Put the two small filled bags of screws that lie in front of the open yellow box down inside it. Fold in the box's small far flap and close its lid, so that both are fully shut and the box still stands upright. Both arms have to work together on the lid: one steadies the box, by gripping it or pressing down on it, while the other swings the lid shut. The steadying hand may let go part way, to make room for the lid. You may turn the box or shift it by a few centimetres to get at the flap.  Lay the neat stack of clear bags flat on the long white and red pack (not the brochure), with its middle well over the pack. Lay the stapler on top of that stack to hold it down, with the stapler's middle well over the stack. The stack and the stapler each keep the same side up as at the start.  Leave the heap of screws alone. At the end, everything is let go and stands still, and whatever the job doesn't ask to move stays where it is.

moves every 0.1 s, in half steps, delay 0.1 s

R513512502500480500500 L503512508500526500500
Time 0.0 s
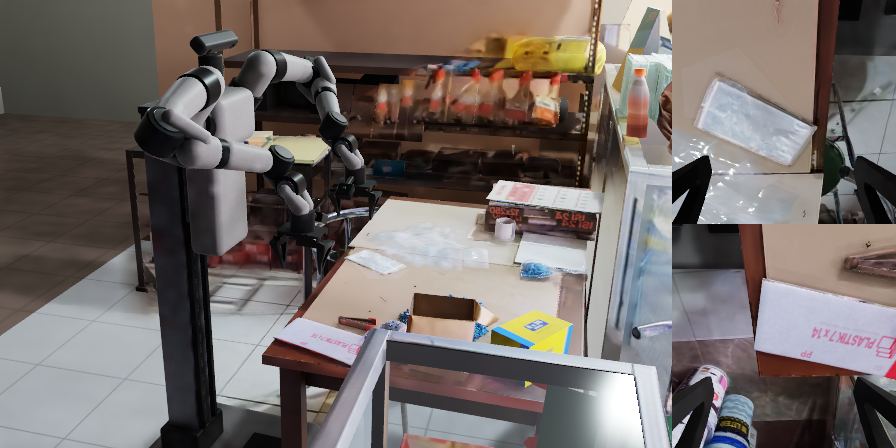C520 R480674647497600500594502465089e413585614 L513672733500600501406499533089e482584803

R524522502500462500500 L511522519500550500500
R527530505501452502491 L516532539504562499500
R529528504501450502491 L521532541503568497500
R530528502501452502490e527502503 L514536538503572501500e490484502
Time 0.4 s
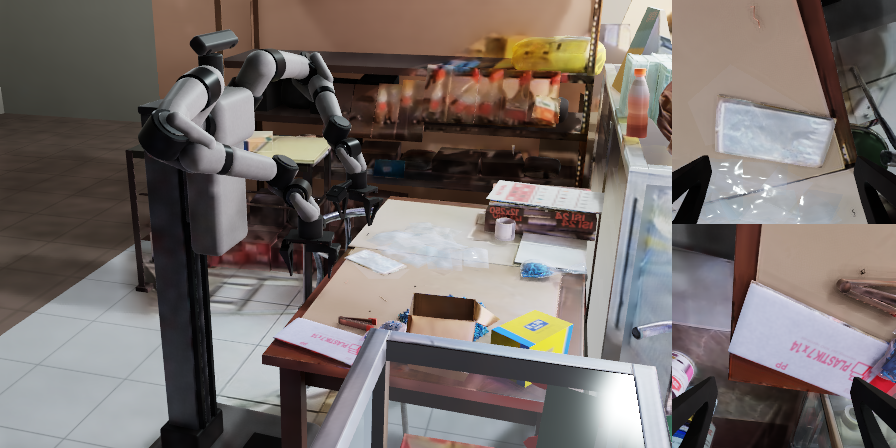C520 R486678647498600499600502491082e416587615 L514676734500600499426501567089e479582805

R529528504501452502495e529504504 L514538539504570501500e499492496
R536524504499450498493 L521534535501572497500
R534526505499450498500 L520532520495574498500
R533528503500450500493 L518538521496574499500
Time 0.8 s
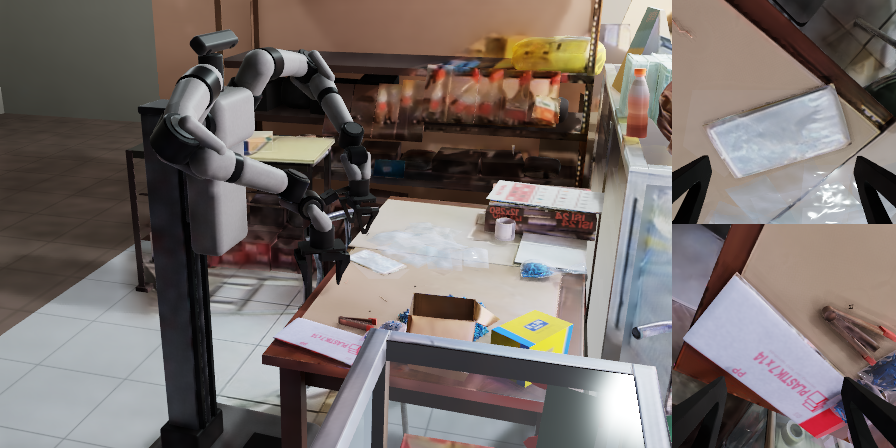C520 R492684648499600499596501527072e421589615 L516683742499600500471500596089e478581805

R531530504501450502495 L514546527496572501500
R532528505501452502493 L515548522494572502500
R532528505500452500495 L514548520492572503500
R532530505500450500493 L510550522492574503500
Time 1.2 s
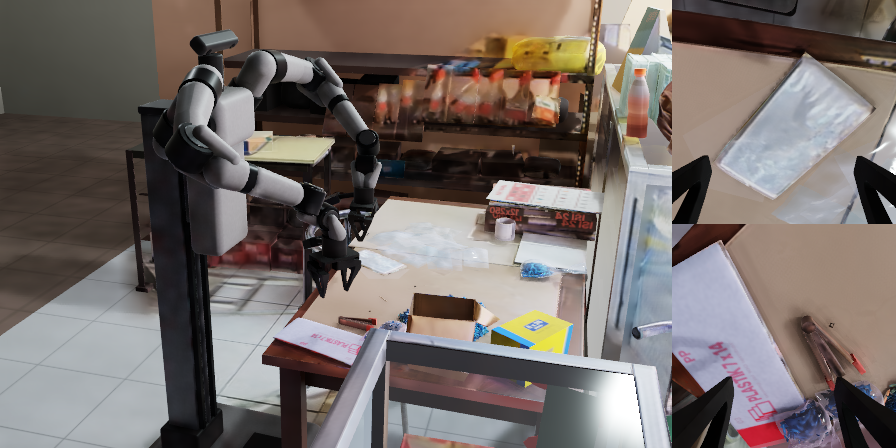C520 R500691649499600499578502563061e429595617 L520692748498600496531504595089e484588802

R534530507502450499495 L508550521492574503500
R537528508502450499493 L507548519493566505500
R536528510502450499495 L506544517493558505500
R534528511502452499493 L502526510497532503500
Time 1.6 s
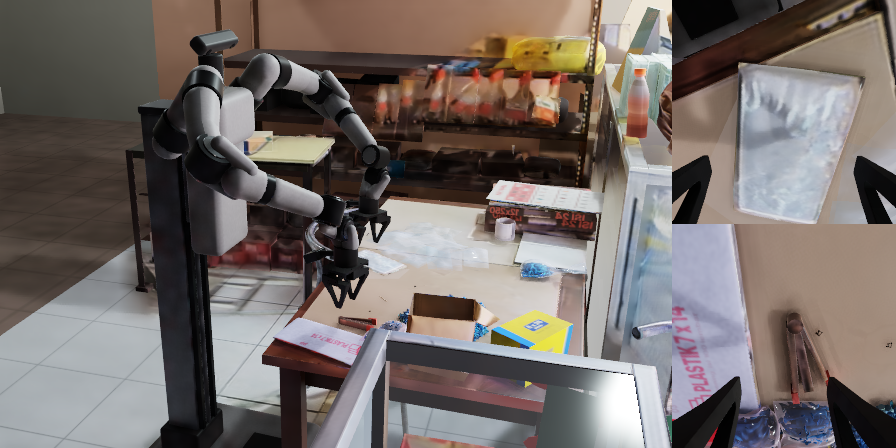C520 R506696649500600499554501584053e437600619 L522700752494600493569509571089e487594799

R532526512502454499495 L499510503501508502500
R520514508502474499500
R507504508502494499500
L503502503
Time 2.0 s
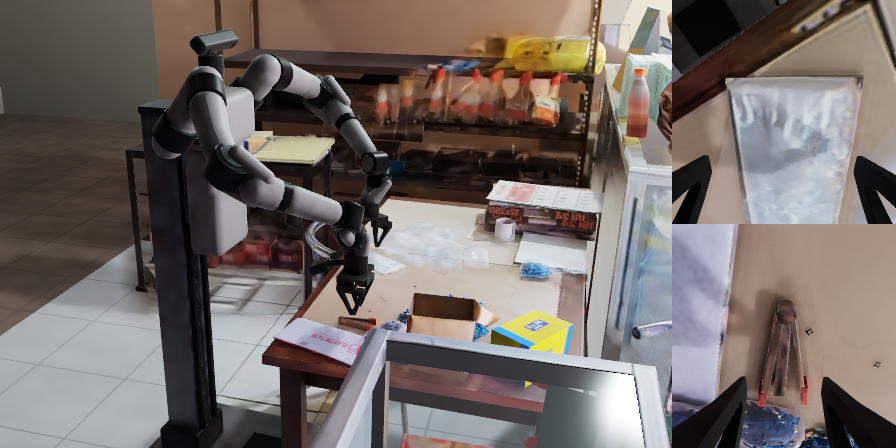C520 R511701650500600499531501595047e444605623 L521702752492599492575511565089e488597798

L503502503
L503500503
hold
hold
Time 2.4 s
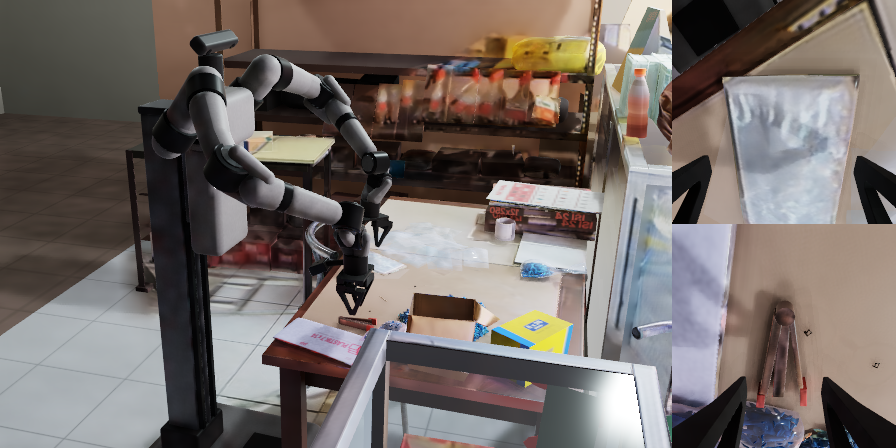C520 R511701650500600499532501595047e444606623 L522702752492599493575511565089e488597798

hold
R500508500 L501510508
R498518501501502502500 L503518514
R497524499 L499528509
R500524500498502501500 L499530496
R504520501 L492522484
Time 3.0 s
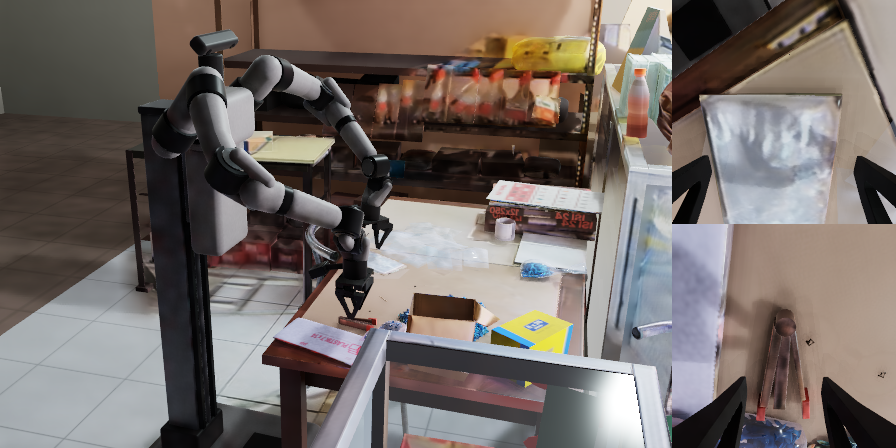C520 R510704650499600500533500594047e445607624 L522706756493600495575509566089e488599798

R504520499499502498500 L486512480
R502518499 L486504480
R500516500 L484504480499502498500
R502514499 L488506485502502493500
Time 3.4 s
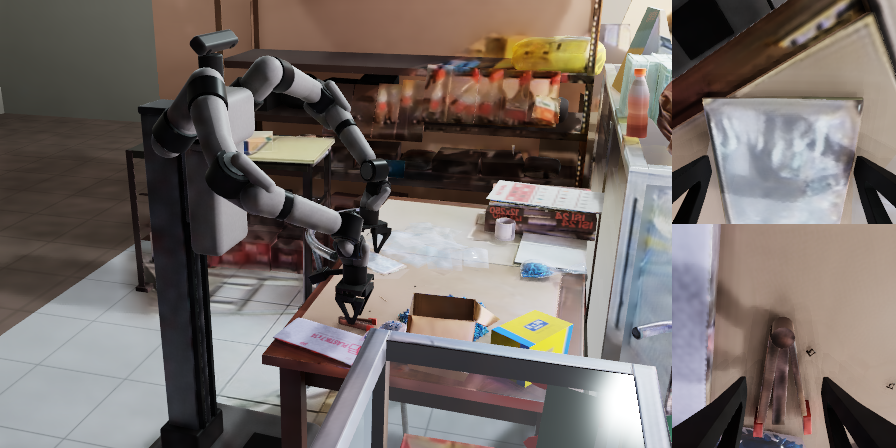C520 R511707651500600500534500594047e445609624 L521708754493600495575509566089e489601798

R504514499 L488510490505502492500
R504514499 L490510495506500493500
R502514499 L495510498506500493500
R502510499500500500495 L493506494502502495495
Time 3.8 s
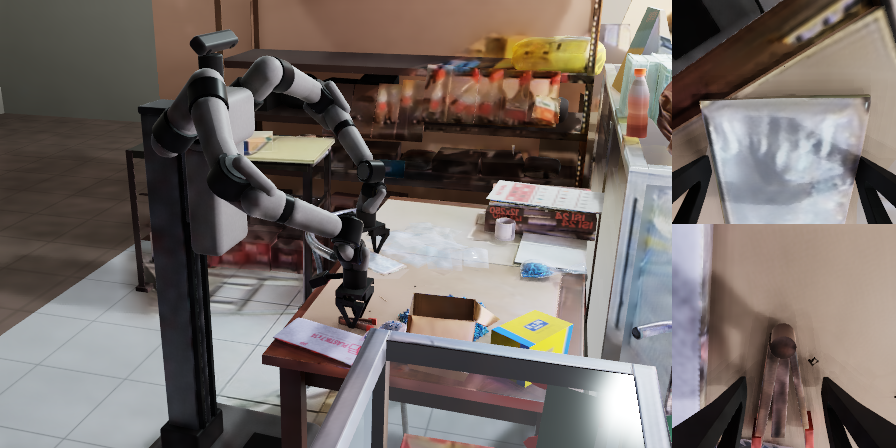C520 R511710651500600500534500594047e445611625 L521710753500600500575500566089e489601798

R501506497500500500495 L490504491500502500495
R502502499500500500490 L491502493498500501490
R500502500500500500490 L492502495498500501490
R501502502500500500490 L492502496498500501490
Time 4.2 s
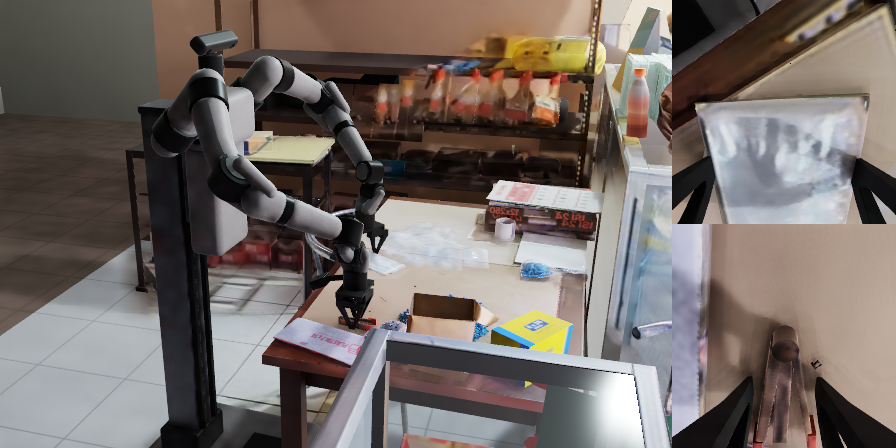C520 R511710650500600500534500594036e446612625 L521710752501600501575499566083e489601798

R501502502500500500490 L494502496498502501490
R501502502500500500490 L494502496498502501495
R501502502500500500495 L495502498498500501495
R501502502500500500495 L496502499500500500495
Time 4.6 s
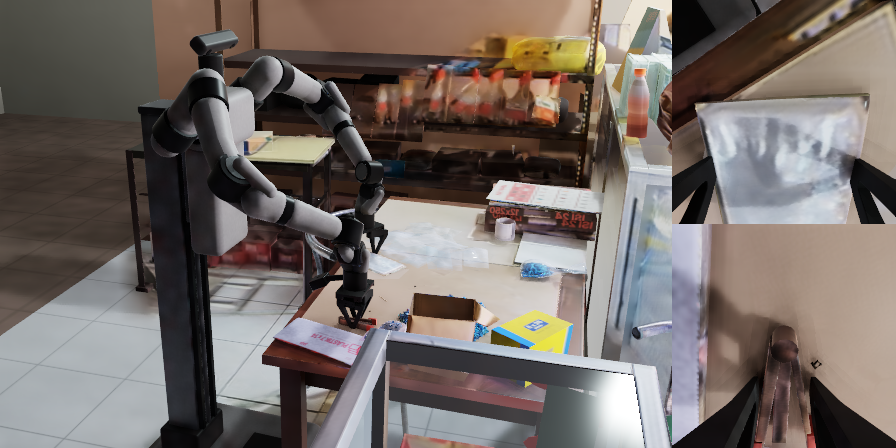C520 R511710650500600500534500594032e446611625 L520710752501600500576499566082e489601798

R501482502500500500495 L496496499501500502505
R501464502500500500505 L496490499
R501450497 L497484499
R501448485 L501480502
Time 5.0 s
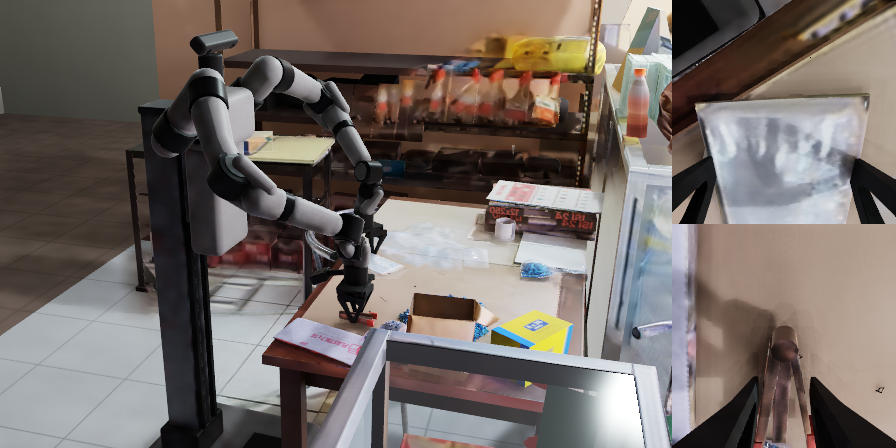C520 R512707653500600502534498594032e445610625 L519710751500600499576501565082e488600798

R503460467496520501500 L507474502
R509470454496540501500 L506472500
R515474441496550501500 L504472492
R517470441496550501500 L503470490
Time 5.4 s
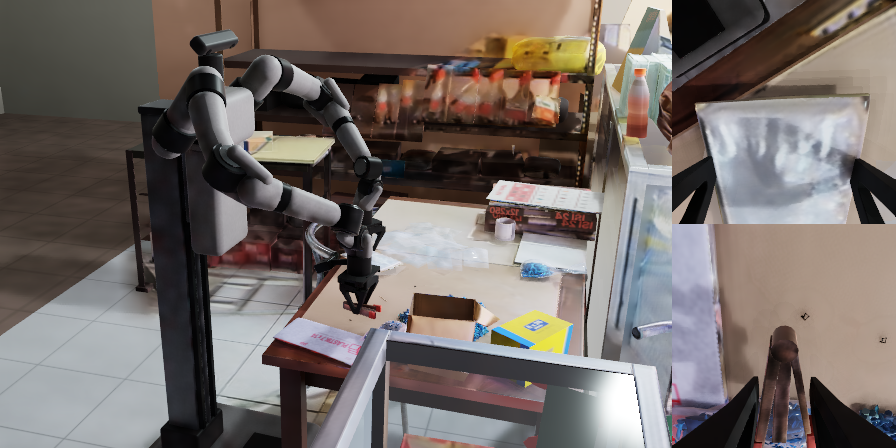C520 R514699646500600501554499584032e443605622 L518705749499600499576501565082e488598798

R521468441498552501500 L503470490
R519468442498552501500 L503472490
R517470441498552501500 L503474490
R517470441498552501500 L501476491
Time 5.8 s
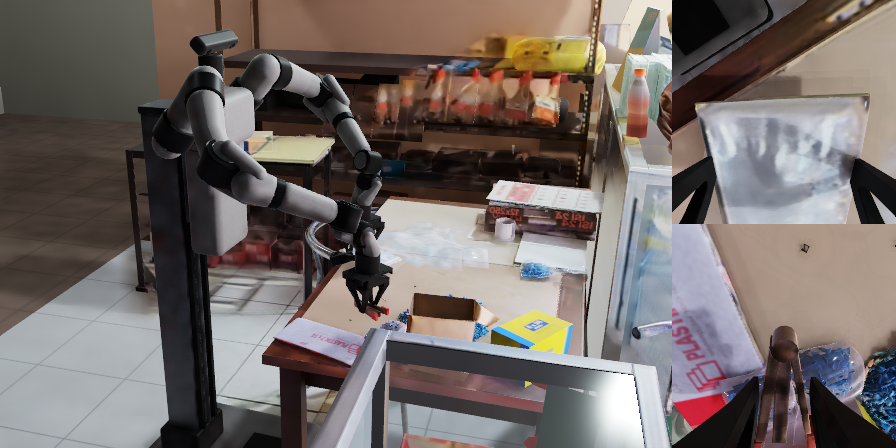C520 R519694637501600501581499558032e441602621 L517701746499600499576501565082e488596798

R516470445499550503500 L501476491
R516470450499548503500 L501476491
R508480465498528501500 L505484496
R499490481498508501500 L507490502
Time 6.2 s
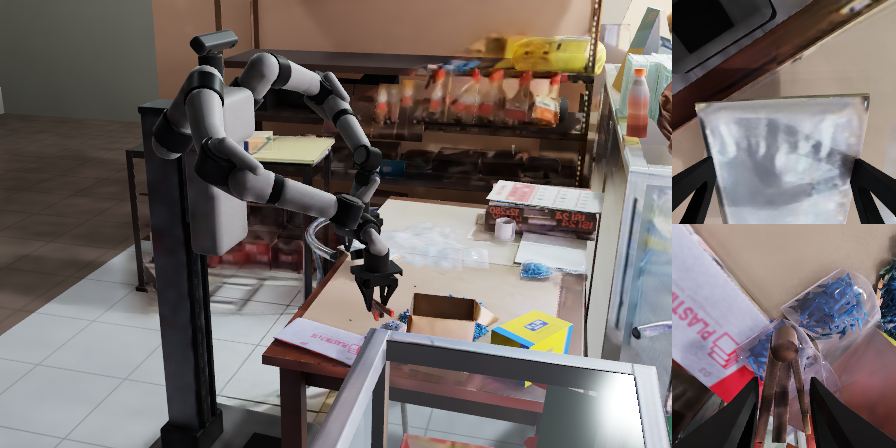C520 R522690629501600501594499533032e440601620 L516698744499600499576501565082e488595798

R495496491 L506494504
R495496493 L506494504
R495496493 L506494504
R495496493 L506494504
R496498495 L505496502
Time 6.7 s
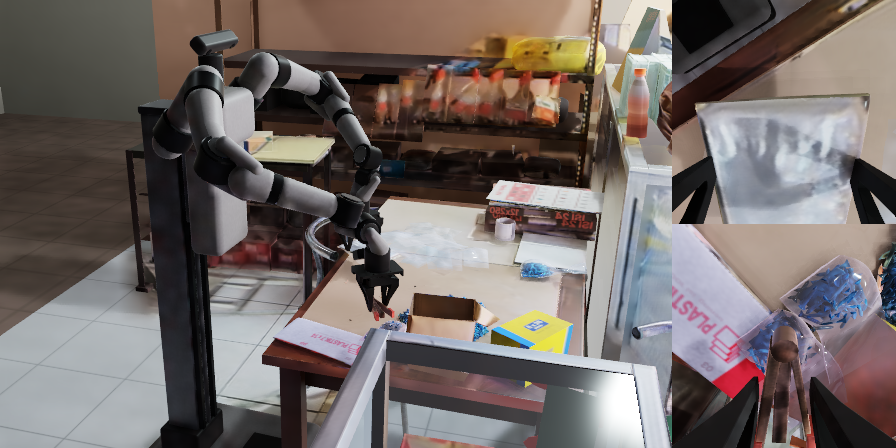C520 R522689628501600500595499531032e440601620 L516697744499600499576501565082e488594798

R499498496 L505498502
L503498501
hold
L493500475
L484500446499496498500
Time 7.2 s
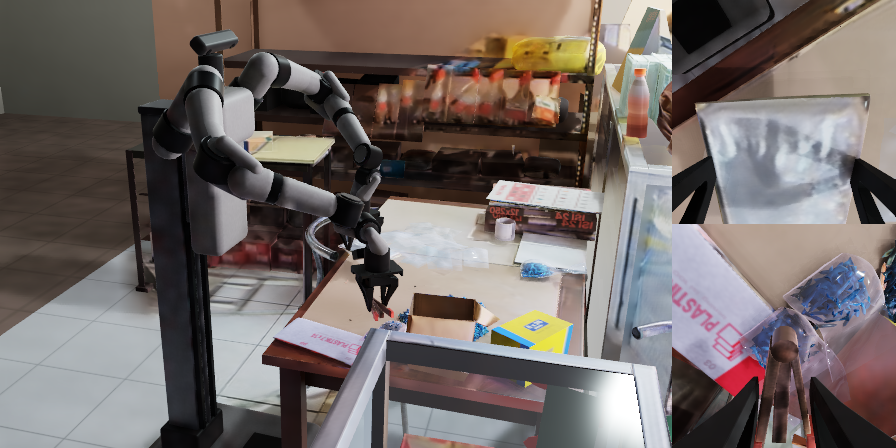C520 R522689628500600500595500531032e439600620 L516697744500600500575500566082e489594797

L471500404497494499500
L459502377496494501500
L457502365496494501500
L457502366497492499500
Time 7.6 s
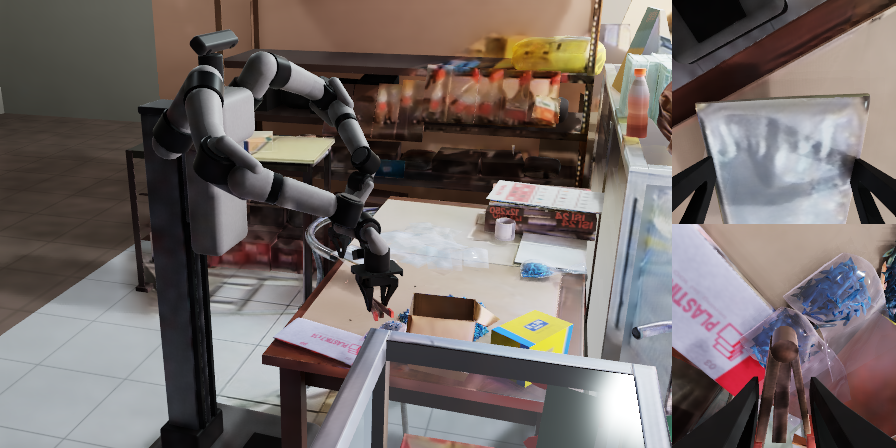C520 R522689628500600500595500531032e439600620 L510697727500600501572500570082e493599791

L459502370497492499500
L456502367498492501500
L456504367498492501500
L451504367498492501500
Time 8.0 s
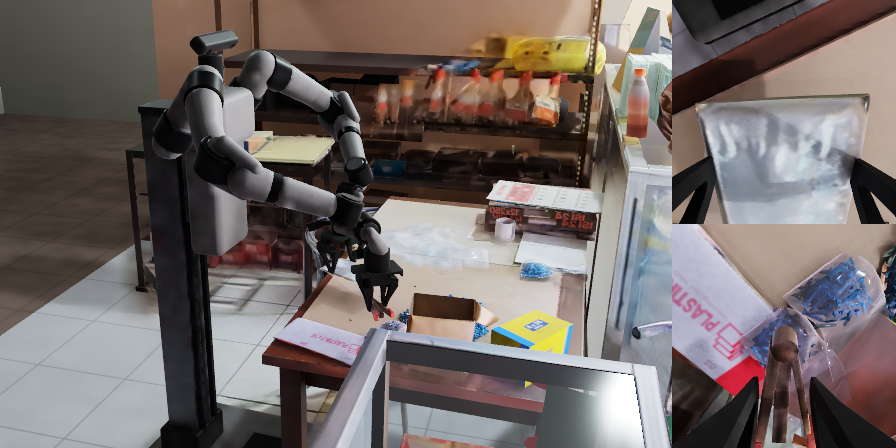C520 R522689628500600500595500531032e439600620 L503697701501600501567499574082e499607776

L447506368499492503500
L447504366497492503500
L449502365496490501500
L447500366498490501500
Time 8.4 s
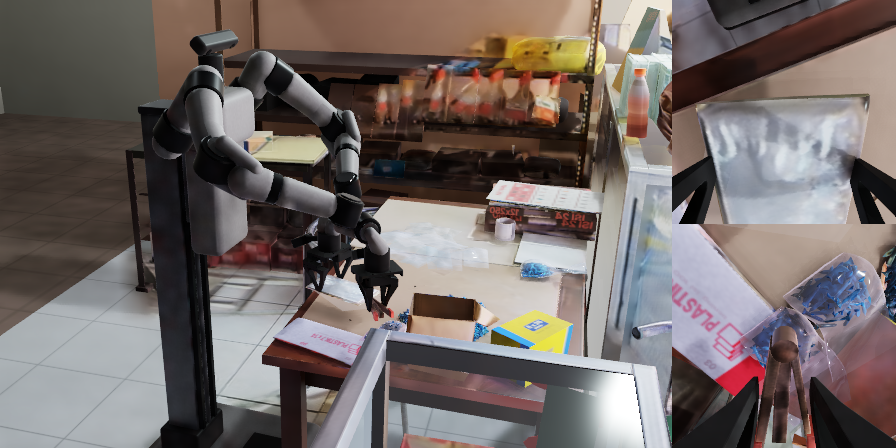C520 R522689628500600500595500531032e439600620 L493698674501600501561498579082e500617755

L449500367496492501500
L449500367494492502500
L452510388496494501500
L455518406e464510409
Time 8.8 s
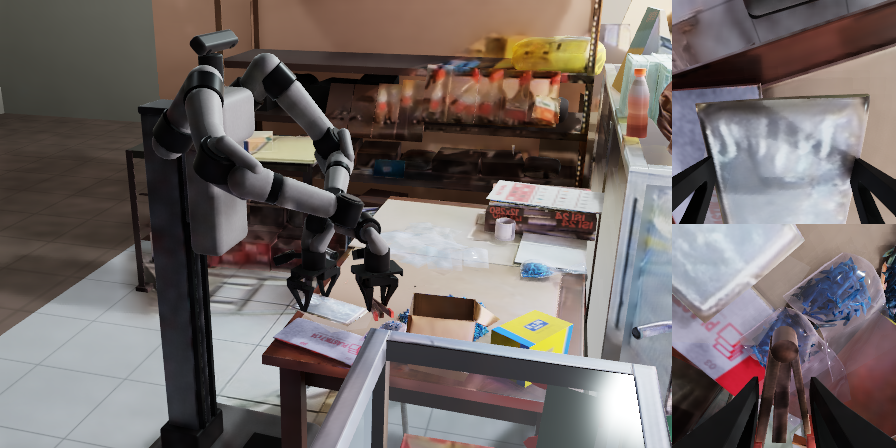C520 R522689627500600500595500531032e439600620 L486700653501600501557499582082e497623738

L464522430e469506426
L470524443
L479524465
L484524485
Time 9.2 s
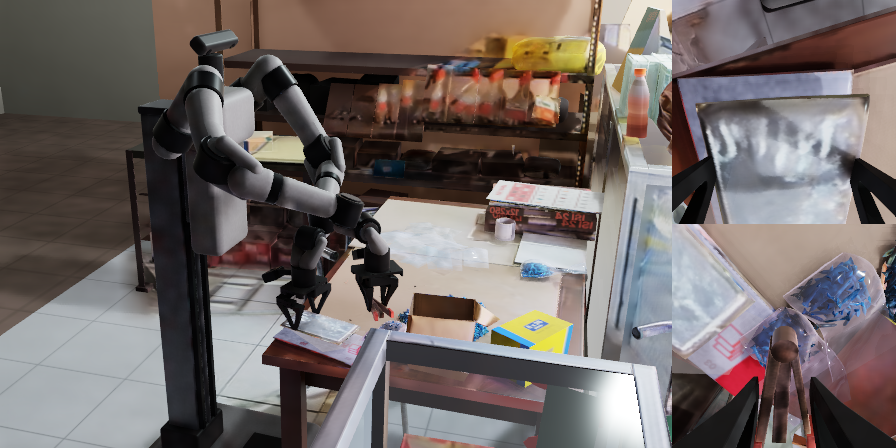C520 R522689627500600500595500531032e439600620 L481704641502600501556498583082e491624725

L491514493499500503514
L494506496499500503509
L493498492498502501507
L493498492
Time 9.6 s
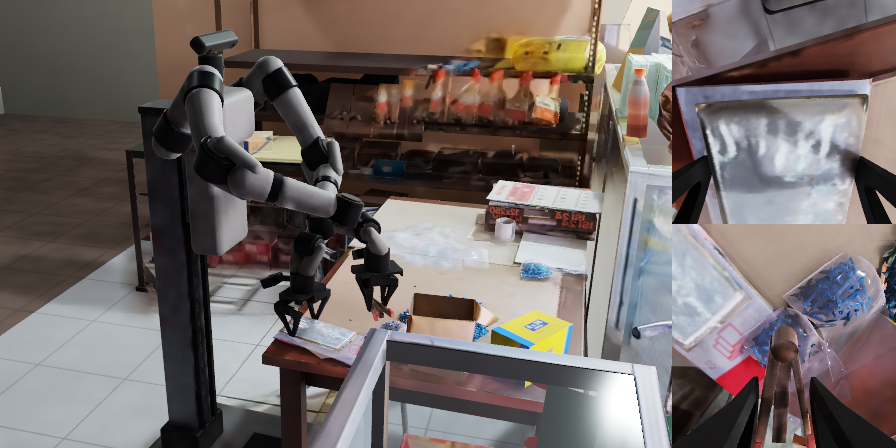C520 R522689627500600500595500531032e439600620 L481707641501600501556498583089e490625723

L493498492
L496500495
L497482499
L499464503
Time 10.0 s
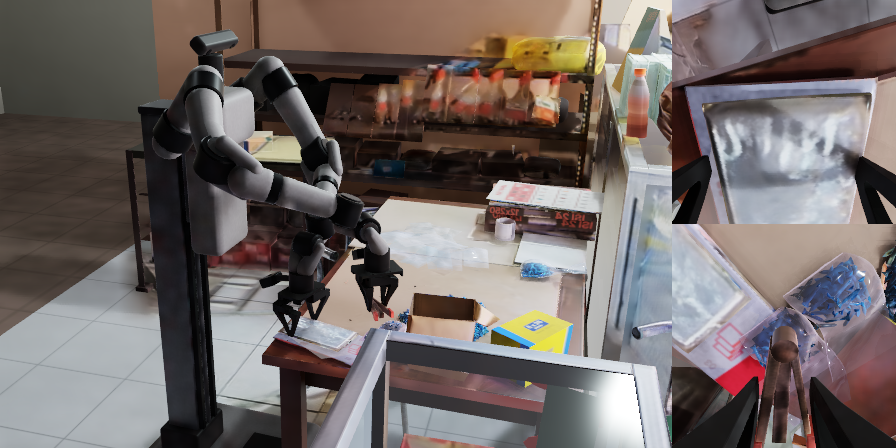C520 R522689627500600500595500531032e439600620 L480706640501600500556499583089e490625724

L515450535
L539450571
L563458609503492497500
L572458621503490497500
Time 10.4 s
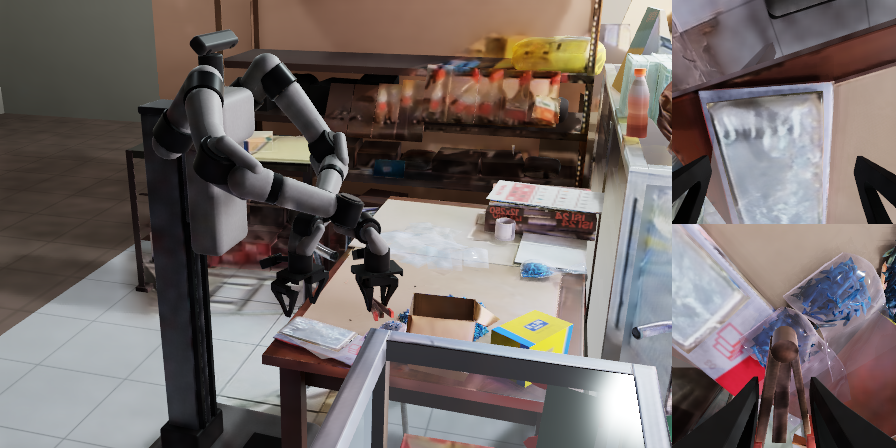C520 R522689627500600500595500531032e439600619 L480696647499600498558502581089e496621733

R475502507500488500500 L577460629503486497500e540428620
R452506513500474500500 L580462630503484497500e526422618
R424510519498460501500 L579466635503484497500
R410512522498454501500 L574468637502482499500
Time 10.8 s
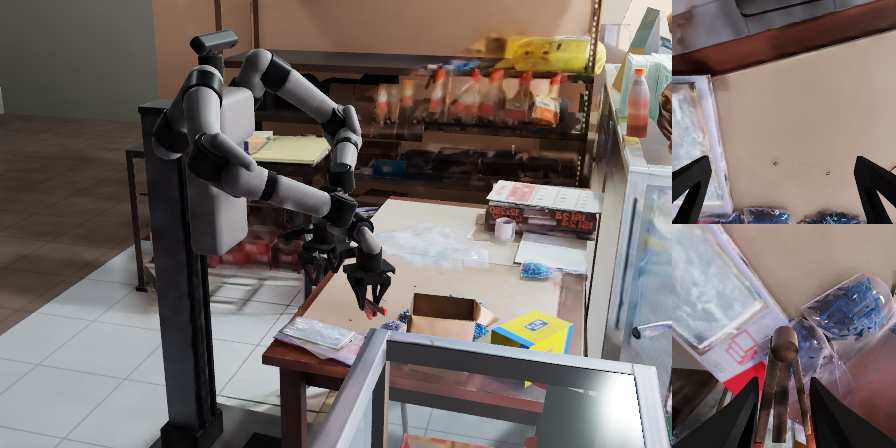C520 R514690630500600500589500546032e434597618 L496687675501600500550500586089e502608759

R404510522500452500500 L573464622502468506500
R405512520499452498500 L578458608501454508500
R418528515499466498500 L571458576498442511495
R432544512500480500500 L559464557497438514495
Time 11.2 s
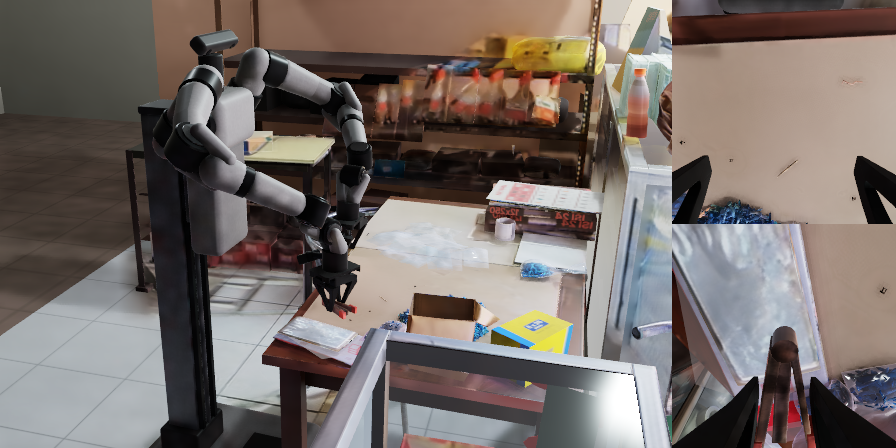C520 R497692634500600499572500570032e426593615 L508681695495600500529502596088e500598776

R454550508502492499500 L550468537497438516490
R465552509 L544466527497438516491
R485542506 L545468524499438515490
R493536505 L546470526499438515494
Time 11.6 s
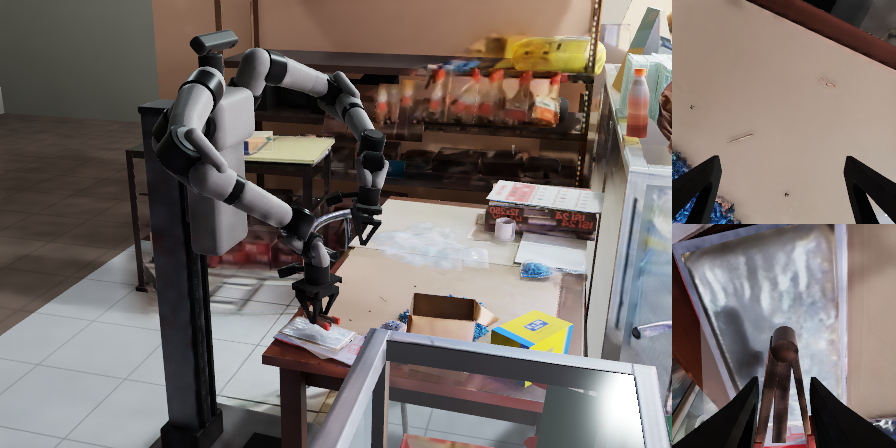C520 R489701635500600500567500574032e423594615 L517675701484598493485505599075e497593785

R498522505500498500515 L542472521495440515490
R502508512502498499515 L543474518493440515493
R504482511502498499511 L540478511487440516490
R503462509 L538484505480442516492
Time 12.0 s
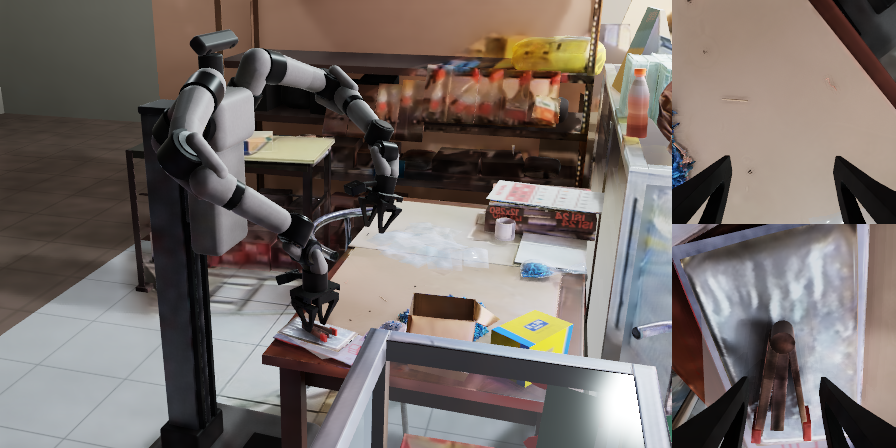C520 R488703634500600499567501574045e424596615 L527668704478595477440505580060e494591790

R538458499500494500513 L532494501476444517490
R568468482500490500512 L530498495472446517491
R597482479499488498516 L527502488466448512490
R604490492502484499511 L526506484466448511490
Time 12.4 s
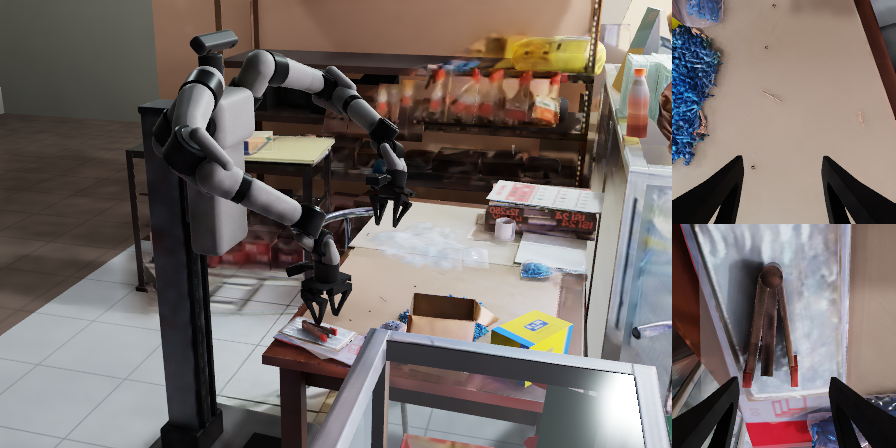C520 R500695629500600499564501577061e430596617 L534666702483585450414512549045e492593794

R598504494503486501508 L524510483464450513490
R593510493502488499500 L524508483464452511490
R575516500501490502500 L524508483461452510490
R564518506503490501500 L522506479461452510490
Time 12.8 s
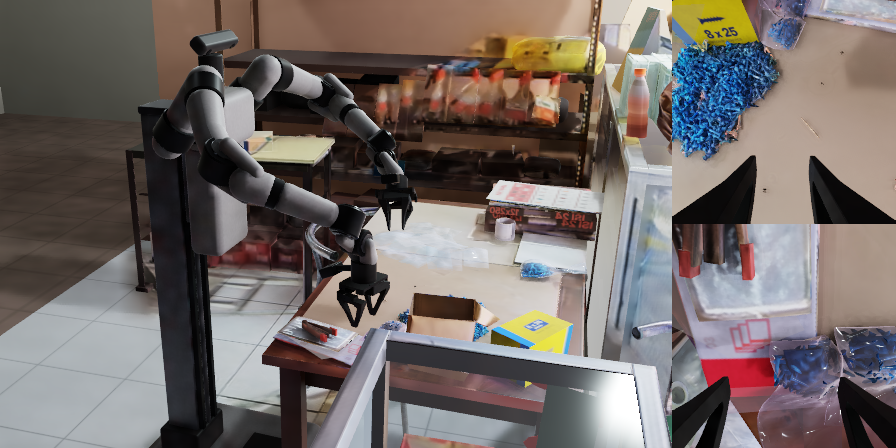C520 R518695624500600499559501581068e444603622 L539667697500566425402513512028e489599798

R537512514503494501500 L523506481462452512490
R513508519 L522506479462454512490
R499508515 L522506479463456509490
R498506507 L520506478465458509492
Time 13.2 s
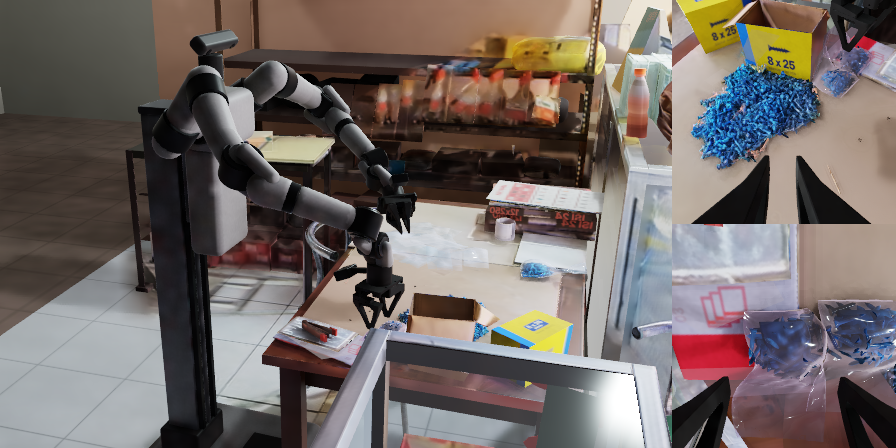C520 R523696624500600499557501582068e450606626 L545668694522548415402507479014e488606799

R498506507 L510504486479476508494
R498506507 L502502493493494505495
R498506507 L504494499
R499504504 L504494499
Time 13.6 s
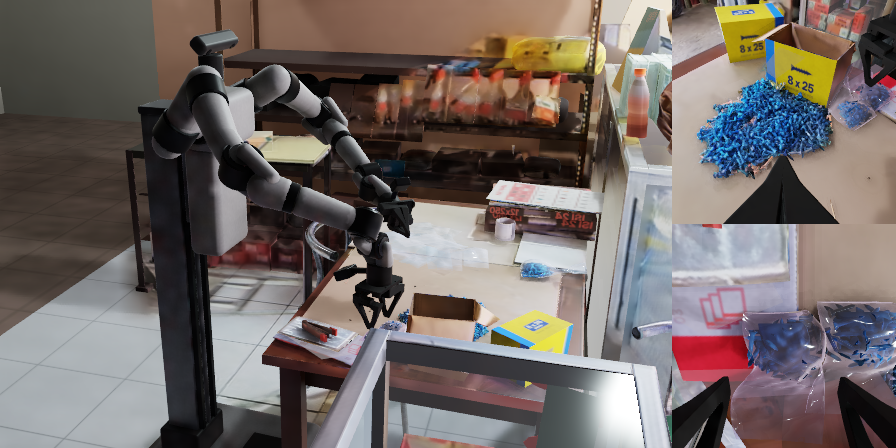C520 R523696625500600500557501582068e450606626 L546669692532538414406500465000e487613798

L502494499
L502494499
L502496499
hold
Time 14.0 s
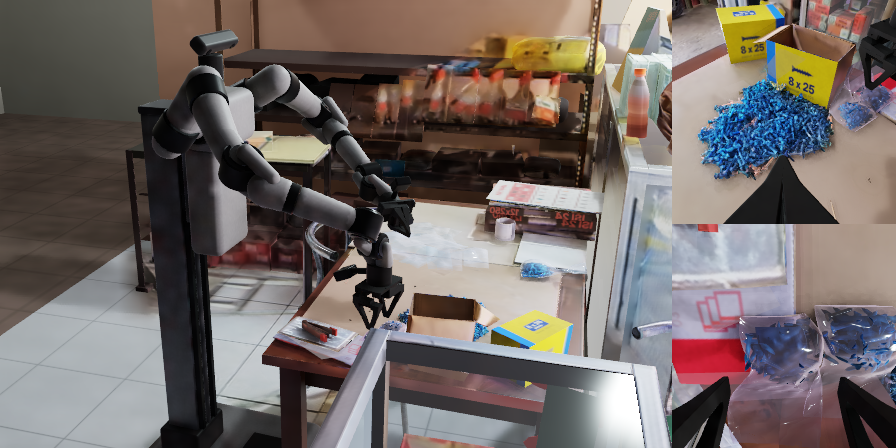C520 R523696625500600500557500582068e451606626 L547669692533538414407499464000e487613798

hold
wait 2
R502516499
R503530497
R503532501
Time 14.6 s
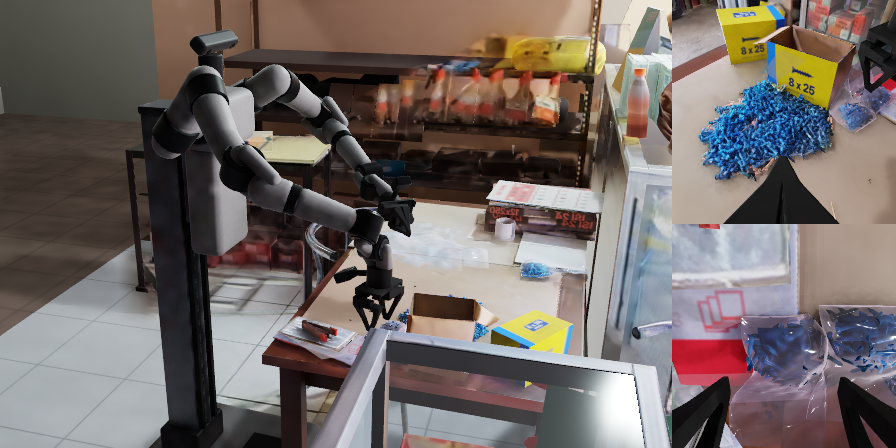C520 R523699625499600499557501582068e451607627 L547669692533538413406499465000e487613798

R503526503
R505520502
R501518504
R499520504
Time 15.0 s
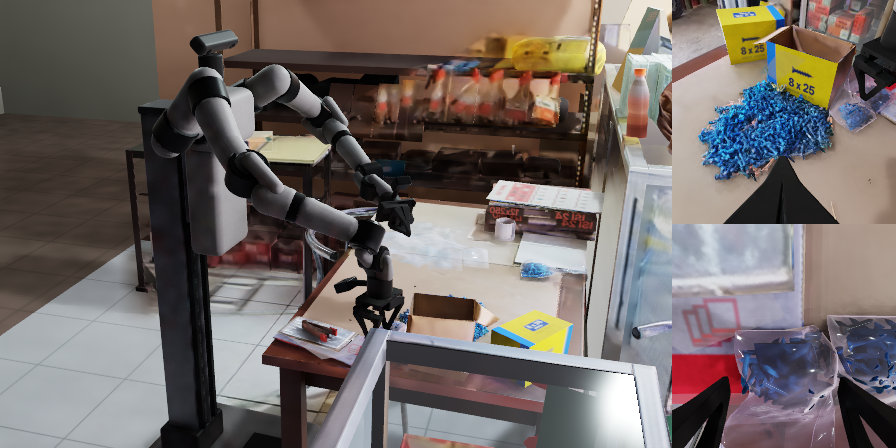C520 R523705625499600499556501583068e453611629 L547669692533538413406499465000e487613798

R503520501
R503512501501500497495
R499508503500500500495
R496508499500500500490
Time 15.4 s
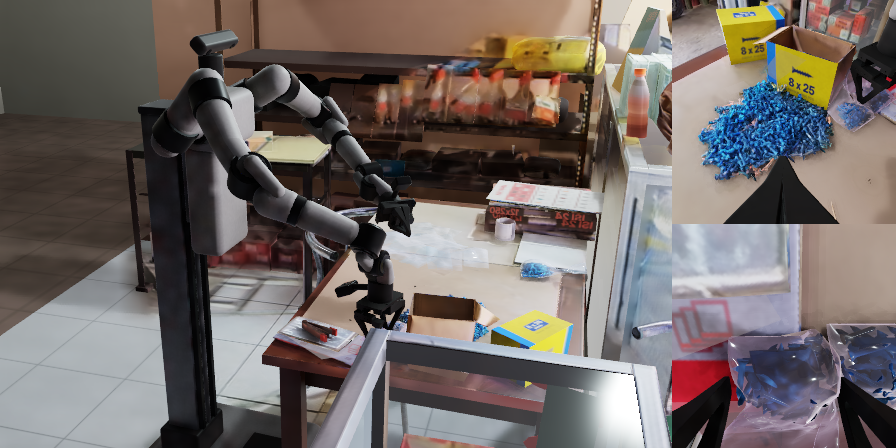C520 R524706625500600500556500583066e454612630 L547669692533538413406499465000e487613798

R494508500500500500490
R493508498501500502490
R494508500501500502490
R493506498500500500495
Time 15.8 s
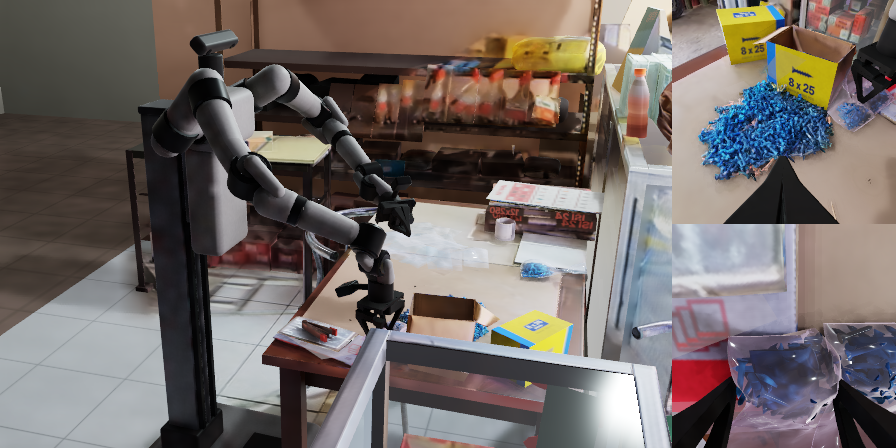C520 R524706625501600500556499583060e454612630 L547669692533538413406499465000e487613798

R493506498498500501495
R494490502501500502495
R495474504501500502505
R496442499
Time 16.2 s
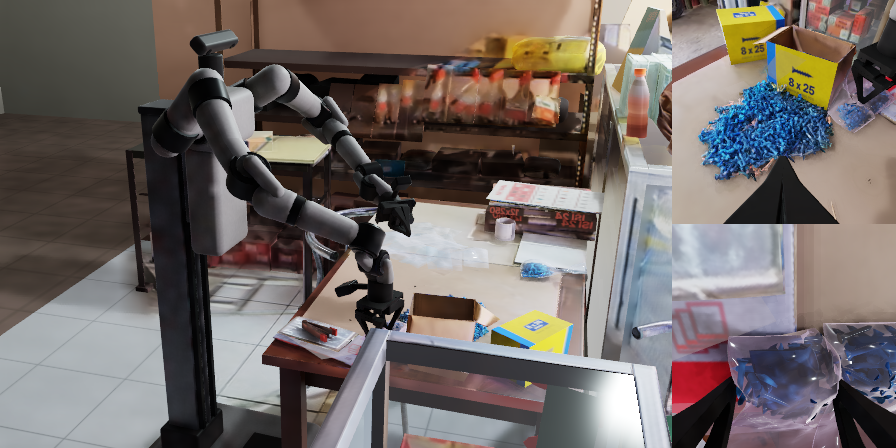C520 R523706626500600500556500583060e453611629 L547669692533538413406499465000e487613798

R502414493
R512382485
R512372485
R526382488499514492500
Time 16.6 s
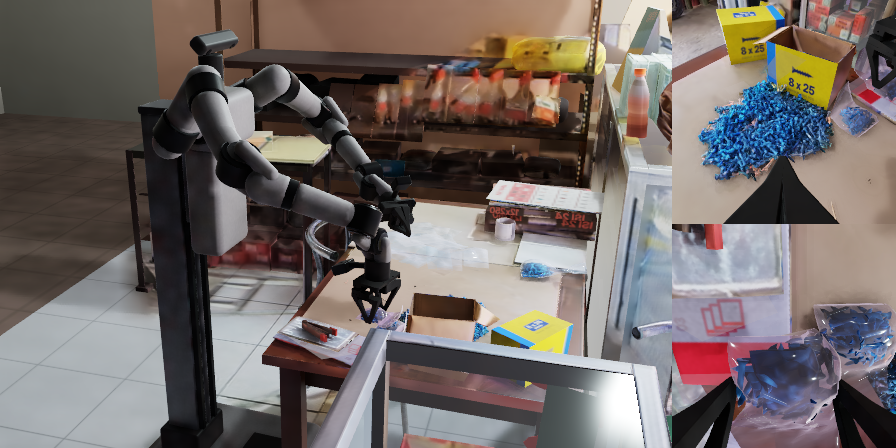C520 R522691627498600501556500583060e449603625 L547669692533538413406499465000e487613798

R541396489500528489500
R554432491502540489500
R563460492503546486500
R567480497503550486500
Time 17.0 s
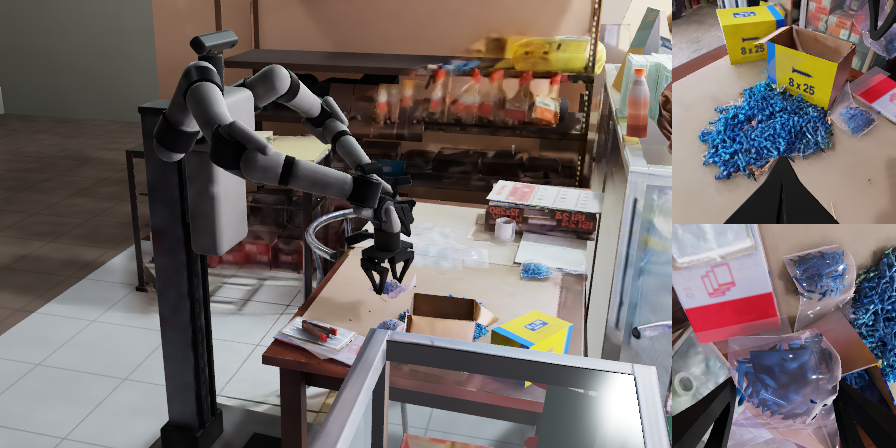C520 R530676625505600501573495568060e447595623 L547669692533538413406499465000e487613798

R569486502505548485500
R574484509507546485500
R575484507507548485500
R574484505506548483500
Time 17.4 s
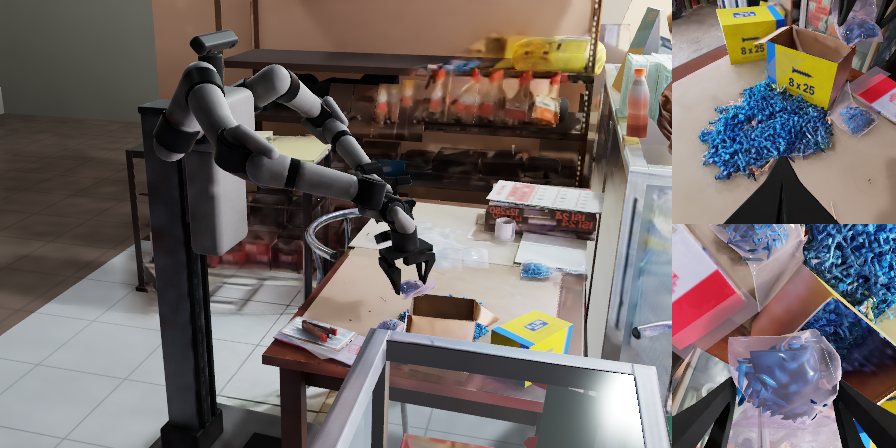C520 R542675624514599500592487538060e450597625 L547669692533538413406499465000e487613798

R572486505506548483500
R575486507506548483500
R575486507507548485500
R572484510507544485500
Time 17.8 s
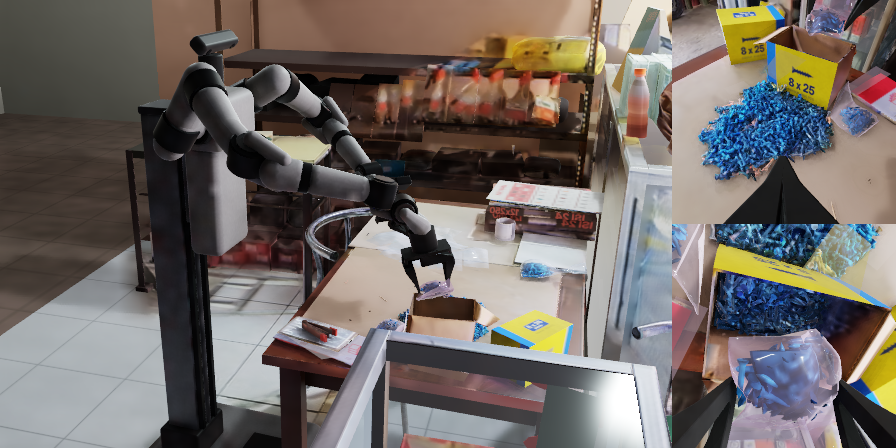C520 R555675622523597496597477502060e455601630 L547669692533538413406499465000e487613798

R570484511507542485500
R544486509502524489500
R521486510500506494500
R510486505
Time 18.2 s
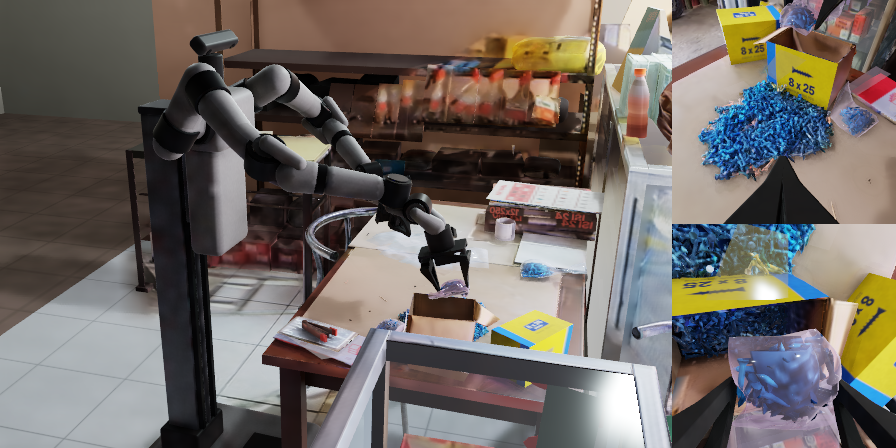C520 R564675624528596493593471478060e462604636 L547669692533538413406499465000e487613798

R508486499
R508484499
R508484497
R506488500
R506490500
R504492501
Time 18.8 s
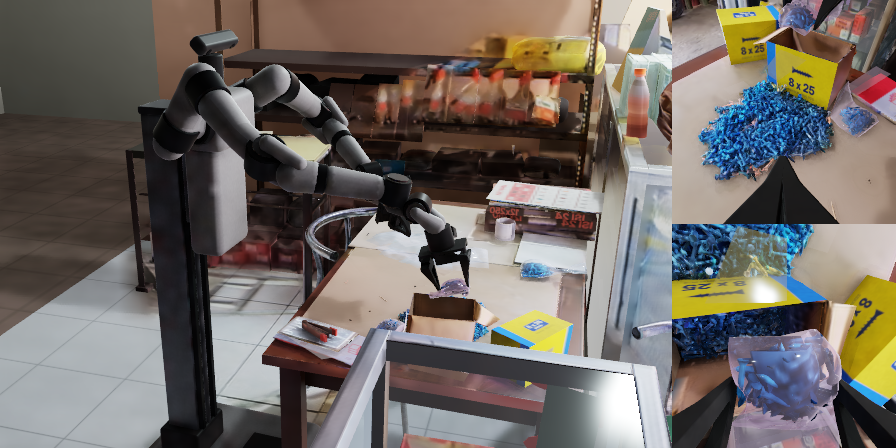C520 R564675624529595493593470478060e462603636 L547669692533538413406499465000e487613798

R503496501
hold
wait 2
R503518497
R505540496502498499500
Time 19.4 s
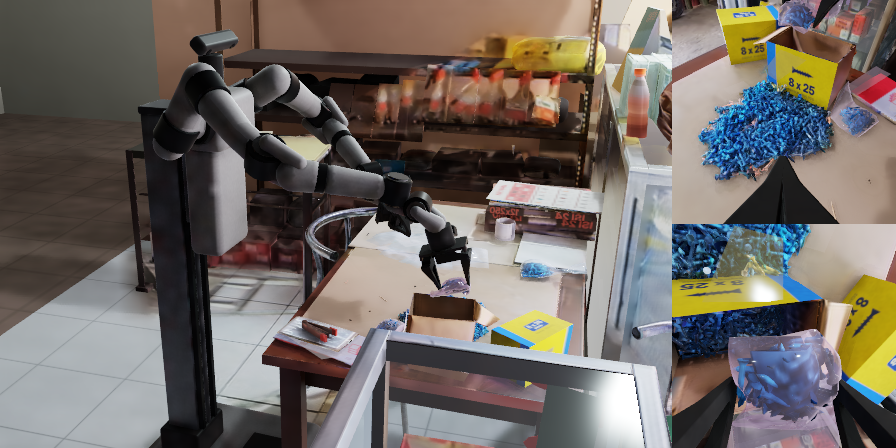C520 R565674623530595493593469478060e463604637 L547669692533538413406499465000e487613798

R499560498
R493576505
R496574508
R499570509
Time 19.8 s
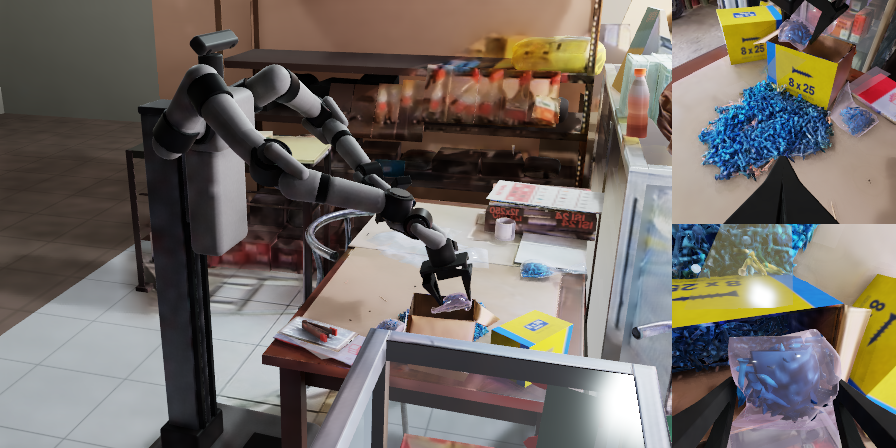C520 R566684621531595493592468479060e466609641 L547669692533538413406499465000e487613798

R494566513
R482578515503498508500
R488564513
R498542511
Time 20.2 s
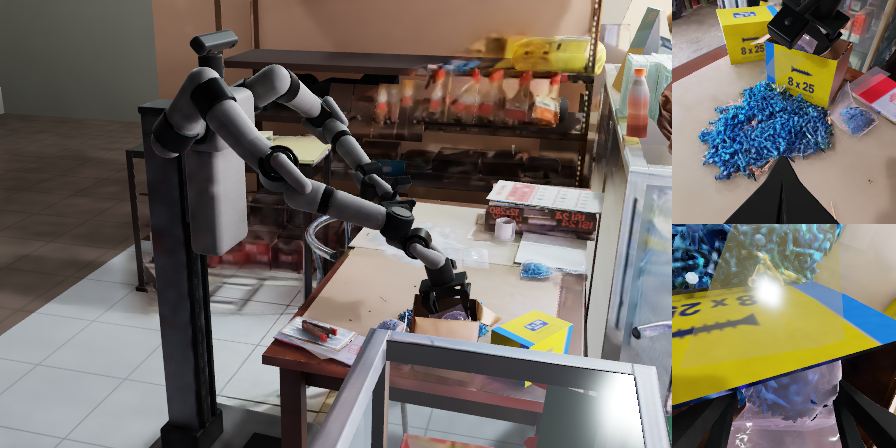C520 R565695621530595493593470478060e468613646 L547669692533538413406499465000e487613798

R502524516503498501514
R497516514501498504509
R496508512
R496506508
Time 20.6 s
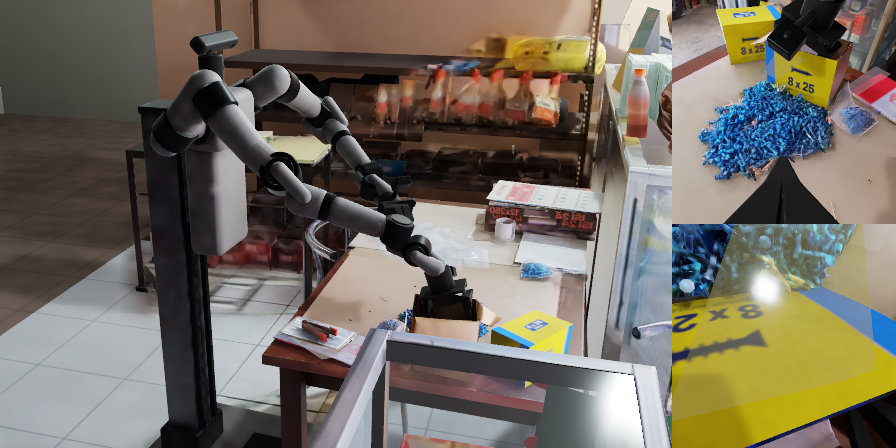C520 R566698622530595493593469479070e469616648 L547669692533538413406499465000e487613798

R496508506
R496508506
R491490510
R486470507
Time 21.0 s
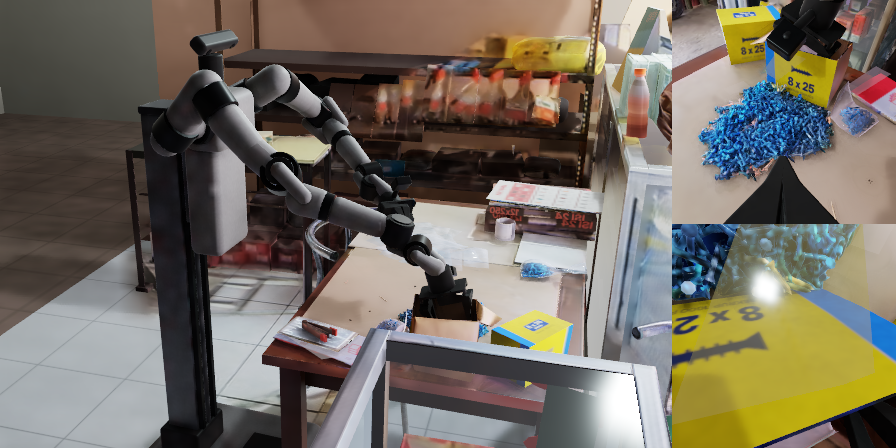C520 R565699624529595494593470480069e469615647 L547669692533538413406499465000e487613798

R494430483
R500404470496504495500
R487400477496494501500
R469412486497484510500
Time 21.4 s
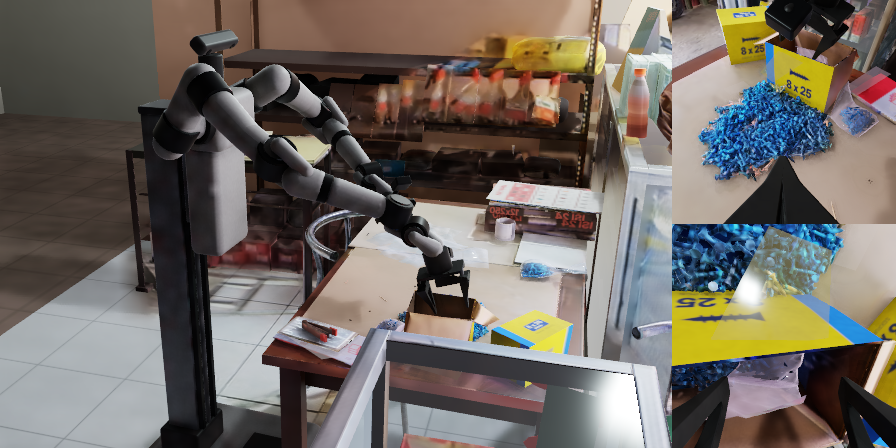C520 R564686627529596495594471482069e466605642 L547669692533538413406499465000e487613798

R448446487495472517500
R436474494495460521500
R430492500496456525500
R429496503498458524500
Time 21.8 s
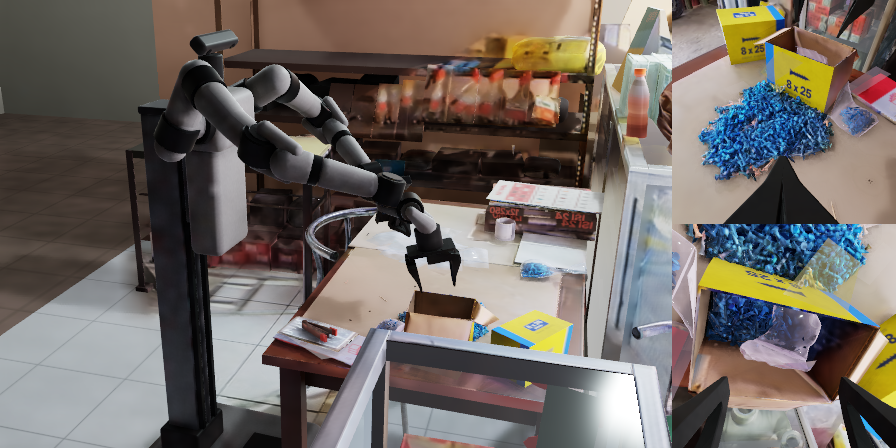C520 R552677628515599500598485510069e459596633 L547669692533538413406499465000e487613798

R436496506497456520505
R441498509495454517505
R446508516494452513500
R452514520495452510500
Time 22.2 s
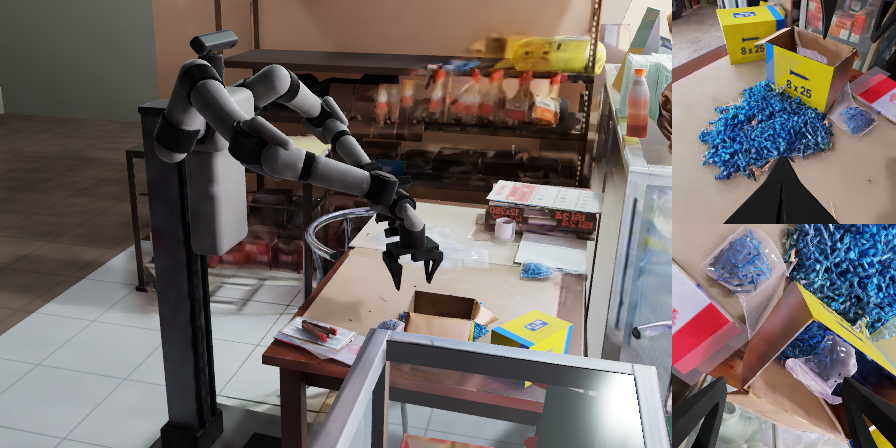C520 R540677633503600502590497543073e456594630 L547669692533538413406499465000e487613798

R458520526496450506500
R464524530496450501500
R467530533500450500500
R468534535500450500500
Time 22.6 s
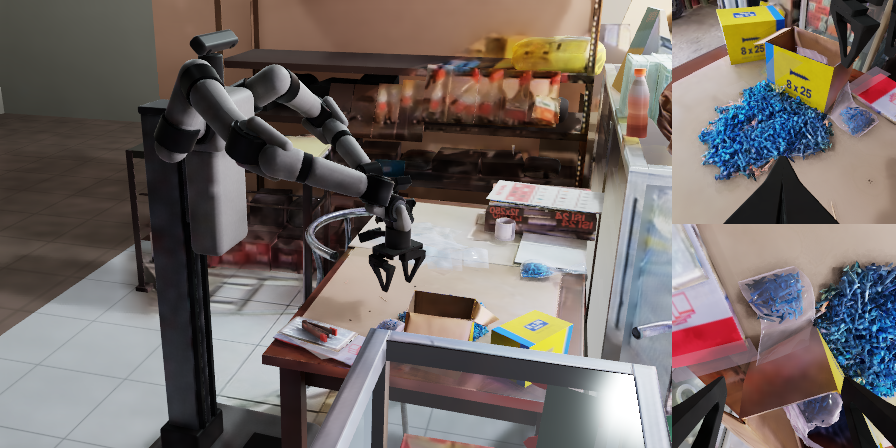C520 R533681640500600500568500573073e455595630 L547669692533538413406499465000e487613798

R475556526500464500500
R484572521500478500500
R493574509501492502500
R498566505
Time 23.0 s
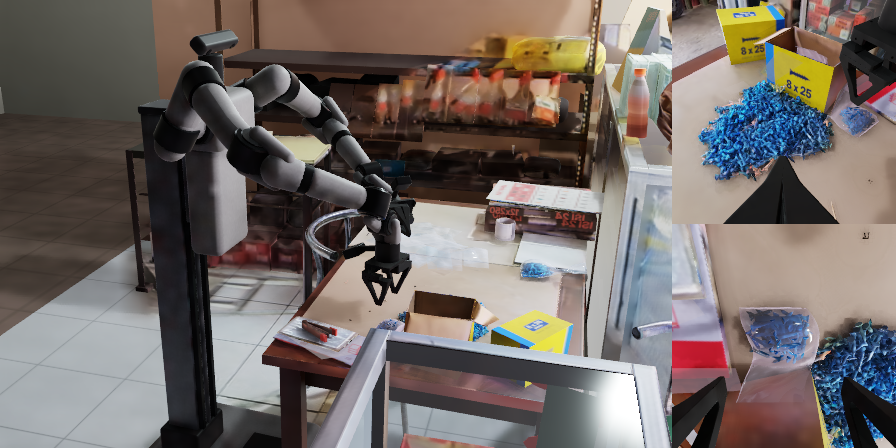C520 R528692643500600499554501584073e455599631 L547669692533538413406499465000e487613798

R503534503
R502510506
R504498501
R506498498
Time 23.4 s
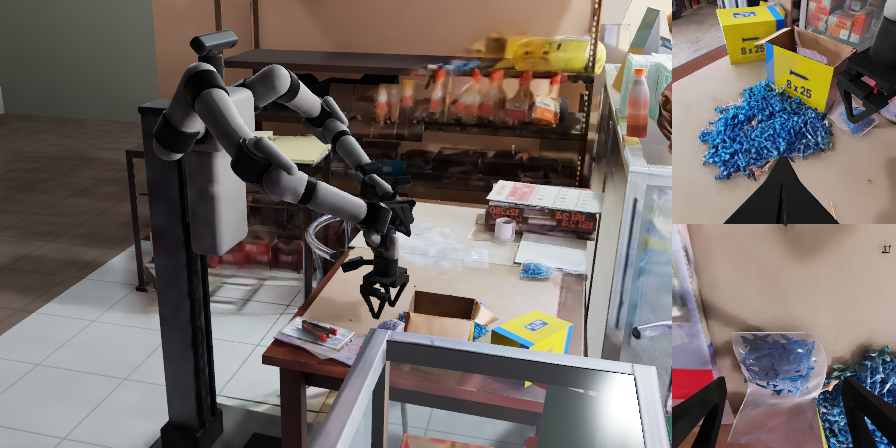C520 R527699644498600500554501584073e457604632 L547669692533538413406499465000e487613798

R506498498
R506496500
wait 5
R503516497499498498500
R506532493500496500500
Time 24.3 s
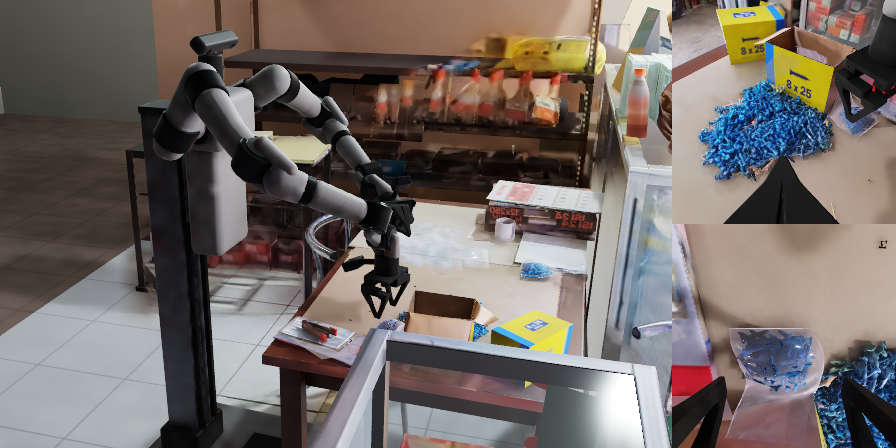C520 R529699643500600499553501585073e458605633 L547669692533538413406499465000e487613798

R501536497
R496534506
R498526507
R499524503
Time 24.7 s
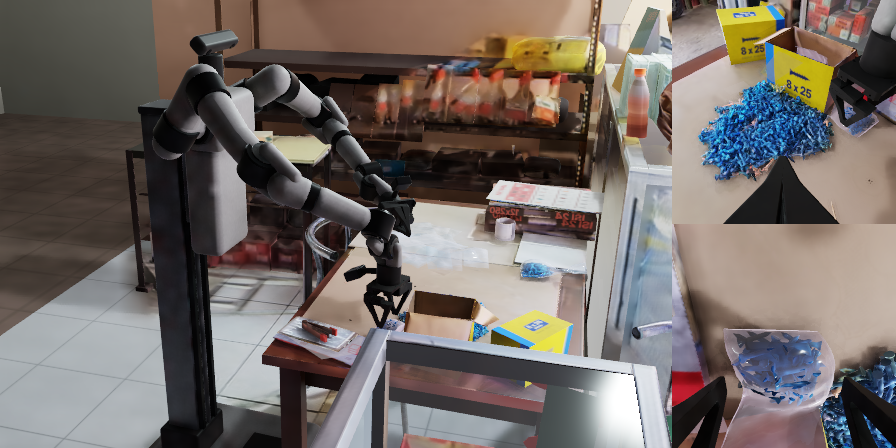C520 R530704642500600499552501585073e460608636 L547669692533538413406499465000e487613798

R494526502
R495526504
R497516503502500499495
R498508505502500499495
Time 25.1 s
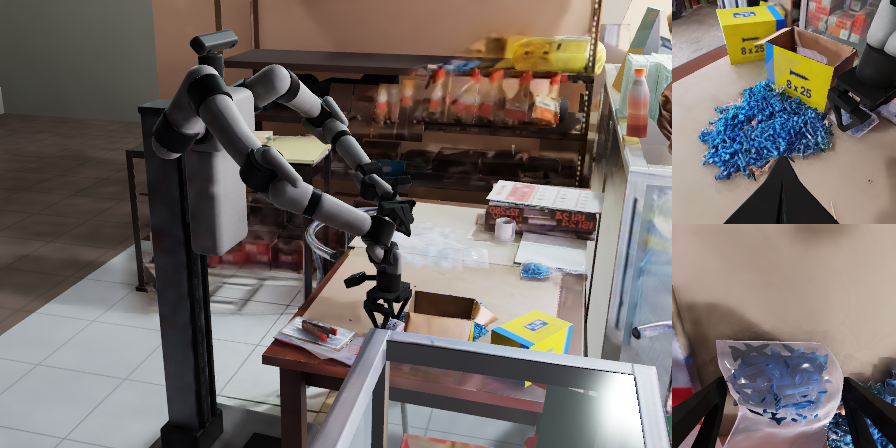C520 R530708642500600500552500585072e461610637 L547669692533538413406499465000e487613798

R496504501500500500490
R496504501500500500490
R498502501500500500490
R498502501500500500490
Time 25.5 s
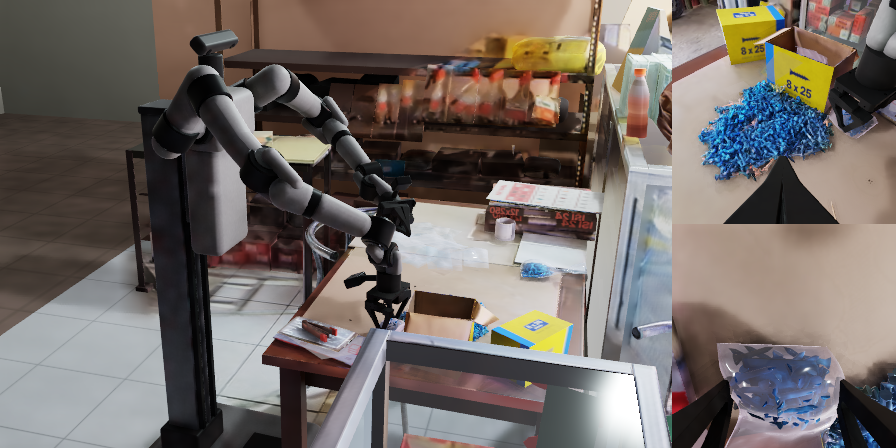C520 R530708643500600500552500585063e461610637 L547669692533538413406499465000e487613798

R498502501500500500495
R498502501500500500495
R497486497498500501495
R497468497498500501505
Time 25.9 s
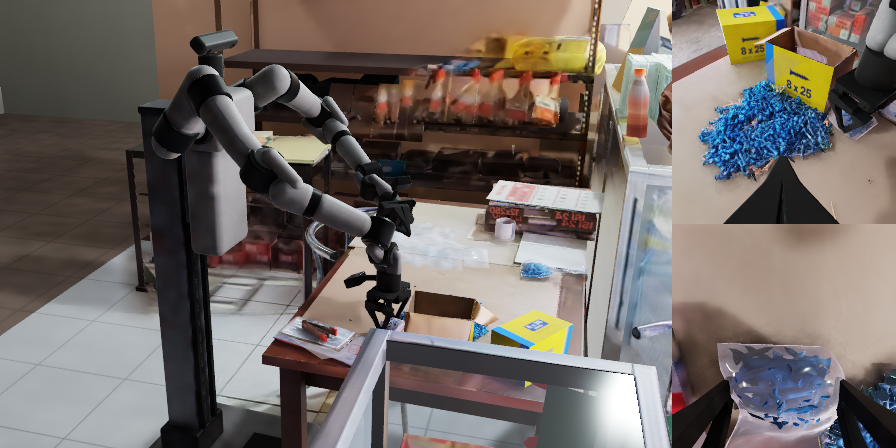C520 R529708644500600501552499586063e460609636 L547669692533538413406499465000e487613798

R498436494
R503410490
R503390490
R500382487
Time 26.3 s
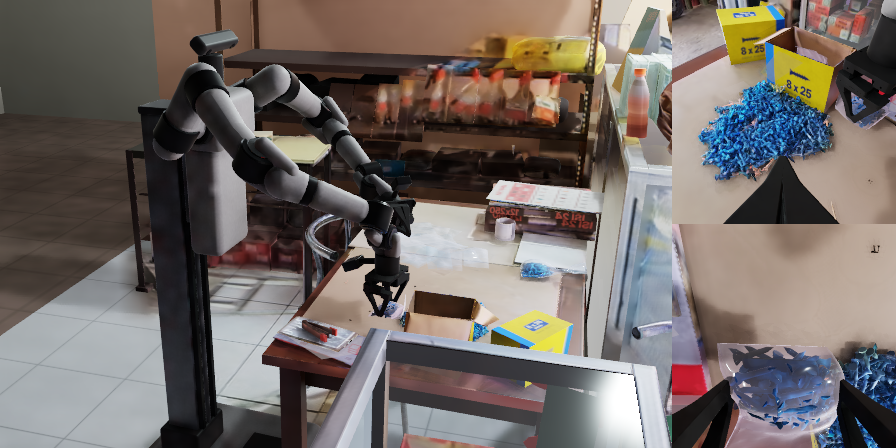C520 R529693645500600501551499586063e457601632 L547669692533538413406499465000e487613798

R514396480497520499500
R526414473499536498500
R535450472499546498500
R537476474499552498500
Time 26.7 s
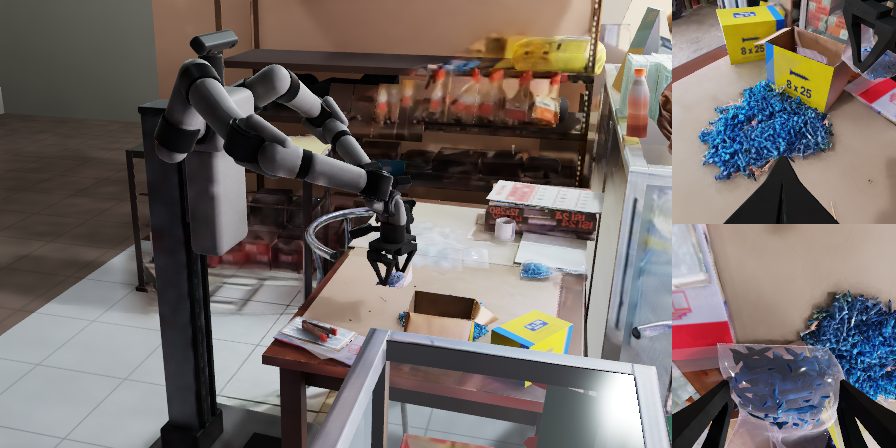C520 R533676641501600501568499573063e454592629 L547669692533538413406499465000e487613798

R540492477501554497500
R542496476501554497500
R542498482501552497500
R541498485501552497500
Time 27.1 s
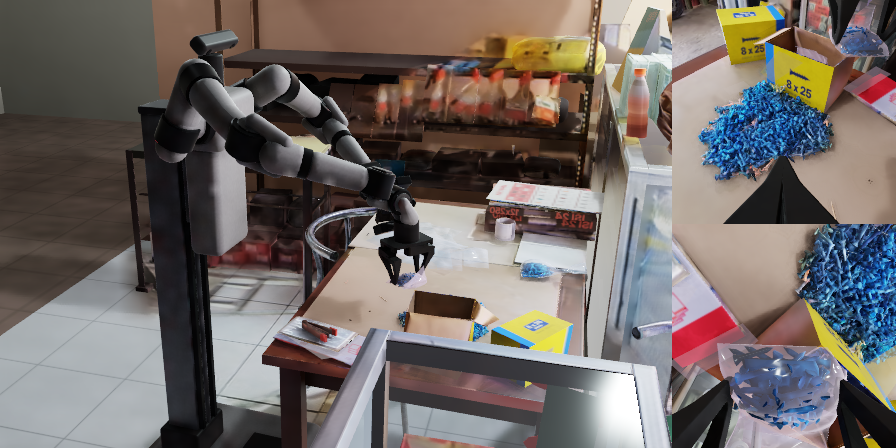C520 R540675635503600499590497544063e455593630 L547669692533538413406499465000e487613798

R541498485502552499500
R541498485504552499500
R543498489503552497500
R541500489504552499500
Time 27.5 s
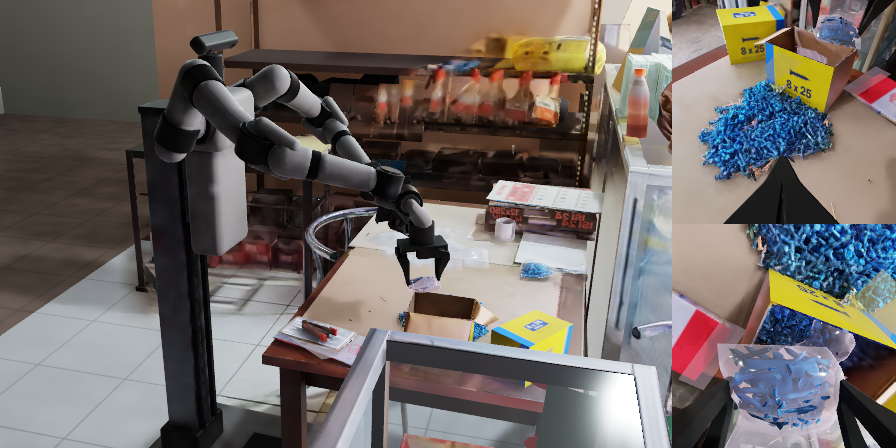C520 R549675630506600498600495507063e460595634 L547669692533538413406499465000e487613798

R541500491504550499500
R540500492504548499500
R524502502502526499500
R507502512
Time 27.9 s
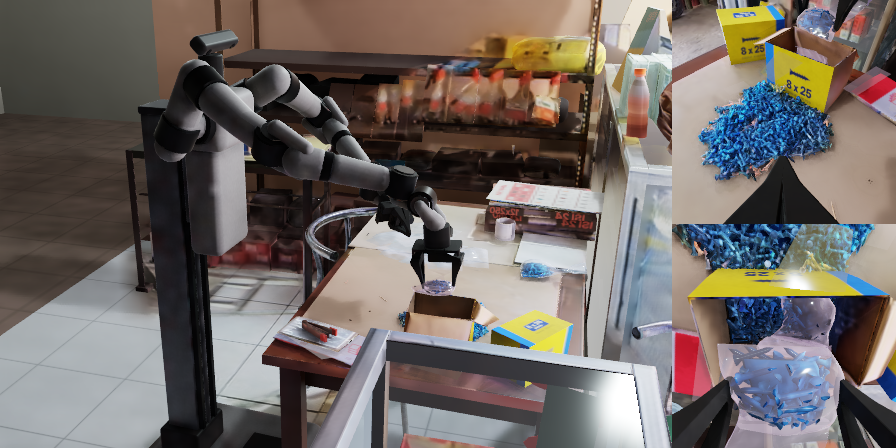C520 R557675626507600498595493470063e466597641 L547669692533538413406499465000e487613798

R501500508
R499498504
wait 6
R498522501
R496546501
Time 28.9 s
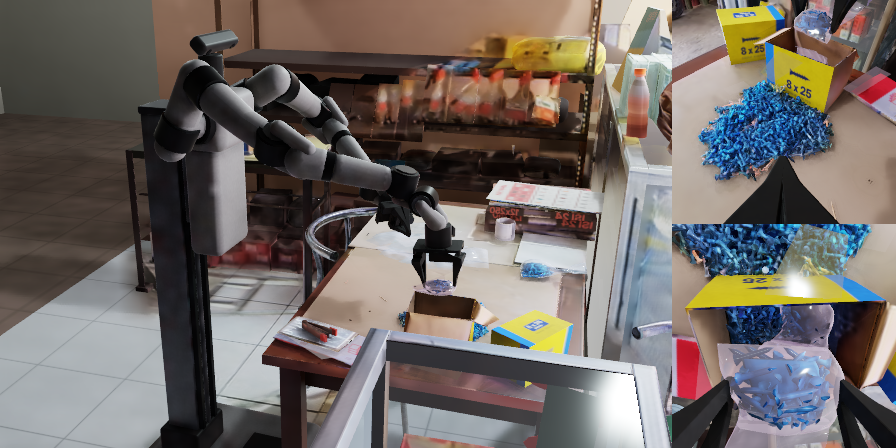C520 R557676627506600498595493471063e467598643 L547669692533538413406499465000e487613798

R497566503
R499568504
R503558508
R505550509
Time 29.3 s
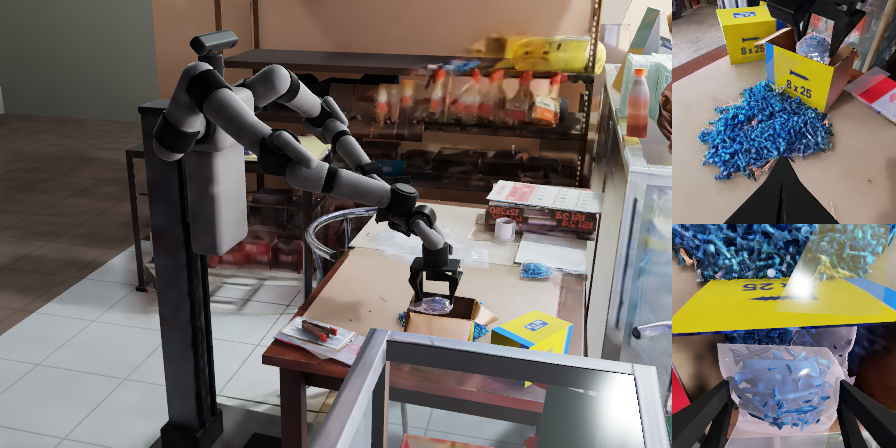C520 R555688627505600498595494470063e469603645 L547669692533538413406499465000e487613798

R505540507
R496548508
R489542506501498504514
R484532504501498504509
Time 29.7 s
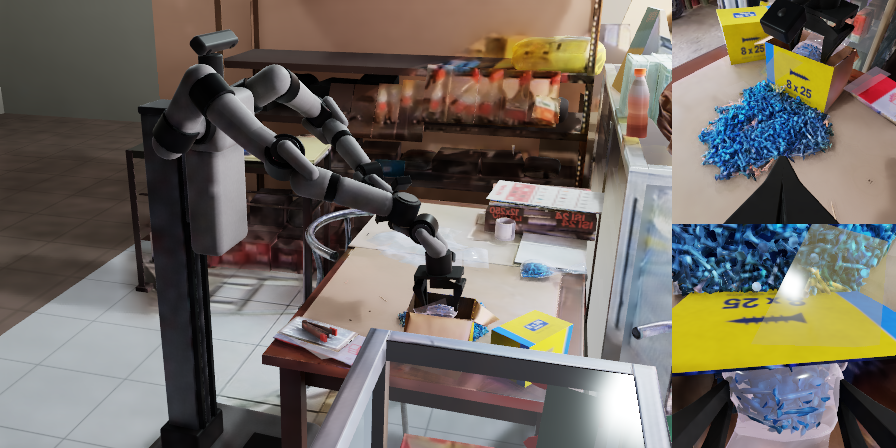C520 R559692628508600498595491471065e471607649 L547669692533538413406499465000e487613798

R483526500
R493508494
R500500494
R500500494
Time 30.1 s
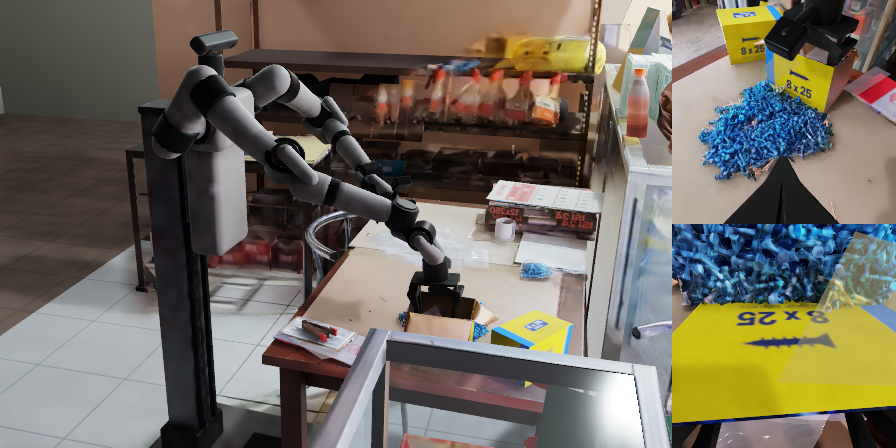C520 R556696629506600499596494472072e471609649 L547669692533538413406499465000e487613798

R498486494
R497472497
R501448496
R504434492
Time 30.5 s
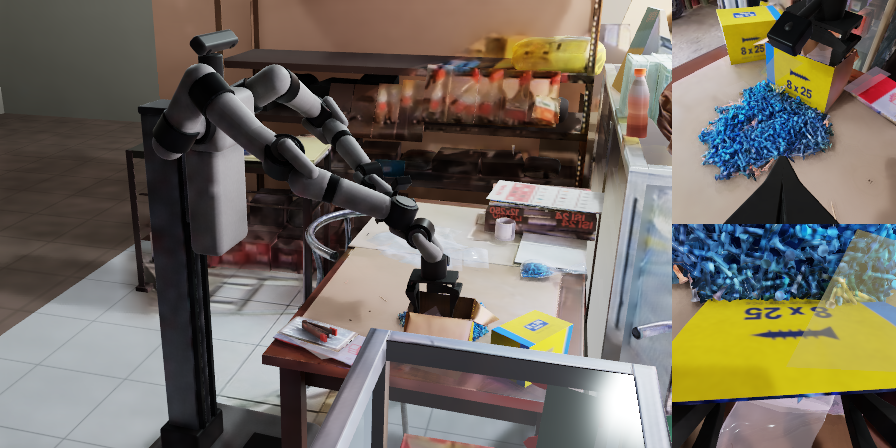C520 R555693629505600499596495472072e470606648 L547669692533538413406499465000e487613798

R501422496497502499495
R490420497495502504495
R460454506487502511490
R436488513480502516490
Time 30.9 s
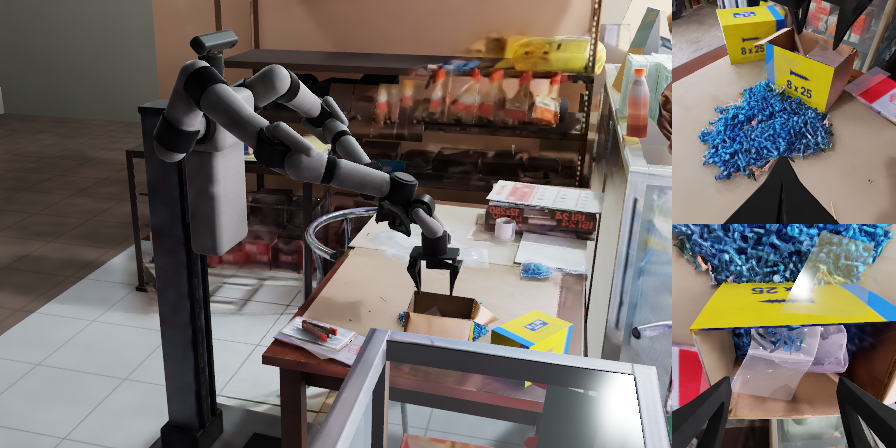C520 R554679629505600495596494472065e467598642 L547669692533538413406499465000e487613798

R435510520483500517490
R445510512486502514490
R472502504491502505490
R492498503499500503490
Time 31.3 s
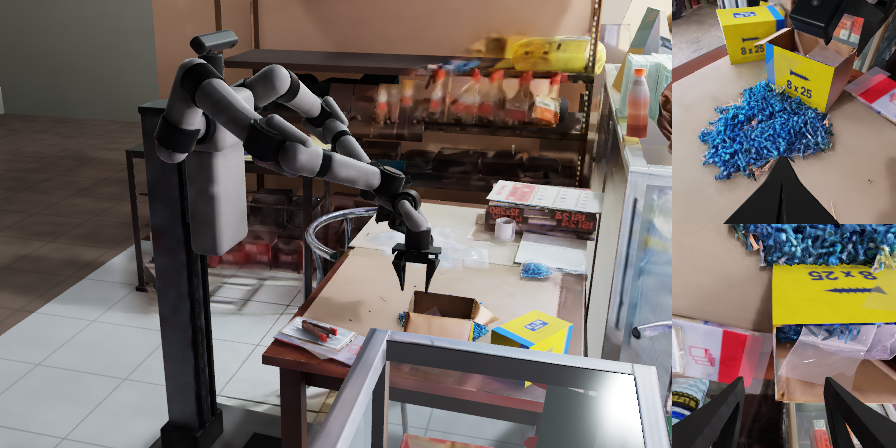C520 R543680633495599484596500472046e463594639 L547669692533538413406499465000e487613798

R498498501501500502490
R498500501500500500490
R498500501500500500492
hold
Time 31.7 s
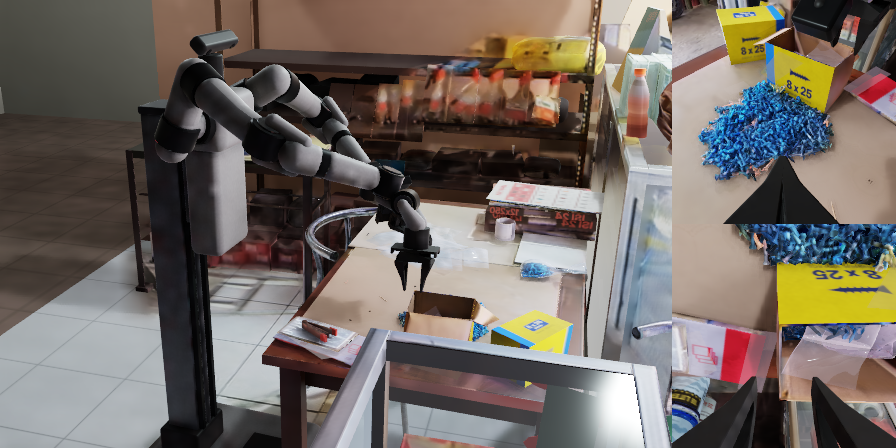C520 R543680632495599483596500472033e462594638 L547669692533538413406499465000e487613798

R499500504
hold
hold
hold
hold
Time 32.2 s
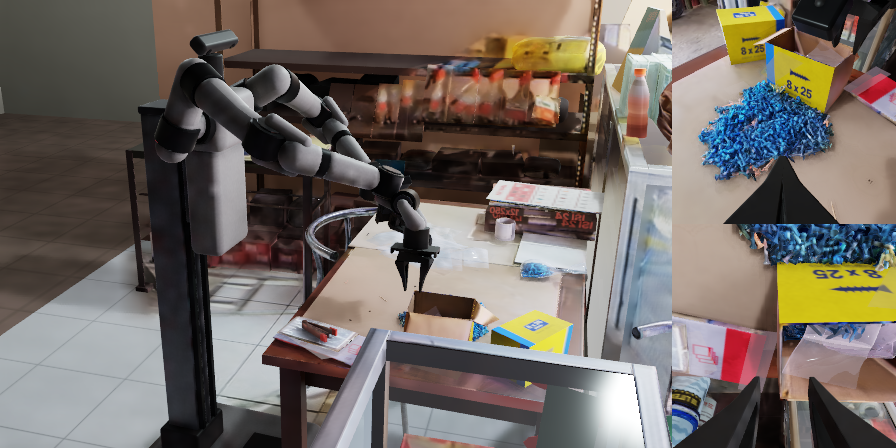C520 R543680632495599484596500472030e462595638 L547669692533538413406499465000e487613798

hold
R497516497
R495530493
R496542489
R495548487
R500544494
R503540497
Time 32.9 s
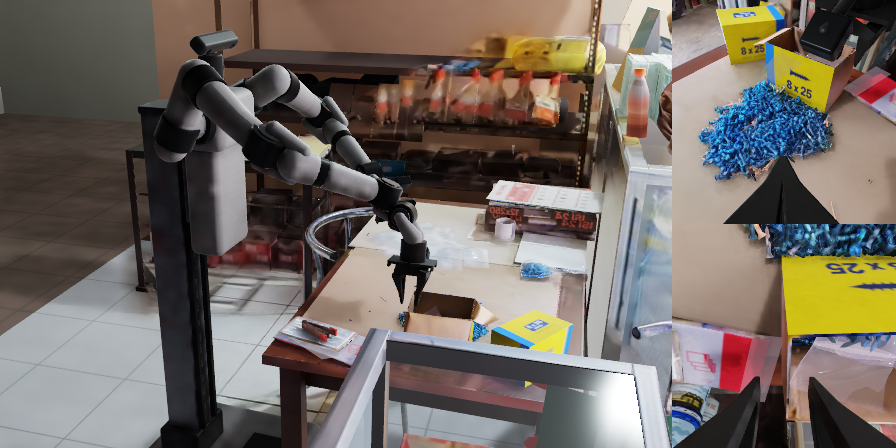C520 R541689629494598484596501471030e463598639 L547669692533538413406499465000e487613798

R504524499500498500470
R502508499500498500470
R505500502500498500485
R505500502
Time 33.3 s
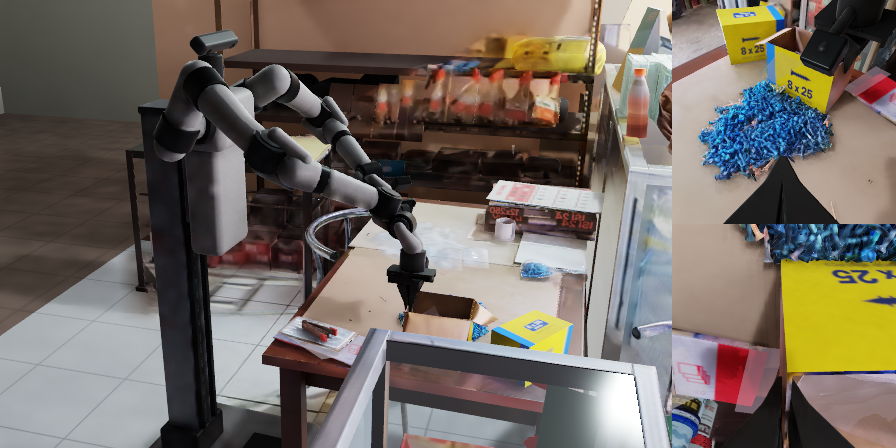C520 R540692629494598484596501471003e463601639 L547669692533538413406499465000e487613798

R503500503
R505498502
R502480495499496498498
R500462489
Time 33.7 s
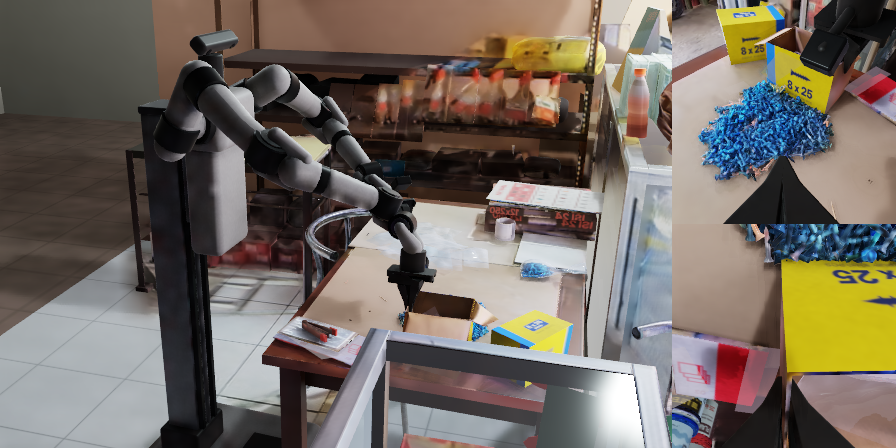C520 R540692629494598484596501471003e463600639 L547669692533538413406499465000e487613798

R498446484499496498498
R501436474499498496498
R493446486499484496498
R482460502497470499498
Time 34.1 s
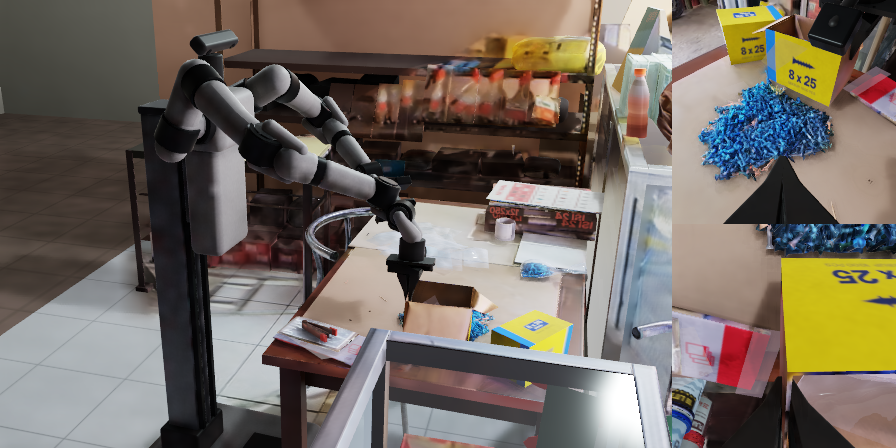C520 R540684628495599484597501477003e460596636 L547669692533538413406499465000e487613798

R481476507500462500498 L514508480500498500500
R490482495499462498498 L526518461500496500500
R501482474496464495498 L534522443499494498500
R506484464496464495498 L535522438499494498500
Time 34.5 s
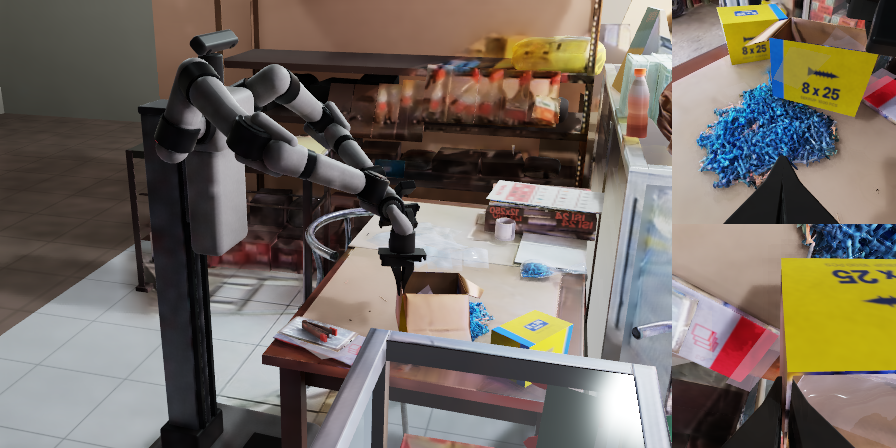C520 R536682631498599485600503505003e455592631 L550671687534538414407499463000e489617794

R508486463498462494498 L537524438498494501500
R510486462498464494498 L537526438498494501500
R514486463499464496498 L536526436500494500500
R517488464499464496498 L533526434500494500500
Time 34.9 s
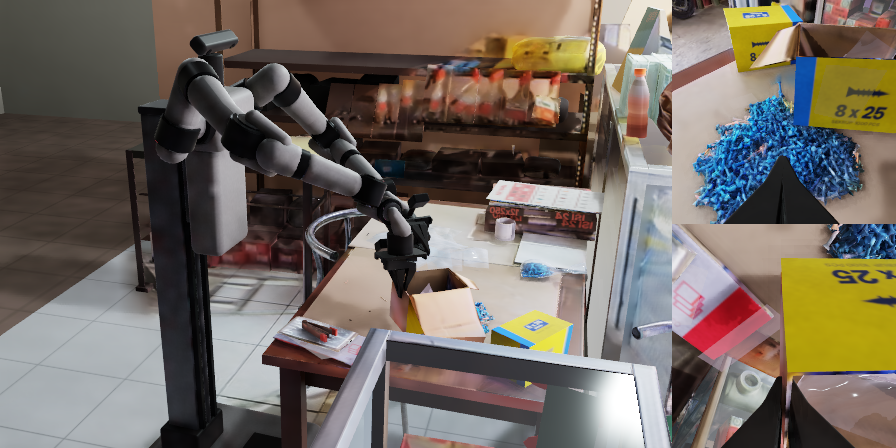C520 R536681625504599484593502537003e453591630 L559677674538538416409500459000e493627780

R518490468501464496498 L531520440
R519492476501464496498 L529518445498496501500
R516492492501478496498 L514512467
R512492504503494497498 L501502485
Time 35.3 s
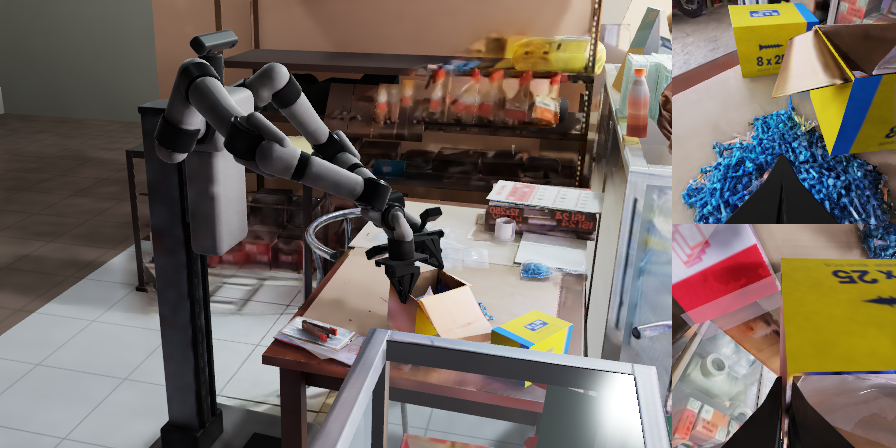C520 R537681619507598484582503557003e454592630 L565681664541537417411499455000e494631770

R512490504
R511488502
R511488500
R510490498
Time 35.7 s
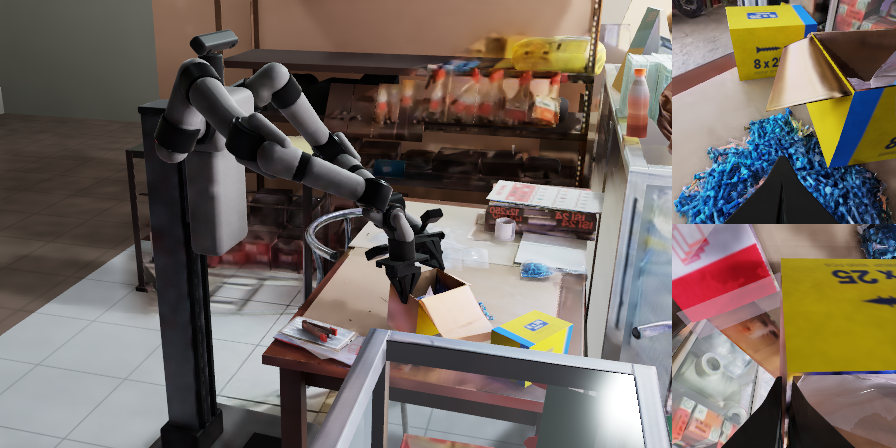C520 R537681620508599485582502558003e455592630 L565681664541537417410499455000e495632768

R508490499
R506492500
R503496501
hold
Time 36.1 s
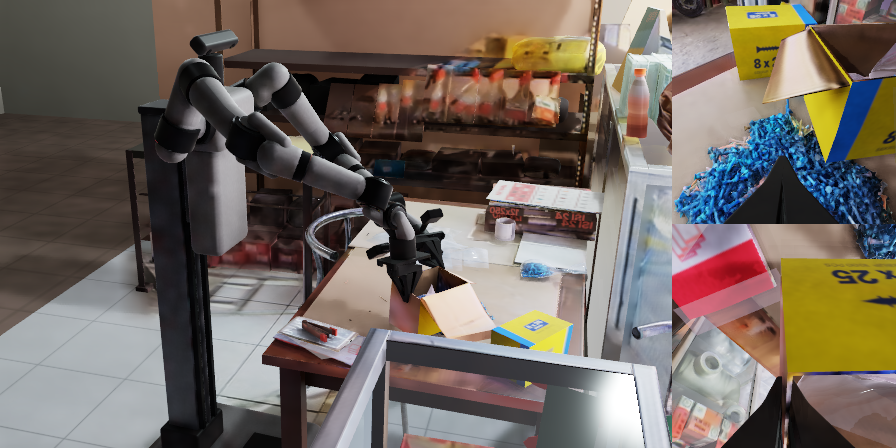C520 R538680620509599486582501557003e455592630 L565681664541537417410499456000e495632767

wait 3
L511508477
L522514456
L526516437
L526510426497500499500
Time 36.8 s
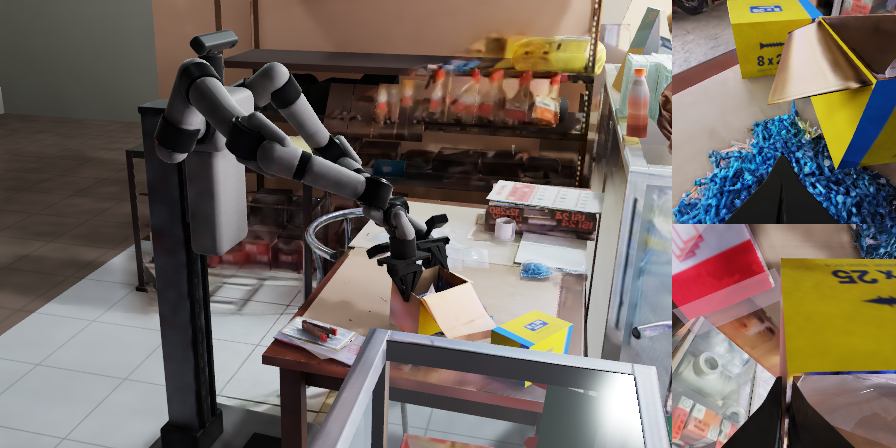C520 R538680620509599486582501557003e455592630 L568684660541539418411500455000e495633762

L525486433
L515466443
L509442467
L503430484
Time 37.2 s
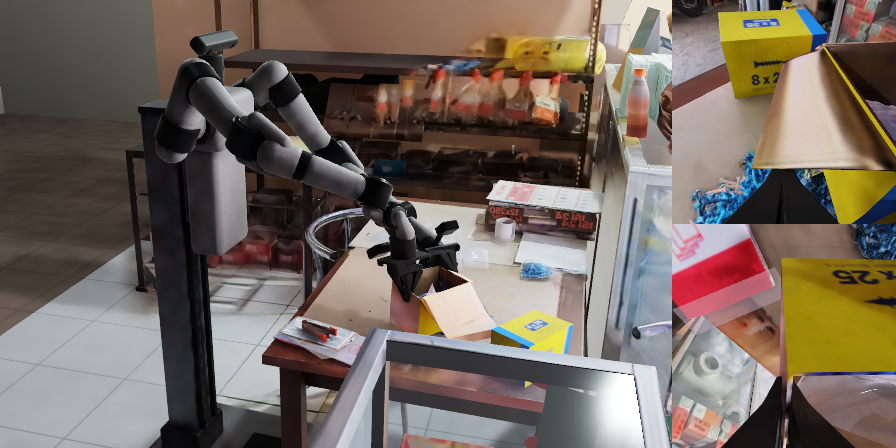C520 R538680619509599486582501557003e455592630 L572682650542538418411500455000e496632750

R499502503 L493422486
R499502503 L487428488502502499500
L469452479513514506500
L461468476522524509500
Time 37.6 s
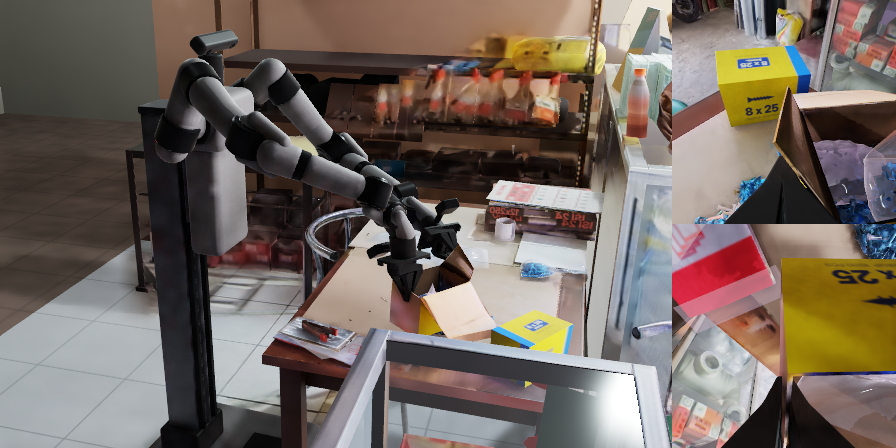C520 R538680619509599486582501557003e455591630 L570668646539539417410499457000e499628752

L454482468517522506500
L452494462510514503500
L455522472505506502500
L461534474
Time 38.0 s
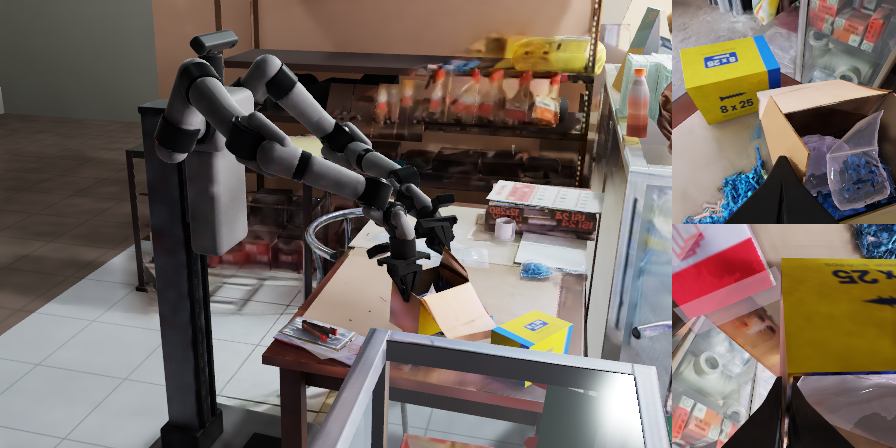C520 R538680619509599486582501557003e455591630 L563665641528550418405501468000e501622751

L475538484
L483538489
L492526496
L493514498
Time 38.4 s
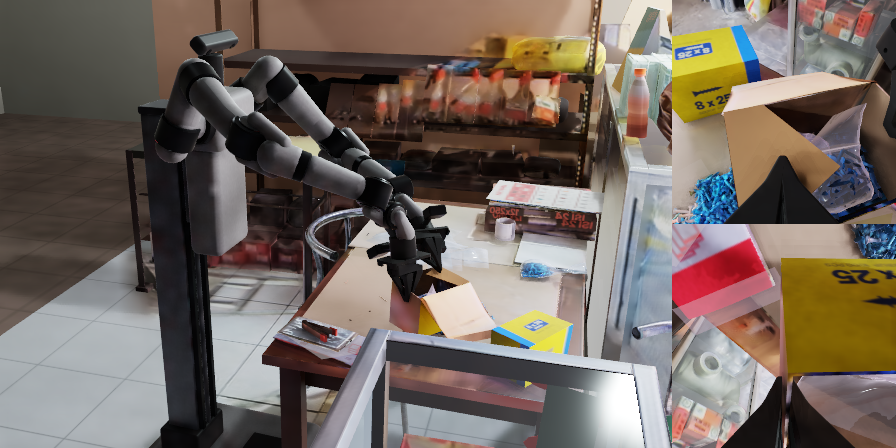C520 R538680620509599486582501557003e455592630 L559671638527550418405500469000e500625749

L491492505
L488476513
L474464529
L470466547
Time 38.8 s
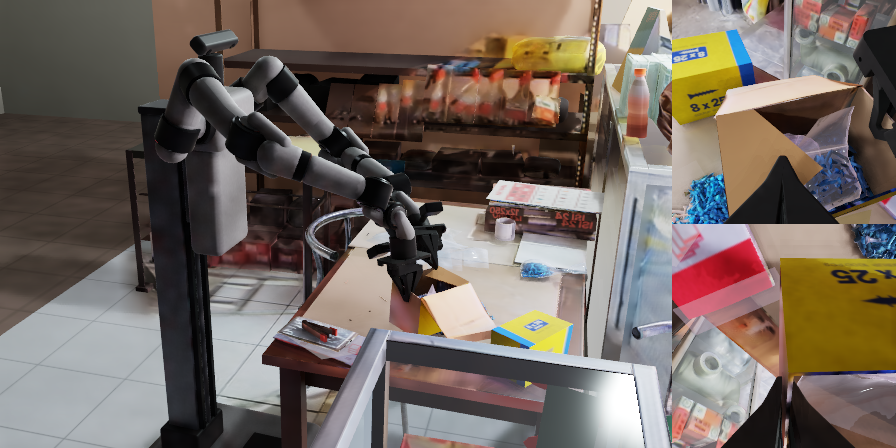C520 R538680620509599486582501557003e455592630 L556667639526549417405499470000e500624752

L460476559
L456484567
L462490559
L469500548
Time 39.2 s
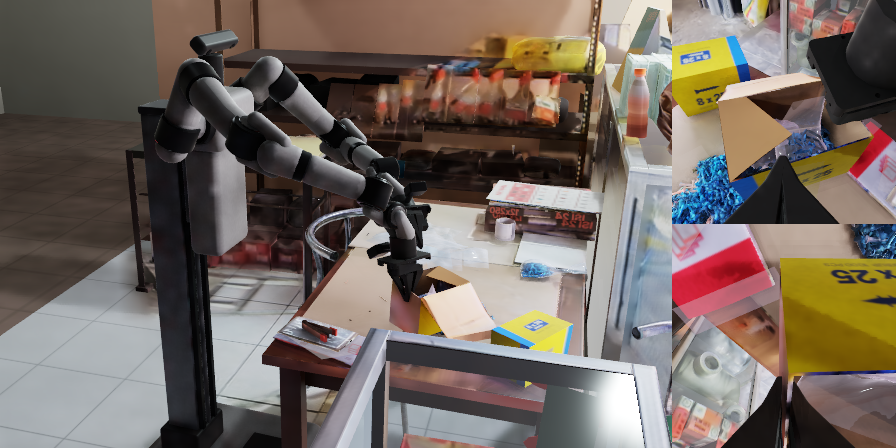C520 R538680620509599486582501557003e455591630 L547658650526548417405500470000e500622766

L481508528
L492510514
L495510504
L497510503e496510501
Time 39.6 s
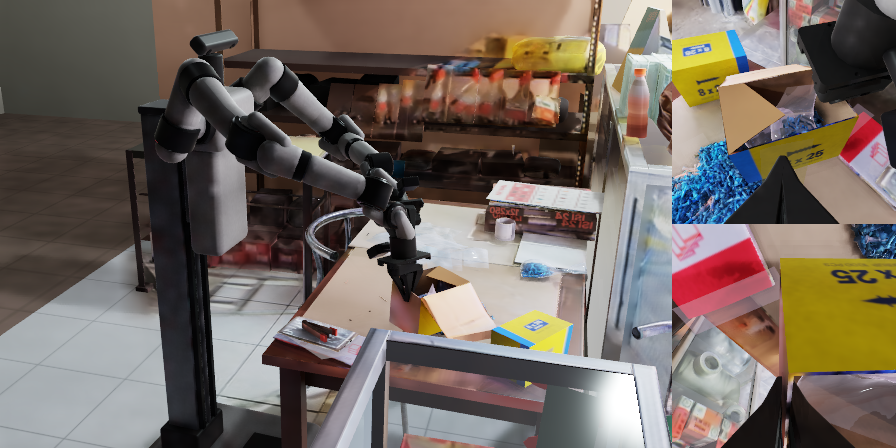C520 R538680620509599486582501557003e455591630 L545658653527549417405500470000e499621771

L497510503
L499508503
hold
hold
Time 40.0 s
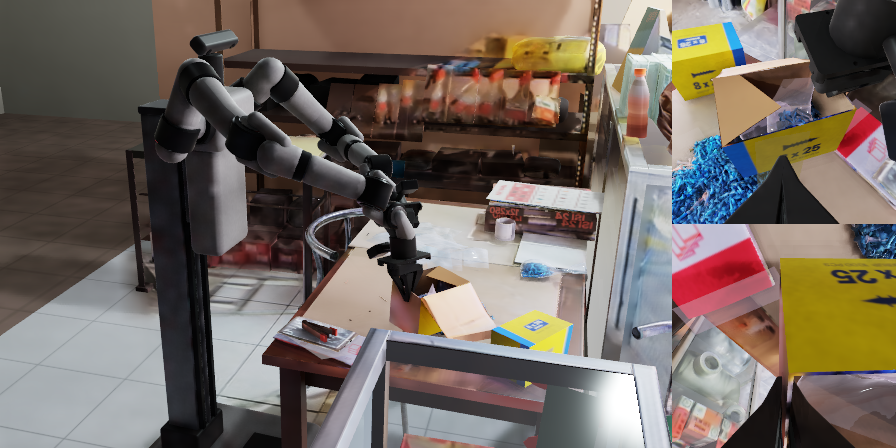C520 R538680620509599486582501557003e455591630 L544660654526550418405499469000e498622772

hold
L503512520503500501500
L504524539505498502500
R495502510498518501498 L507538559510496503500
R490502521498536501498 L505544566510496505500
R488500526500542500498 L503540561508498504500
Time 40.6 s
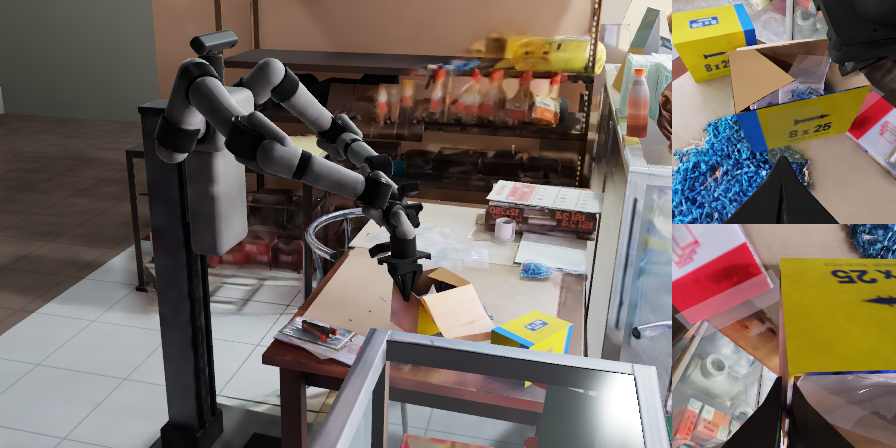C520 R538680622508599485587501550003e454591630 L546664662528554421406501467000e498621775

R485498518500542500498 L498536552506498504500
R486498509498544501498 L493522528
R490500512498544501498 L492510507
R496502518500544500498 L490502497
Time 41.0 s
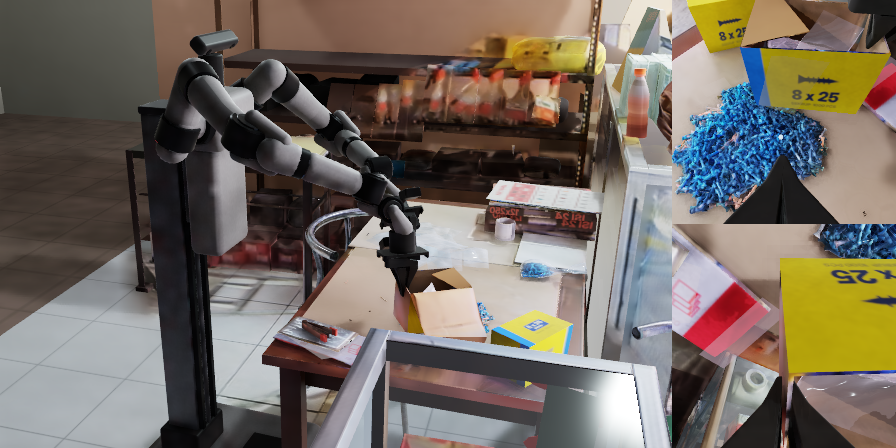C520 R537680626503599483598500520003e453590630 L548669671530558424407501465000e496620781

R499502520500544500498 L490502497
R510506511500542500498 L492502495
R519510499501540502498 L492504496
R520526486501532502498 L493504498
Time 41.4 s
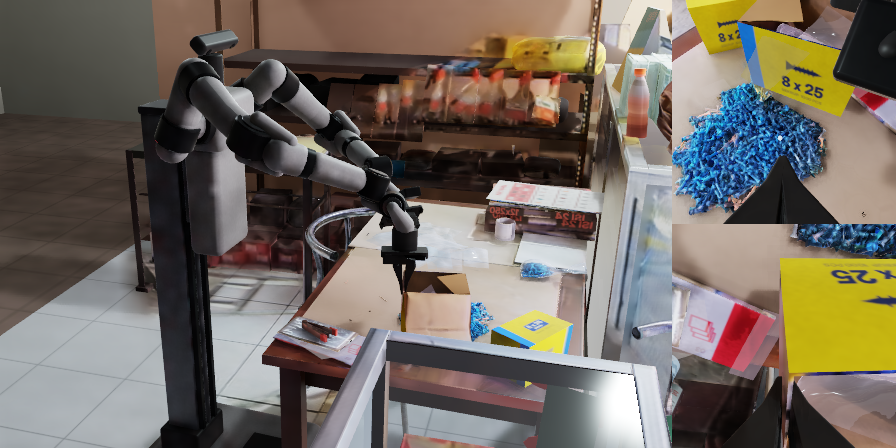C520 R538680628498599483599500488003e456592632 L548669670530557424406501465000e496620781

R517540481500524500498 L496502499
R509552490498510501498
R506554498
R507540502
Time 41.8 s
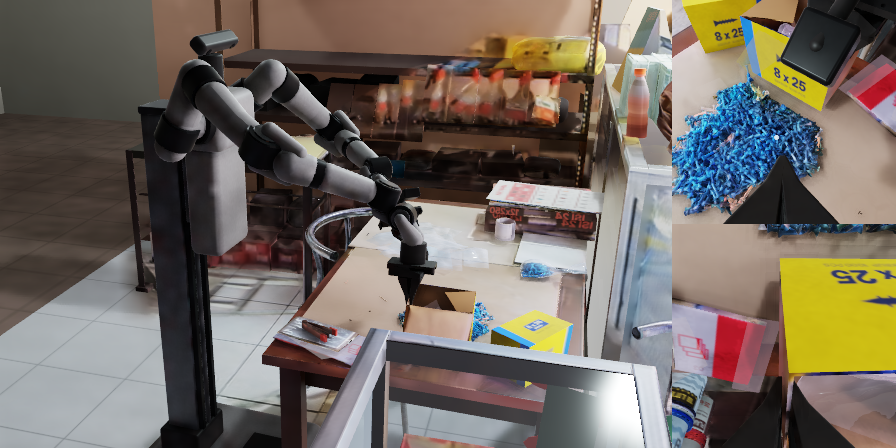C520 R540689625494598484596501474003e461599637 L547669670529557423406500465000e496620781

R505530502
R504514501499500498518 Le496510501
R504506499499500498518 Le496510501
R501504497498498501513
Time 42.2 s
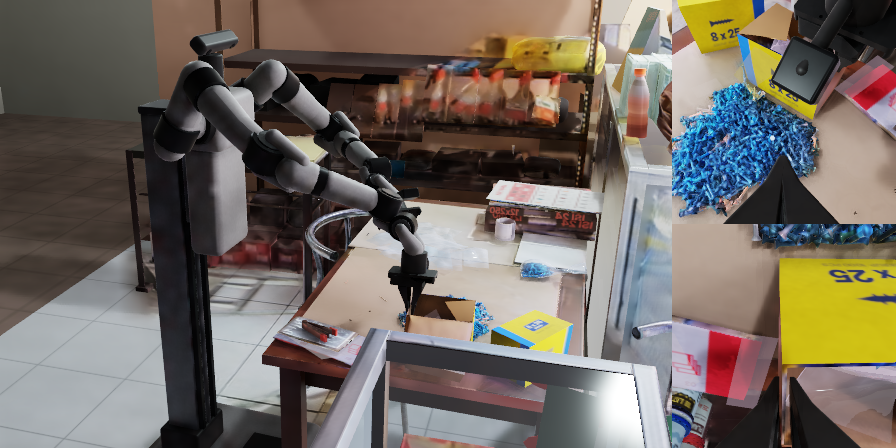C520 R541691625495599484596501474012e462601638 L546670670528557423406499466000e496621781

R495512498 L505498502
R492514501 L505498502
R492512501 L505500502
R493488505
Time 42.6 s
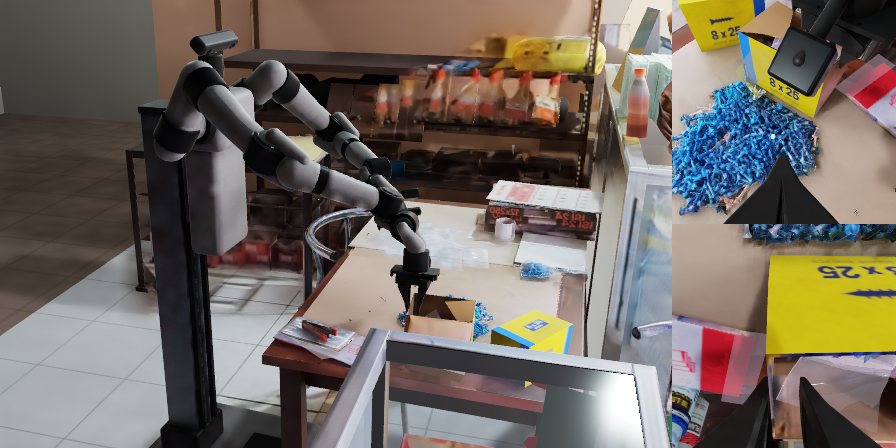C520 R542691625496599483597500474019e462601638 L546670670528557423406500466000e495621781

R496464508
R487450498503510486500
R474446475506520470500
R453468447509528461490
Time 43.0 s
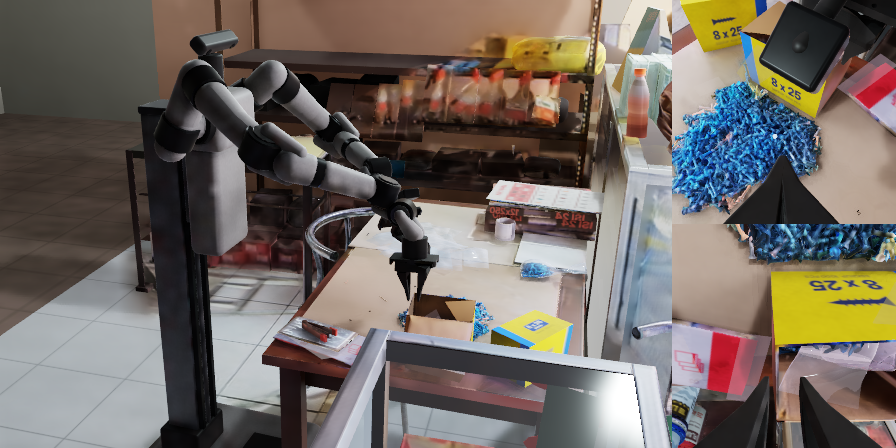C520 R542681629506599487595490471019e456597632 L546670670528557423406500465000e495621781

R442484436509534454490
R440498441513538455493
R446502452516538458500
R456510456520538461495
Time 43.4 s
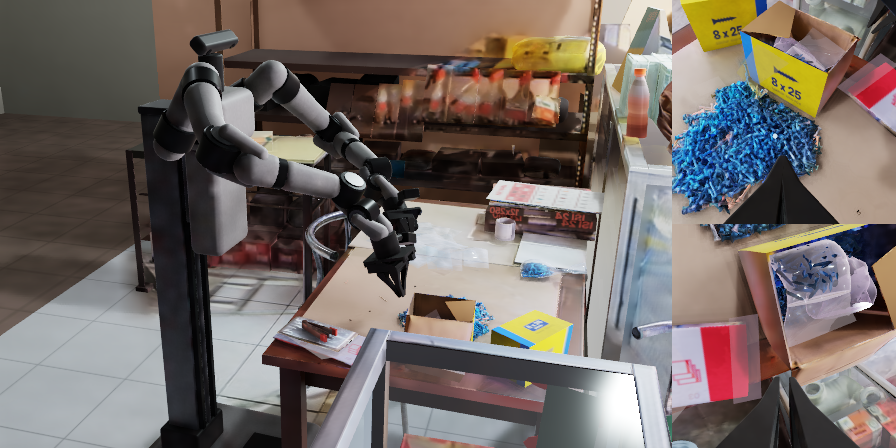C520 R534677619538592491577463447003e437597619 L546670670528557423406500465000e495621781

R461520463523540464500
R469528473526540465500
R475532479528540466500
R479534482531540467500
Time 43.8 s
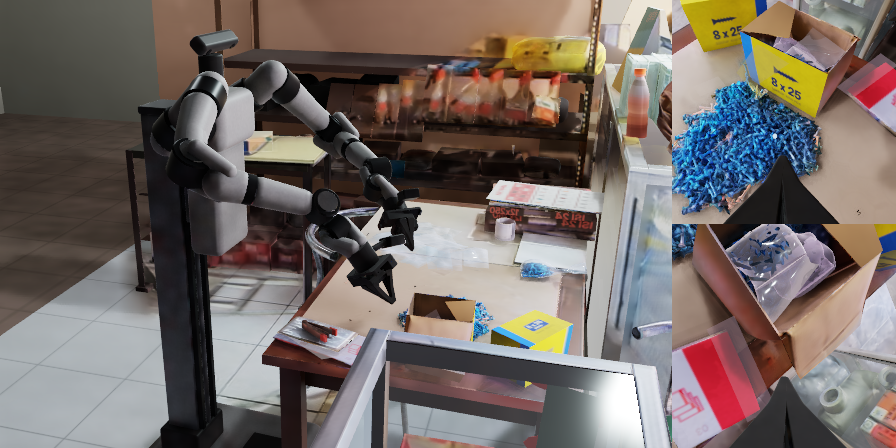C520 R530679614561579493546458422000e425603614 L546670670528557423406500465000e495621781

R479532482531540467500
R479530482529538468500 L503504473
R479530482529538468500 L506510447
R480530482531540467500 L507512421
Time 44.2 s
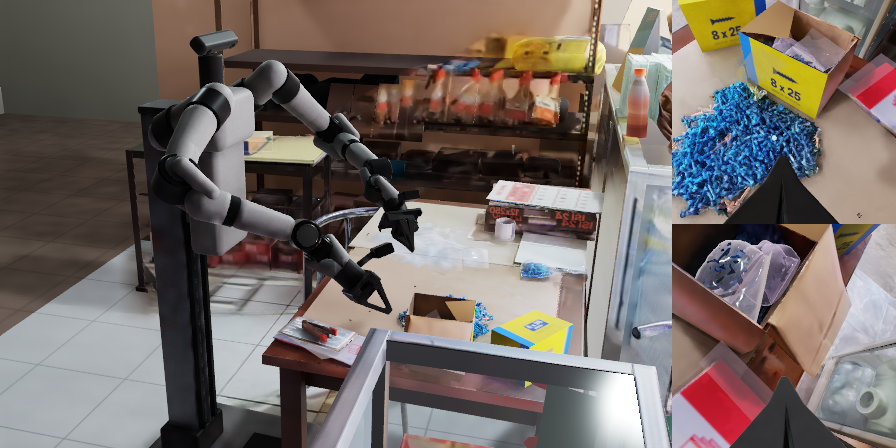C520 R528683610577563489512469406000e418611614 L547671666528558423406500466000e496623776

R480530482531540467500 L506512412
R480532482531540467500 L507510410
R482534479531540467500e450610533 L507510408
R496552482523532477500e463624545 L507510408
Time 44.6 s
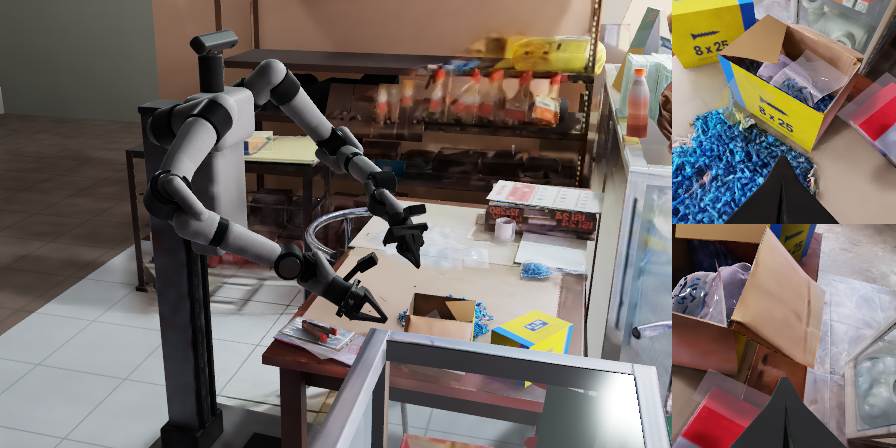C520 R527685605586547479483487402000e413620616 L549675652529558424406500465000e498628763

R497584499520522484500e490610555 L507508408
R505596507513510495500 L506504417
R521566499 L504500424
R524520495 L502494452
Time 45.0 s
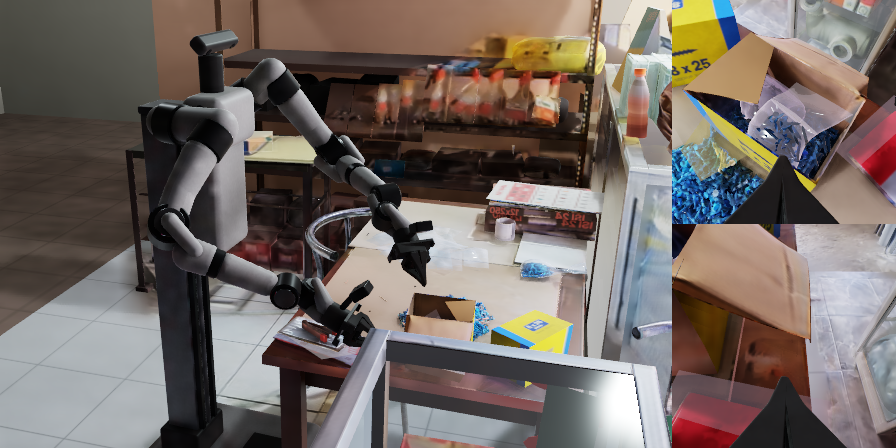C520 R527701603586542472469499405000e411639624 L551679635528559424406500465000e497629746

R513500502 L501490478
R505496502 L502490495
R503496501 L503494497
R503498501 L504496499
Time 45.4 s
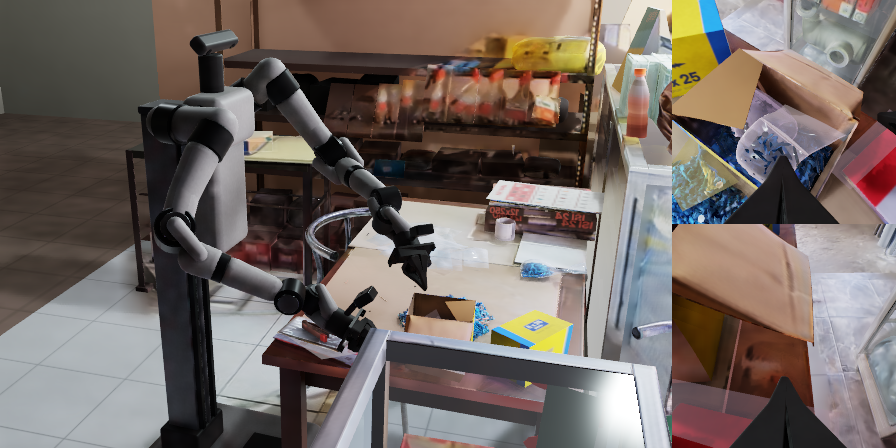C520 R529702603586541472469499405000e413641626 L550678632528558423406500466000e497629742

L504494499
L502496499
L502498499
hold
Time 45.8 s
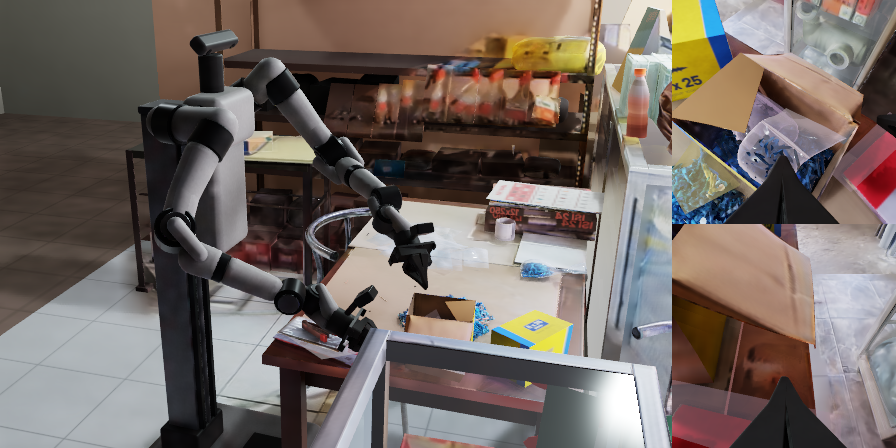C520 R529701603587541472469500405000e414641626 L550678632528557423406500466000e497629742

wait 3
R516504498 L499514504
R535508496 L496528508
R543510495 L495536510
R544510497 L493540511
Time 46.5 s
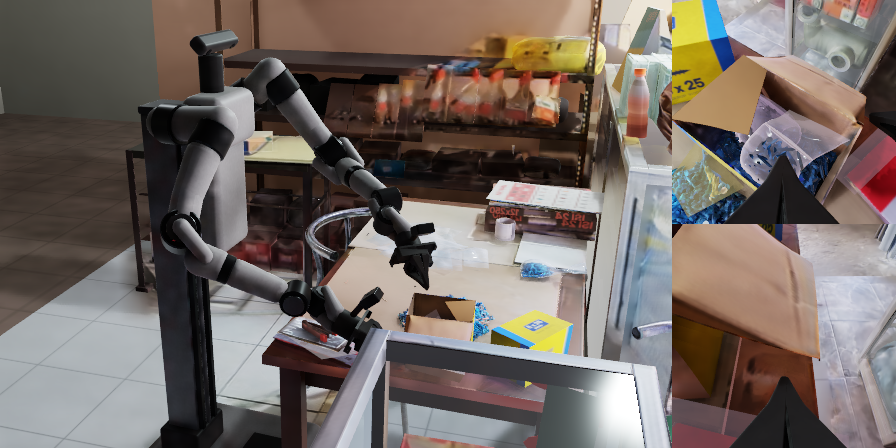C520 R534702602587540472470500405000e418643628 L551679632529556422406500466000e497629742

R528490490e517512513 L495538508
R515468484e500502500 L493534505
R503452484 L492524501
R494448485 L491522505
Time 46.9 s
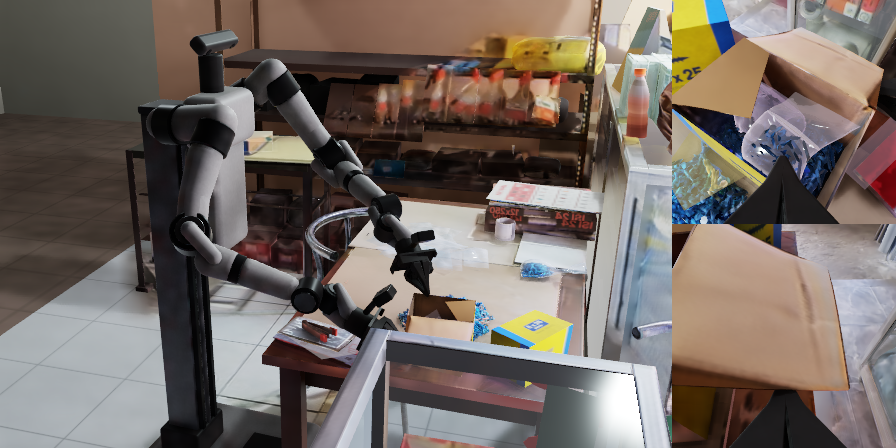C520 R539698600587540472470500405000e421644629 L552683633529555422406501465000e496630742

R491440482 L491522505
R494434483 L491522505
R499434496499496503500e480486486 L491522505
R501436502499492504500e481490488 L492522507
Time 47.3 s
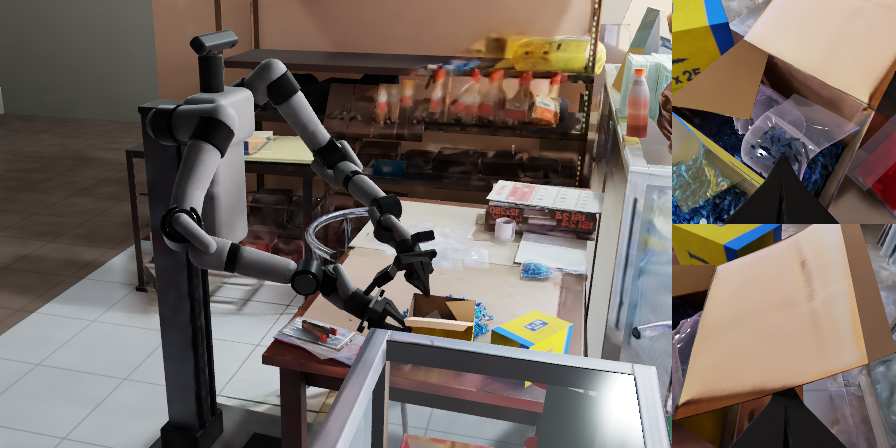C520 R539685598588540473471500404000e418639625 L552683633529555422406501466000e496630742

R503446520501484504500 L492520507
R504458535502478506500 L491518505
R510462539499484504500 L491518503
R517464545499492503500 L491516503
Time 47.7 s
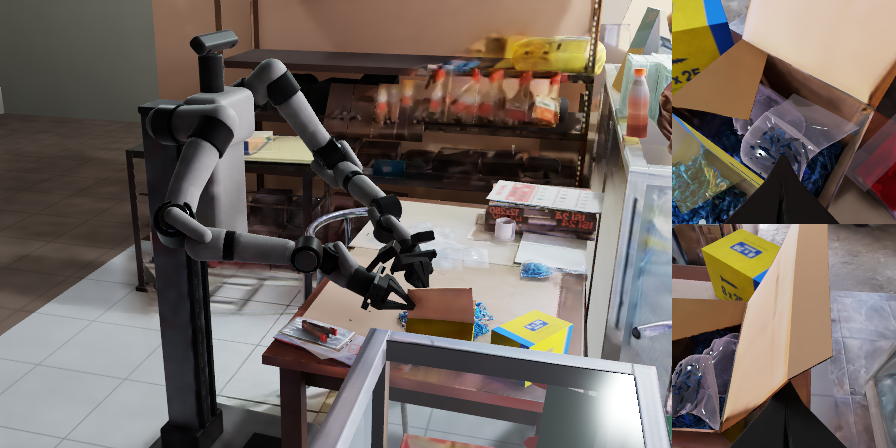C520 R541673602589541482481500402000e416636622 L552683632529555422406501465000e496631742

R517482553e512520515 L491492505
R517492551e515532522 L492466507
R516502550 L484460550
R515508546 L484454589
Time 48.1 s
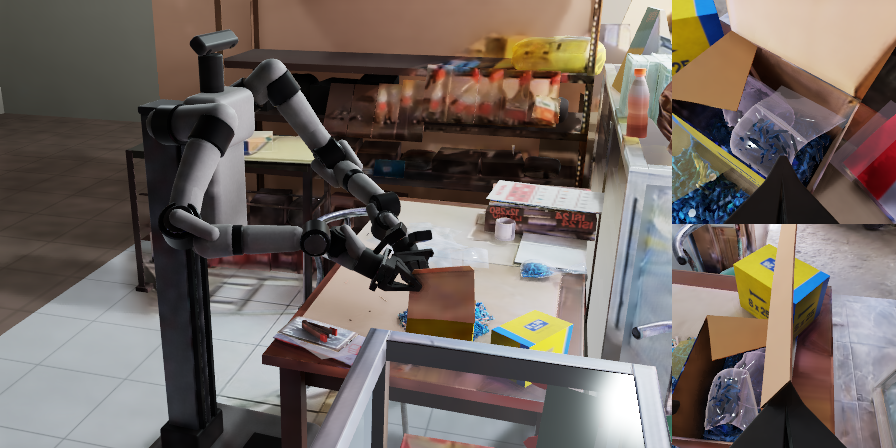C520 R545668611590541485484500401000e418638624 L548681634526557422406498467000e496630746

R515518546502496506500 L487464616503498497508
R518518542502492510500e522528526 L485478623504496499508
R518522536500486517500e527518520 L484480612503498497540e486486612
R517530541504480522500 L482476602501500497540
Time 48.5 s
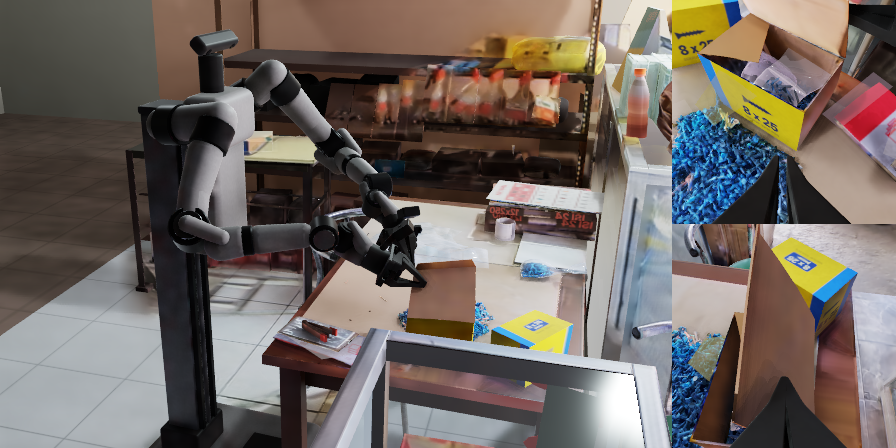C520 R549671620588547490489499401000e423641627 L542675657526558423406499467019e496628770

R513538536503482520500 L489476587499498498540
R515532529502484516500 L499474577501496497540
R509540524500490511500 L504474539499498496531
R506542521500496506500e511522524 L508478510496498495515
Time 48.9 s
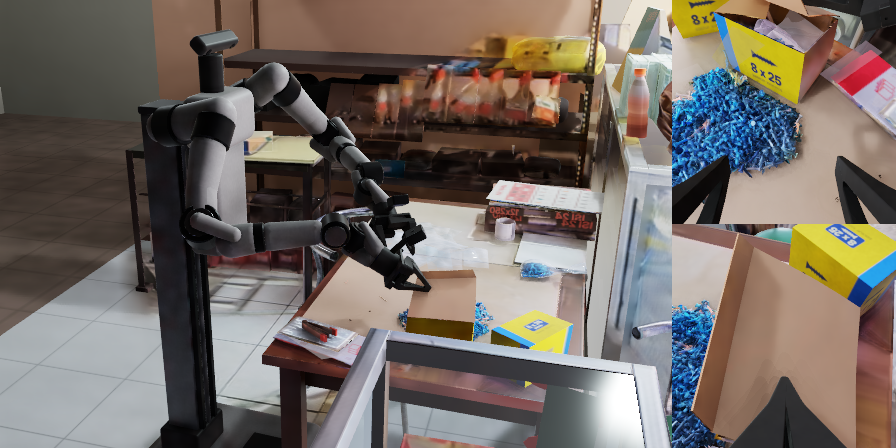C520 R552677626583556500500499400000e428640629 L539673673526560424406499467077e493624783

R501540515e505528526 L509480495
R498544511 L509482495
R496540501 L509480495
R496536501 L509480495
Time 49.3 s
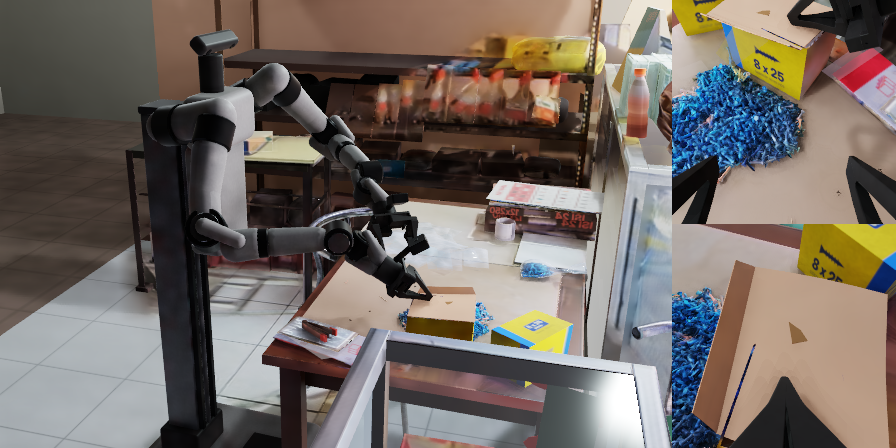C520 R553683628582557501501500400000e430643631 L539673673526559424406498466079e493624784

R490516502 L507486495
R484496504 L503488497
R479478501500500506514e487506498 L503490497
R481462494499502503507e484506497 L503494497e497512499
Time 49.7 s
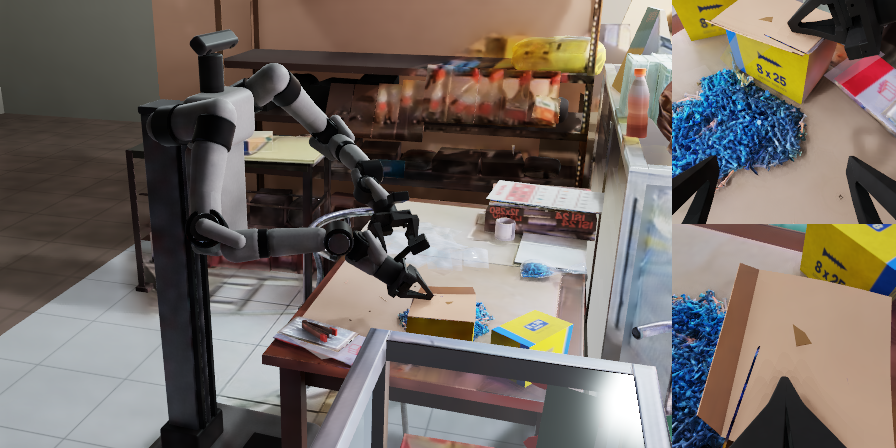C520 R553681629582557502502501400001e429643631 L540672672527558423406499466079e493624784

R455464482501502502530 Le496514499
R425474476501500502524 L494506500
R405486462498502505540 L492510501
R403490467498502507532 L494506500
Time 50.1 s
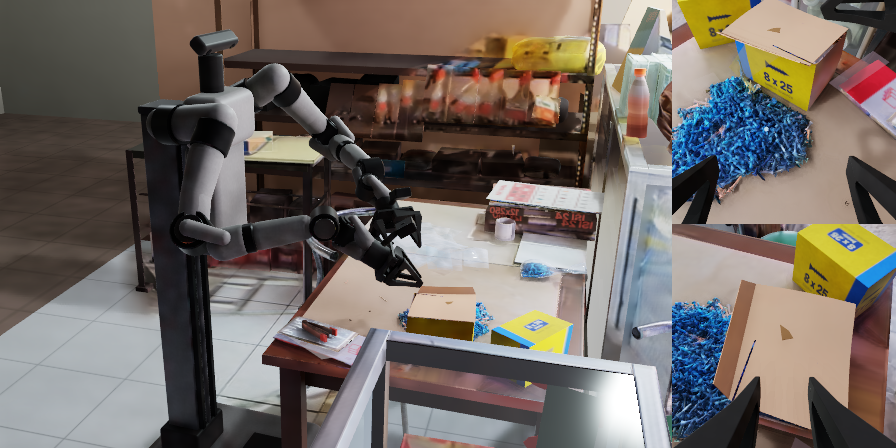C520 R544671625584555501501501400036e421643629 L542670672529556423406500465079e492624785

R419492476498500507537e431500493 L496504501
R436496481498500507523e445504501
R463508499502500506511
R483514506
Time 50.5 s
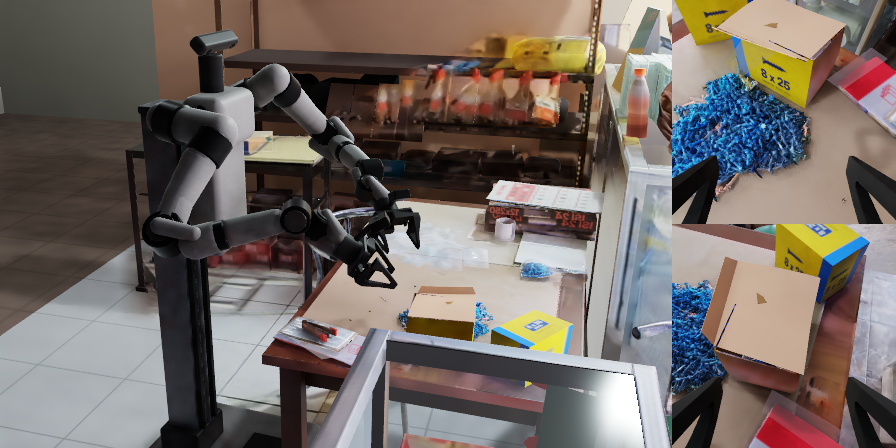C520 R531667619583556499500499400079e409643626 L541671672529557423406500465079e492625785

R493510505
R493508505
R493508505
R494508502
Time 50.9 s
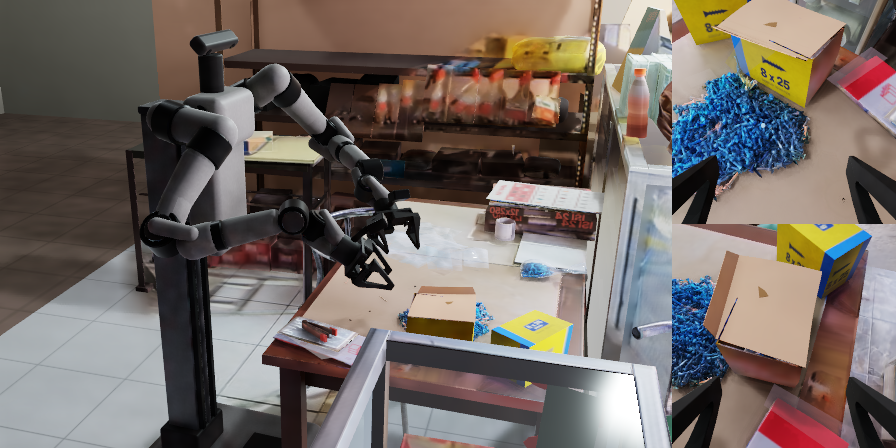C520 R529668620582557500500500400079e407643627 L541671672528557423406500465079e492625785

R498504501
hold
hold
hold
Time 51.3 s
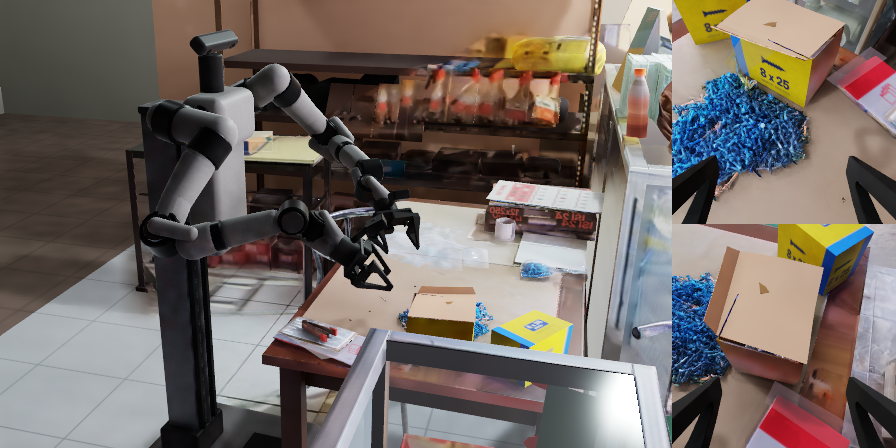C520 R529668620582557500500500400079e407643626 L541671672528557423406500465079e492625785

hold
hold
hold
hold
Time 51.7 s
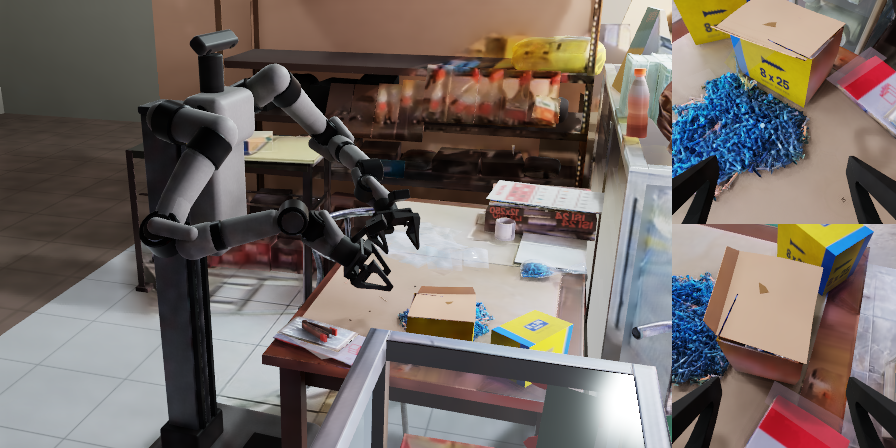C520 R529668620582557500500500400079e407643626 L541671672528557423406500465079e492625785

hold
hold
hold
hold
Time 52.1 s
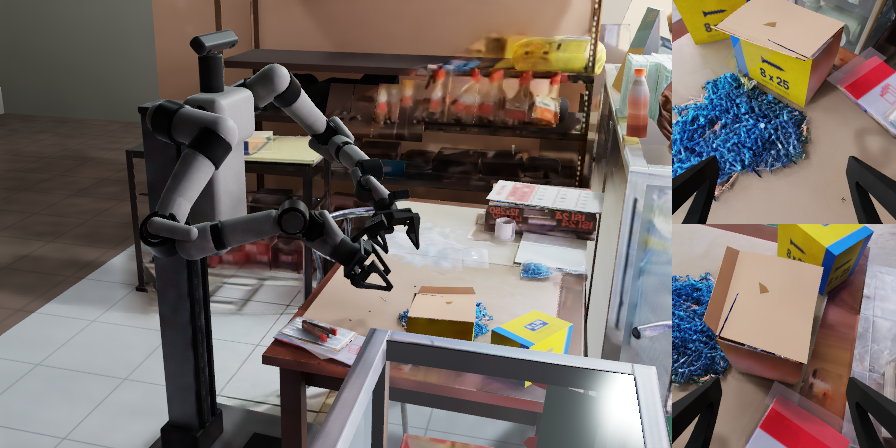C520 R529668620582557500500500400079e407643626 L541671672528557423406500465079e492625785

done
